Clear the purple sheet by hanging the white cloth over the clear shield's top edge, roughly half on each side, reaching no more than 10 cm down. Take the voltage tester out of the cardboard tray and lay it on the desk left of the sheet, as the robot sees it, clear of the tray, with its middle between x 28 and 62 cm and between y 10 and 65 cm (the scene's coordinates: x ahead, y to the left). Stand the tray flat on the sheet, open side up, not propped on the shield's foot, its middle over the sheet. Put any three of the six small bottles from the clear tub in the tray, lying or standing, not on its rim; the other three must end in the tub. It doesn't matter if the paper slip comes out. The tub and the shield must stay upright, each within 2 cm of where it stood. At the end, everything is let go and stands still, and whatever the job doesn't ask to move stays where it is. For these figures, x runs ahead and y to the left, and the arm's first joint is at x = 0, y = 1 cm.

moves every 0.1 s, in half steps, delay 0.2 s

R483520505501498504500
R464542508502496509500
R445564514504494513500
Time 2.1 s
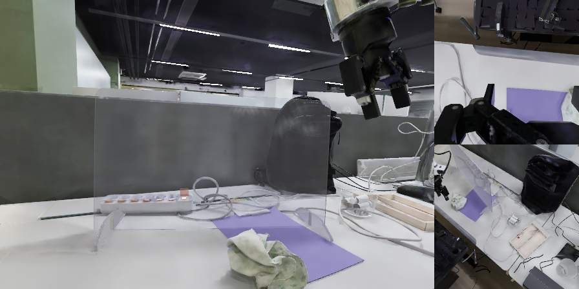C507 R575498341533594488413525458089e575404235

R434578516503492516500
R433580515505494517500
R431580516505494517500
R431580516506494519500
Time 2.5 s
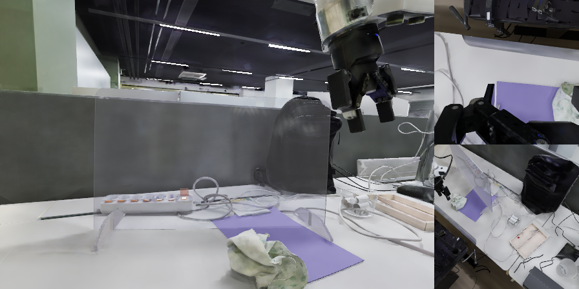C507 R567508342528596491414521454089e575402239

R432576518506496519500
R431578516506496519500
R431578516505496517500
R432578518503496519500
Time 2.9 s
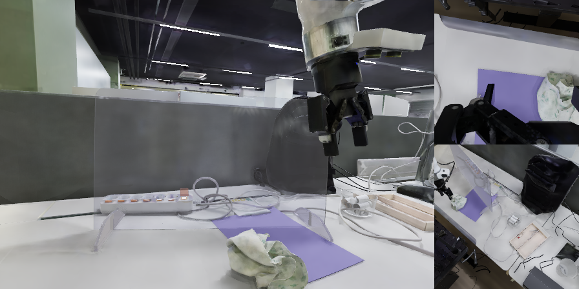C507 R559517344522597494414516451089e574401244

R432578518503496519500
R434578519503496519500
R438574518503494519500
R442568517503494516500
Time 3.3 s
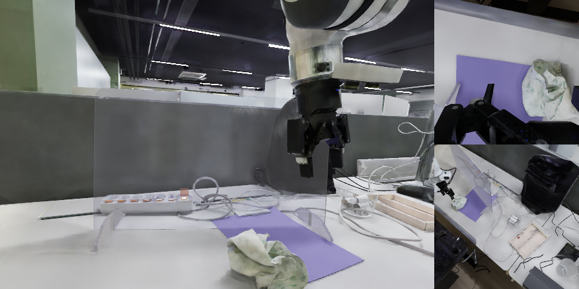C507 R548529347513599497415510448089e572399254

R461548513502496511500
R465542512502496511500
R468536512502496511500
R469532514502494511500
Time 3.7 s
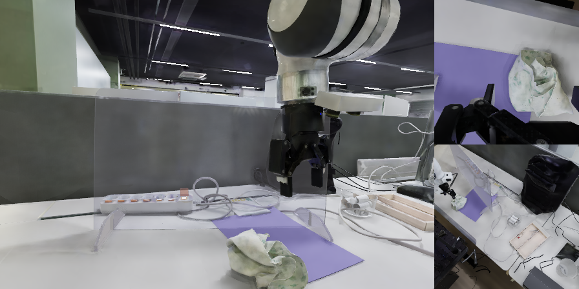C507 R542538348508600498416506447089e569398263

R477526510502496509500
R480524510502496509500
R482520510502496509500
R482518510502496509500
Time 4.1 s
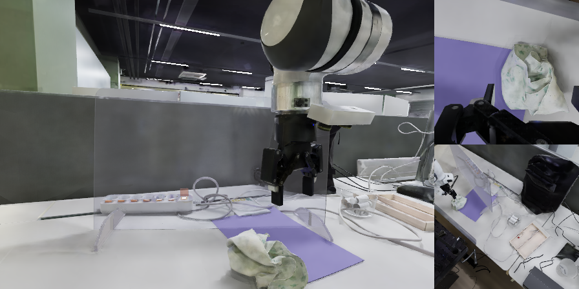C507 R538542349505600498416504446089e567399268

R484518509501496507500
R484518509503496506500
R482516510503498506500
R485514511503498506500
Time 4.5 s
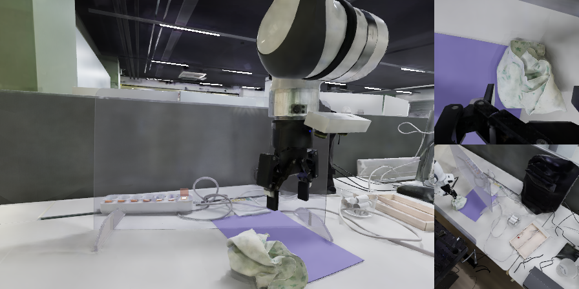C507 R536544349503600499417502444089e566399271

R490510509503498506500
R492506509
R495502510
R495500510
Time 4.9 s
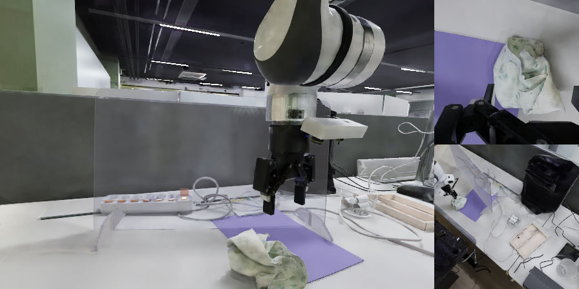C507 R535546349502600499417501444089e565399273

R495500510
R495500507
R498500504
hold
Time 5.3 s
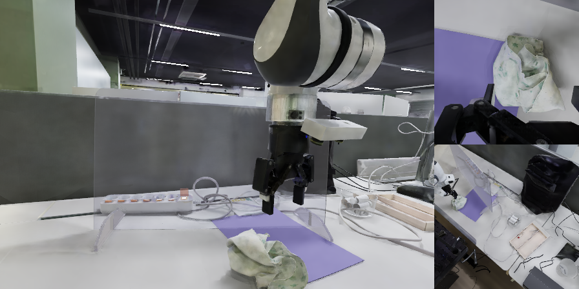C507 R534546350501600500417500444089e565399273

hold
hold
hold
R494526503500502500500
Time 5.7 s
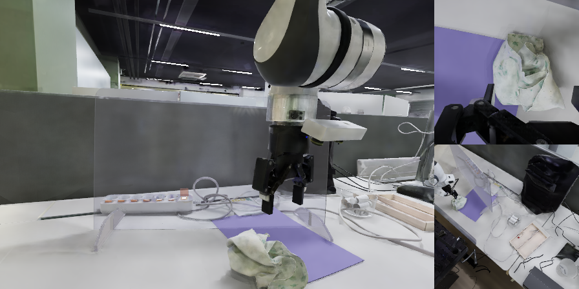C507 R534546350500600500418500443089e564399274

R490552507500506500500
R487580506499508499500
R488598505499508499500
R490598507497506497493
R490590507497504500493
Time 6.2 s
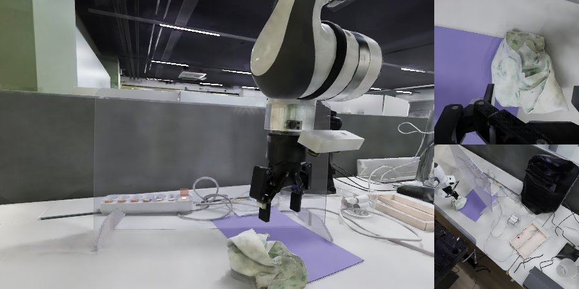C507 R533552351499600501417500445089e561401279

R490562507497502500494
R488552505497502500494
R490544504500500500494
R491540502500500500495
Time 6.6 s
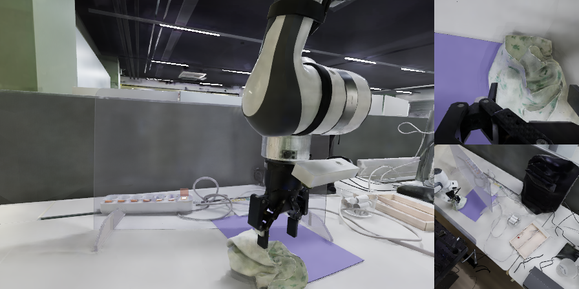C507 R533564351500600500415500447081e554405292

R492532500
R492528500499500501493
R493522501499500501493
R493520501499500501495
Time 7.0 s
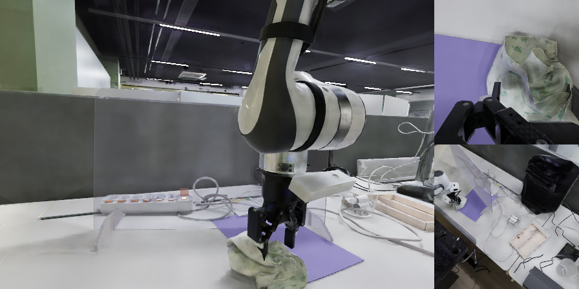C507 R533570351501600500415501447075e551408297

R496520501
R494522500
R494522500
R494516500
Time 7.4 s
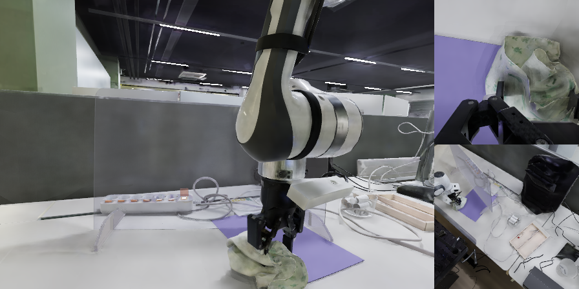C507 R533573352501600500415501447069e550410300

R494510500
R493504501
R492500500
R494500500
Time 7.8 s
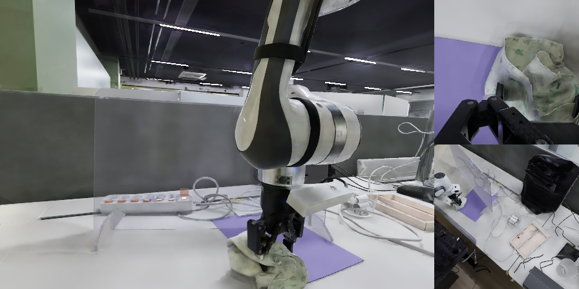C507 R533575352501600500415501447069e549411303

R496500498500500503460
R499500499501500501460
R501500499500500500460
R503500497500500500460
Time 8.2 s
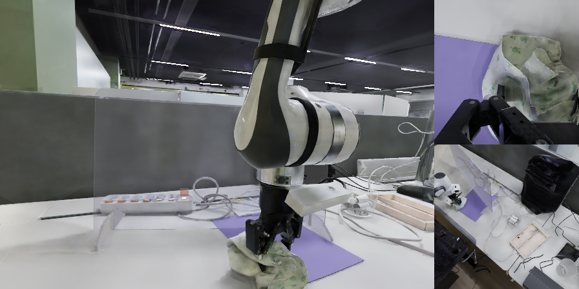C507 R532575352500600500415500447056e549412303

R502500496500500500460
R502500496500500500465
R500500497500500500475
R500500497500500500484
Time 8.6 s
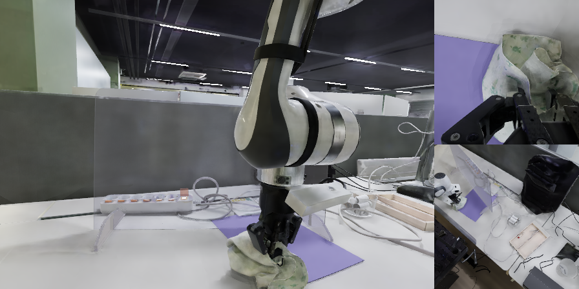C507 R532575352500600500415500447021e550412303

R500500497500500500485
R500500497500500500485
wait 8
R501486499
R501474499
R501462499
R501452499
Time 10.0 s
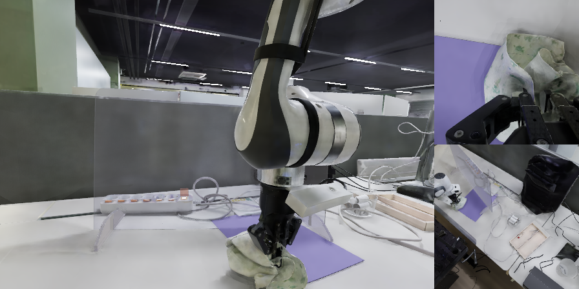C507 R532575352500600500415500447016e550411303

R501444499
R503442495
R504440496
R505440493
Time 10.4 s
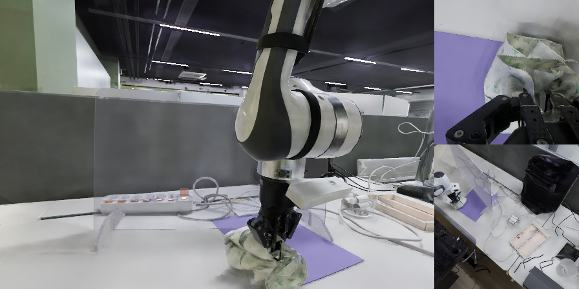C507 R531570352499600501415500447016e552409299

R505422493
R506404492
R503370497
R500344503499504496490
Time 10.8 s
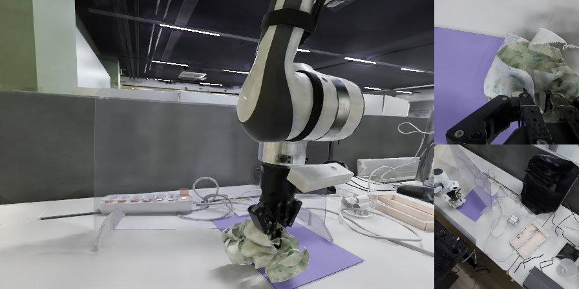C507 R531563353499600501416499446016e556405290

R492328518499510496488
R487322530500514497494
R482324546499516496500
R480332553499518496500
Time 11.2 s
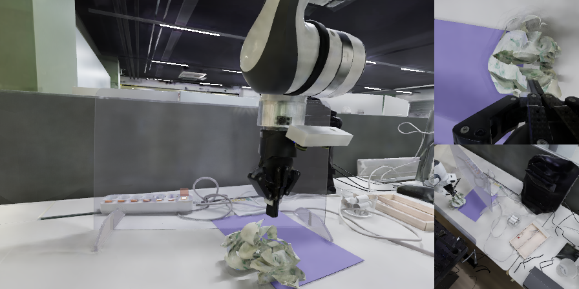C507 R529546354498600500415498447001e562400277

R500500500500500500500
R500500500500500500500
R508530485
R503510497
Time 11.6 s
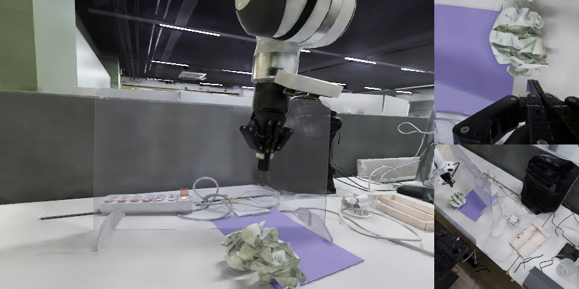C507 R526528359496600502413497451001e567398266

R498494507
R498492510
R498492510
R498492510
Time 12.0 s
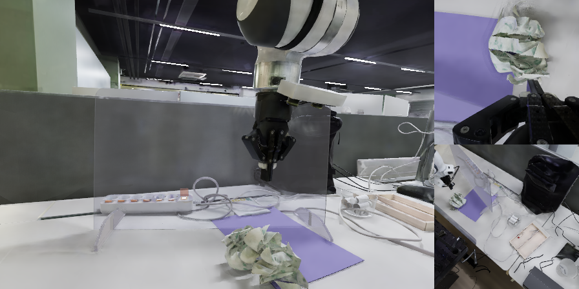C507 R527531357497600500413497451001e567399268

R500492508
R498494507
R500496506
hold
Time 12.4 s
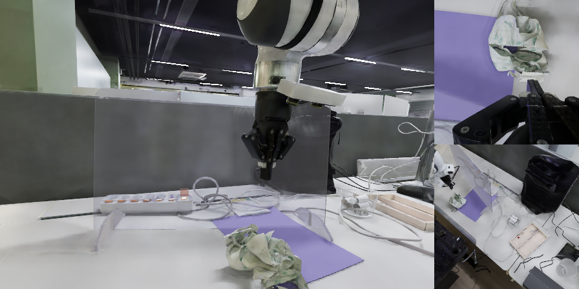C507 R526531358496600501413497451001e567399268

hold
hold
R504502499
R504502499
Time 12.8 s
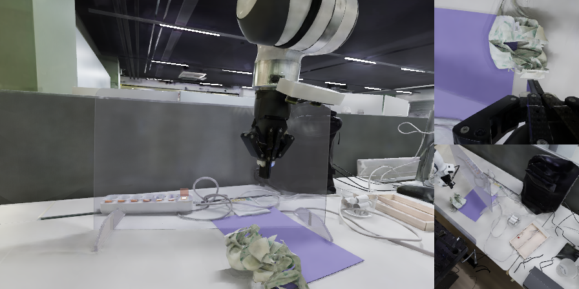C507 R526530359496600501413497451001e567399268

R504502499
hold
hold
hold
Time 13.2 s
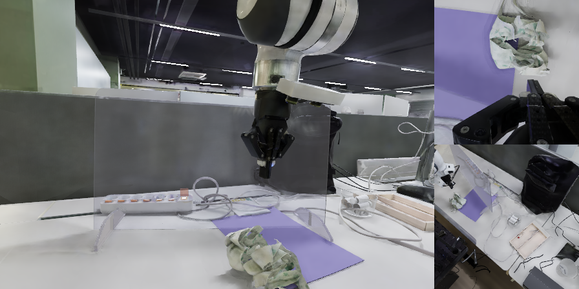C507 R526530359496600501413497450001e567399268

hold
R508524485500502500524
R516546473501504499524
R520562463501504499540
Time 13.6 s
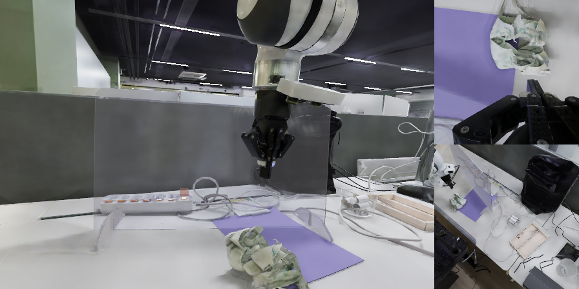C507 R526531359497600501413497450003e567399268

R522568462504504499535
R516550473506504500525
R514544477508504500539
R511538479508502500530
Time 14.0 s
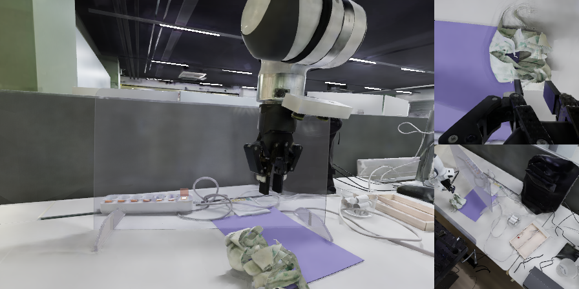C507 R529538354498600500412498452037e566399270

R511536479507502502521
R508528485506502500511
R505524488506502500520
R505522490507502502518
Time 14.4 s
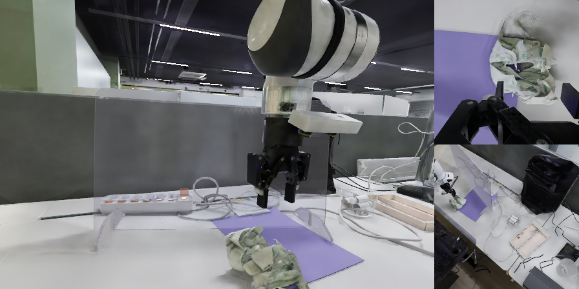C507 R531544350498600501412499452071e565399271

R505522490507502502518
R505522490507502502512
R505520490
R505520490
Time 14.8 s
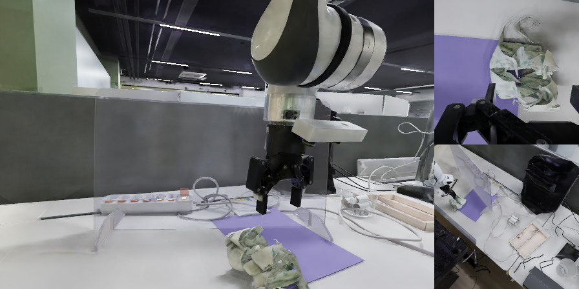C507 R532547349499600502412500453089e564399273

R503516492
R502512496
R500506497
hold
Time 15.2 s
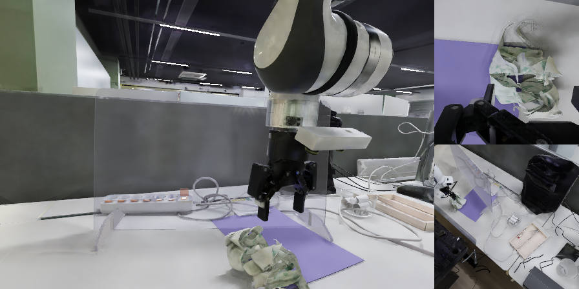C507 R533549347499600502412500453089e564399274

hold
hold
hold
hold
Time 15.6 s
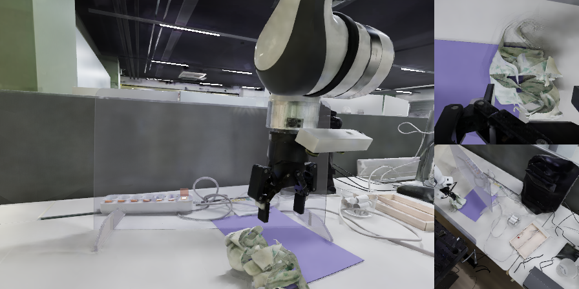C507 R533550347498600503412500453089e564399274

hold
hold
hold
hold
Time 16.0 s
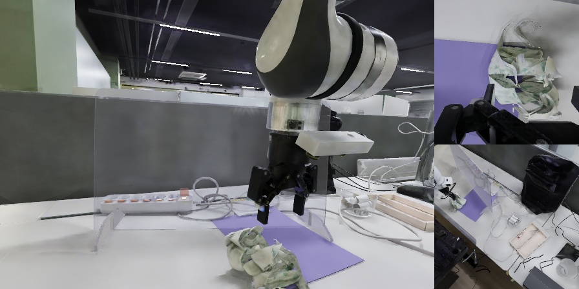C507 R532550347498600504412500453089e564399274

hold
hold
hold
hold
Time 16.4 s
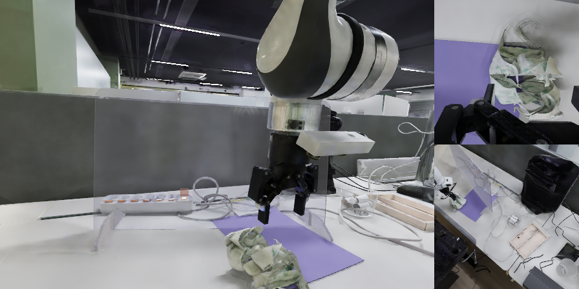C507 R533550347498600504411500454089e563399275

R501524499500502500500
R502552496
R502578496500504500500
R502592496497506500500
R499578499496506498500
R499574501496502498487
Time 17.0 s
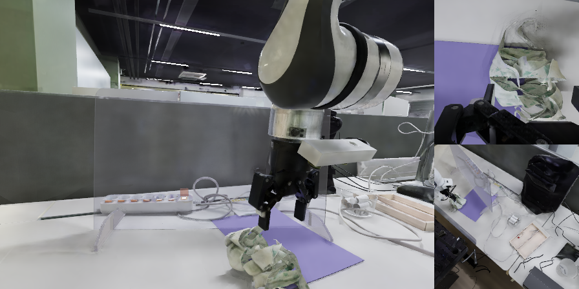C507 R533554347498600506411501454089e562400278

R495564507497500500487
R494558511497500500489
R495546512
R498542515497498500493
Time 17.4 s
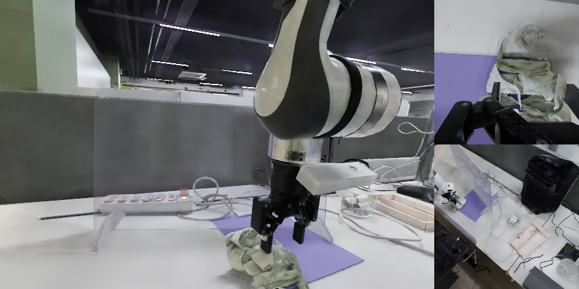C507 R533563345498600505410500456076e557403287

R499538514497498500493
R499536514500498500494
R499536511
R501536510
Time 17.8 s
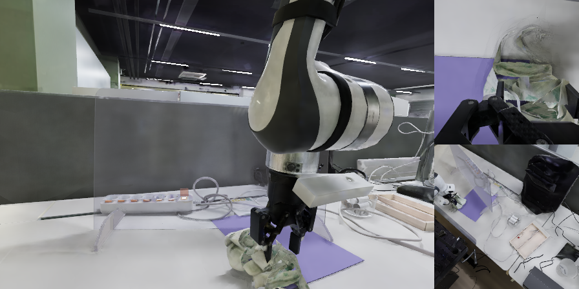C507 R533567346498600505410500457068e554405293

R501536510
R501534510
R501528510
R501522510
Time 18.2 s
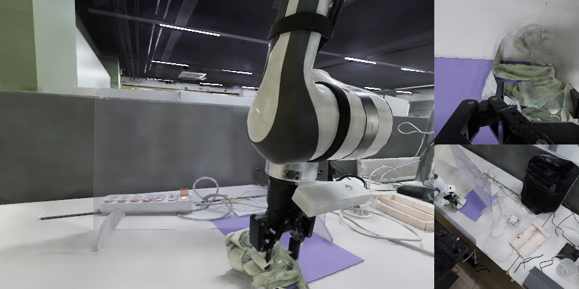C507 R533570346498600505410500457068e552407296

R501518510
R501514510
R501514510497498500460
R501510507497500500460
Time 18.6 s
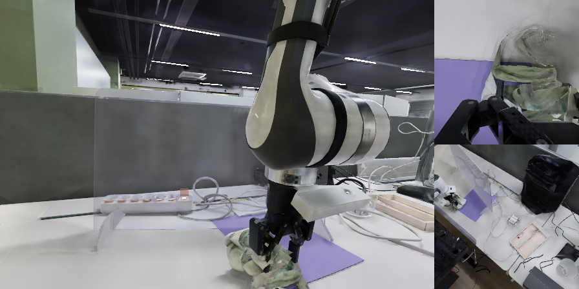C507 R533572346498600505410500456068e552409299

R500506503497500500460
R500502500499500499460
R500498497500500500460
R500496497500500500465
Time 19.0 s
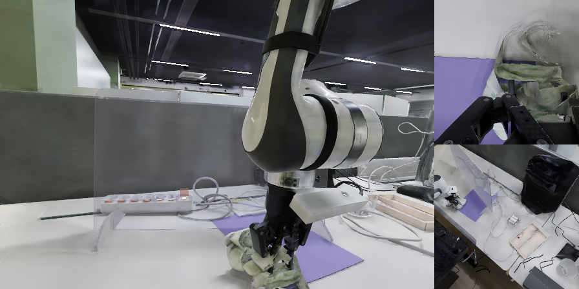C507 R533574347498600504410500456040e551410301

R500496497500500500475
R500496497500500500483
R500496497500500500484
R500496497500500500484
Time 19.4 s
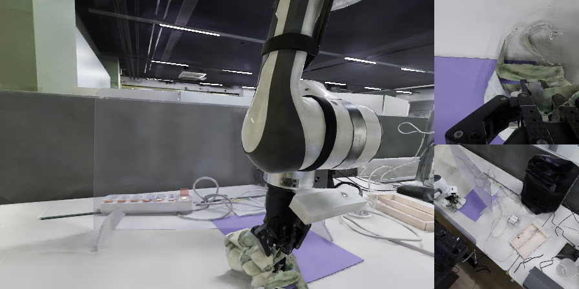C507 R533574348498600504410500456017e551410301

R500496497
R500496497
R500496497
R500496497
R502496496
R500496494
R500498494
R500498494
hold
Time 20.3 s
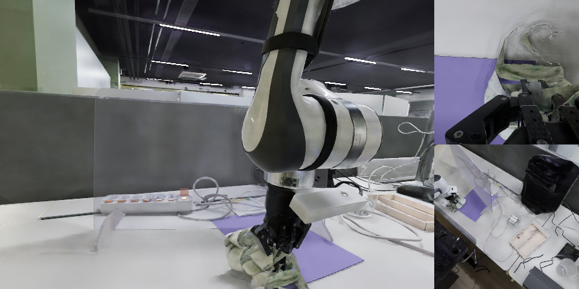C507 R533574348498600504410500456017e551410301

hold
hold
hold
hold
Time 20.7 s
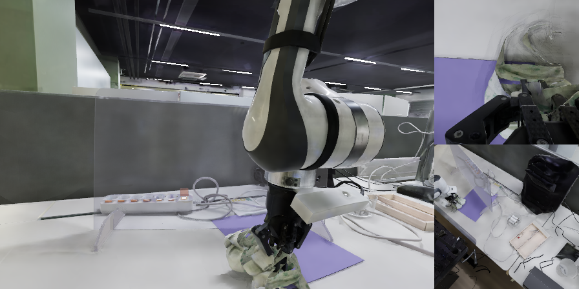C507 R533573347498600504410500456017e551409300

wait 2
R500488500
R499476501
R500466500
R501458501
R506454500
R507452499
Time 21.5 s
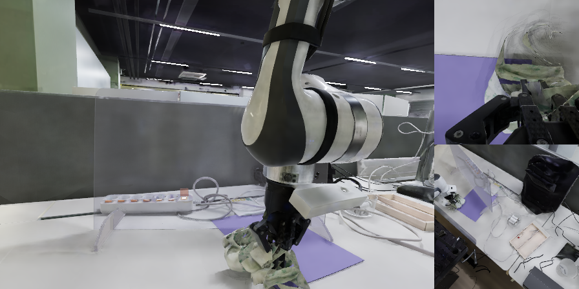C507 R532571347498600504411500455017e552408298

R507452499
R507452499
R508436500
R508420500
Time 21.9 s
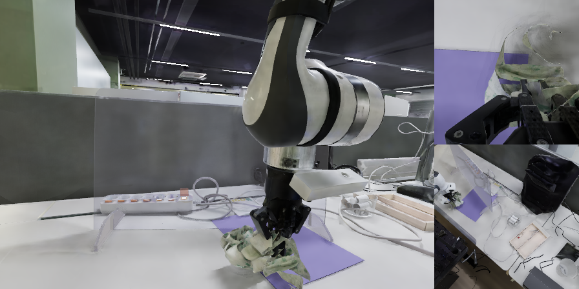C507 R532564347497600504410499455017e555404289

R508402503
R507390505
R501378516501504499490
R499370525501508499490
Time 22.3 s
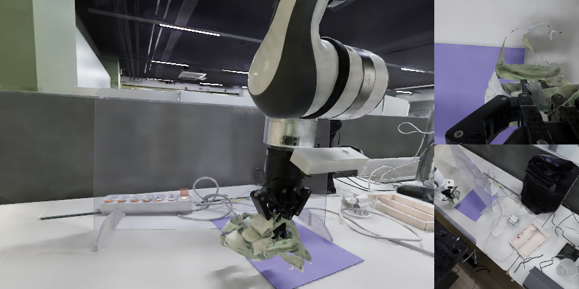C507 R531553348497600503411499455017e561400278

R491360543500510497490
R485352562500512497490
R482350575499514496490
R480352582499516493490
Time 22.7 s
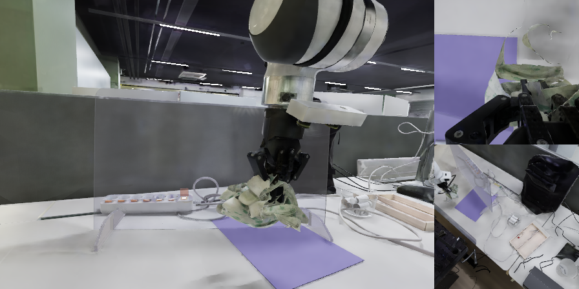C507 R529537349497600502410498457017e568398265

R480356585499516493490
R480360588498516491490
R480362588498516491490
R479362591498516491490
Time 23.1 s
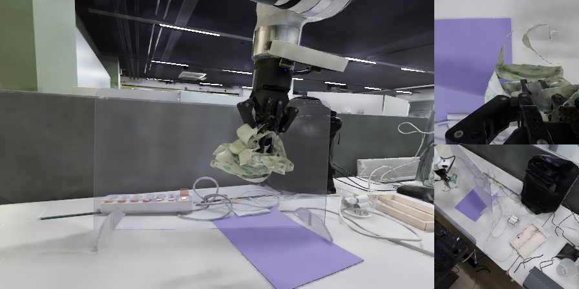C507 R523511359496600502407497464017e571399258

R478364595496516490490
R478368598496518490490
R476370602495518488490
R474374606495518488490
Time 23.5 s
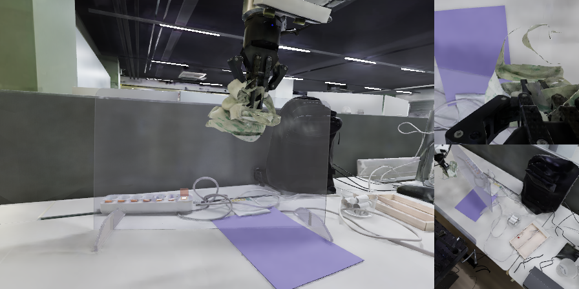C507 R518489367496600501405496469017e570399260

R474382609493518490490
R477392612495518491490
R479410629495518491490
R478424643495518491490
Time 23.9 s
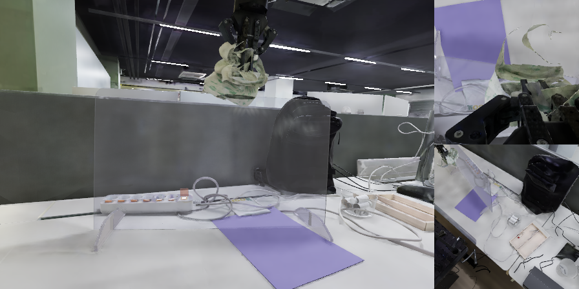C507 R514471375496600500403496475017e567399266

R481452646495518491490
R484476644495516491490
R491498613495512491490
R496508603496512493490
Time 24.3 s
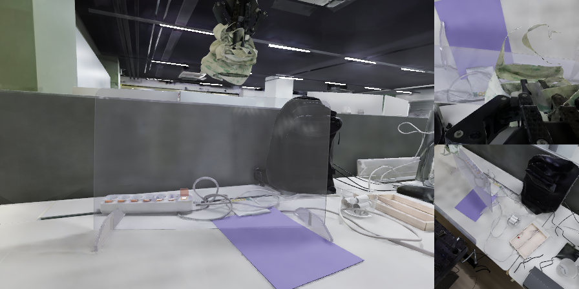C507 R510457388497600499402497480017e561401279

R499510595496512493490
R502510589497510494490
R506510575497510494490
R506514570499510496490
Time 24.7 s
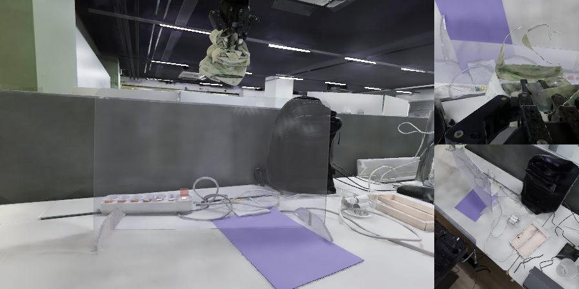C507 R508456398499600497401498483017e556405291

R506514564499510496490
R508514560499508496490
R508516557499508496490
R507518556499508496490
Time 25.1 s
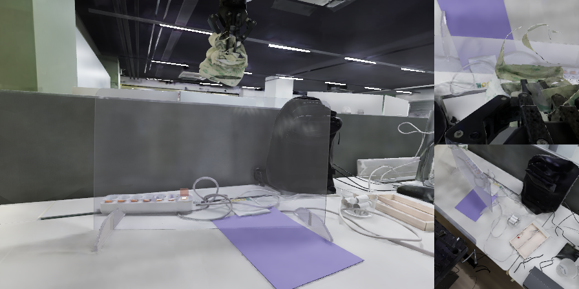C507 R507456404499600496401498485017e553408298

R508518554499508496490
R508518554499508496490
R509518549499508496490
R510518542500508497490
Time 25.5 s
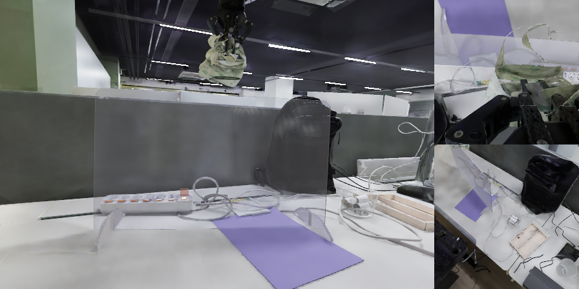C507 R507456407499600496401499485017e552410302

R511518536500508497490
R512518532500508497490
R511518530500508497490
R513518529500508497490
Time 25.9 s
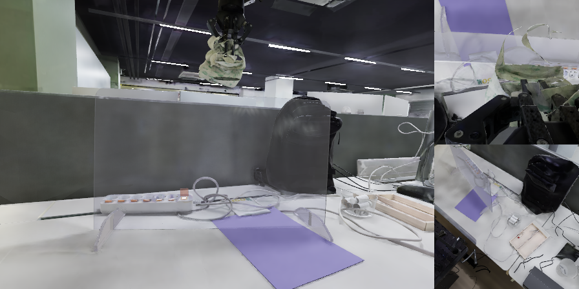C507 R507456409499600496401499486017e551412304

R511518528499506496490
R509514522
R504506513
R501498504
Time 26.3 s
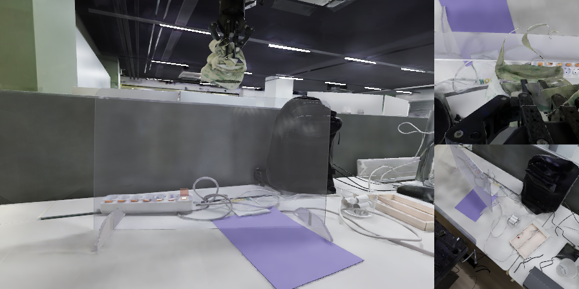C507 R508458412500600495401499489017e550413306

R501494499
R503492495
R503496495
R500500494
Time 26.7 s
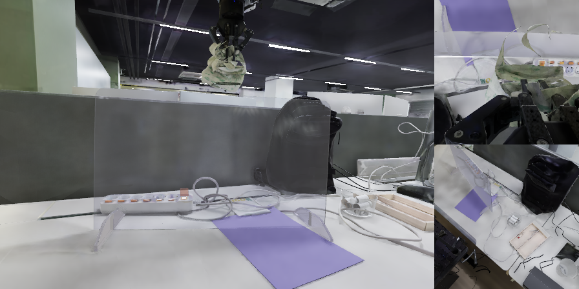C507 R508458414500600495401500489017e550415308

R500502494
R500502494
R500502494
R500502494
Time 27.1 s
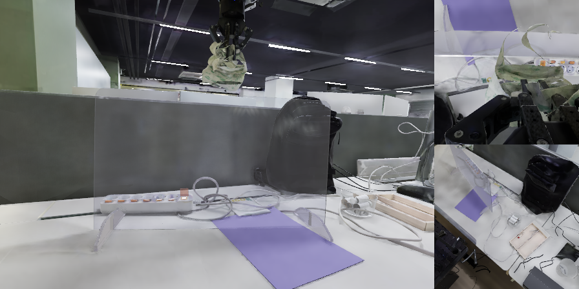C507 R508458413501600495401501489017e550415308

R500502494
R500502494
R502500496
R502500496
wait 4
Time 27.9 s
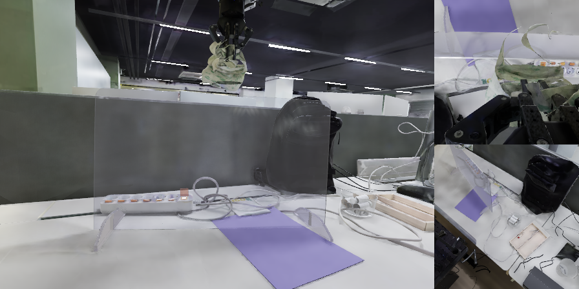C507 R508458413501600495401501489017e550414308

hold
R498500504
R499526496497498500490
R501552486492498500490
R502566472489498499490
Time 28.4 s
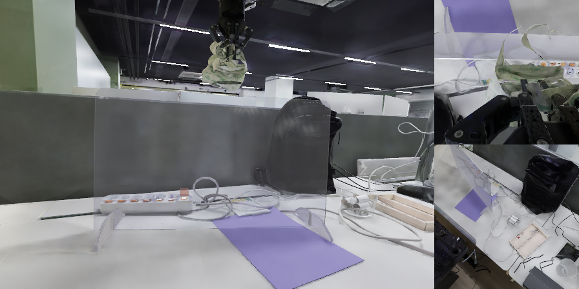C507 R508458412501600495401501489017e550414307

R500566467487498501490
R499546472491498502490
R497530470493498504490
R496520471496498504490
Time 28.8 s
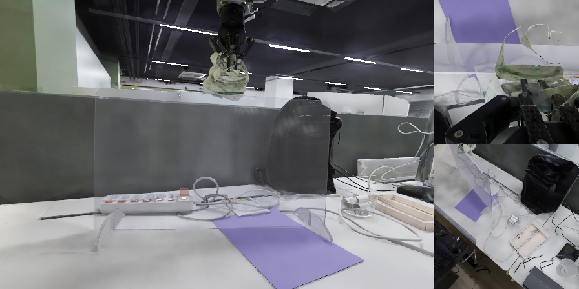C507 R510468408504599487401503489017e550413306

R494516473497498505490
R493518477497498505490
R492518483497498505490
R491518487497500505490
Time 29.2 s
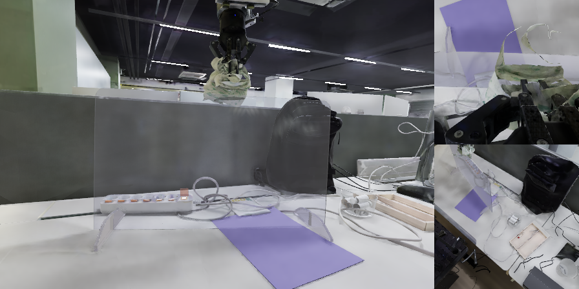C507 R510471404505599485401503488017e551412305

R491514492498500507490
R489514497498500507490
R487514498498500507490
R487516498498500507490
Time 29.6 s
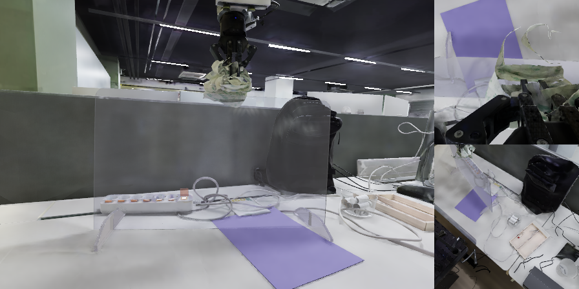C507 R511473402506598483401504488017e551411303

R486512499500500508490
R486508502500500508490
R486508502500500508490
R486508502500500508490
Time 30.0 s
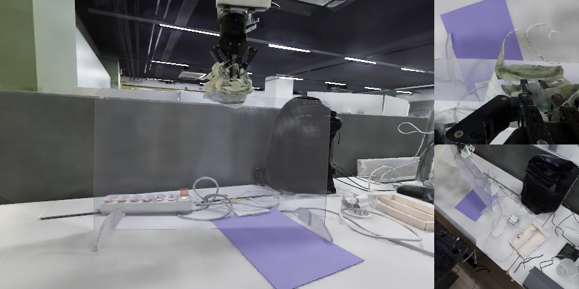C507 R511475401506598482401504488017e551411303

R486508502500500508490
R486508502500500508490
R489506502500500506531
R493504504501500504531
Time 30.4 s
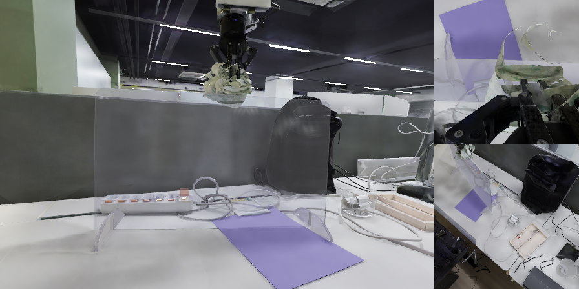C507 R510475401505598482401502488017e552411303

R496498504500498503531
R498494504500498503521
R501494501501498501512
R503494503
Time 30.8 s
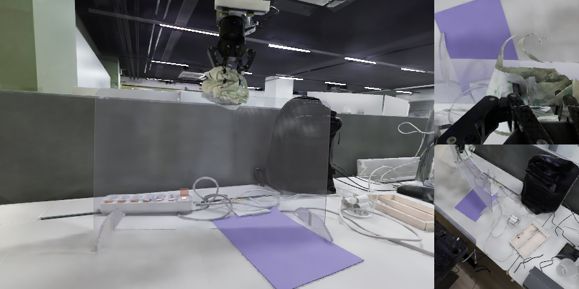C507 R509476401503598482401501488041e552411303

R503494503
hold
hold
hold
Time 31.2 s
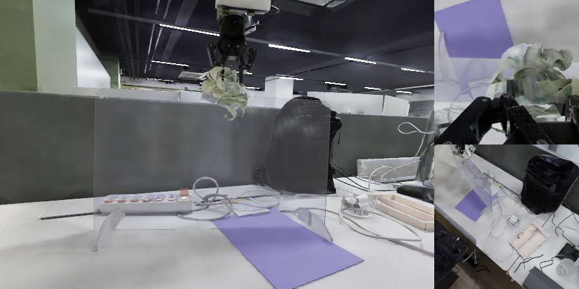C507 R509475402502598482401500488048e552411303

hold
hold
hold
hold
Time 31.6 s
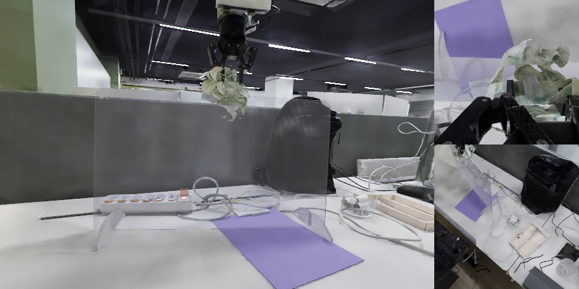C507 R509475402502598482401500487048e552411303

hold
hold
hold
hold
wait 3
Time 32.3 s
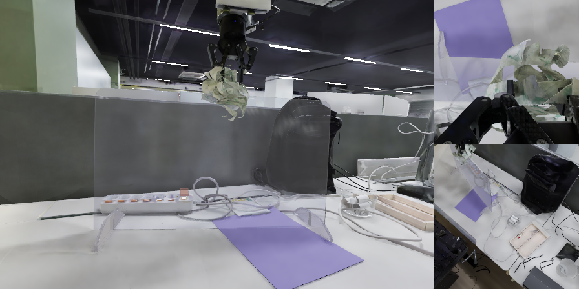C507 R509475401502598482401500487048e552411303

hold
hold
hold
hold
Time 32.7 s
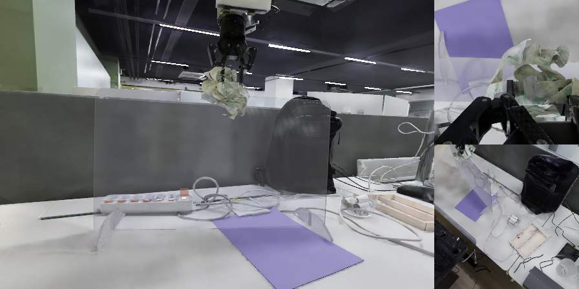C507 R509475401502598482401500487048e552411303

hold
hold
hold
hold
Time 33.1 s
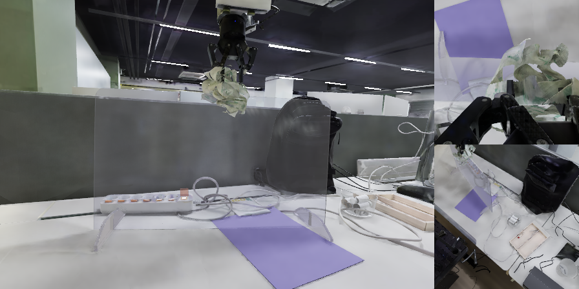C507 R509475401502598482401500487048e552411303

hold
hold
hold
hold
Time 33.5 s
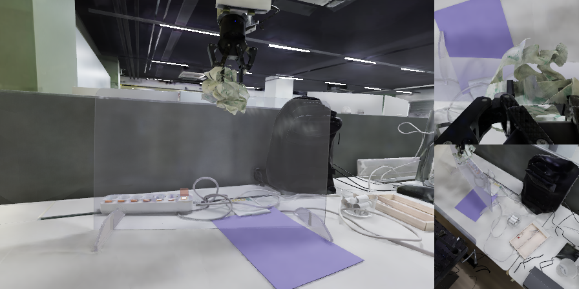C507 R509475401502598482401500487048e552411303

hold
hold
hold
hold
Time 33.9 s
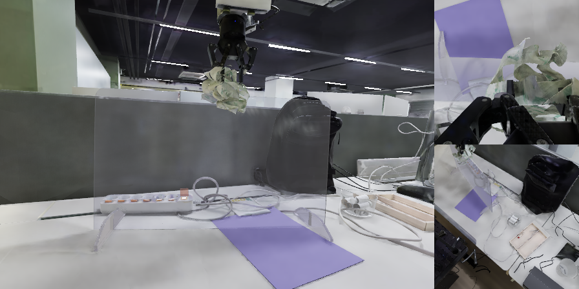C507 R509475401502598482401500487048e552411303

hold
hold
hold
hold
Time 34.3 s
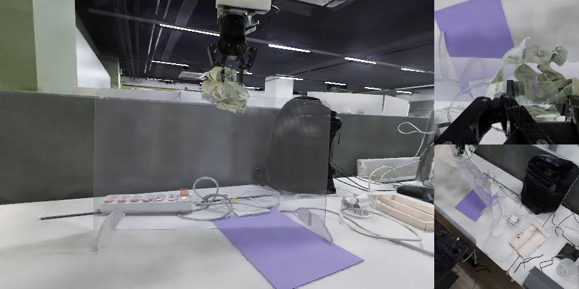C507 R509475402503598483401500487048e552411303

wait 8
R500470500503500500500
R500438500506500500500
R502400496511500501500
R505372488513502502500
R523390463511502501500
R541420441508502500500
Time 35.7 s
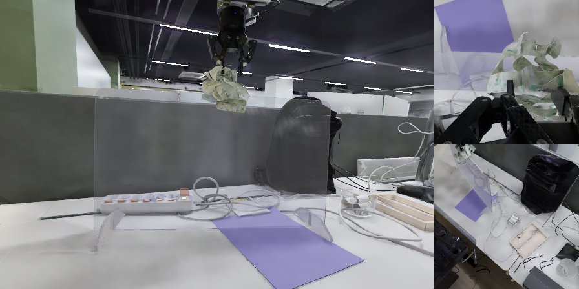C507 R509468403502599487401500487048e552410302

R558464424
R569498409
R573518405
R576528405501498501500
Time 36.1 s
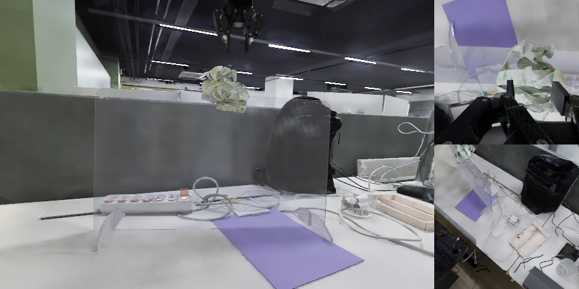C507 R514454397502600492401501488048e556406294

R579532408504496502500
R580534410505496503500
R585538415505496503500
R589544423507496505500
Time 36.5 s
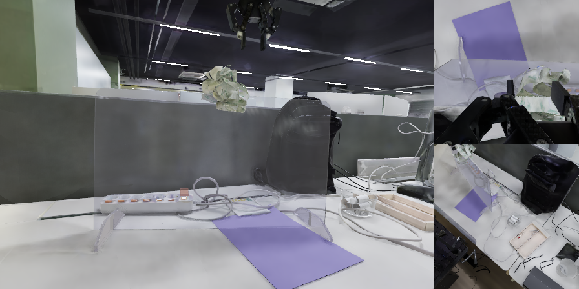C507 R523456388503600491401502488048e561401283

R589548431507496505500
R590554438507496505500
R591558446505496506500
R588558451505496506500
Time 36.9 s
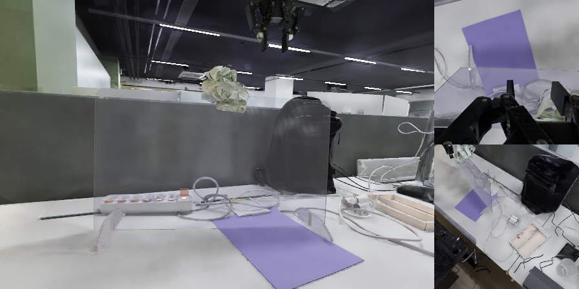C507 R534460380503600492401502488048e566399271

R589560458505496506500
R588562464507496505500
R587562468507496505500
R585564472507496505500
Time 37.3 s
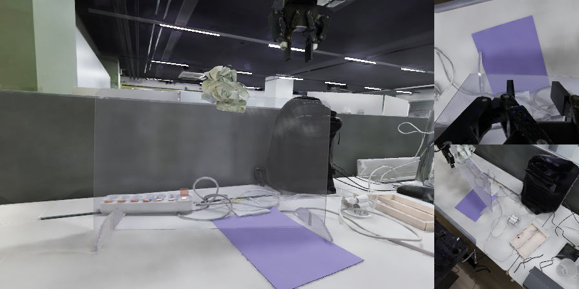C507 R548468375503600493401502487048e570398263

R585564475505496506500
R582564478505496506500
R582564480505496506500
R582564480507496505500
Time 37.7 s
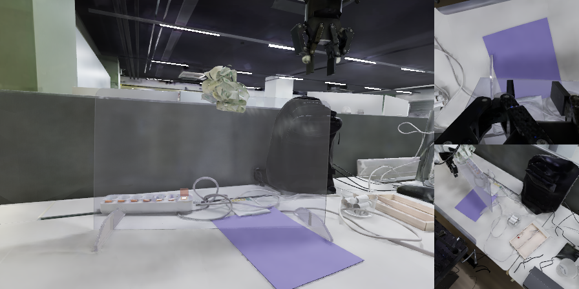C507 R559475373503600494401502487048e572399259

R579564480507496505500
R579564480507496505500
R579564480505496506500
R578562482505496506500
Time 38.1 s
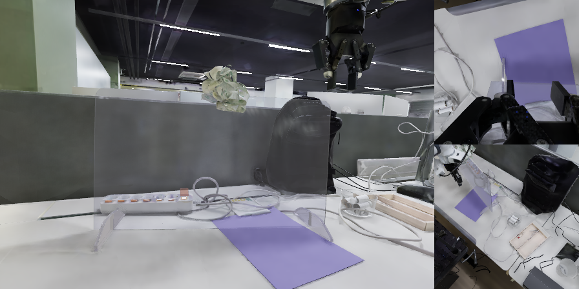C507 R572483373503600495401503487048e574399257

R577562484505496506500
R579564486507496505500
R577566487507496505500
R574566487505496503500
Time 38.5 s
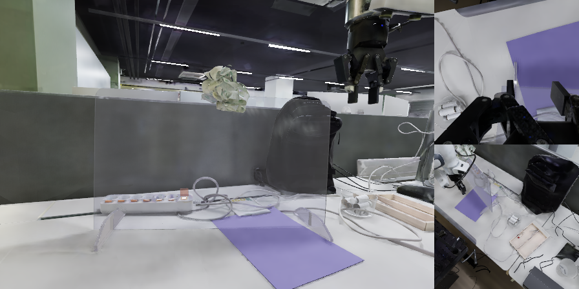C507 R584490372503600496401502486048e575399257

R570564488504498504500
R547548490504498504500
R541544492504498504500
R539542492504496504500
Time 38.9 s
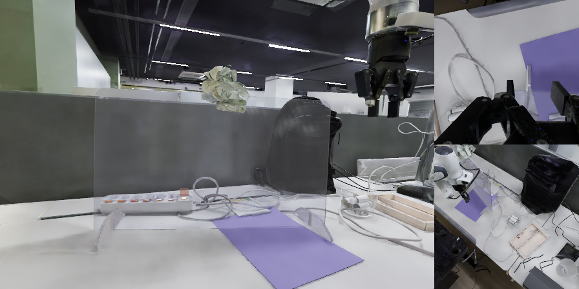C507 R596498371502600497401502486048e576399258

R539540492505496503500
R530536492
R527532492
R522530491
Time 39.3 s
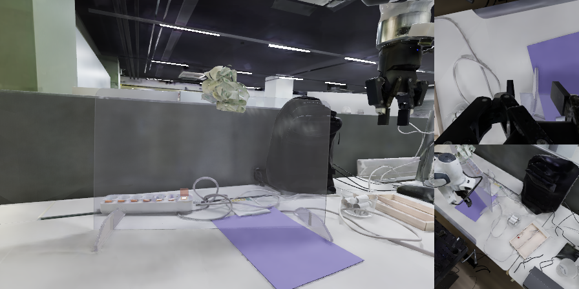C507 R601501371502600498401502485048e576399260

R522528491
R522528491
R519526491
R519526491
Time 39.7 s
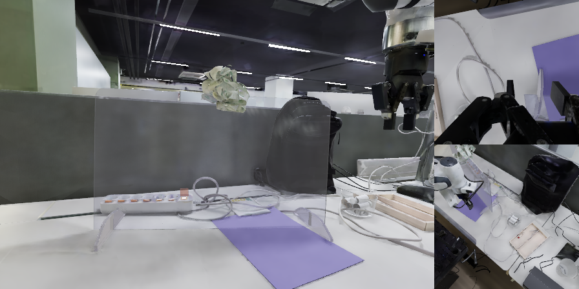C507 R604504371502600498401502485048e576399262

R519526491
R513524491
R509520492
R503518492
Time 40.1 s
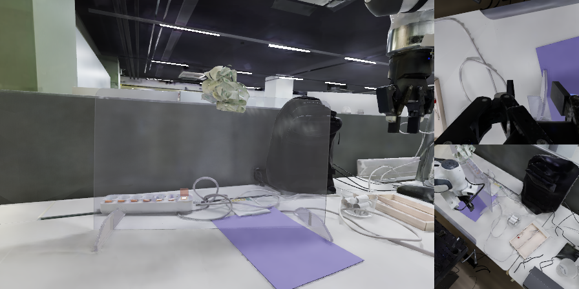C507 R607505371502600498401502485048e576399263

R500516492
R500514492
R500514492
R500512492
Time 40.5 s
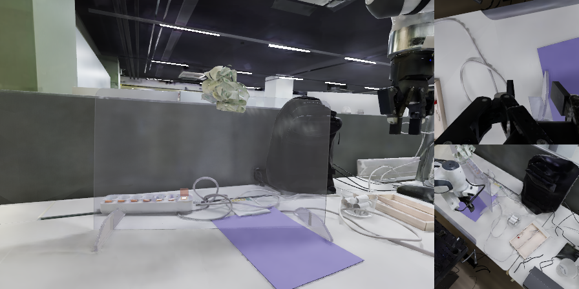C507 R608506371502600498401502485048e577399263

R496508493
R493502495
R492496500
R492494500
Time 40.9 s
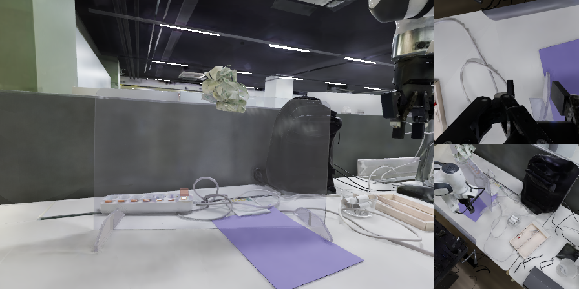C507 R609508370502600499401501484048e577399263

R493494501
R494498500
R496500501
hold
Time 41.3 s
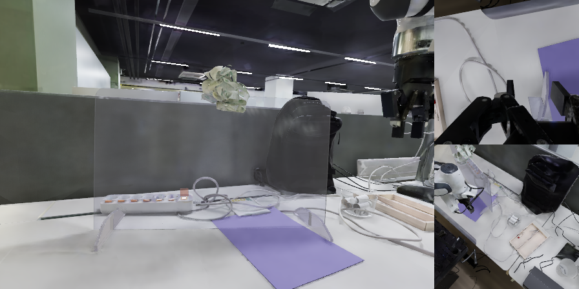C507 R608508370501600500401501484048e577399262

hold
hold
R504500504e498500510
R517498517497500494500e491500526
R539496535495496486500e486500553
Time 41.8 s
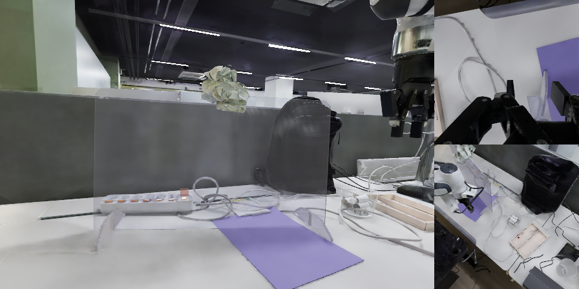C507 R608507370501600500401501484048e577399262

R565496560491494475500e480502588
R587504588486488467500e477508628
R604520613481484461500e484520665
R607544635477480462500e502538694
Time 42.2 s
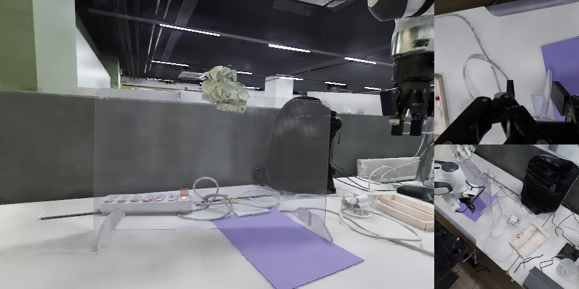C507 R612506374506600500402506483048e576399268

R608574650475478466500e528558711
R604604662475476475500e557582717
R598632667478476485500e590608709
R596650667485478498500e620630691
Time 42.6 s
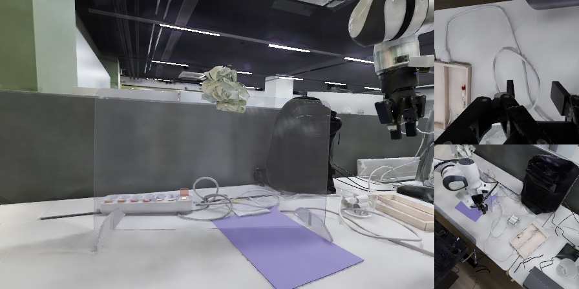C507 R624512391523597493406521472048e577404289

R593658661492484509500e645650662
R598656651500490518500e664664629
R606642639510498526500e673674595
R618624623517506531500e672678561
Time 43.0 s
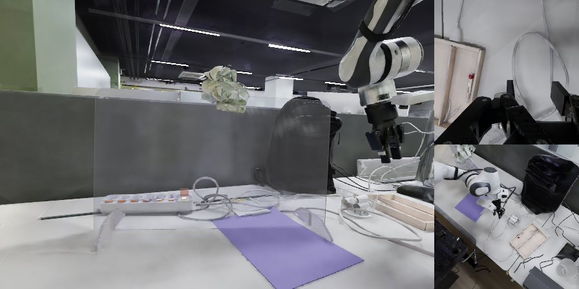C507 R634530409525596489409519462048e588417310

R632602602521514532500e664676530
R641580580525520531500e650670508
R644562556525524531500e629656492
R637546536524526527500e604638482
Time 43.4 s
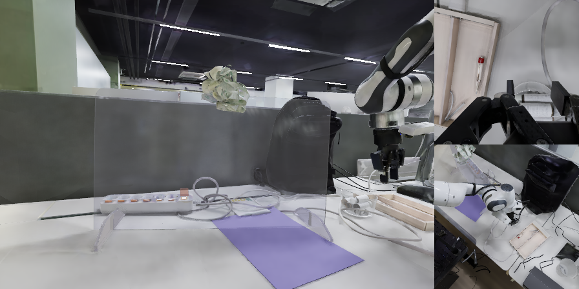C507 R651549425511599498407509465048e612439318

R619532519519524521500e580614482
R586522512512518516500e555586486
R551512508507512510500e530560495
R525504507503506506500
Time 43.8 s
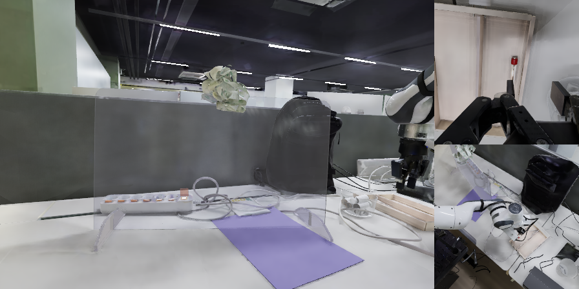C507 R667555428501600508403503475048e624453316

R514500504
R511498501
R514498495
R517500492
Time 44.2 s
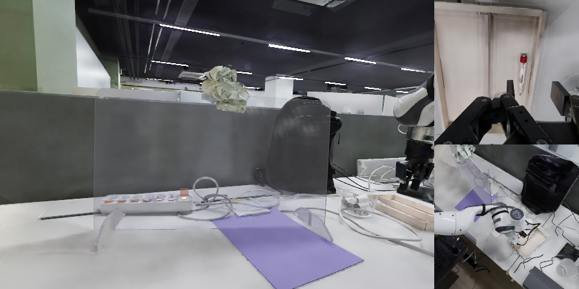C507 R669556430498599512402501478048e627458316

R516502494
R512504495
R506504497
hold
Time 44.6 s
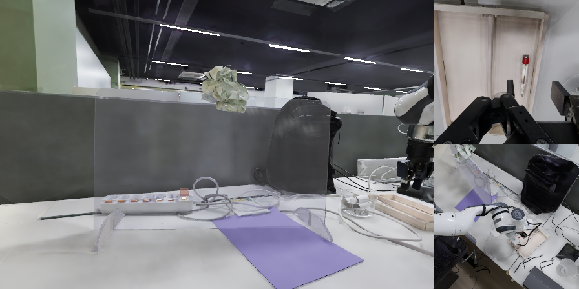C507 R671555429498599510402500478048e628459316

hold
R496498501
R497496500
hold
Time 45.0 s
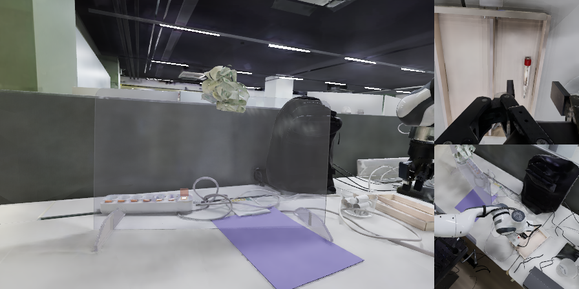C507 R672556429497599511402500479048e628460315

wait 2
R498520515503502500493
R494540532506504500493
R493562549510506502480
R492580563513508502486
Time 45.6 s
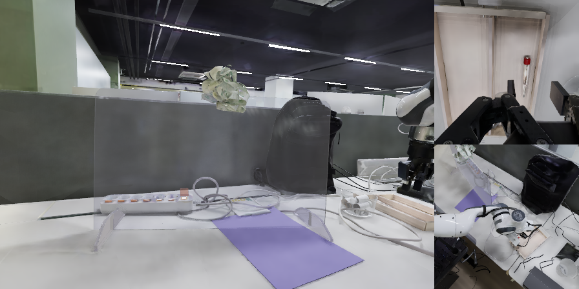C507 R671556429497599511402499479044e628461316

R500582559513506499488
R509576549511506498500
R514566536509504495500
R517556525509504495500
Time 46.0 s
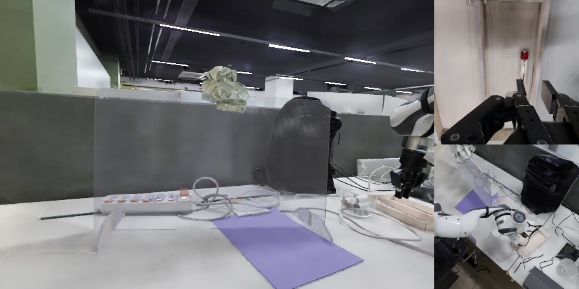C507 R668567435494599513402497482027e627469320

R517548522507502493500
R516546518506500495500
R515534516506500495500
R513522518506500495500
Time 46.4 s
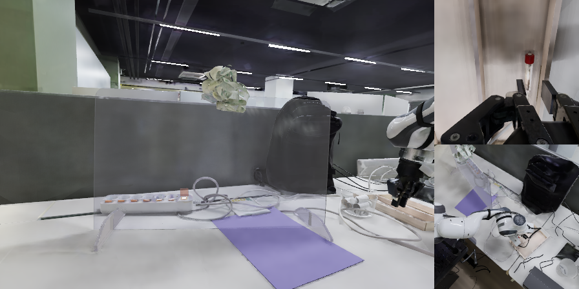C507 R668574436494599514401497484027e626475321

R505516517506498495500
R496516517506498495500
R496516517506498495500
R498516515506498495500
R501522513506500495500
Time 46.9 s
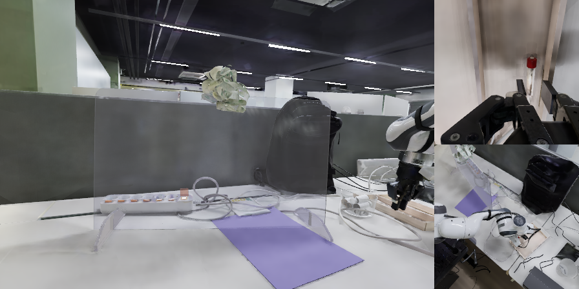C507 R668576436495599514401497484027e625476322

R502528511506500495500
R504532510506500495500
R502536511507500496500
R501540510506500497500
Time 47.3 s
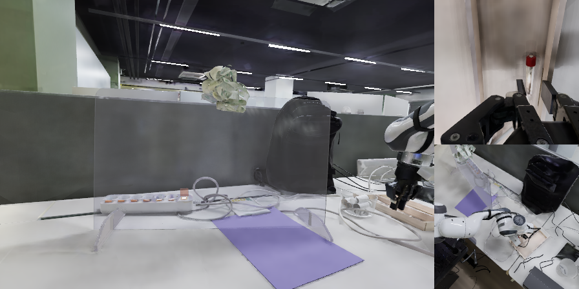C507 R668576437496599514401498483027e625477322

R501544510506500497500
R501542510506500497500
R499540511507500499500
R499538514507502499500
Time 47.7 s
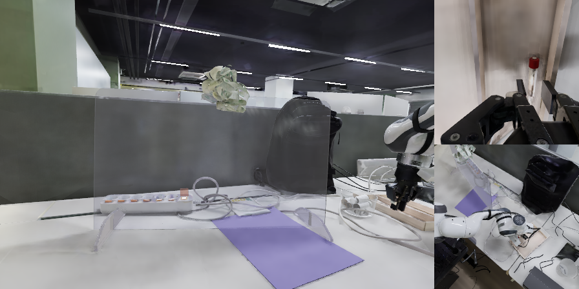C507 R668577436497599514401499483027e625477323

R501536516507502499500
R501534516507502499500
R501534516508500500500
R501532516508500500474
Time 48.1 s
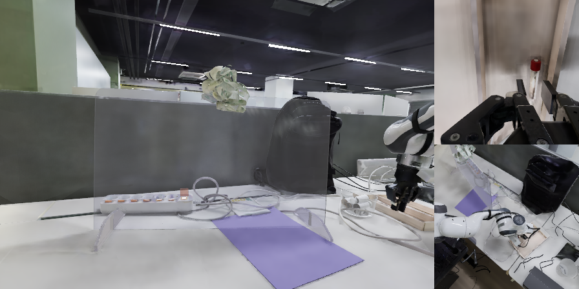C507 R668578436497599513401499483027e625477323

R500500500500500500500
R500500500500500500504
R500498500500500500513
R500496500500500500520
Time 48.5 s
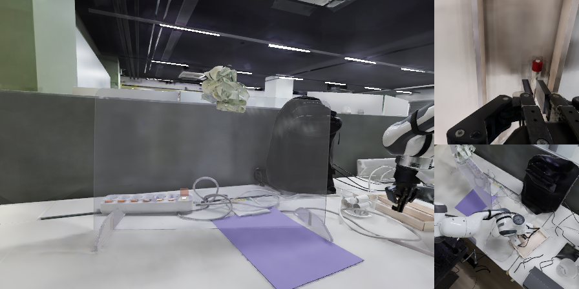C507 R668578436498599514401500483006e624477323

R499494499500500500511
R499492499
R499490499
R497488497
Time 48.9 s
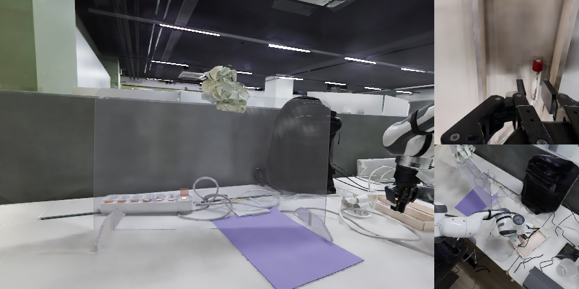C507 R668578436498599514401500483027e624477323

R497486497
R497484497
R496482496
R496480496
R496478496
R496476496
R496478496e490458507
R496478496e468444521
R496476493e450434534
R498468491
R502462490496496496500
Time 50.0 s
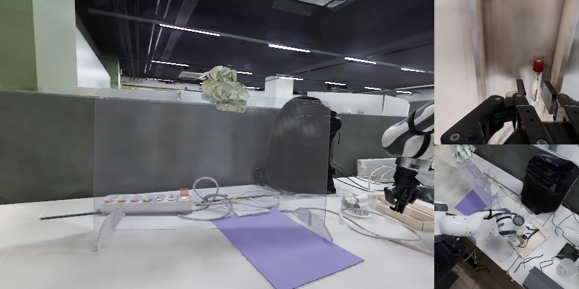C507 R667580437496599515401498484027e623476324

R503470489
R502488485
R498506486
R492512494
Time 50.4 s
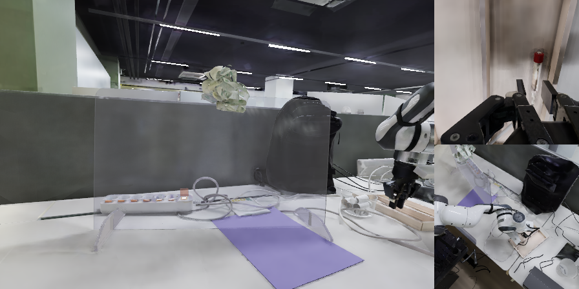C507 R668574437499599513401502483027e618470328

R489512502
R492506509
R497500511
R499498511
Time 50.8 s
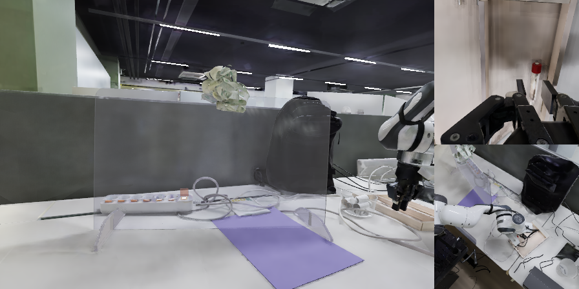C507 R668576434497599512402500483027e618468327

R499498511
R500498508
R501498507
R503498506
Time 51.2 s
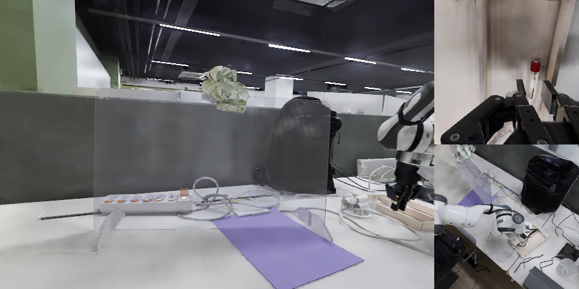C507 R667576435498599512402500482027e618468327

R503500506
R501502504
R500504503
R499504501
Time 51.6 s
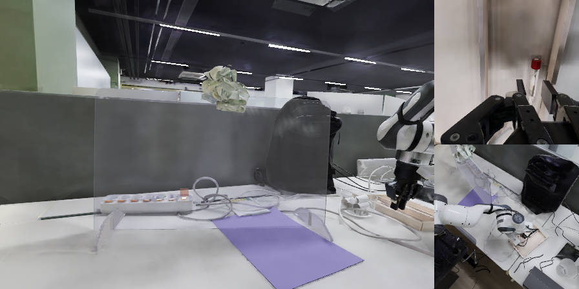C507 R667575436498599513402500482027e618468327

R499506501
R500504500
hold
hold
hold
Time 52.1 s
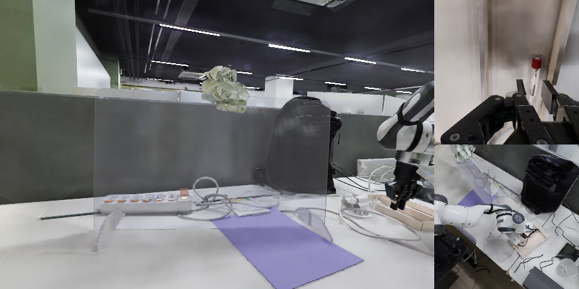C507 R667576436498599513402500483027e618469327

hold
hold
R496504498501500501474
R494510500501500501474
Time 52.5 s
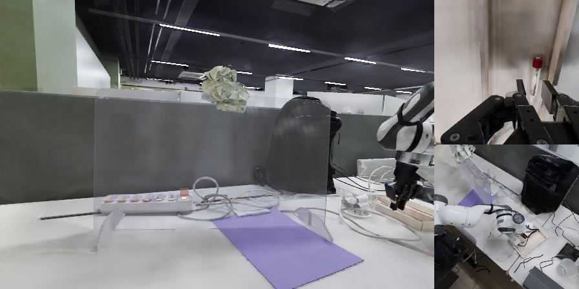C507 R667576436498599514402500483027e618469327

R493516501501500501477
R494520503503500500487
R496520504
R498520507506500500500
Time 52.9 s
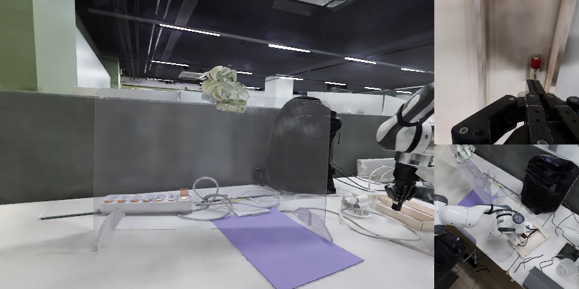C507 R667577436497599513402499483002e618470328

R501520510507500499500
R501520513507500499500
R501522513508500500500
R501522510507500499500
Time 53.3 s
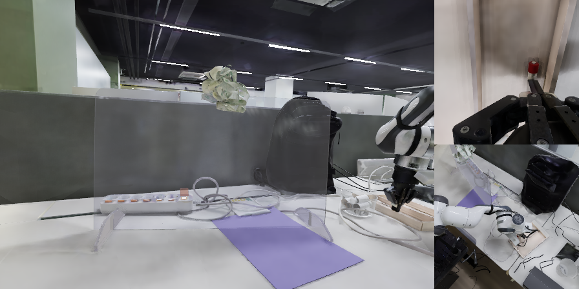C507 R666579436496599513402499483001e618471328

R500522508507500499500
R498522507
R497522505
R498522504
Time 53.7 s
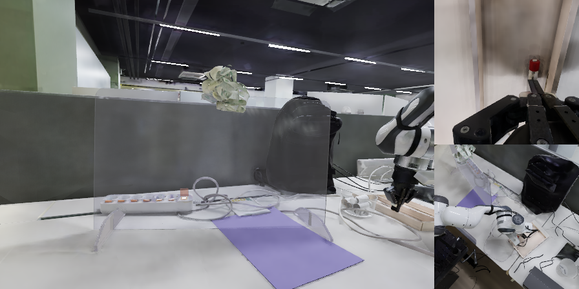C507 R666579437497599514401499483001e618471328

R498522504
R498522504
R498522504
R498522504
R498522504
R498522504
R498522504
R498514504
R498506504
R498498504
R497492503
R499492501504500502526
R499492501503500500526
R500494500503500500523
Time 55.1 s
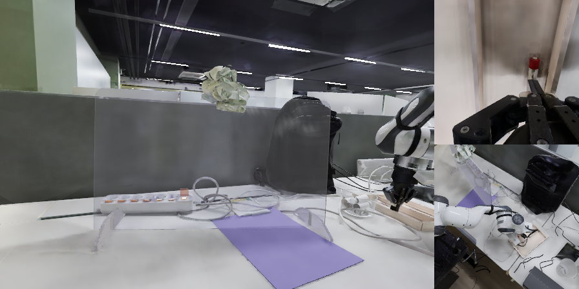C507 R666579437497599515401499483003e618471328

R501494499503500500513
R501494499
R501494499
R501494499
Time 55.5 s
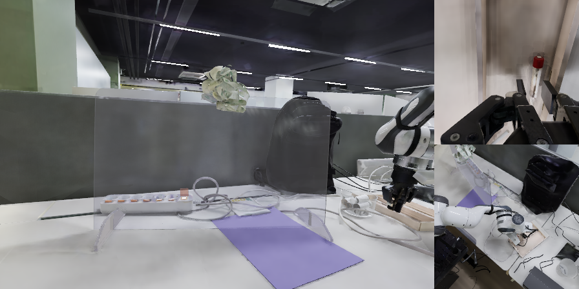C507 R666579437496599515401499483027e618471328

R500496497
R497496497
R496498496
R495498494
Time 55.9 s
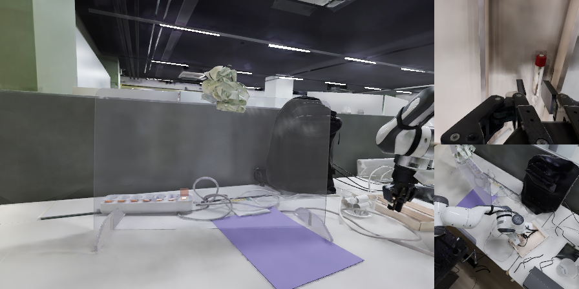C507 R666578438497599517401499483027e618471328

R496498496
R499504496
R500512497
R501514499
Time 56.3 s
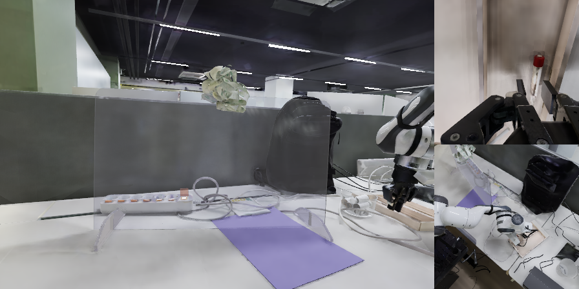C507 R666578438496599517401499483027e618470327

R501520501
R503522503
R503524503
R504522504
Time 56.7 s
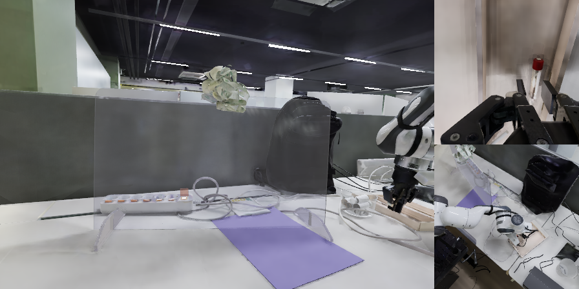C507 R665579437496599516402499483027e618470327

R505520506
R505518506
R507516507
R507514507
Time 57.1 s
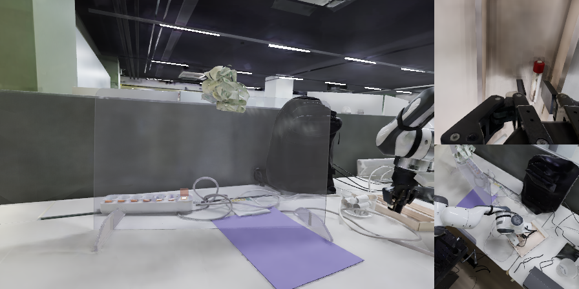C507 R665580436496599516402499483027e619471327

R507514507
R507512507
R507510507
R507504507
R505504506
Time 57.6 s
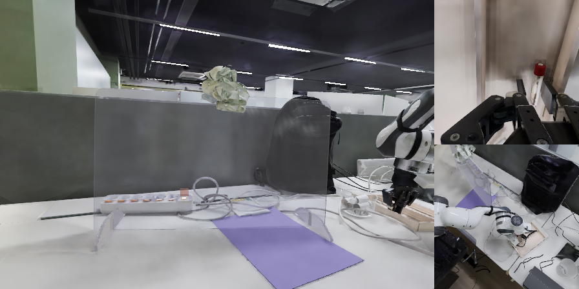C507 R665581437496599516402499483027e619471327

R501504504
R500504503
R499504499
R497504497
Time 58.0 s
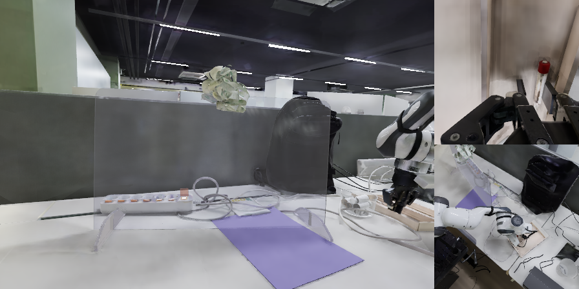C507 R666581438496598517401499483027e618473327

R499504496
R497504494
R497504494499500499474
R497504494499500499474
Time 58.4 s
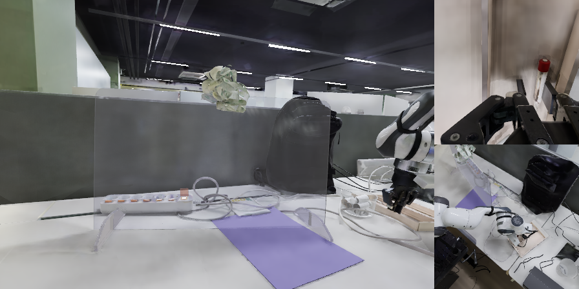C507 R666581438496598517401499483027e618473328

R497504494497500500477
R495504494499500501487
R493504495499500501493
R493504495499500501493
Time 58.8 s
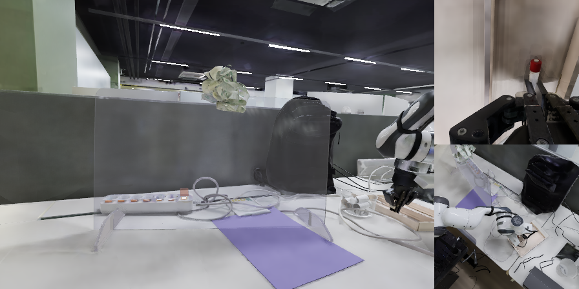C507 R667581438497598518401500483008e618473328

R493504495499500501493
R493504495
R493504495
R493504495
R493504495
R493504495
R493504495
R493504495
R493504495
R493504495
R493504495
R493504495
R493504495
R493474495
R493442495
R492396494
R492350491
R477338475
R460346455496500504493
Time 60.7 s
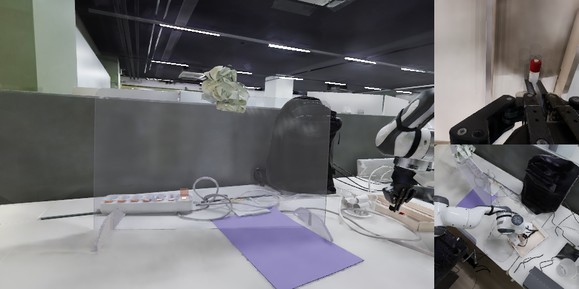C507 R667577439498598518402501482008e618470327

R437388430494502505493
R421428409494504505493
R413454403495504507493
R409468401498504504493
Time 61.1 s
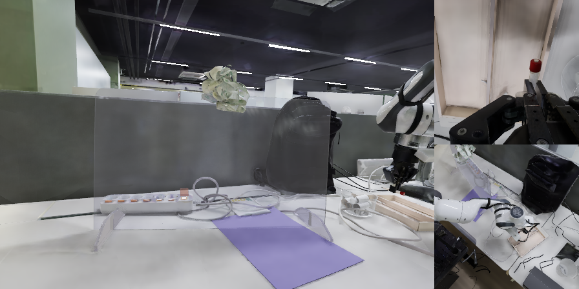C507 R663559437498598517402501481008e617454324

R409472401500506503493
R410472403501506501493
R410470403
R410468403
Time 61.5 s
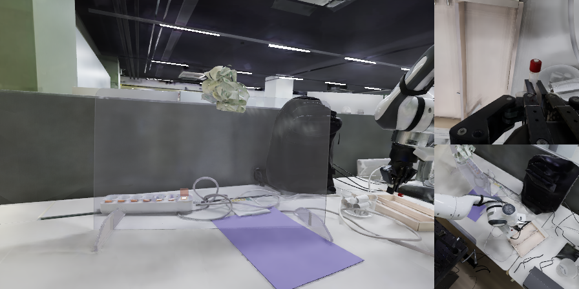C507 R653559428497599516402500480008e615443319

R413468406
R413468406
R412468407
R414468410
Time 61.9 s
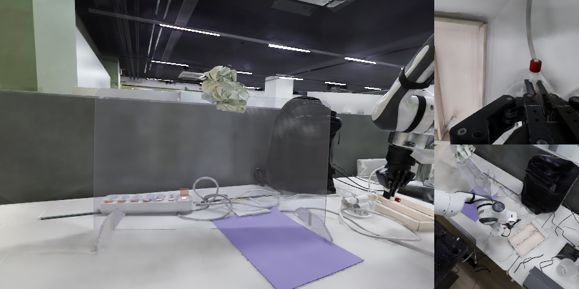C507 R641560417496599516402499481008e611432313

R414468410
R417468410
R418468412
R418470412
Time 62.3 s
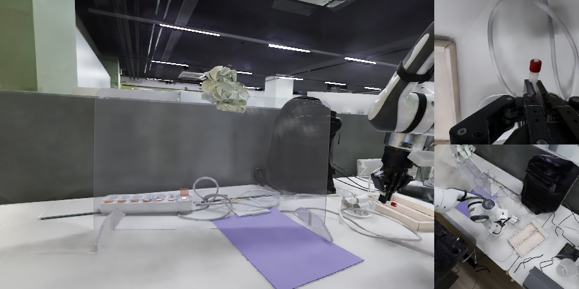C507 R631560408496599516402499481008e607425309

R418470412
R421472415
R420472416
R420474416
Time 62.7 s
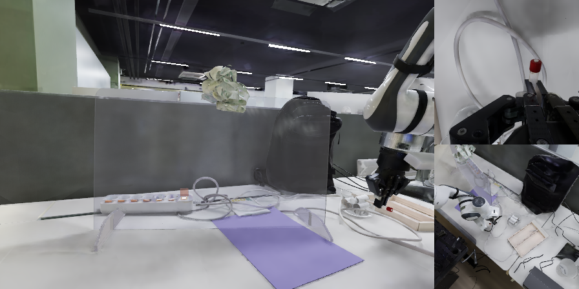C507 R620560398495599516402498481008e602419305

R419474419
R419474419
R418476420503504497493
R421476423502504496493
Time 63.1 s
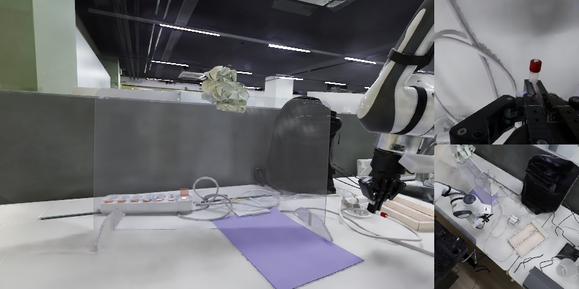C507 R607560388495599516402498481008e596413301

R419478425502504496493
R421478426503506495493
R422478431503506495493
R417480432503504495493
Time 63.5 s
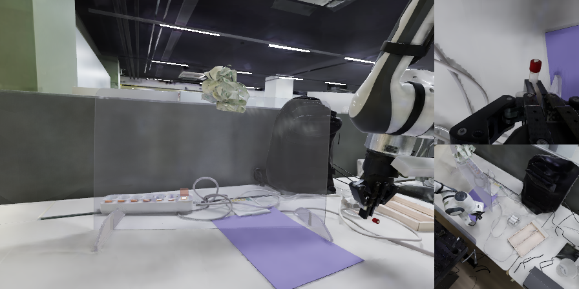C507 R595560379494599515402497481008e590409298

R416480433503504495493
R419480436503504495493
R420482437503504495493
R418484439502504493493
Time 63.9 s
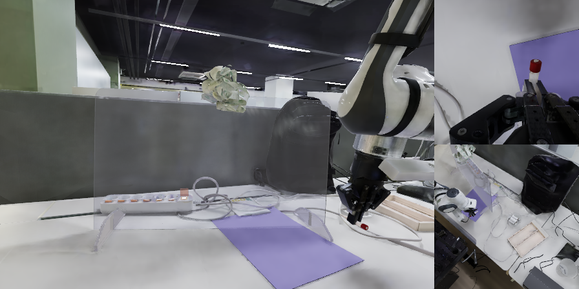C507 R584560372493599515402497481008e585407295

R423484440502504493493
R420486443505506493493
R419486446505506493493
R422486449505504493493
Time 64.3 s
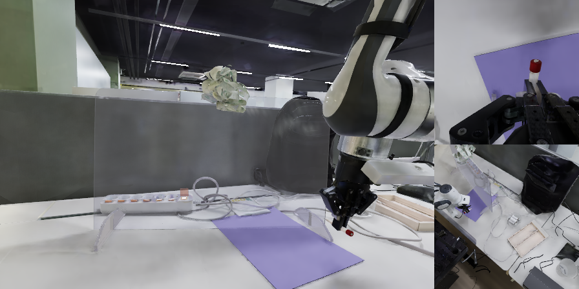C507 R569560364493599515402496481008e577405293

R422488452505504493493
R423488456505504493493
R424488458505504493493
R419488460506502495493
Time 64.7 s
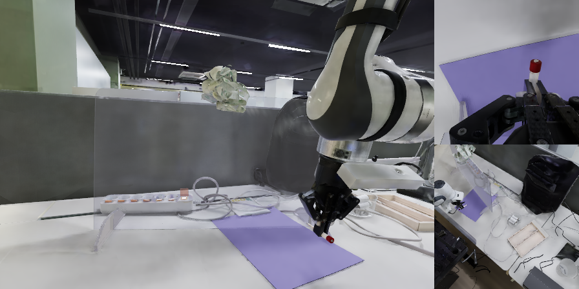C507 R557561359494599515402497481008e571404292

R416486463507502496493
R416486466506502497493
R411488464506504497493
R408488467506504500493
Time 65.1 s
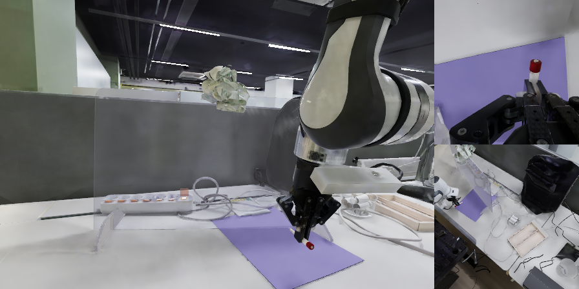C507 R543562353496599514402499481008e563404291

R410488471506504500493
R406490476
R406494476
R409498477
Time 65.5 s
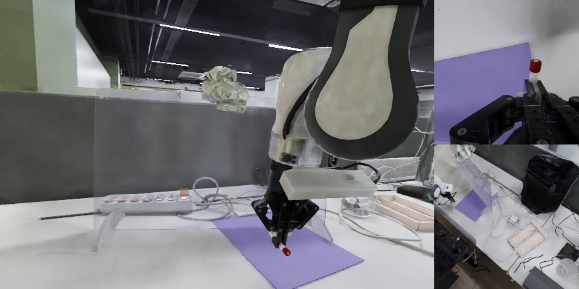C507 R531562349497599516402500481008e558404290

R411502475
R412504477
R415504477
R414510475
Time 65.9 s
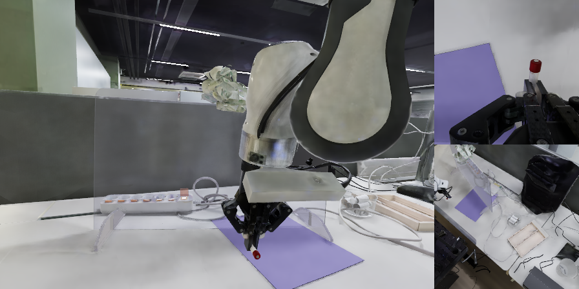C507 R515562345495598517402498482008e552404289

R412516474
R423536477
R437552481
R461548489e448534535
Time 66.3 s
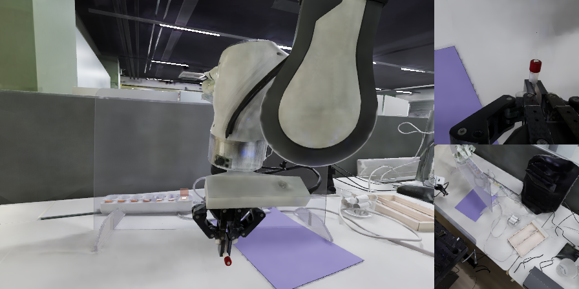C507 R502563341495598517402498482008e546407291

R480552499e448536538
R491548505
R494544505
R492532500
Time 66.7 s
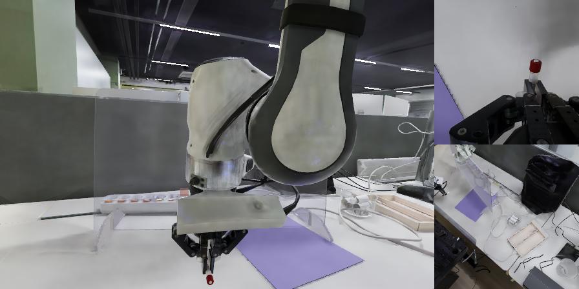C507 R498571340498599517402501482008e538411294

R489528497
R488522495
R489520497
R490514495
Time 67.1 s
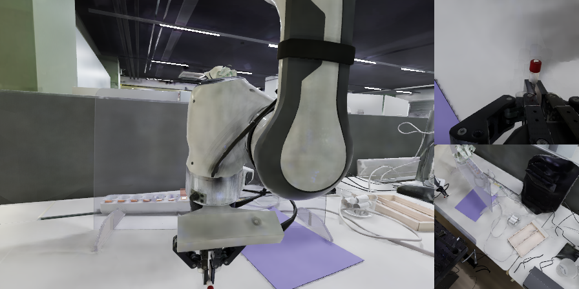C507 R498576340498599517402502482008e532415297

R492512494
R492512494
R491514492
R492512491
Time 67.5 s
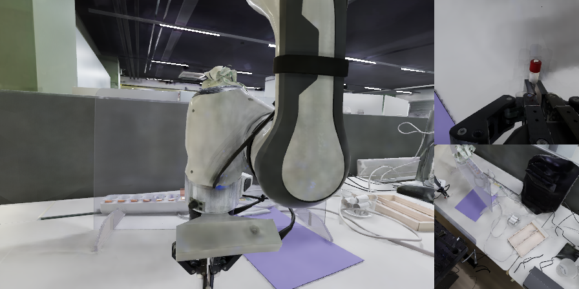C507 R498579341499598517402502482008e528418297

R492508491
R492504491
R492500491
R492496491
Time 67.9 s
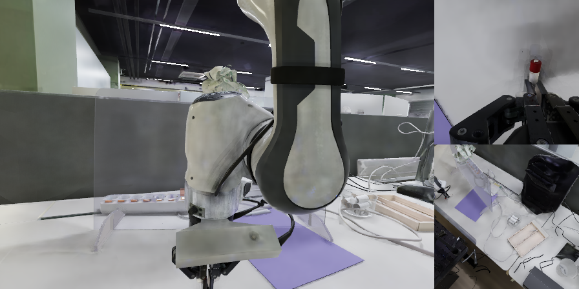C507 R498580341499598517402502482008e526419297

R492496491498500504525
R493496493498500504525
R496496496500500503524
R499496499499502501514
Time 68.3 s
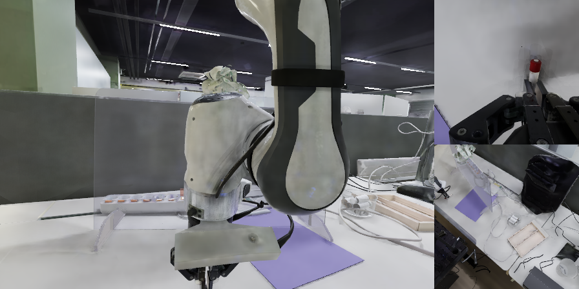C507 R497581340498598517402501482014e525420297

hold
Re503498500
Re503498497
hold
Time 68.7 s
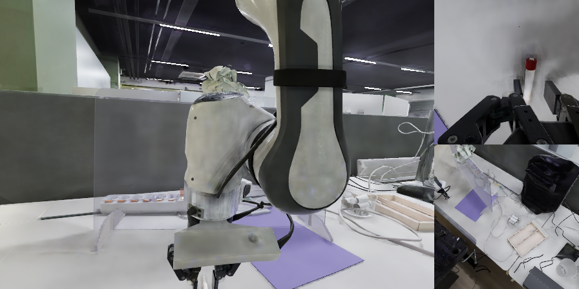C507 R497580340497599517401500483033e525420297

R503498492
R508498491
R509498495
R506496497
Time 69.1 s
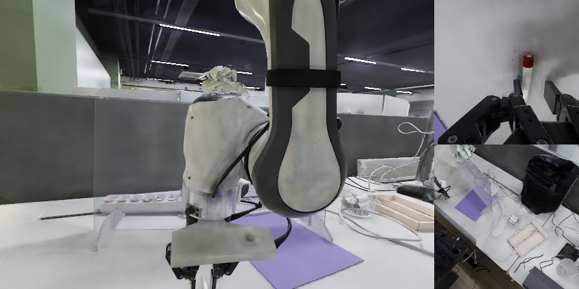C507 R496581340496599517401499483033e525420297

R503496500
hold
hold
hold
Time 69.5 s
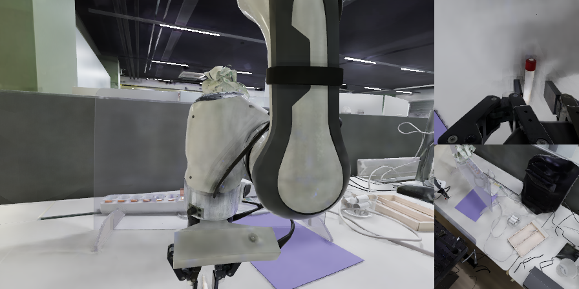C507 R497580339497599516402499483033e526419297

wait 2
R505470503
R505440503
R540418512
R575404521
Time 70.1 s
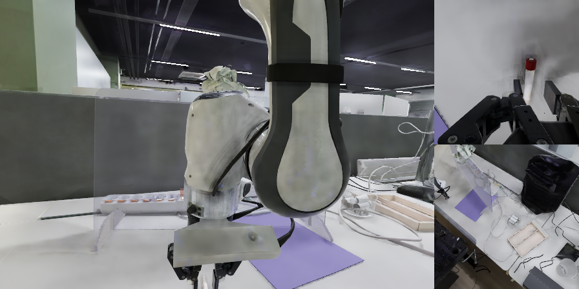C507 R497579339497599516401500483033e528418297

R602422524
R611444519
R601466514
R593480511
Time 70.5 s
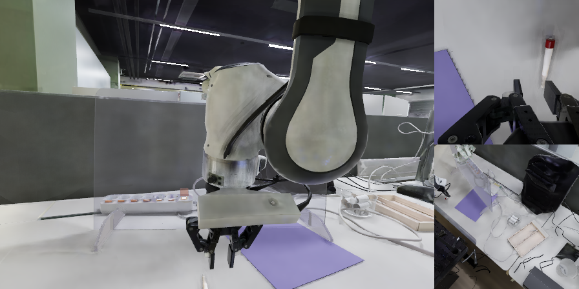C507 R507568344497599517401500483033e543410295

R588484515
R584486519
R585484523500500503500
R585484523
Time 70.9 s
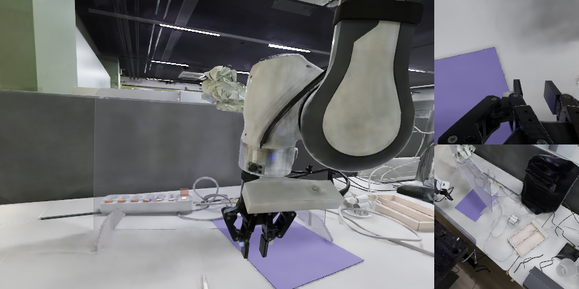C507 R522565346499599516401502483033e553406294

R581484524500502506500
R581484524501500507500
R579482526503500506500
R579482526503500506500
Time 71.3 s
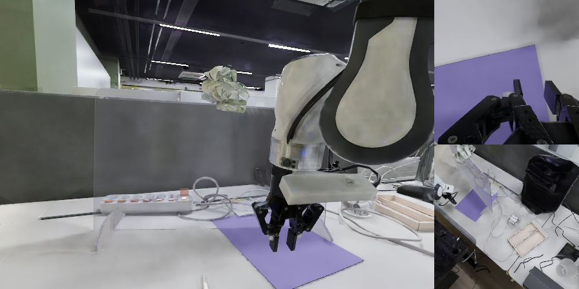C507 R536564350500599515401502484033e560405293

R578482530
R579484531
R579484534
R582486537
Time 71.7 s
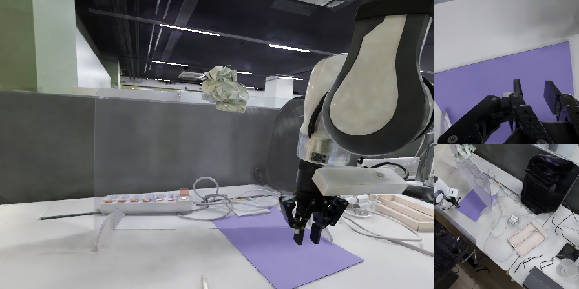C507 R550562353498599514401501485033e567403291

R583486541
R578488545501500501500
R576488552
R574486562
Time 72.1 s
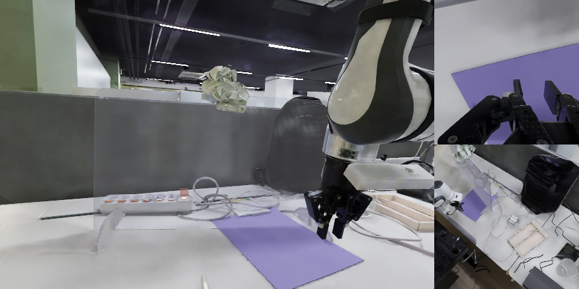C507 R564560356498599514401500484033e572403290

R570488566
R568492573501502504500
R568494576503502506500
R567496577503502506500
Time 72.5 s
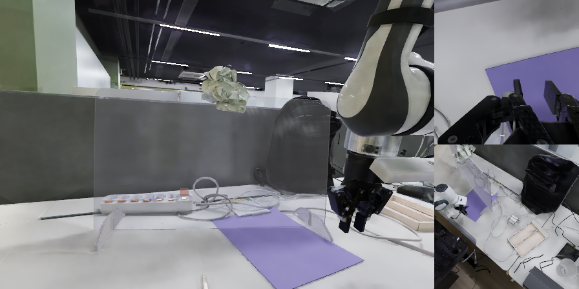C507 R579558361500599513401502484033e577403289

R571500579503502506500
R575502581503502506500
R575504581503502506500
R578504584503502506500
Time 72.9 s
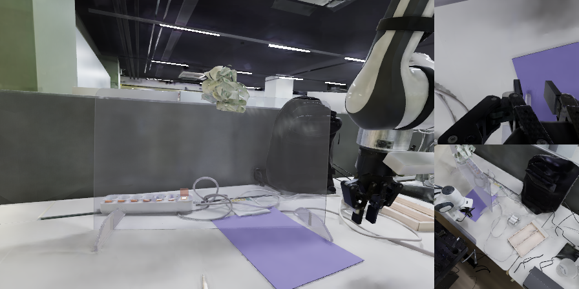C507 R590556369500599513401502485033e582404290

R579506585
R579508585
R580510587
R583512587
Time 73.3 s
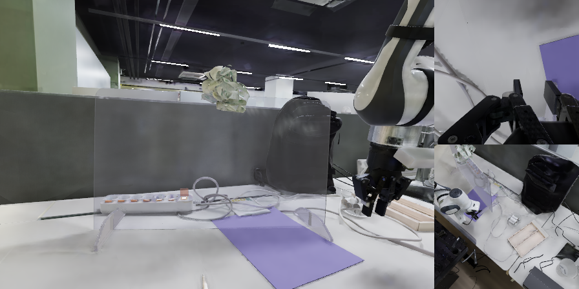C507 R601555377499599513401501486033e589407293

R582512585
R583514587500500503500
R584516588
R583516590
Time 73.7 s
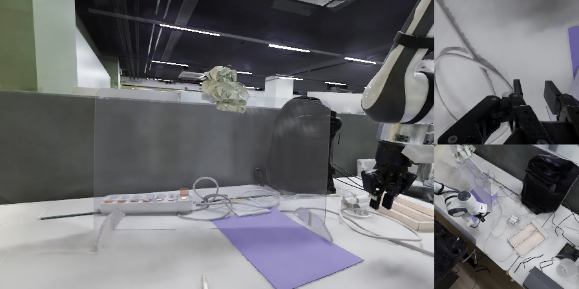C507 R610554384498599513401500487033e594410296

R584518591
R587520591
R586522590
R589524590500502497500
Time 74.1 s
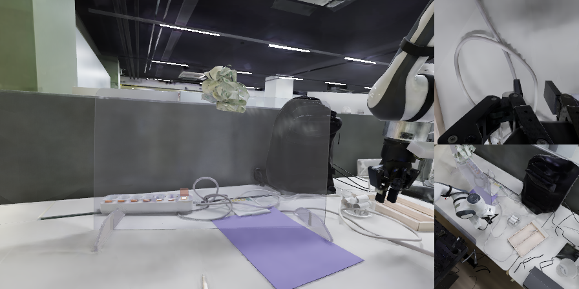C507 R621553393497599513401499487033e601414299

R589526590
R587526588
R586528590
R587528591
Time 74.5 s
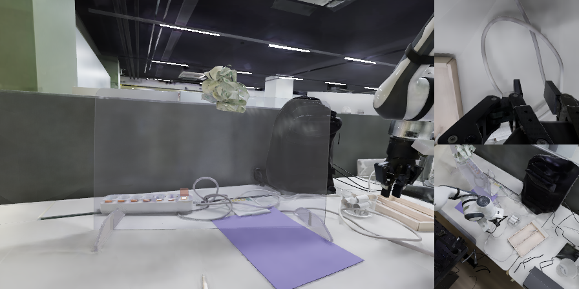C507 R633552404497599513401498488033e607421304

R587530588
R585530585
R582532580497502497500
R563534562
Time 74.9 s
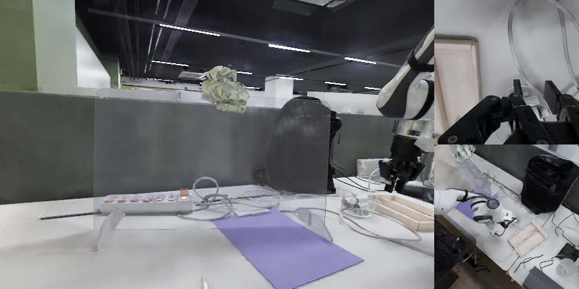C507 R643552414496599513401498487033e612427308

R558534558497502494500
R552534552497500494500
R552532550497500494500
R544532541497500494500
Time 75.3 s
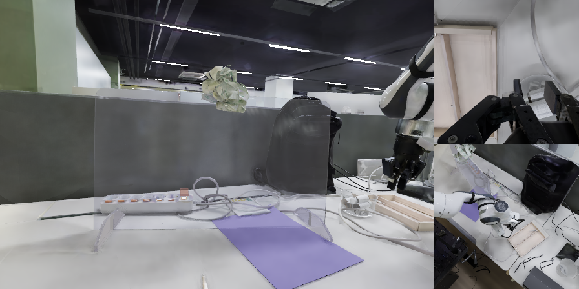C507 R649552419495599513401497488033e615433312

R542532538496502493500
R538534533496502493500
R536534532496502493500
R535532530498500491500
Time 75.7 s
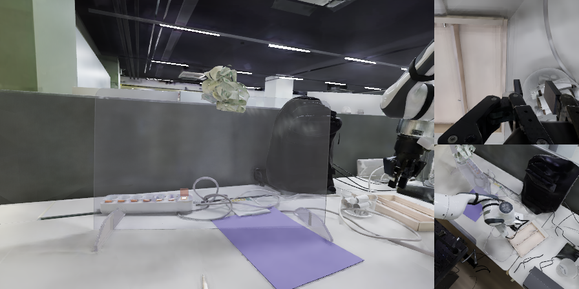C507 R653552423495599513401496488033e616437314

R535532527498500491500
R537532526498502491500
R534534523496502493500
R529534520496502493500
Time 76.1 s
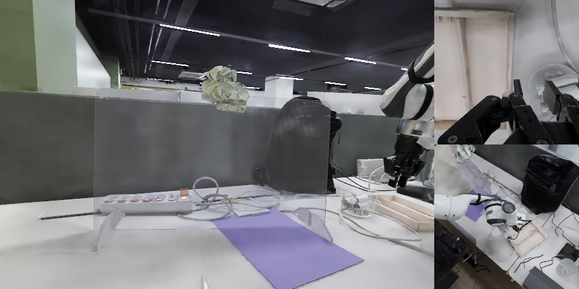C507 R655552426495599513401497488033e617440316

R523534517496500493500
R520534514496500493500
R519532512496500493500
R518532511498502491500
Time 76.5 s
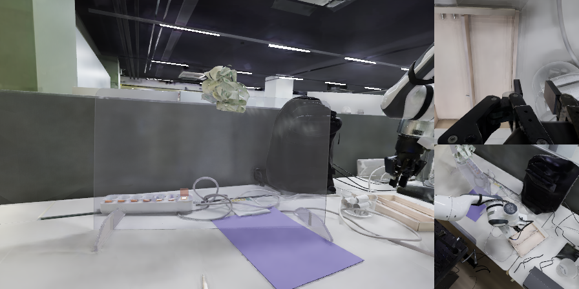C507 R657552427495599513401496488033e617442317

R515528511499502493500
R511520509499502496500
R508510509
R508500506
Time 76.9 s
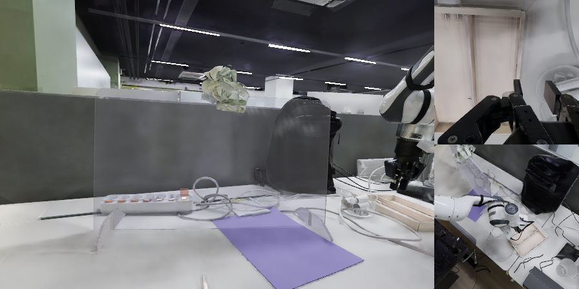C507 R658555428497599511401498487033e617445318

R504496502
R501494499
R497496497
R497498497
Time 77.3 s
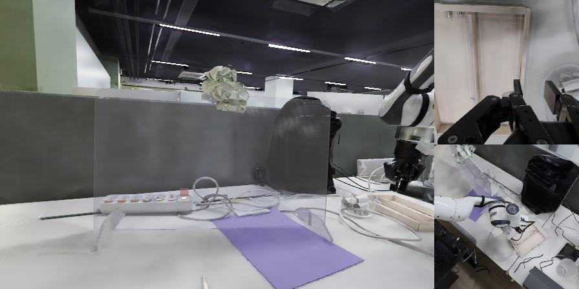C507 R660556429498599512401499488033e617447320

R496498496
R496498496
R496498496
R496498496
R496498496
R496498496
R496498496
R497498497
R497496497
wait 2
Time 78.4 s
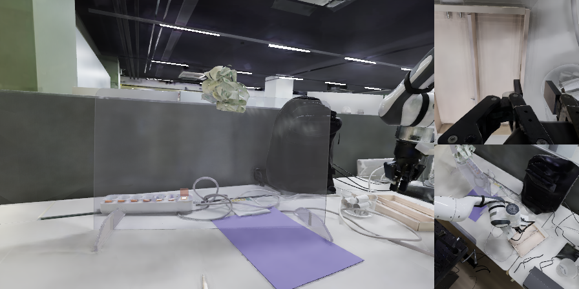C507 R659556429498599511401499488033e617446320

hold
hold
hold
hold
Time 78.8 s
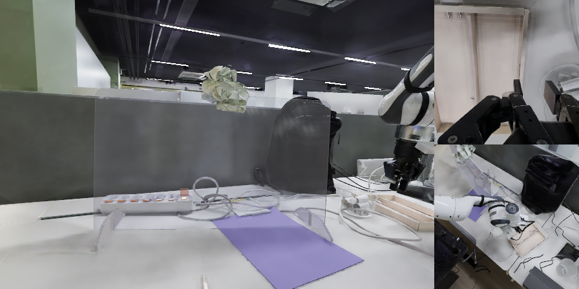C507 R659556428498599511401499488033e617446319

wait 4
R500528500
R500556497
R502582496500502500495
R504596496501502499495
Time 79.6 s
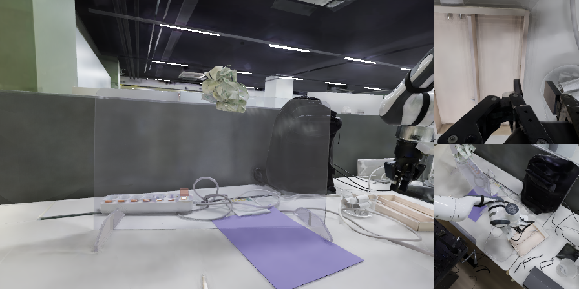C507 R659557428498599512401499488033e618447319

R508582500
R510572502
R511560506
R512544508
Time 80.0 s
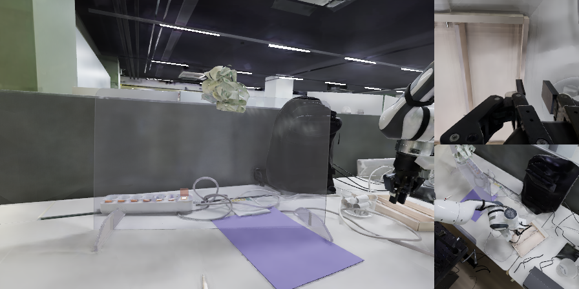C507 R658567427496599512401498489028e619450320

R512542508
R514538509
R513538512
R513532512
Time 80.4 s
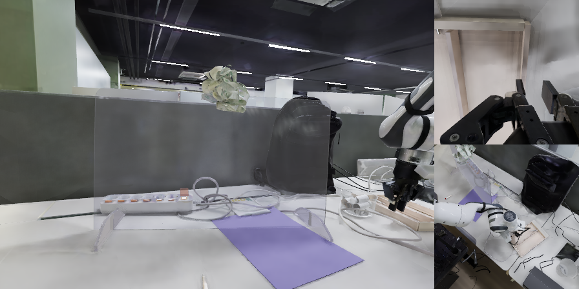C507 R658573426496599513401497489028e620453321

R515530514497498494500
R516530515497498494500
R516532515497500494500
R516534515
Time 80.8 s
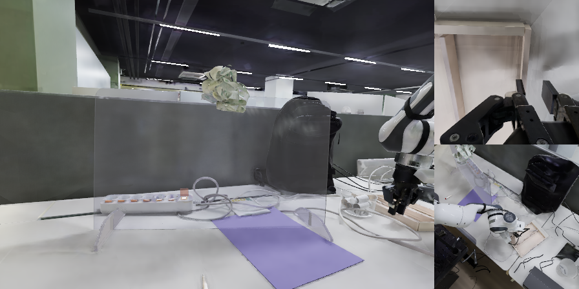C507 R657576426496599513401497489028e620455321

R516532515
R516526515
R516522515500498494500
R518516514499498493500
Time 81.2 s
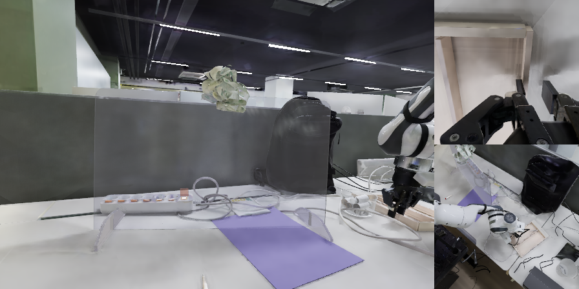C507 R657579426496599512401497489028e620456322

R516514512499498493500
R516514512
R516514512
R513512512499500496473
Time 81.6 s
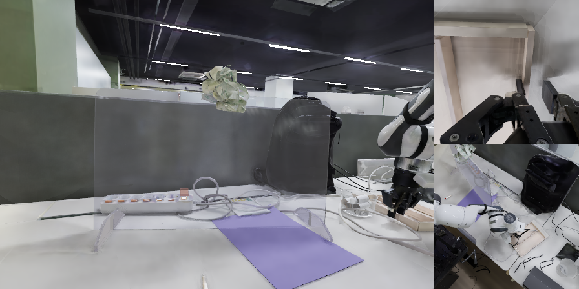C507 R658579426496599512401498489028e620458323

R509510510499500499473
R505506506499500499475
R504502502500500500486
R502498496499500501494
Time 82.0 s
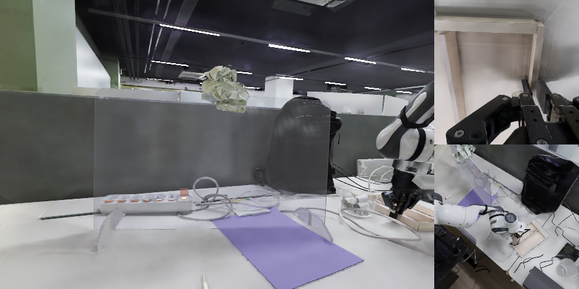C507 R659581428498599512401500488011e620459324

R500498494499500501495
R499498493499500501495
R499498493
R499498493
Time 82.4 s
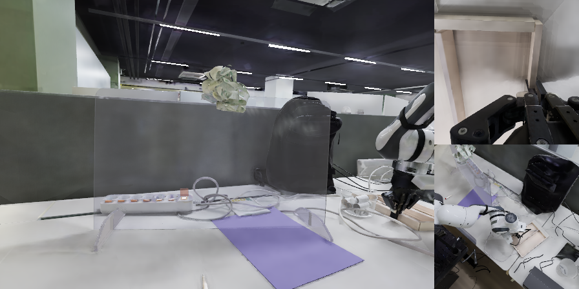C507 R660581428499599512401500488006e619460324

R499498493
R499498493
R497498494
R497498494
R497498494
R496498496
R497498497
R497498497
R496498498
R496498498
R496498498
R496498498
R496498498
R497498500
R497498500
R496498501
R496498501
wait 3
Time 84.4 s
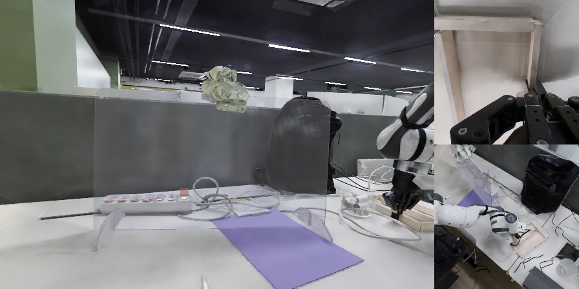C507 R660581427498599512401500489006e620460324

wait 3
R501484501
R501470501
R503458500
R503450500
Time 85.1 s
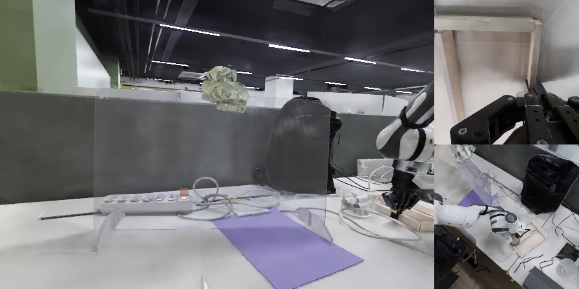C507 R659580427498599512401500488006e620459323

R503434495
R502422493
R501406489
R499396487
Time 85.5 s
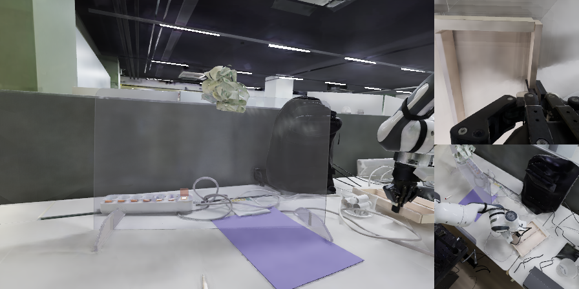C507 R660574428499599512401500488006e619455322

R498394486
R495398486
R495432488
R493462493
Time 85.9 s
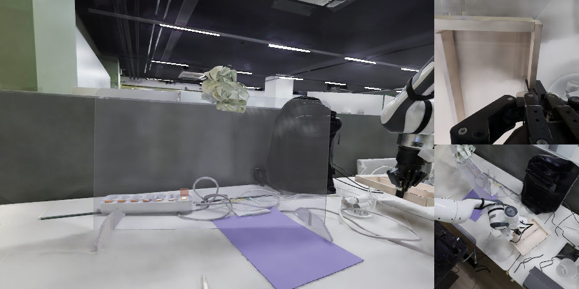C507 R661559427500599512401501488006e618447319

R493488495
R493502498
R494504503
R497500505
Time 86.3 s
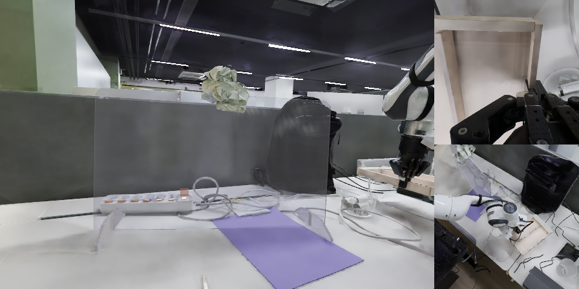C507 R661552425500599511401501488006e617441317

R500498508
R503498506
R504498507
R505498506
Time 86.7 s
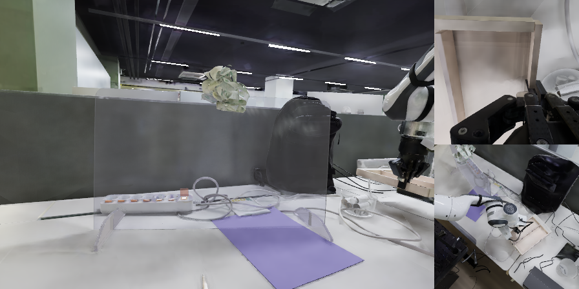C507 R660553425498599511401499488006e617441317

R505498506
R505498506
R504500504
R504500504
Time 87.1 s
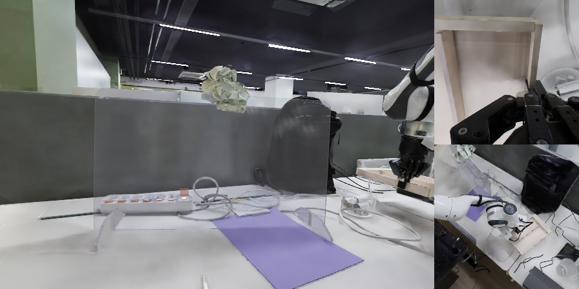C507 R660552425498599512401499488006e617441317

R503502503
R501502504
R500504503
R500504503
R500504503
R500504503
R500504503
R500504503
R500504503
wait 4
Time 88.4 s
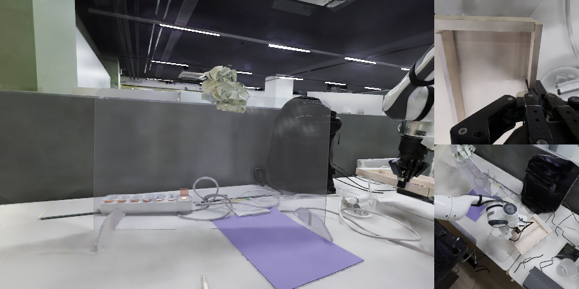C507 R660552426498599512401499488006e617441317

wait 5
R484502476500504500495
R468502456
R450504432499508499495
R436500407497510500495
R432494394496512498495
R430488386497512497495
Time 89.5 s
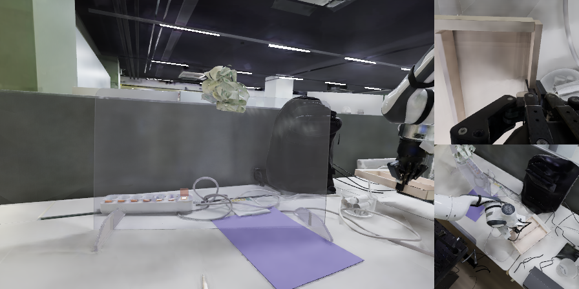C507 R657555424498599513401500489006e616440316

R427486380497512497495
R427488380497512497495
R426488378497512497495
R426488378497512497495
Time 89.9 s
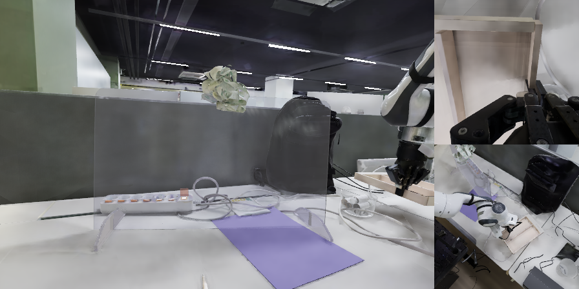C507 R649556414499599513400500493006e613431311

R427488380497512497495
R427490380497512497495
R429490381497512497495
R429490384497512497495
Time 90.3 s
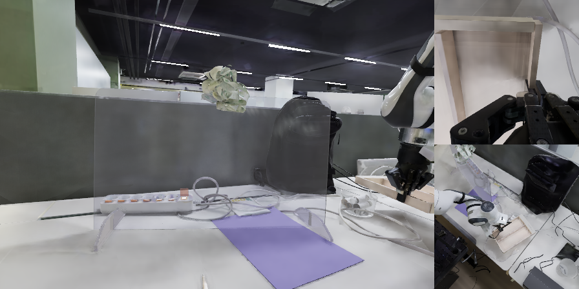C507 R640556402500599513400501497006e608422306

R429490384497512497495
R429490384497512497495
R431490387499512496495
R428490387499512496495
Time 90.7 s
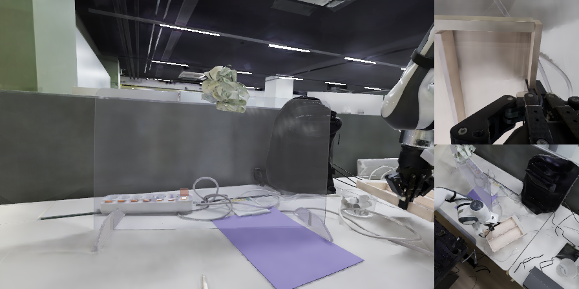C507 R631557390501599512400501501006e602416301

R427490388499512496495
R427490391499512496495
R424490394497512494495
R421490394497512494495
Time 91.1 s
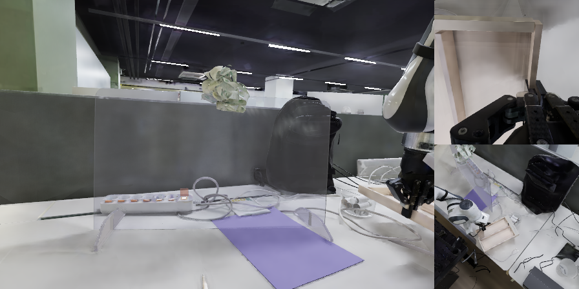C507 R623558378503599513400502506006e596411296

R424490397497510494495
R418492402499510496495
R416492406499510496495
R414494413499510496495
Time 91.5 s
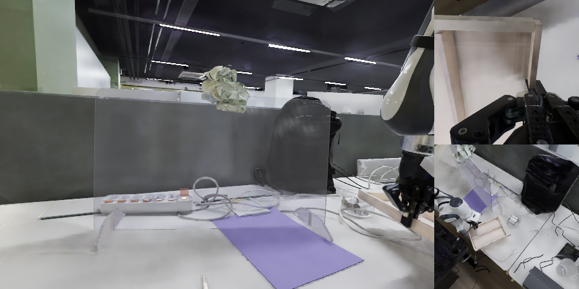C507 R613559367504599512401503510006e589407292

R408494424499508496495
R403494434499504496495
R404494441
R402494448
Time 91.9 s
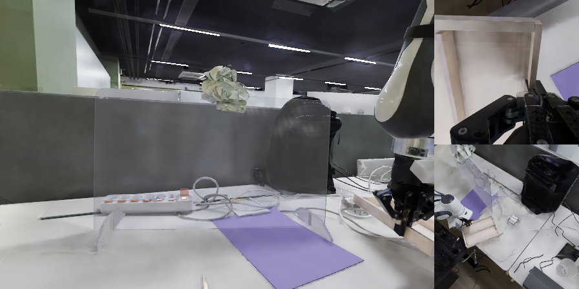C507 R599559358504599512401502514006e581404289

R402496453
R405496459
R403498461
R403500463
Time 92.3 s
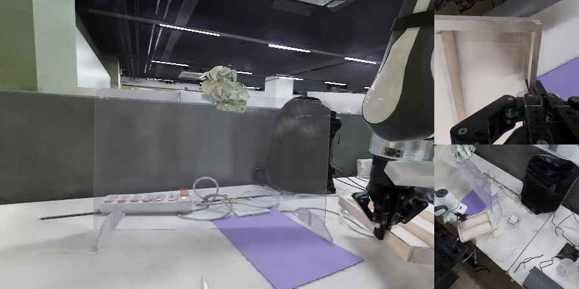C507 R587560355504599511401503514006e576402288

R404500465
R403500463
R403500463
R406500464
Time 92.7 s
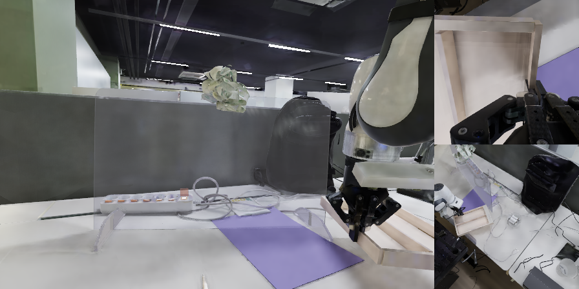C507 R572560354504599511401503514006e573402287

R407498462499494496495
R410498462497488494495
R413498463497484494495
R414498464497480494495
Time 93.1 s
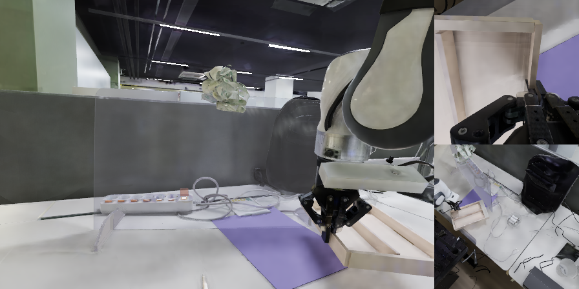C507 R557561352503599512401501512006e569402288

R416498466499478493495
R418498469499480493495
R425510470499480493495
R432524472497480494495
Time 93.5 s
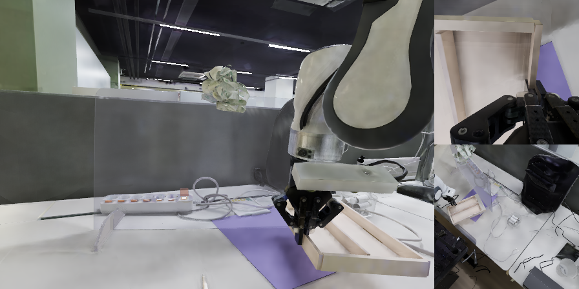C507 R540560349500599513400500501006e565402288

R456544475496484496495e523528574
R478562482495488497495e531540598
R498574489496494498495
R507576493494496500495
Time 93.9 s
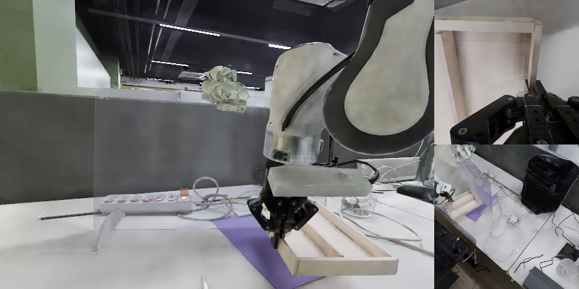C507 R530563346499599514400500490006e565405294

R507566496
R502556496
R499546496
R502532496
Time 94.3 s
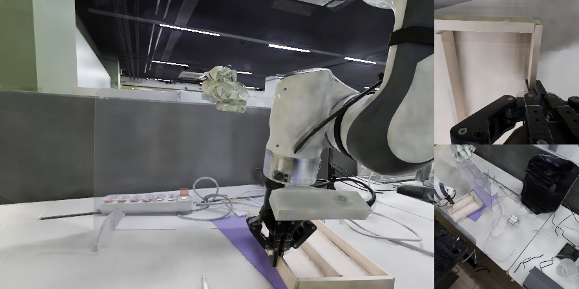C507 R531571346497599512401498489006e568410305

R504528496
R507524496
R509522495
R510522493
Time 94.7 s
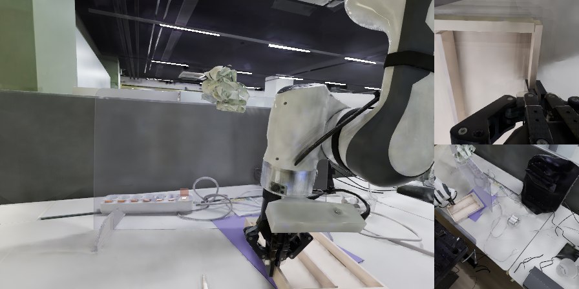C507 R529575346496599511401497489006e569414311

R510524493
R510524493
R509518495
R509512495
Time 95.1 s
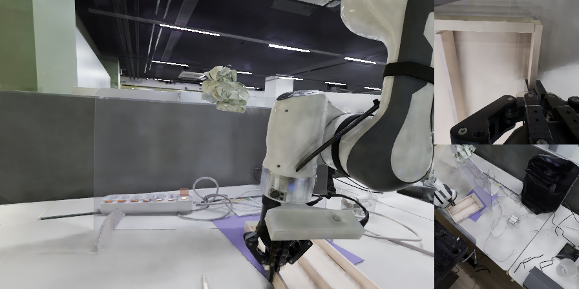C507 R530578346497599511401498489006e570416314

R509508495
R510506493
R510504493
R510504493
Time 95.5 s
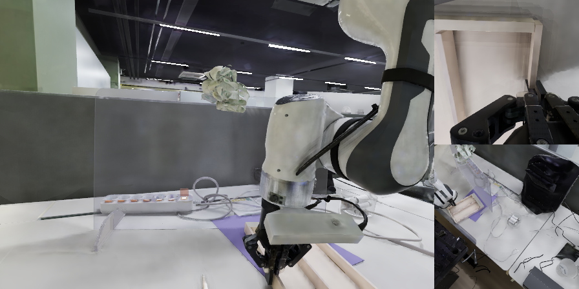C507 R529579346497599511401498489006e570417315

R507504493
R504502496
R502500496501498499525
R499498499500498500525
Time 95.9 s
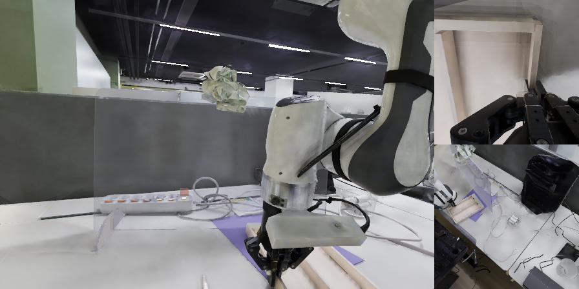C507 R531580346498599511401500489006e570417316

R499496499501500501523
R499496499501500501514
hold
R497496500
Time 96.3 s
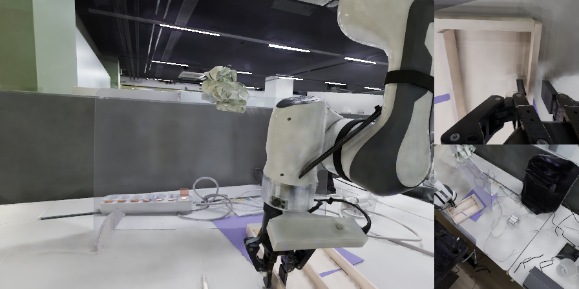C507 R531580345499599512401500488031e570417316

R499496501
hold
hold
hold
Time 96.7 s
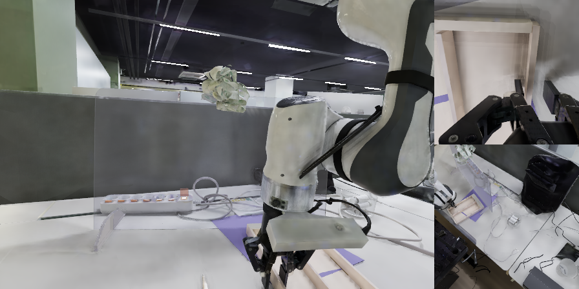C507 R530580345498599512401500488031e570417316

hold
hold
hold
hold
hold
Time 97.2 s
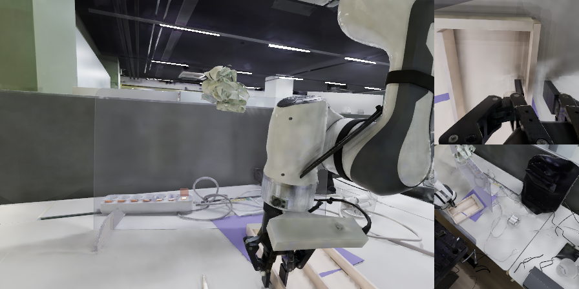C507 R531580346498599512401500488031e570417315

hold
R500468497
R501438499
R515408505497502500500
R533390510500504500500
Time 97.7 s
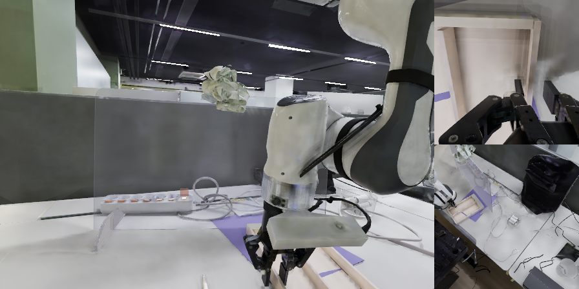C507 R531579346498599512401500489031e570416314

R564402518500510500500e500424365
R589422522500516500500e506440384
R602446524500518500500
R602468527499520499500
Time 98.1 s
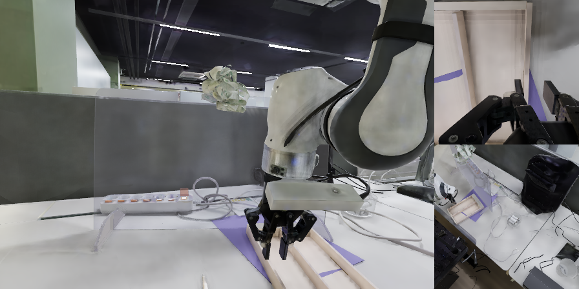C507 R534565351498599511400499495031e570407300

R595482531499520501500
R584488534497520503500
R583492539497520503500
R584494540496522501500
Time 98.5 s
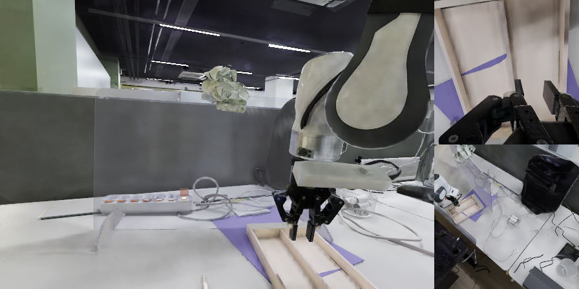C507 R548561355500599511400499506031e572404292

R583494544496520501500
R582492550494522503500
R579492553494522503500
R576494552494520505500
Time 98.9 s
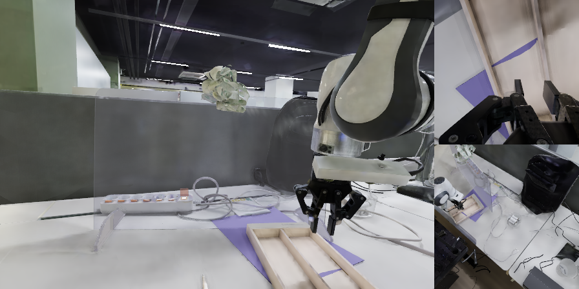C507 R563559361501599511402499520031e576404291

R574498552494520505500
R575500554494520508500
R572502554494520508500
R575504557494520508500
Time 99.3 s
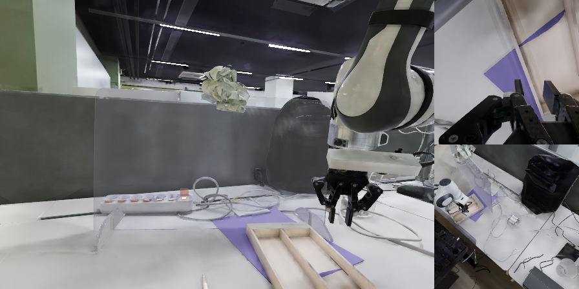C507 R575557368503599510405500531031e579404291

R579506558494520508500
R576506558494518508500
R576508561494520508500
R574508562492520509500
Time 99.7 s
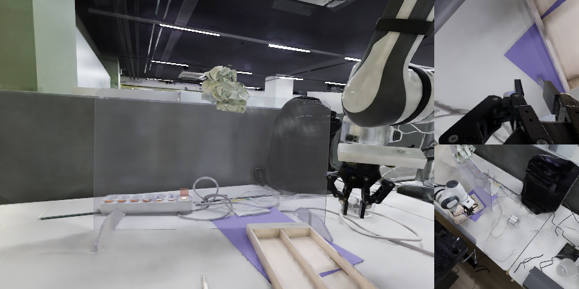C507 R586555374504599509408500540031e584405292

R572510562492522509500
R570510566494522511500
R570512569494524511500
R566514570494524511500
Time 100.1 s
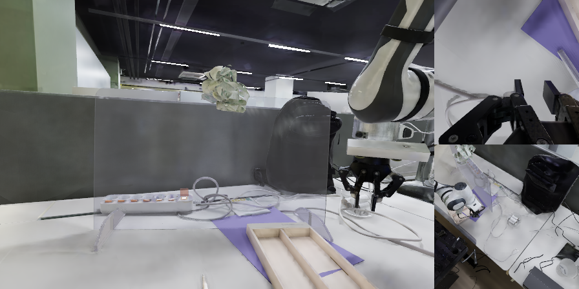C507 R598554382505600508413500549031e589408295

R565516573494528511500
R562516576492528509500
R558518577492528509500
R553520584492528509500
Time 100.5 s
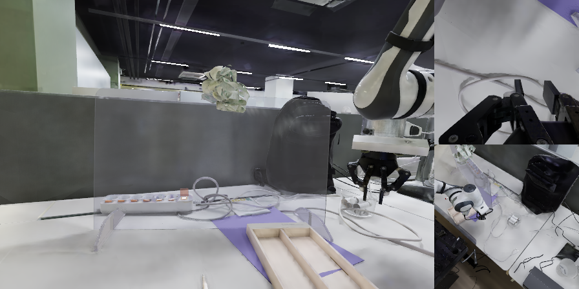C507 R609552391504600507419499559031e595412299

R549522588492530509500
R546522588492530509500
R543524590492530509500
R542526592492532509500
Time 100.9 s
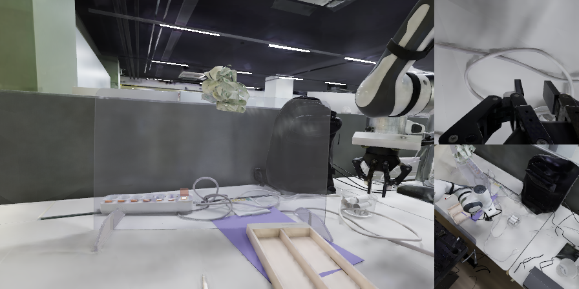C507 R619551401504600506428499569031e601417304

R537528593492530509500
R534530595492532509506
R529532598492532509506
R523534595492528509500
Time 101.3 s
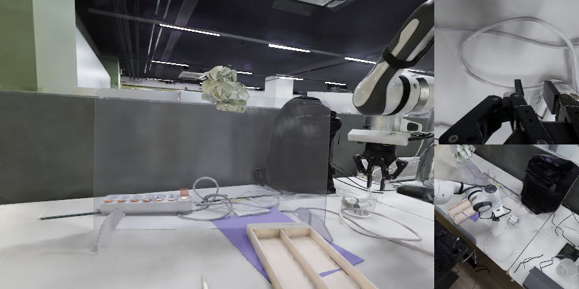C507 R627550413504600504439499579032e604424310

R518536589492524509500
R508536566494516508500
R505536557494514508500
R503536551494514508500
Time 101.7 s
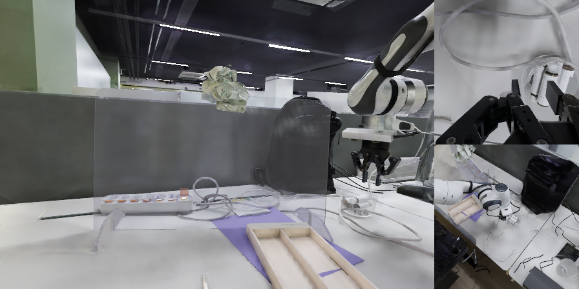C507 R632550426503600503450499587037e606433318

R502532547494514508500
R498532537494510508500
R495534534494508508500
R493534528493506507500
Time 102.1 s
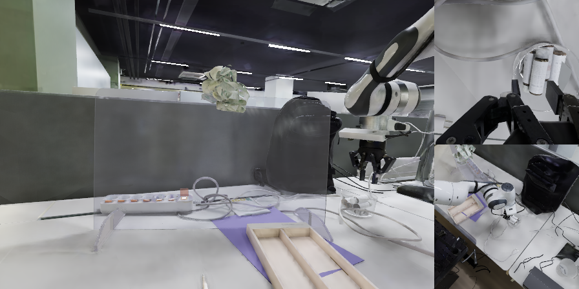C507 R634550432503600503455499589037e607438322

R494532527493506507500e484548539
R493532525494506505500
R490532525494506505500
R489532523494504505500
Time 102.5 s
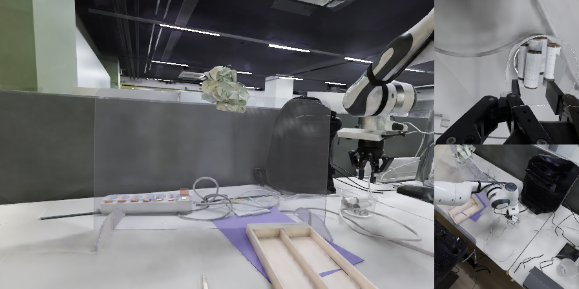C507 R636550436502600502459499591037e606443325

R489532518494504505500
R488532513495502507500
R487532506495502507500
R486532502495502507500
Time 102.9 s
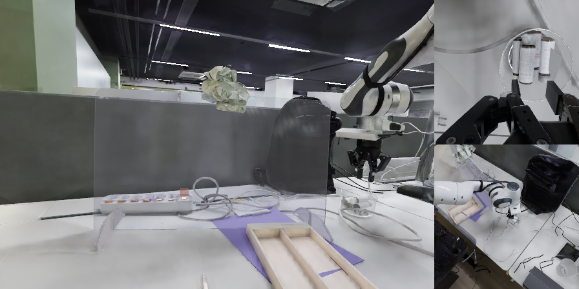C507 R636550439502600502460499592037e606445327

R484530501494500505500
R483530499494500505500
R486526502494498505500
R490520504
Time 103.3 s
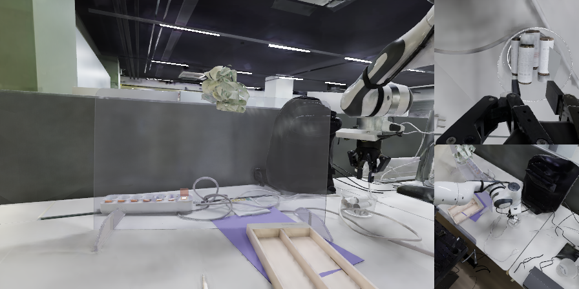C507 R636551439501600502462499592037e605447328

R497510503
hold
R504496499
R503494497
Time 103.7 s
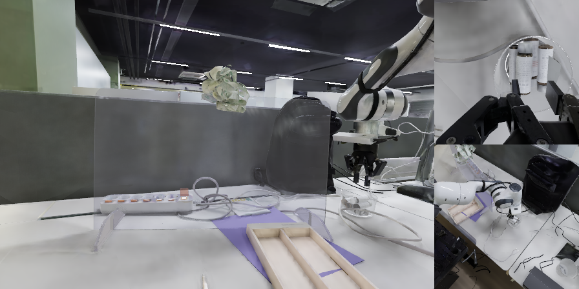C507 R634555439499600499461500592037e604450330

R500496497
R499498496
R499500496
R499500496
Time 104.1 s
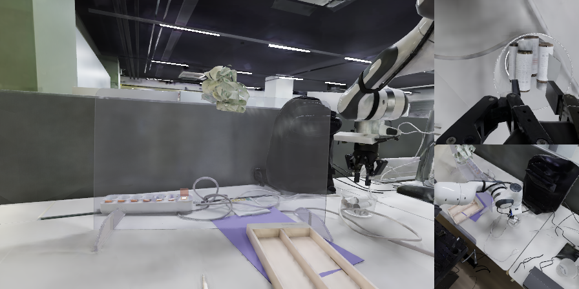C507 R635554440500600499461500592037e604450330

R499498496
R499500496
R499500496
R499498496
R499498496
R499500496
R497500497
R497498497
R496498498
R497496500
R497496500
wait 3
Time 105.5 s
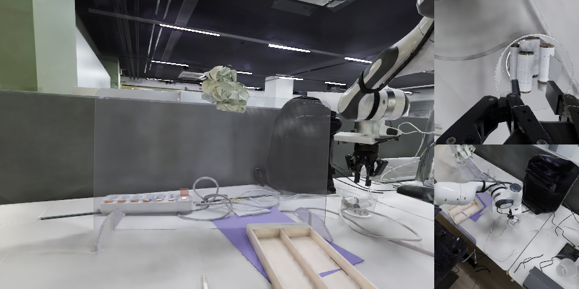C507 R635554439499600499460500592037e605450330

hold
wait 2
R496526498
R492544497
R490550498
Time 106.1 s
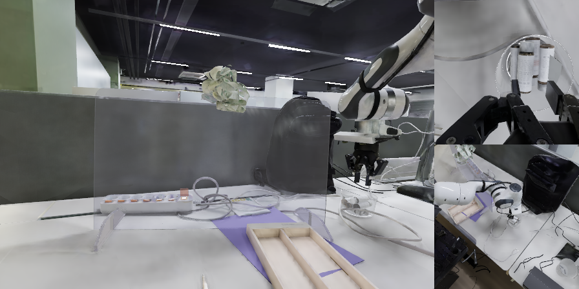C507 R635554439499600499460501592037e605449330

R494554503
R500552508504504496500
R504542510504504496500
R508540512504504496500
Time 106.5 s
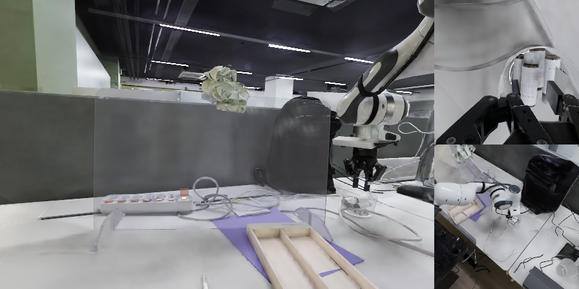C507 R632559437498600497460501591037e605450330

R512536513504504496500
R512536513503504495500
R513530515503504495500
R513530515505504493500
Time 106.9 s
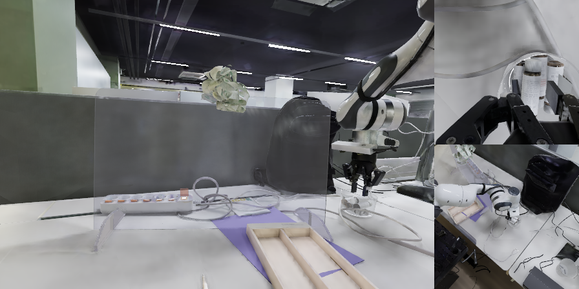C507 R631563436497600498460501591037e605451330

R515530516505504493500
R515532516505504493500
R515534516505504493500
R515530516505504493500
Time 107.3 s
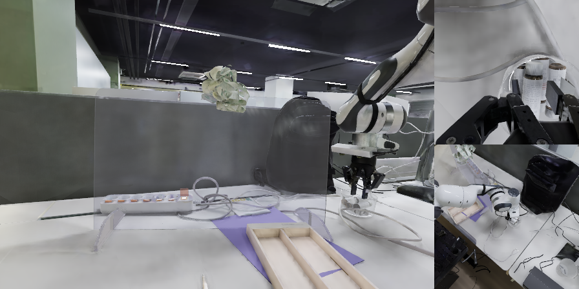C507 R631566436497600498460500592037e605452331

R516524515503504492500
R516518515503504492500
R516514515503504492500
R516514515503504492500
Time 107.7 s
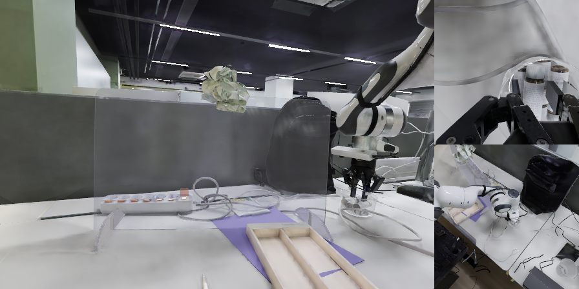C507 R631568436496600498460500592037e606453331

R516514515503504492500
R515514514502502493463
R509512513500500494463
R505506512500500497467
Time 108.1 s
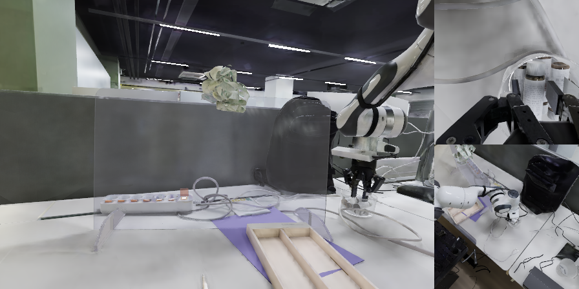C507 R632568437498600499461500592036e606454331

R502502509500500497477
R504500504500500500478
R503500500500500500478
R501500499500500500478
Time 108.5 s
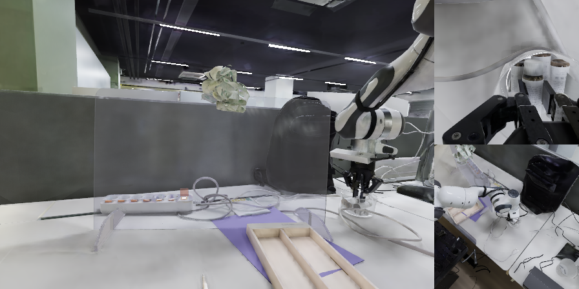C507 R632570438500600500461500592023e605455332

hold
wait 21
R499468499
R499436499
R492402473499492501490
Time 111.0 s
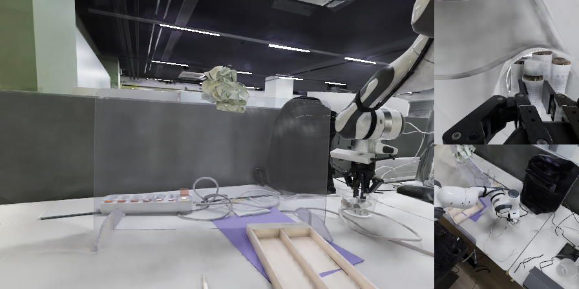C507 R633570438500600500461500592023e605454332

R485374444499486501490
R478394412497478503490
R475424391496474501490
R474456381496472501490
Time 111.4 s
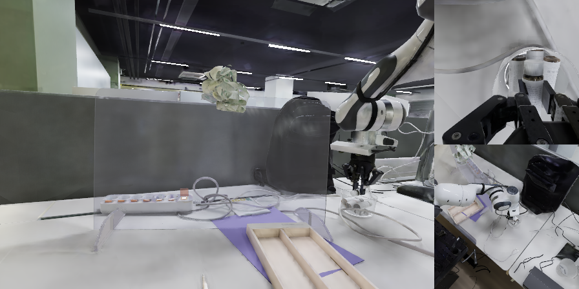C507 R631558436500600501457499590023e605447328

R471478384500470500490
R471486386503468500490
R472484394504466499490
R467480398504464499490
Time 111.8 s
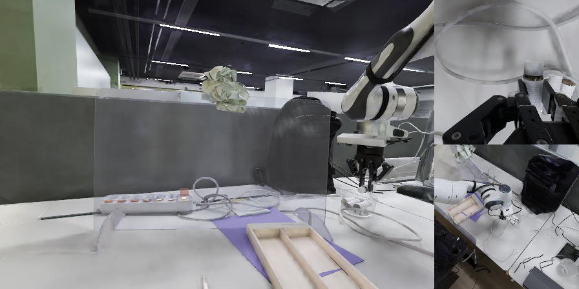C507 R626556421499600498446501584023e604433319

R463476404504464499490
R460476410504464499490
R455476417506464497490
R452478419506464497490
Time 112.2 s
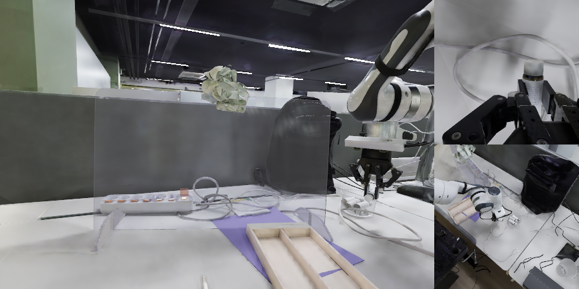C507 R621556408498600497434501575023e603425312

R452480425506466497490
R447480429506468497490
R445480436506470497490
R447480440507472496490
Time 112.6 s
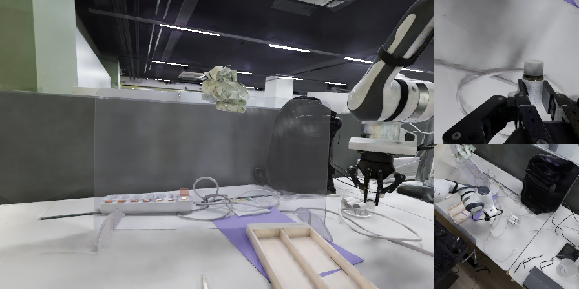C507 R610557394498600497421500562023e599417305

R444482446507472496490
R442482447507472496490
R443482452507474496490
R442482456507476496490
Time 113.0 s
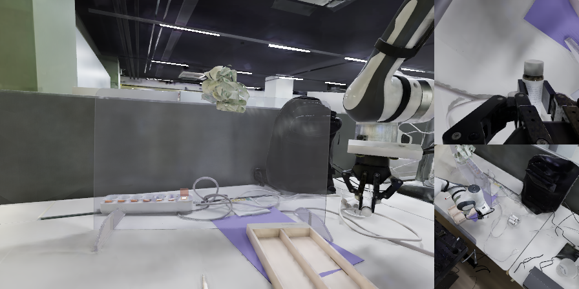C507 R600558385498600497414500552023e595413301

R441482459507476496490
R443482463507476496490
R440482465506476497490
R437484468507476499490
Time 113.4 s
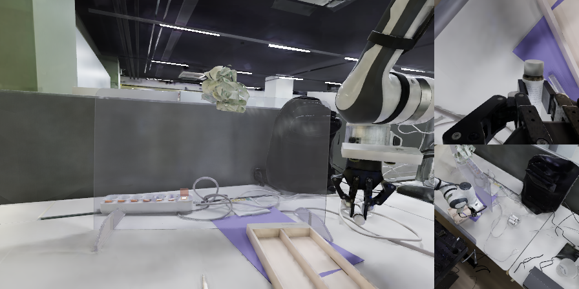C507 R589559376498600497409500541023e589409298

R435484472507478499490
R433484474507478499490
R430484476507476499490
R430484479510476499490
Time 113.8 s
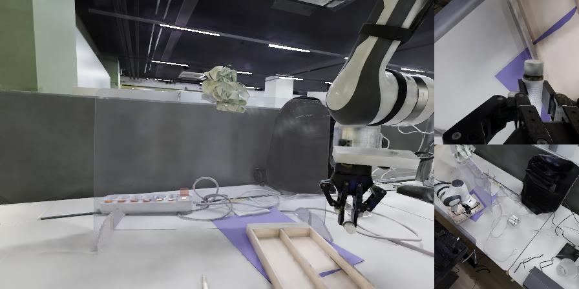C507 R576560367499600496404500528023e584406295

R428484479510474499490
R426486480510474499490
R427486482507474499490
R426486483507476499490
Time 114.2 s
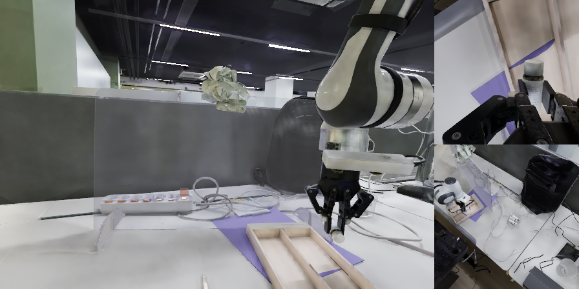C507 R565561360499600496401500517023e579405293

R424488484508476500490
R424488487510476499490
R426498489508474500490
R427506490508474500490
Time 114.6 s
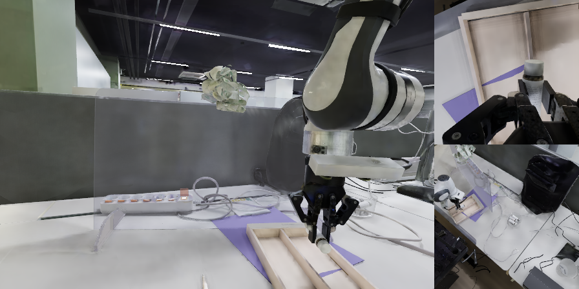C507 R552562351499600496400499502023e574404292

R442528501508480500490
R456544510508490500490
R469544520507498505490
R477548528504502507490
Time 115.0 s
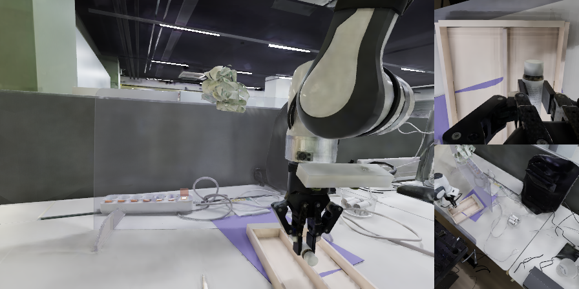C507 R544565346502600498401502489023e571404294

R484546539503504506490
R489542548504504504490
R489530548505504503490
R490526546505504503490
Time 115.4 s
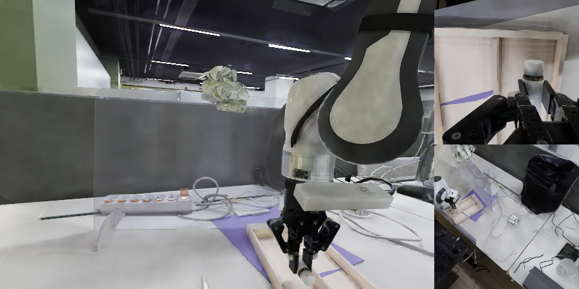C507 R542571343501600498401501488023e573408302

R493522546505504503490
R493520546507504502490
R496520547507504502490
R495522545506504500490
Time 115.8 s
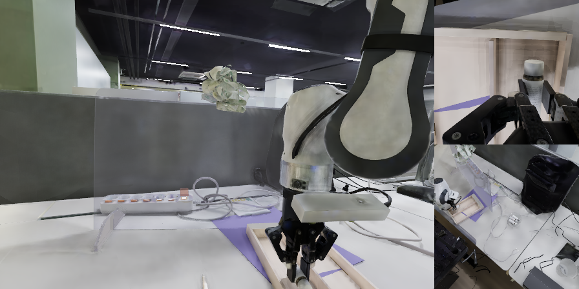C507 R541576343500600497401500488023e572411307

R495522545506504500490
R495518545504504502490
R496512547505504503490
R497506545507504502490
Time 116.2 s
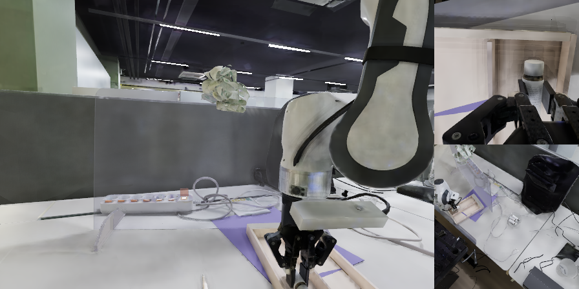C507 R541579343501600497401500488023e572414311

R500504545507502502490
R499502544506502500490
R499500544506502500514
R498500537506502500512
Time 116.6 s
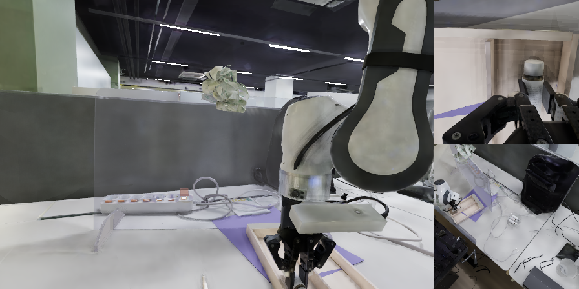C507 R541580344500600497401500488023e571415312

R500502524503502500512
R498502510501502501505
hold
hold
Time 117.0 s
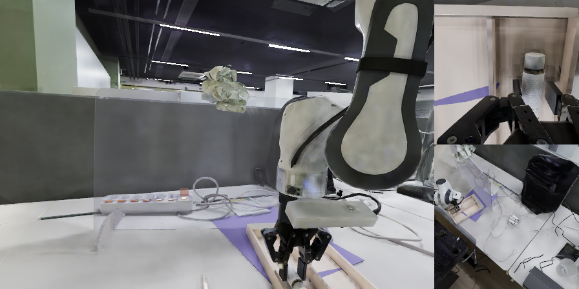C507 R541579349500600500401500489035e571415313

hold
hold
hold
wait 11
R503466503
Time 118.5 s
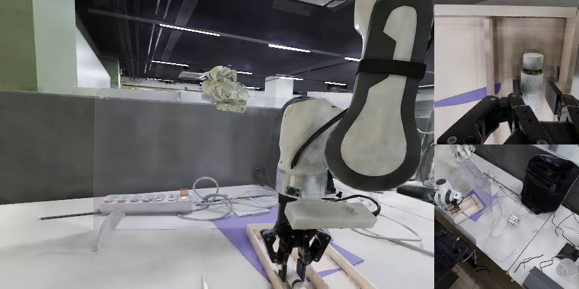C507 R540580349499600499401499490035e572415312

R503434503
R518402508
R541384509500498494500
R569398514500506492500
R588422515499514490500
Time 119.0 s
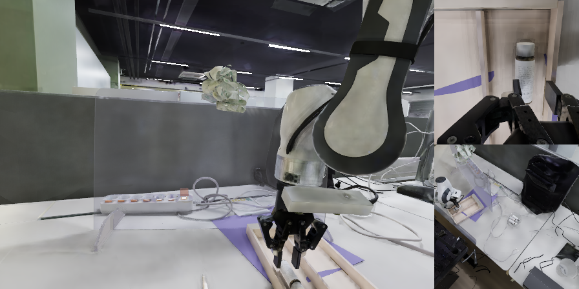C507 R538570352495600501400495492035e574410305

R600454518498520491500
R596474524496522496500
R586486530496520501500
R579490537496520504500
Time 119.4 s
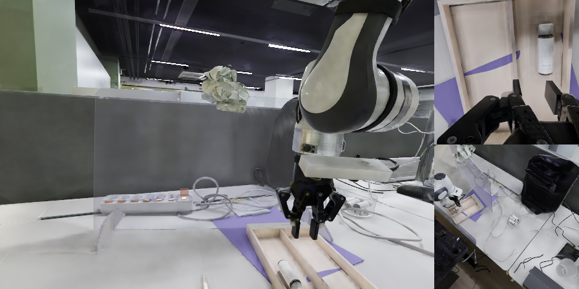C507 R550560356498600503400498501035e573404292

R574492544497522505500
R571492549497522505500
R571494552495522507500
R571496555495522510500
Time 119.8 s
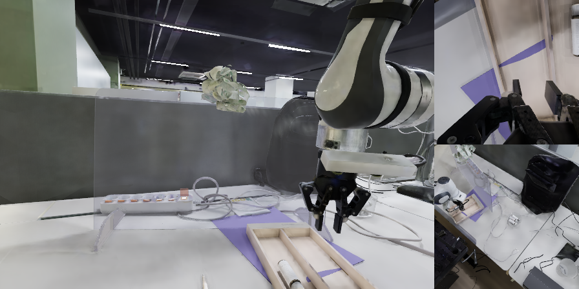C507 R564559361499600505401498514035e576403290

R568498555494522511500
R569500556494522511500
R568500558495522512500
R565502557495520512500
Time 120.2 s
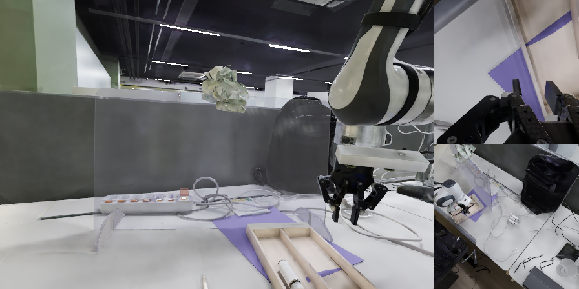C507 R579557368499600506404497528035e581404291

R566502559495520512500
R566502562495520512500
R563502562497520511500
R563504564497522511500
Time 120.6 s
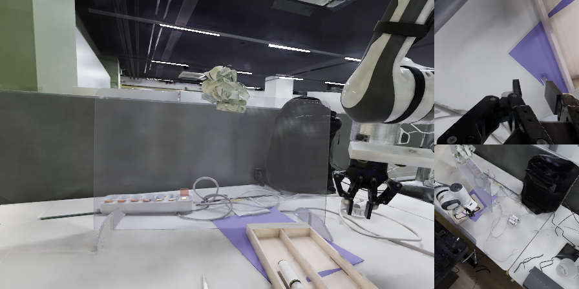C507 R591556375498600508408495539035e587406293

R563504567495524512500
R559506568495524512500
R557506573495526512500
R557508575496528514500
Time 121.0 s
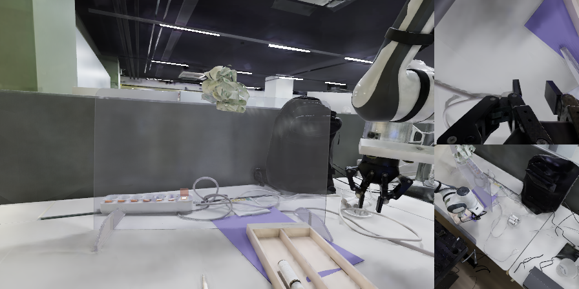C507 R603554383497600509413493549035e593409295

R554508575496526514500
R552510579496528514500
R548510583496528514500e538548552
R543512585495528512500
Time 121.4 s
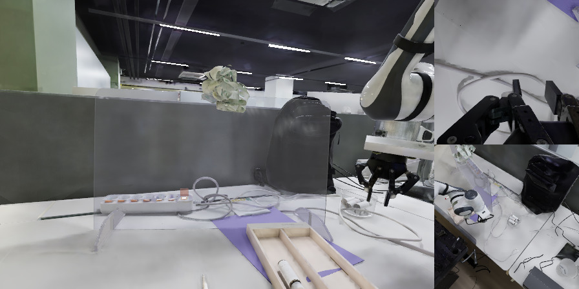C507 R613553391497599511419491558035e598413298

R539512589495528512493
R537512593496530514493
R536514591496530514495
R536516594496530514500
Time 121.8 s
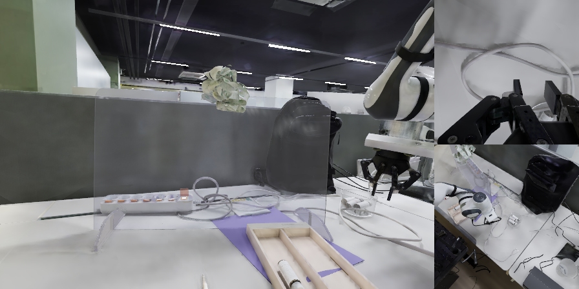C507 R623553401497599513428489569031e603417303

R534518598496532514500
R529520598496530514500
R520520595496528514493
R515522589496524514493
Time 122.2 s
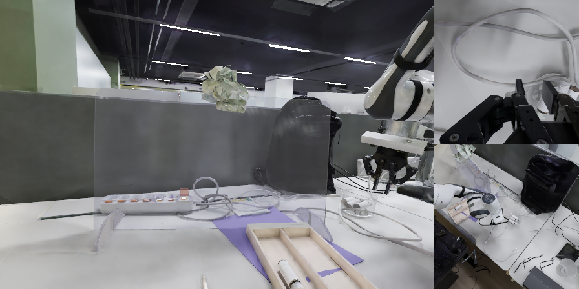C507 R631552413497599515440486579028e606423309

R502522565495518512495
R500522559495514512500
R497520551495512512500
R496518549495512512500
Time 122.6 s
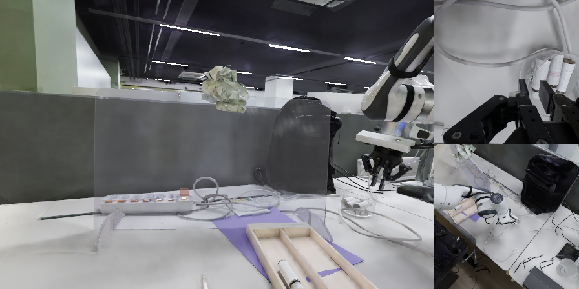C507 R636552424497599517450484585021e608430315

R493518541495510510500
R489518536495508510500
R488520532495508510500
R487518528494506511500
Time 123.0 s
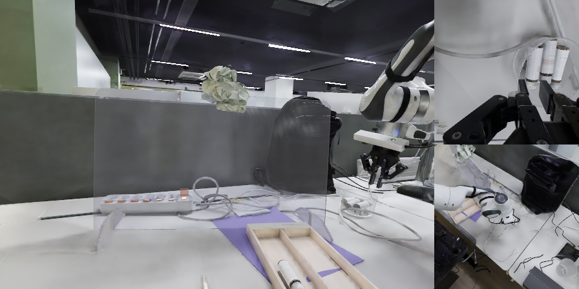C507 R638552429496598517454483587022e609434317

R487518528494506511500
R487518528494506511500
R487518528495506510500
R485520522495506510500
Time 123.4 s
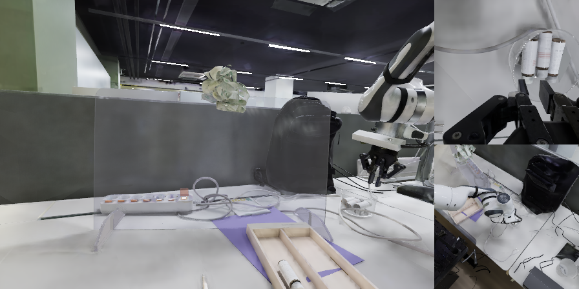C507 R640552432497598518457483589022e609436319

R482520516495504510500
R480520510494502511500
R477518507494500511500
R477518507494500511500
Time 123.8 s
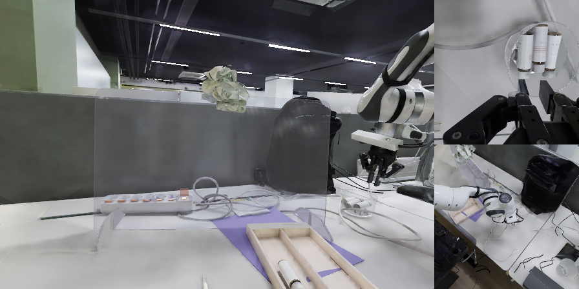C507 R641553434497598518459482589022e609438320

R476518506495500510500
R480516507495500507500
R488512505
R496506504
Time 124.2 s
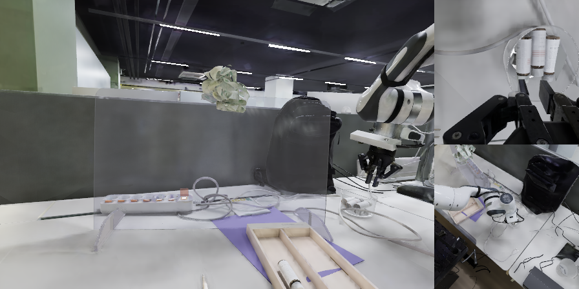C507 R639554435494598516461483590022e609440321

hold
R504498499
R504496496
R502498496
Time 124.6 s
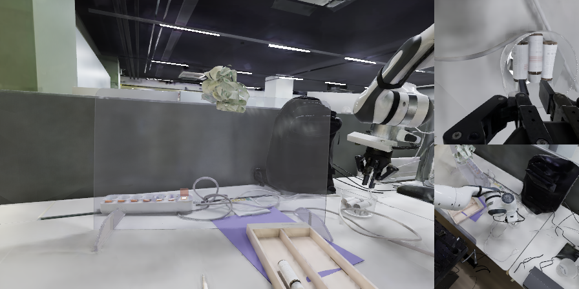C507 R638555436493599515461483590022e609441323

R499498496
R499498496
R499498496
R499498496
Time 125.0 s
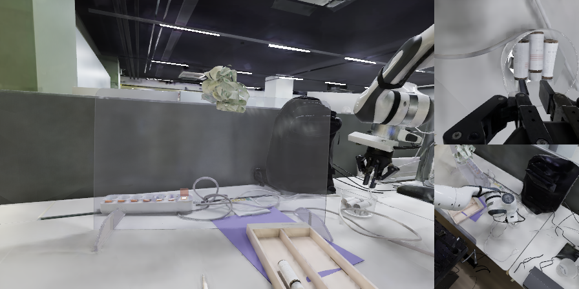C507 R638555436493599515460483590022e609441323

R499498496
R499498496
R499498496
R499498496
R499498496
R499498496
R499498496
R497498497
R497498497
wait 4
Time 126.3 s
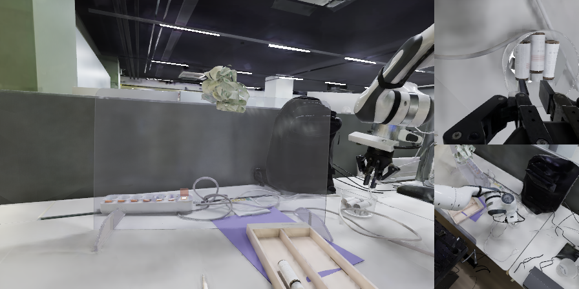C507 R638555435493599515460483590022e609441322

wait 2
R493524507501498501500
R487548509501494501500
R484566512501494501500
R486576518503494500500
R493562519
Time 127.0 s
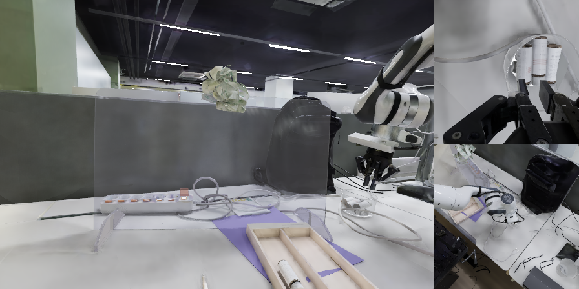C507 R637557434492599514459484590022e609441322

R499556520
R505548520504498496500
R507540520503498495500
R509534519
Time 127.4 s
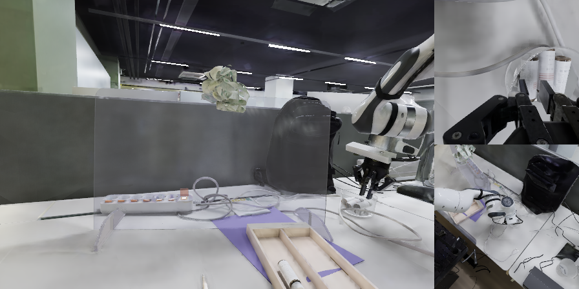C507 R635565434490598514458483589022e610445324

R510530518
R513526518502498496500
R513522518503498495500
R515526519502498493500
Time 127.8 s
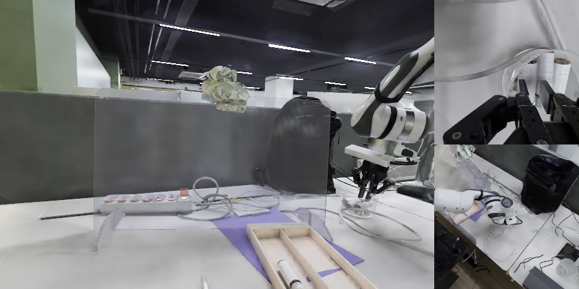C507 R634567434490598514458483589022e610446325

R515532519502498493500
R513534518502498493500
R515534516502498493500
R513532515502500493500
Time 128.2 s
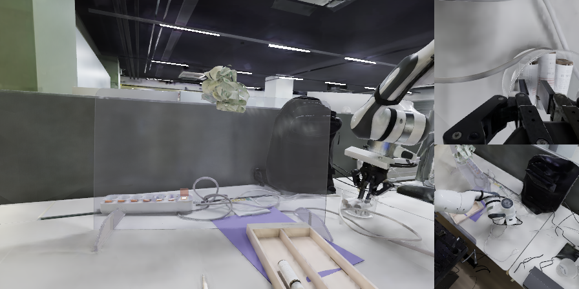C507 R634569434490598515458482589022e611447325

R513532515500500494500
R515528514500498494500
R513522512500498494500
R513522512500498494500
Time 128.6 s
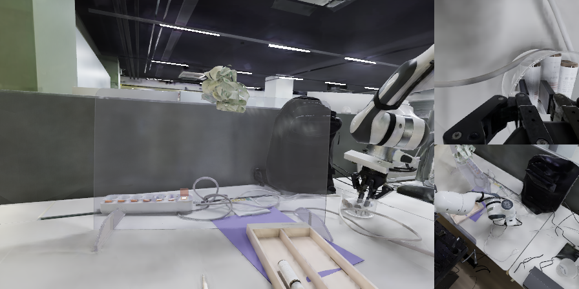C507 R634571435490598515458482589022e611449326

R511520512
R511520512
R511520512
R511520512
R509520510500500494479
R507520507500500497479
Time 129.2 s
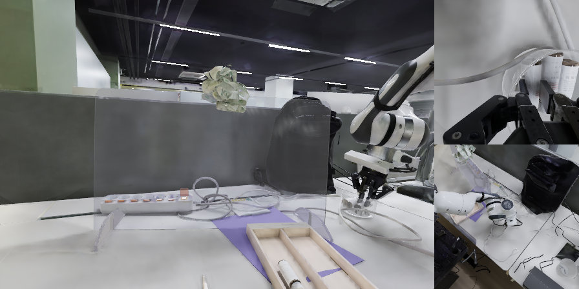C507 R635572435490598515458482589022e611450326

R504520504500500497481
R503518503500500497482
R503518503499500499482
R503518503
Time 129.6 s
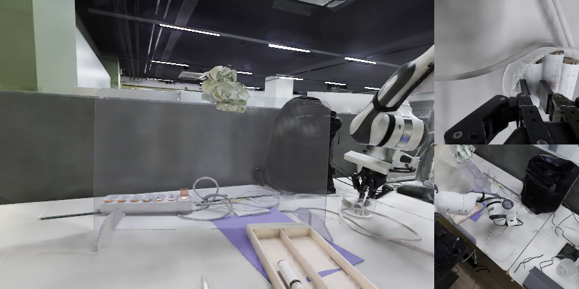C507 R635572436491598515457482589019e611450326

R503518503
R501518501
R503518500
R503518500
R503518500
R503518500
R501518499
R501518499
R501518499
R501518499
R501518499
R501518499499500499514
R501518499
R501518499
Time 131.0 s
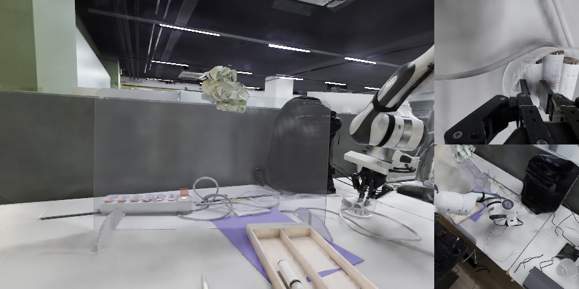C507 R635572436491598516457482588019e611451327

R500520497499500499496
R500524492497502500488
R500524492497502500491
R498522491
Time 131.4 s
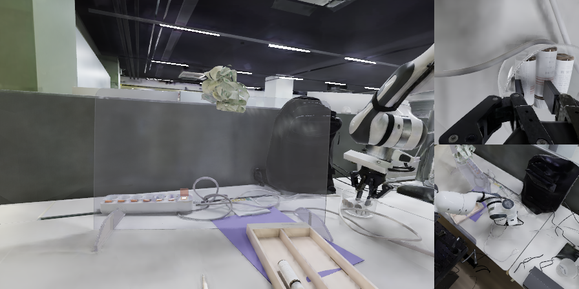C507 R636571437492598516457482588026e611451327

R496514493
R495514494
R495514494
R495512494
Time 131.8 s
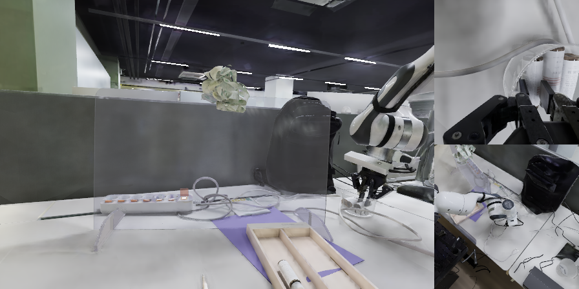C507 R636572437492598516457482588021e611451327

R496512493
R495512494
R495512494
R496512493
R495512494
R495512494
R495512494
R496512493
R495512494
R495512494
R495512494
R495512494
R496512493
R495512494
R495516494
R496520496
R496520496
R496520496
R496520496497500500479
R496520496497500500479
R496520496497500500480
R496520496
R496520496
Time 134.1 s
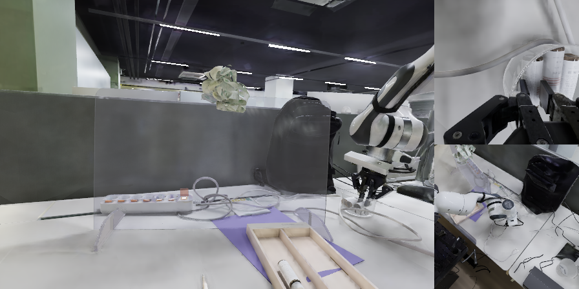C507 R636572437492598516457482588020e610450327

R496520496
R496520496
R496520496
R496520496
R496520496
R496520496
R496520496
R496520496
R496520496
R496520496
R496520496
R496520496
R496488496
R495456497
R495410497
R493364498
R486348478497496500490
R475350458496492501490
R462392421496484501490
R452432393493476501490
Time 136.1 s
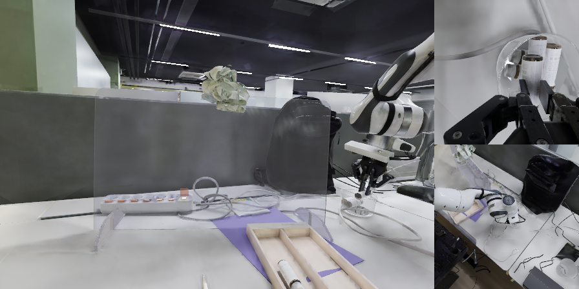C507 R637557439494598517455482587020e609444324

R449460377493472501490
R448472372494470500490
R450474375497470500490
R451472380499470499490
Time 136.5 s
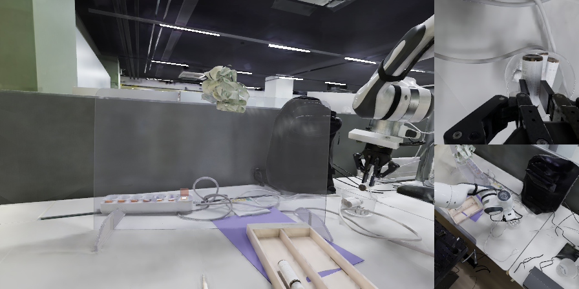C507 R633552429493599513446485583020e608434318

R447470381499468496490
R444470384499466496490
R441472386500466494490
R438474389499466493490
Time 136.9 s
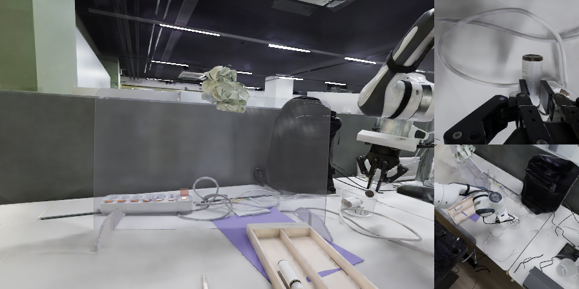C507 R626552414491599510432487572020e606425310

R437476390499466493490
R438478392499468493490
R436478396499468493490
R435480397500468492490
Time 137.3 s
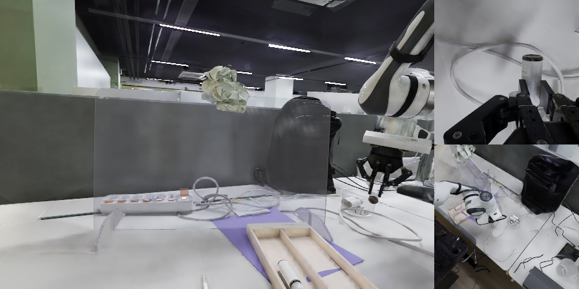C507 R618553401491599507421488560020e603418304

R436482402500470492490
R435484403500472492490
R433486404500474492490
R433486407499474493490
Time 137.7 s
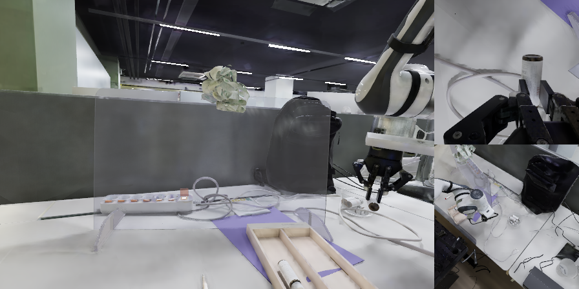C507 R609553391492599505413490548020e598413299

R431486408499476493490
R431488411502476493490
R435488413502478493490
R435490413500476492490
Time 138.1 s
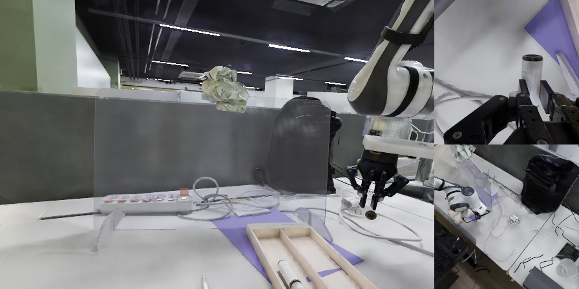C507 R598554381492600503407492535020e592409295

R438492413499474490490
R441494416501474489490
R441494419501474489490
R442496417501474489490
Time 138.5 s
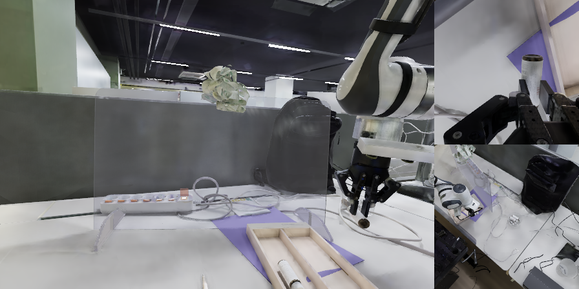C507 R585555370493600502402492520020e584405291

R445496420501474489490
R446500419501474489490
R448504421501474486490
R449506422501474486490
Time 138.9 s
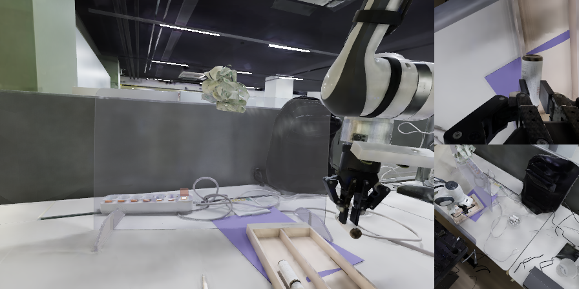C507 R574556362493600500401493508020e577403289

R456522430501476486490
R464536439502478487490
R484532455502486490490
R492546470502496496490
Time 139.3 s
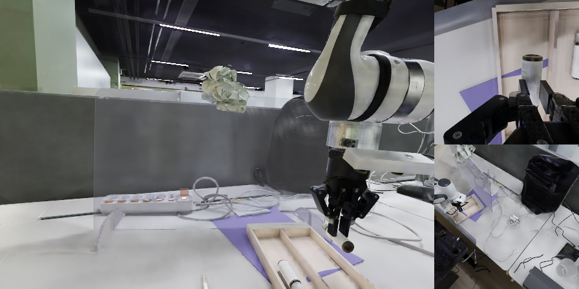C507 R564559352498600499400498491020e571402287

R498552483
R501556489
R496546493500506503490
R494540500500506503490
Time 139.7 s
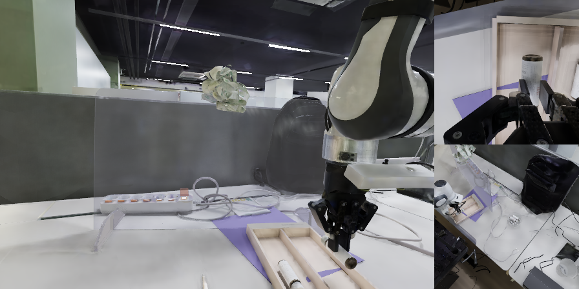C507 R563564349501600500401501486020e576404291

R495530507
R497524508
R500518508
R501516507
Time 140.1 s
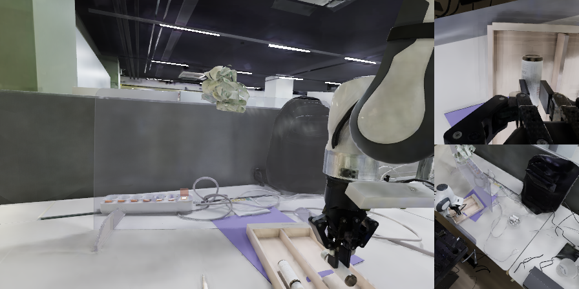C507 R563572347499600499401499487020e581408300

R501514507
R501514507
R500514506
R500508506
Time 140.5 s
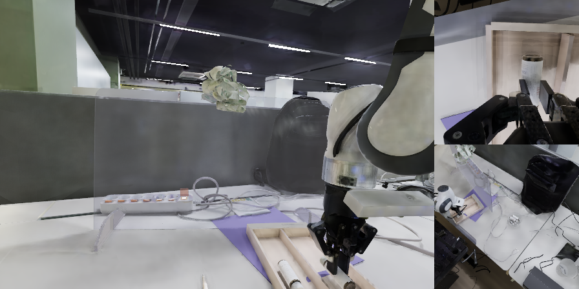C507 R563575347499600499401499487020e581410304

R500502506
R500498508
R501494507
R501492507501506499514
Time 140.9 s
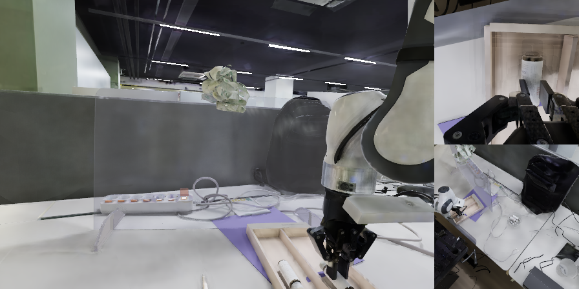C507 R562577347499600498401499487020e581412306

R501492504501504499514
R500494503501502499514
R500494500501502499507
R500494500
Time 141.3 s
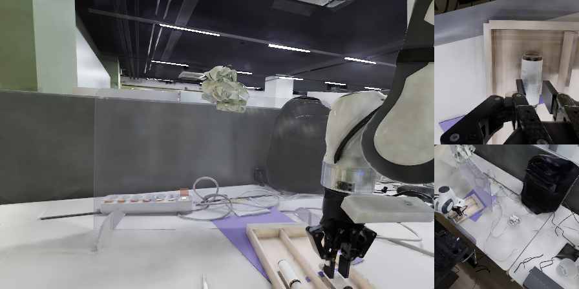C507 R563576348499600499401499489031e581412306

R500494500
R501494499
R500496497
R500498494
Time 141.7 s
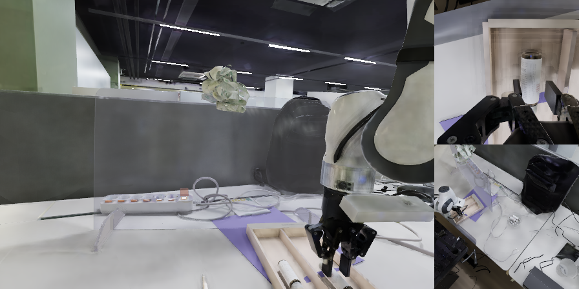C507 R562576349499600500401499490034e581412306

R500500494
R502500493
R502500493
R502500496
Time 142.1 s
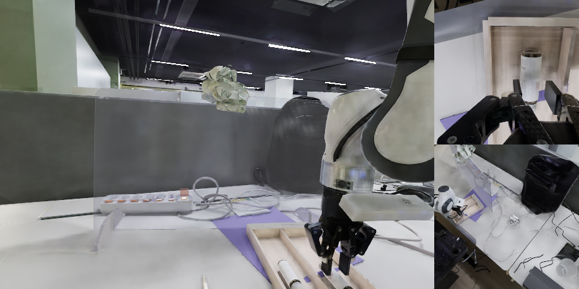C507 R562576349500600500401500489034e581411306

hold
hold
hold
hold
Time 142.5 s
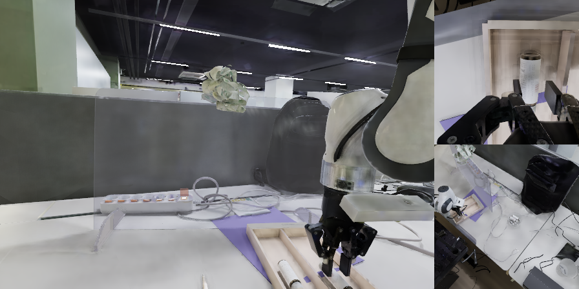C507 R562576348500600500401500489034e581411305

R504470502
R504438502
R522416513500504500500
R546404518499508499500
R574424525499514496500
R586448533499518496500
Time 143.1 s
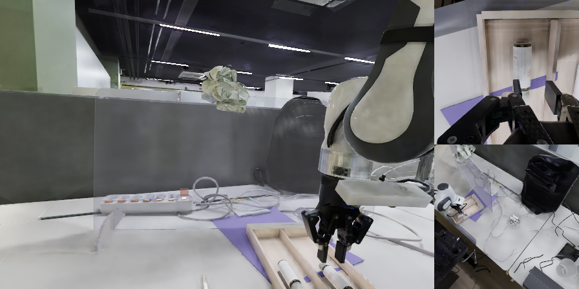C507 R561569351497600501400497493034e581408298

R583468539499522499500
R574480549498524504500
R569486562498524507500
R567490569498524510500
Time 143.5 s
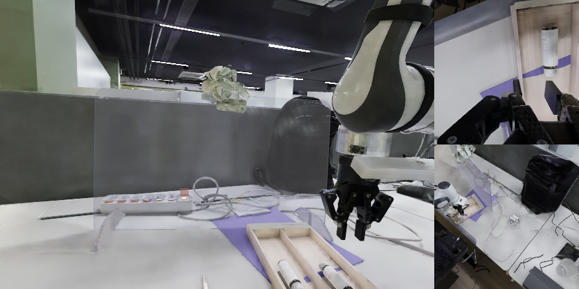C507 R575560356501600503400501506034e577403289

R565494573498526513500
R564500574498530513500
R561502574499530514500
R562504576498530513500
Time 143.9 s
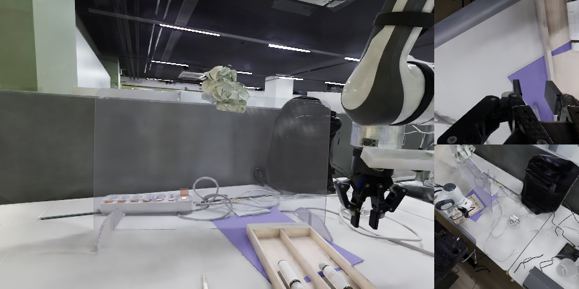C507 R585557363501600504401501516034e581404289

R561504577498530513500
R561504577498528513500
R559506581498528513500
R559508584499528511500
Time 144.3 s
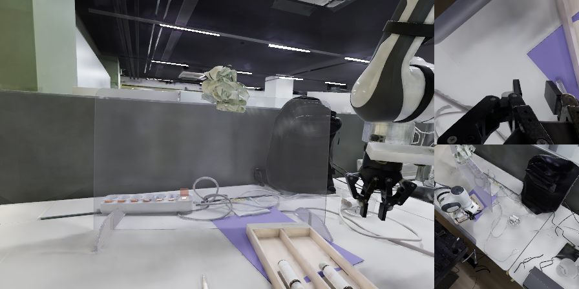C507 R596556372499600505405498531034e588406292

R556508584499528511500
R556510587498530510500
R553512589497530511500
R552512591497528511500
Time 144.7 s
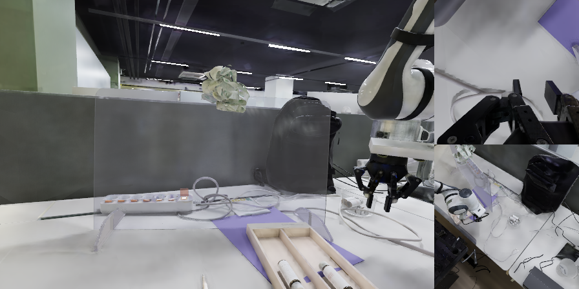C507 R608554383497600507411494546034e595410296

R550514595498530510500
R548516596498530510500
R547518595498530510500
R544520597497530511500
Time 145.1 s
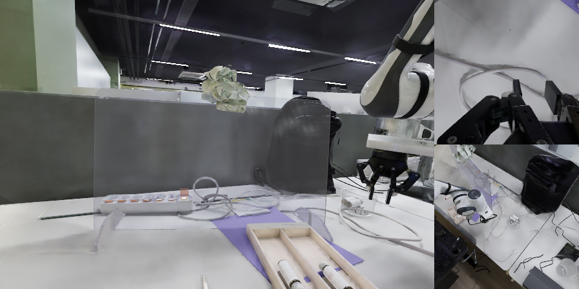C507 R615553394497600509418493557034e599414300

R543520602497530511500
R540522601498530513500
R535524603499532511500
R534526604498532513500
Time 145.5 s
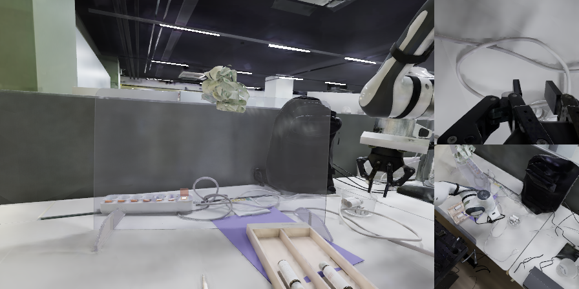C507 R623552407497599510429490570034e604420306

R530526602498532513500
R524526596498528513500
R519526590498526513500
R511528566497518511500
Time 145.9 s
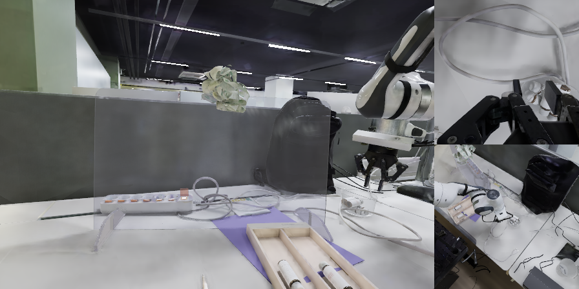C507 R629552419497599512439488578034e606426312

R507528558497516511500
R506528551497516511500
R506526548497516511500
R502524538497512511500
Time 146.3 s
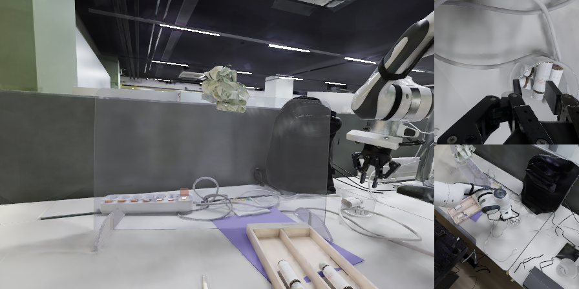C507 R632552428497599513446487583034e607432317

R501526534497510511500
R498526531497510511500
R498526528497510511500
R497526527497508511500
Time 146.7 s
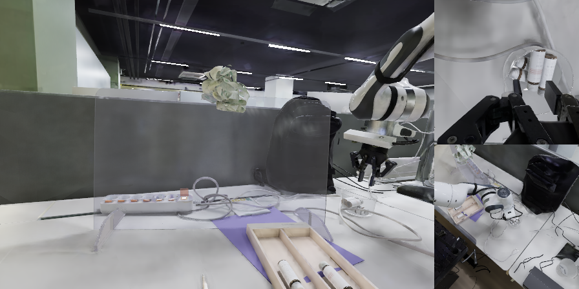C507 R633552434497599514451487586034e607436320

R496526525497508511500
R497526524497508511500
R496526520497508511500
R494526514495506510500
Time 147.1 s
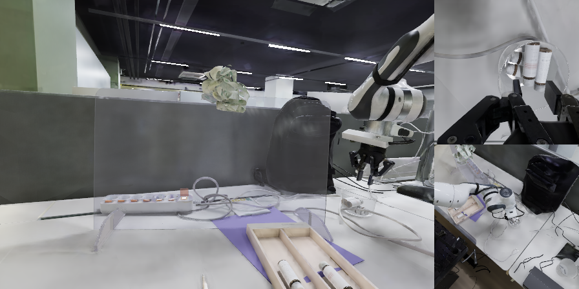C507 R634552437497599514454486588034e608439322

R492526509495504510500
R491526505495502510500
R491526502497502508500
R491526502497502508500
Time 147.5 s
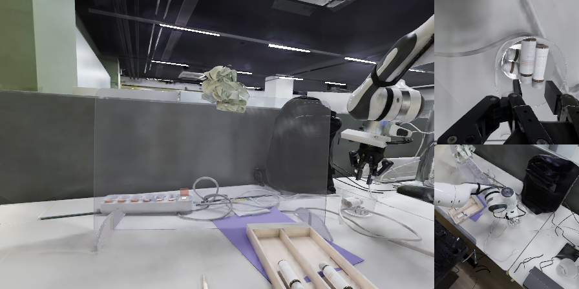C507 R635552438497599514455486588034e608441323

R494522503497502508500
R496516504498500507500
R498506504
hold
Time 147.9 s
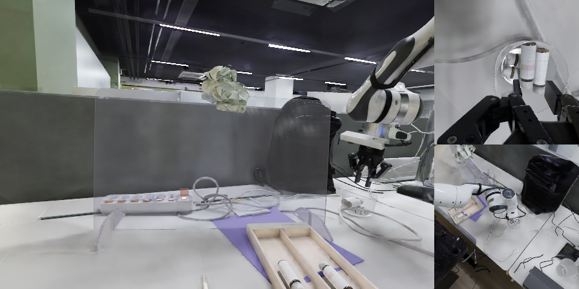C507 R634555438494599513458486590034e608442324

hold
R500496497
R499496496
R499498496
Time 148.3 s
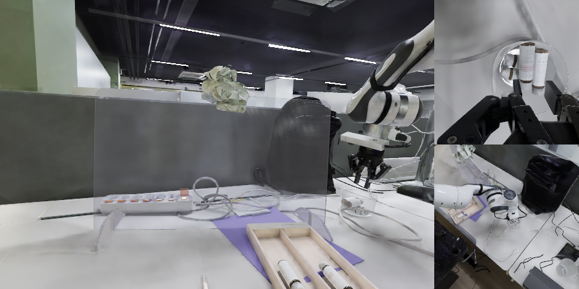C507 R634555439493599513457485589034e608444325

R499498496
R499498496
R499498496
R499498496
R499498496
R499498496
R499498496
R499498496
R499498496
R499498496
R499498496
R499498496
hold
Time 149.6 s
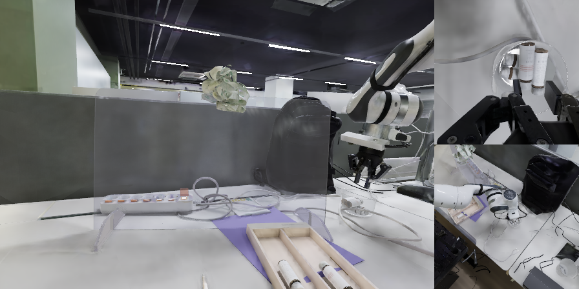C507 R634555439493599513457485589034e608444325

hold
hold
hold
hold
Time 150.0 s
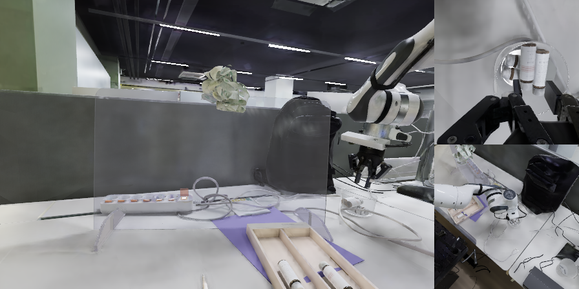C507 R634555438493599512457486589034e608443325

hold
R494526505
R490550509501498499500
R489566512
R490576519
R496562522
R501556526504498496500
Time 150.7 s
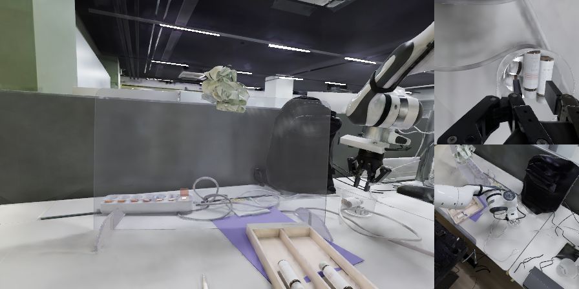C507 R631560437491599511457486589034e608445325

R508548527503498495500
R511540528505498493500
R515532529505498493500
R516526526503498492500
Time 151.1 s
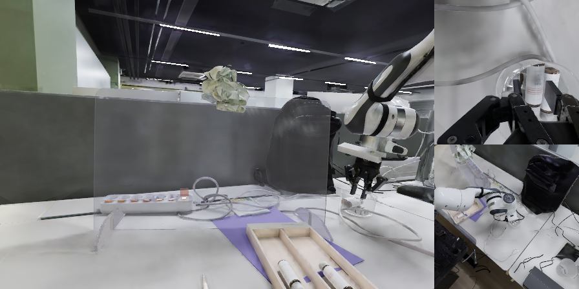C507 R630566437490599511457486589034e609448326

R517522525503498492500
R517518525503498492500
R517524525503498492500
R517530525503498492500
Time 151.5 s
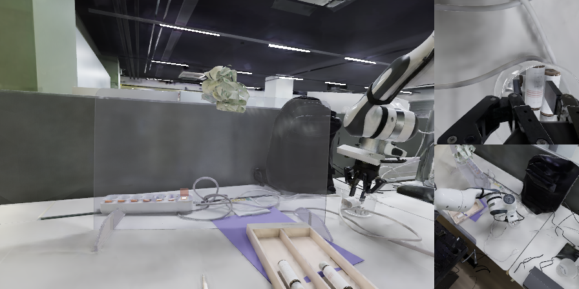C507 R629567437489599511457485589034e609449327

R516534524503498492500
R515534519505498493500
R515532519505498493500
R516530518505498493500
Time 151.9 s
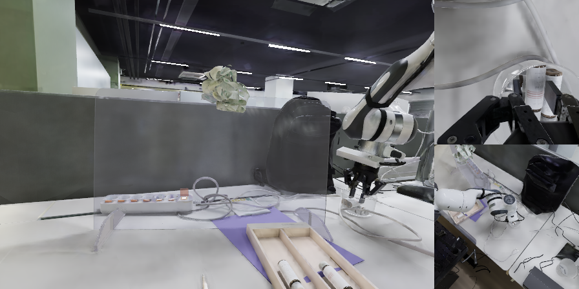C507 R630570438490599511457485589034e609451328

R515524516502498493500
R515518516502498493500
R513516515502498493500
R512514516502498493500
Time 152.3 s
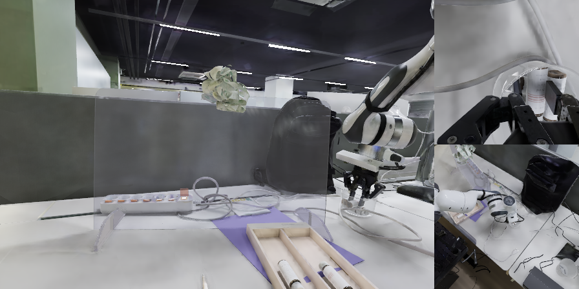C507 R630572438490599512457485589034e609452328

R511512515502498493500
R511512515502498493500
R509512513
R506510513502500496467
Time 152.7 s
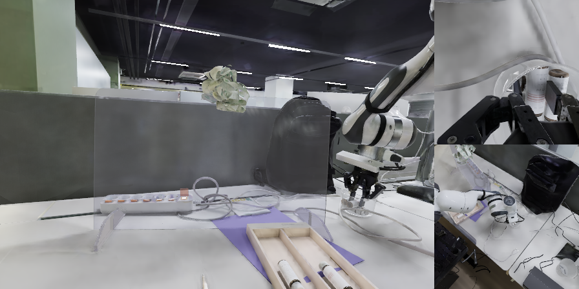C507 R631573438491599512456485589034e609453329

R504508507501502499467
R501508504500502500469
R501502499500502500478
R502502496500502500479
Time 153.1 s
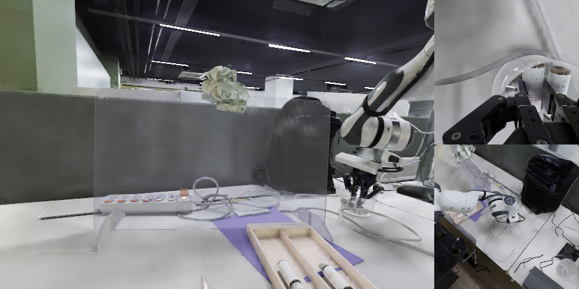C507 R631574440493599513455485588023e609455330

R500502494499502501479
R500502494
R500502494
R500502494
R500502494
R500502494
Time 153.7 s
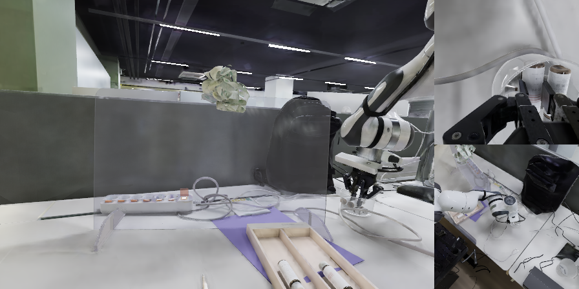C507 R632574441493599513455485588022e609455330

R500502494
R500502494
R500502494
R499502496
R499502496
R499502496
R499502496
R499470496
R499438496
R499394496
R497350494
R486344469499492501490
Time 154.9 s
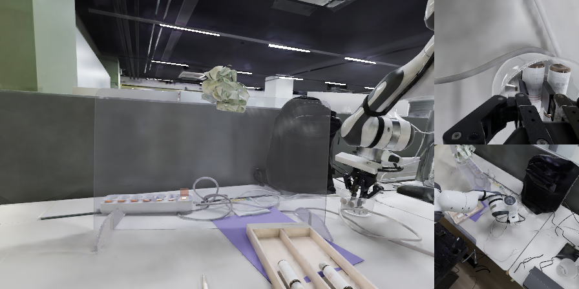C507 R632573441494599513456485588022e609454329

R475356445496486501490
R462400410494476503490
R454438386493468501490
R452464374493466501490
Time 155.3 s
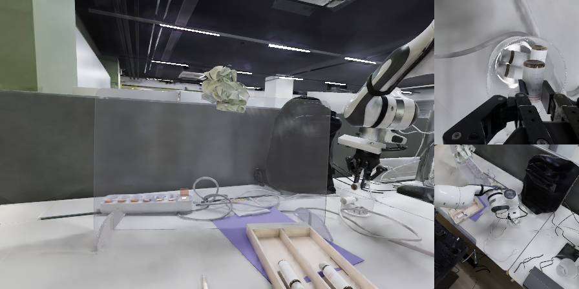C507 R634556441495599515454485587022e608445326

R452472371494464500490
R453472373499462499490
R456470379500462497490
R451468380502460496490
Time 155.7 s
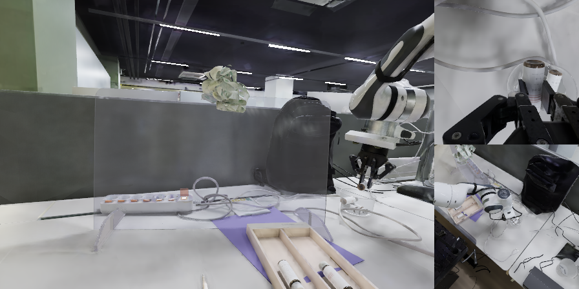C507 R630553427493599510443488581022e608434318

R447470381500458494490
R444470386500458494490
R437474390499456493490
R432476394500456492490
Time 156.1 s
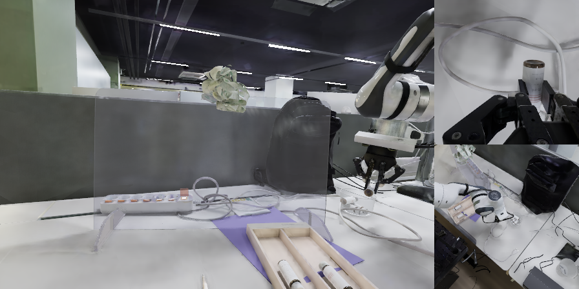C507 R623553412492599507428489569022e606425310

R430478401500458492490
R424480407500458492490
R423480411500458492490
R424482418500460492490
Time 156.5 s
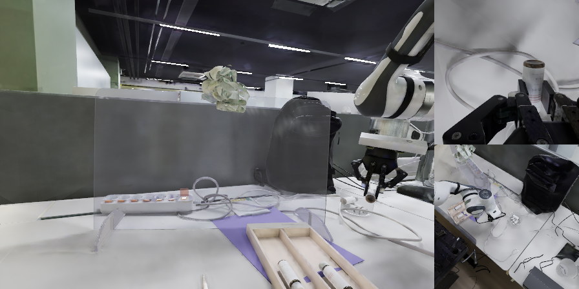C507 R615554402492600505418490556022e603419305

R421484423500460492490
R420486429502462490490
R422488433502464490490
R420490440502464490490
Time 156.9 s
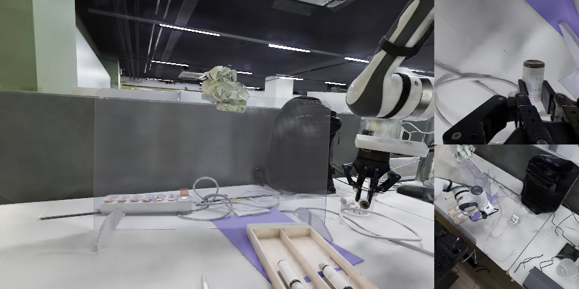C507 R601555392493600503408492540022e598414301

R418492444500464492490
R418492450500464492490
R415492453502464490490
R416494454502462490490
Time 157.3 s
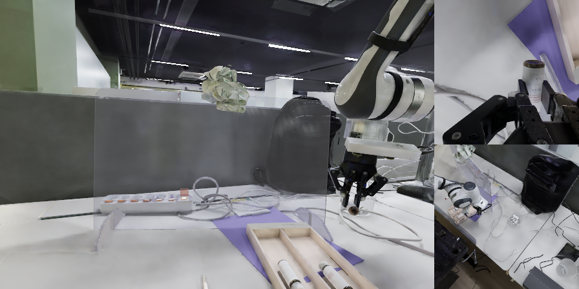C507 R590556386494600501404493527022e594411300

R419494454502464490490
R419498454502464490490
R420500456502464490490
R423502459502466490490
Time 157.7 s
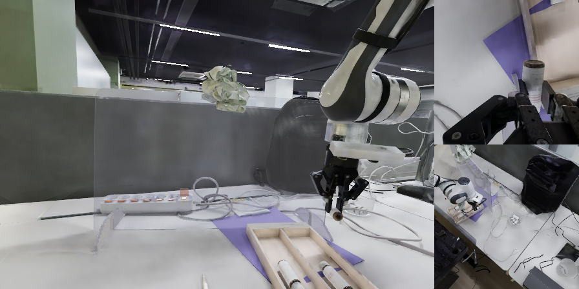C507 R576558381495600500401495512022e589410300

R431518462503470492490
R441532467503474492490
R463526477503482495490
R481540485503490497490
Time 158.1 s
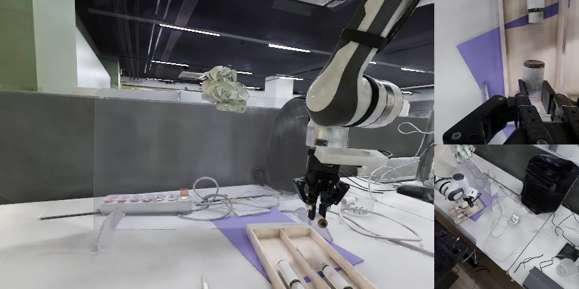C507 R562561375498600499400498494022e586411303

R497544494
R503548497
R501536501
R498528507
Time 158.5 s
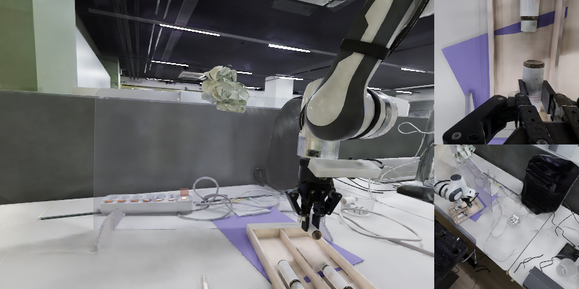C507 R560567373500600499401499490022e585413306

R498520510
R499518511
R501512510
R501512510
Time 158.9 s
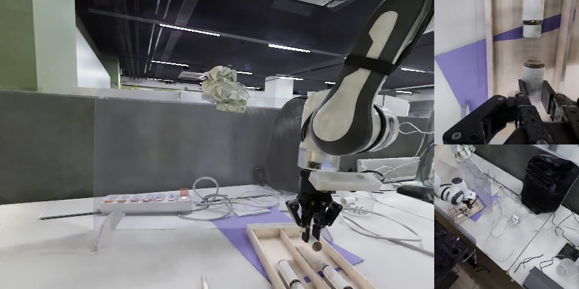C507 R560573372499600499401499490022e587416311

R501510510
R501510510
R498510510
R498504510
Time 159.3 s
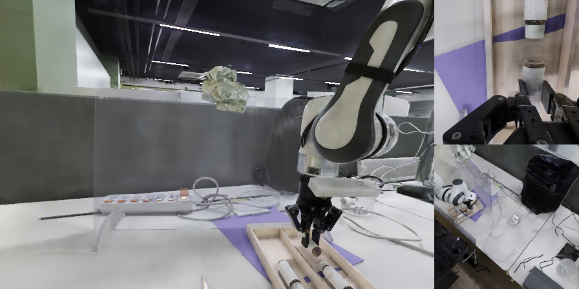C507 R560576372499600498401499490022e587418313

R498500510
R501494510
R501492510
R501490510503498497514
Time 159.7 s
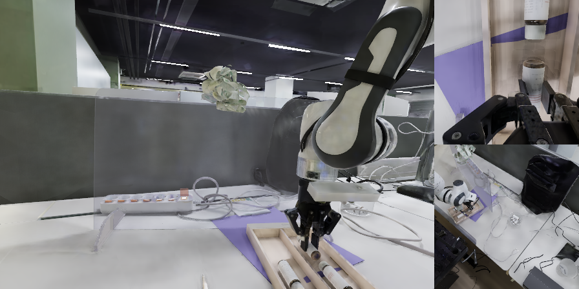C507 R560578372499600498401499490022e587420315

R500490508503498497512
R501490507503500497512
R503492503501500499505
R504492499
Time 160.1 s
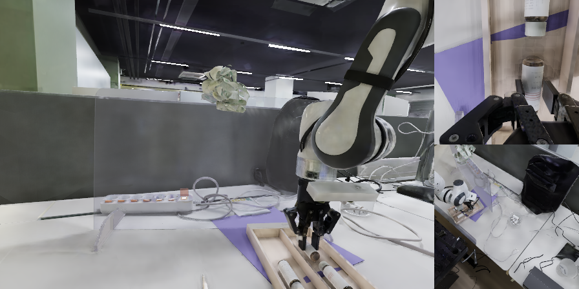C507 R559578373499600499401499489035e587420315

R506492497e489492494
R506494497e489492494
R502496496
R499496493
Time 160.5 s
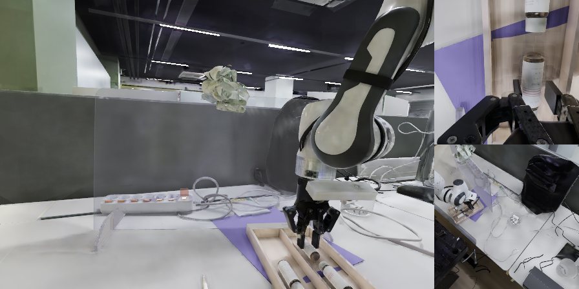C507 R560577374500600500401500490034e586419315

R496498493
R498500491
R500500494
hold
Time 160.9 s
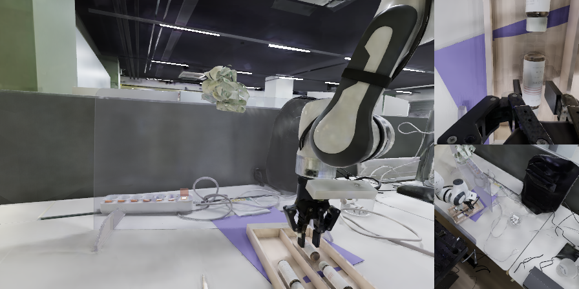C507 R560577374500600500400500490034e585419315

hold
hold
hold
hold
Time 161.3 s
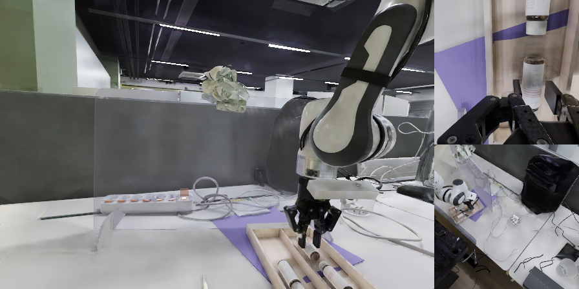C507 R560577373500600499401500489034e585418314

R499470501
R499438501
R500392500
R505358493
R514354485497498494500
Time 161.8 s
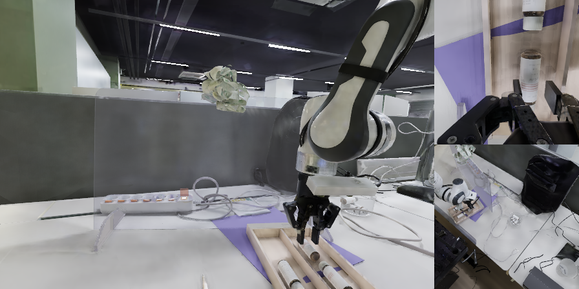C507 R558572375497600501401497490034e583415309

R518362481498498491500
R518410476496498490500
R516450475495498491500
R511480479495498494500
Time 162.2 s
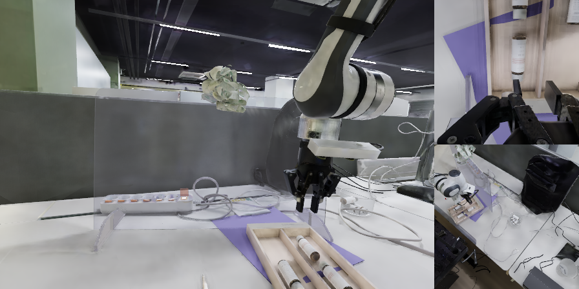C507 R558552376497600502401497490034e579406296

R506494486495498497500
R503498492
R502498496
hold
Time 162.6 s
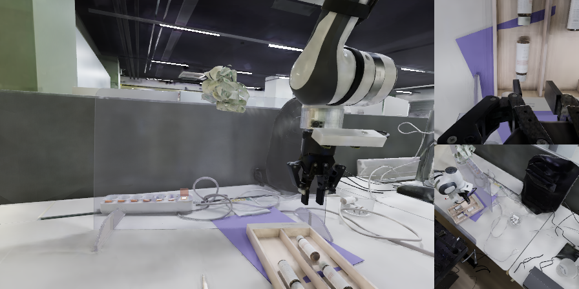C507 R560550374500600502401500489034e574403291

R499496501
R497496505
R498496507
R498496507
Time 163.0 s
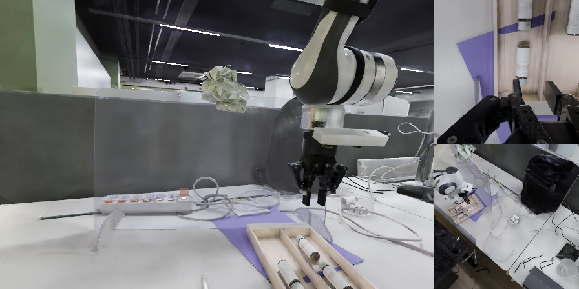C507 R560550373500600500401500489034e574403290

R500498506
hold
hold
hold
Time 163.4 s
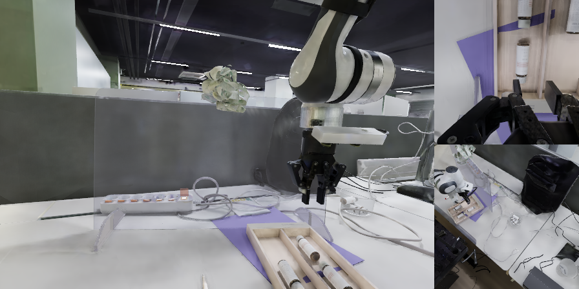C507 R560549374500600500401500489034e574403290

hold
hold
hold
hold
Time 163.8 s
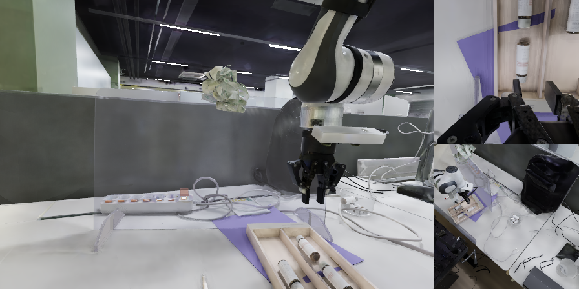C507 R560549374500600500401500489034e574403290

hold
hold
hold
hold
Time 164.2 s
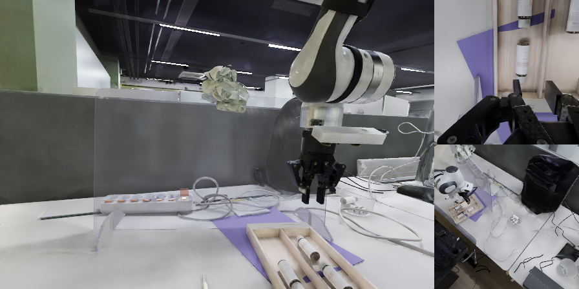C507 R560549374500600500401500489034e574403290

hold
hold
hold
hold
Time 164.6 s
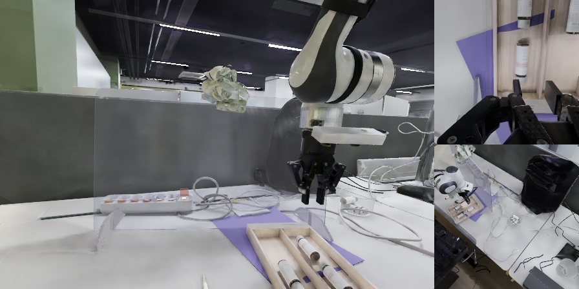C507 R560549374500600500401500489034e574403291

done
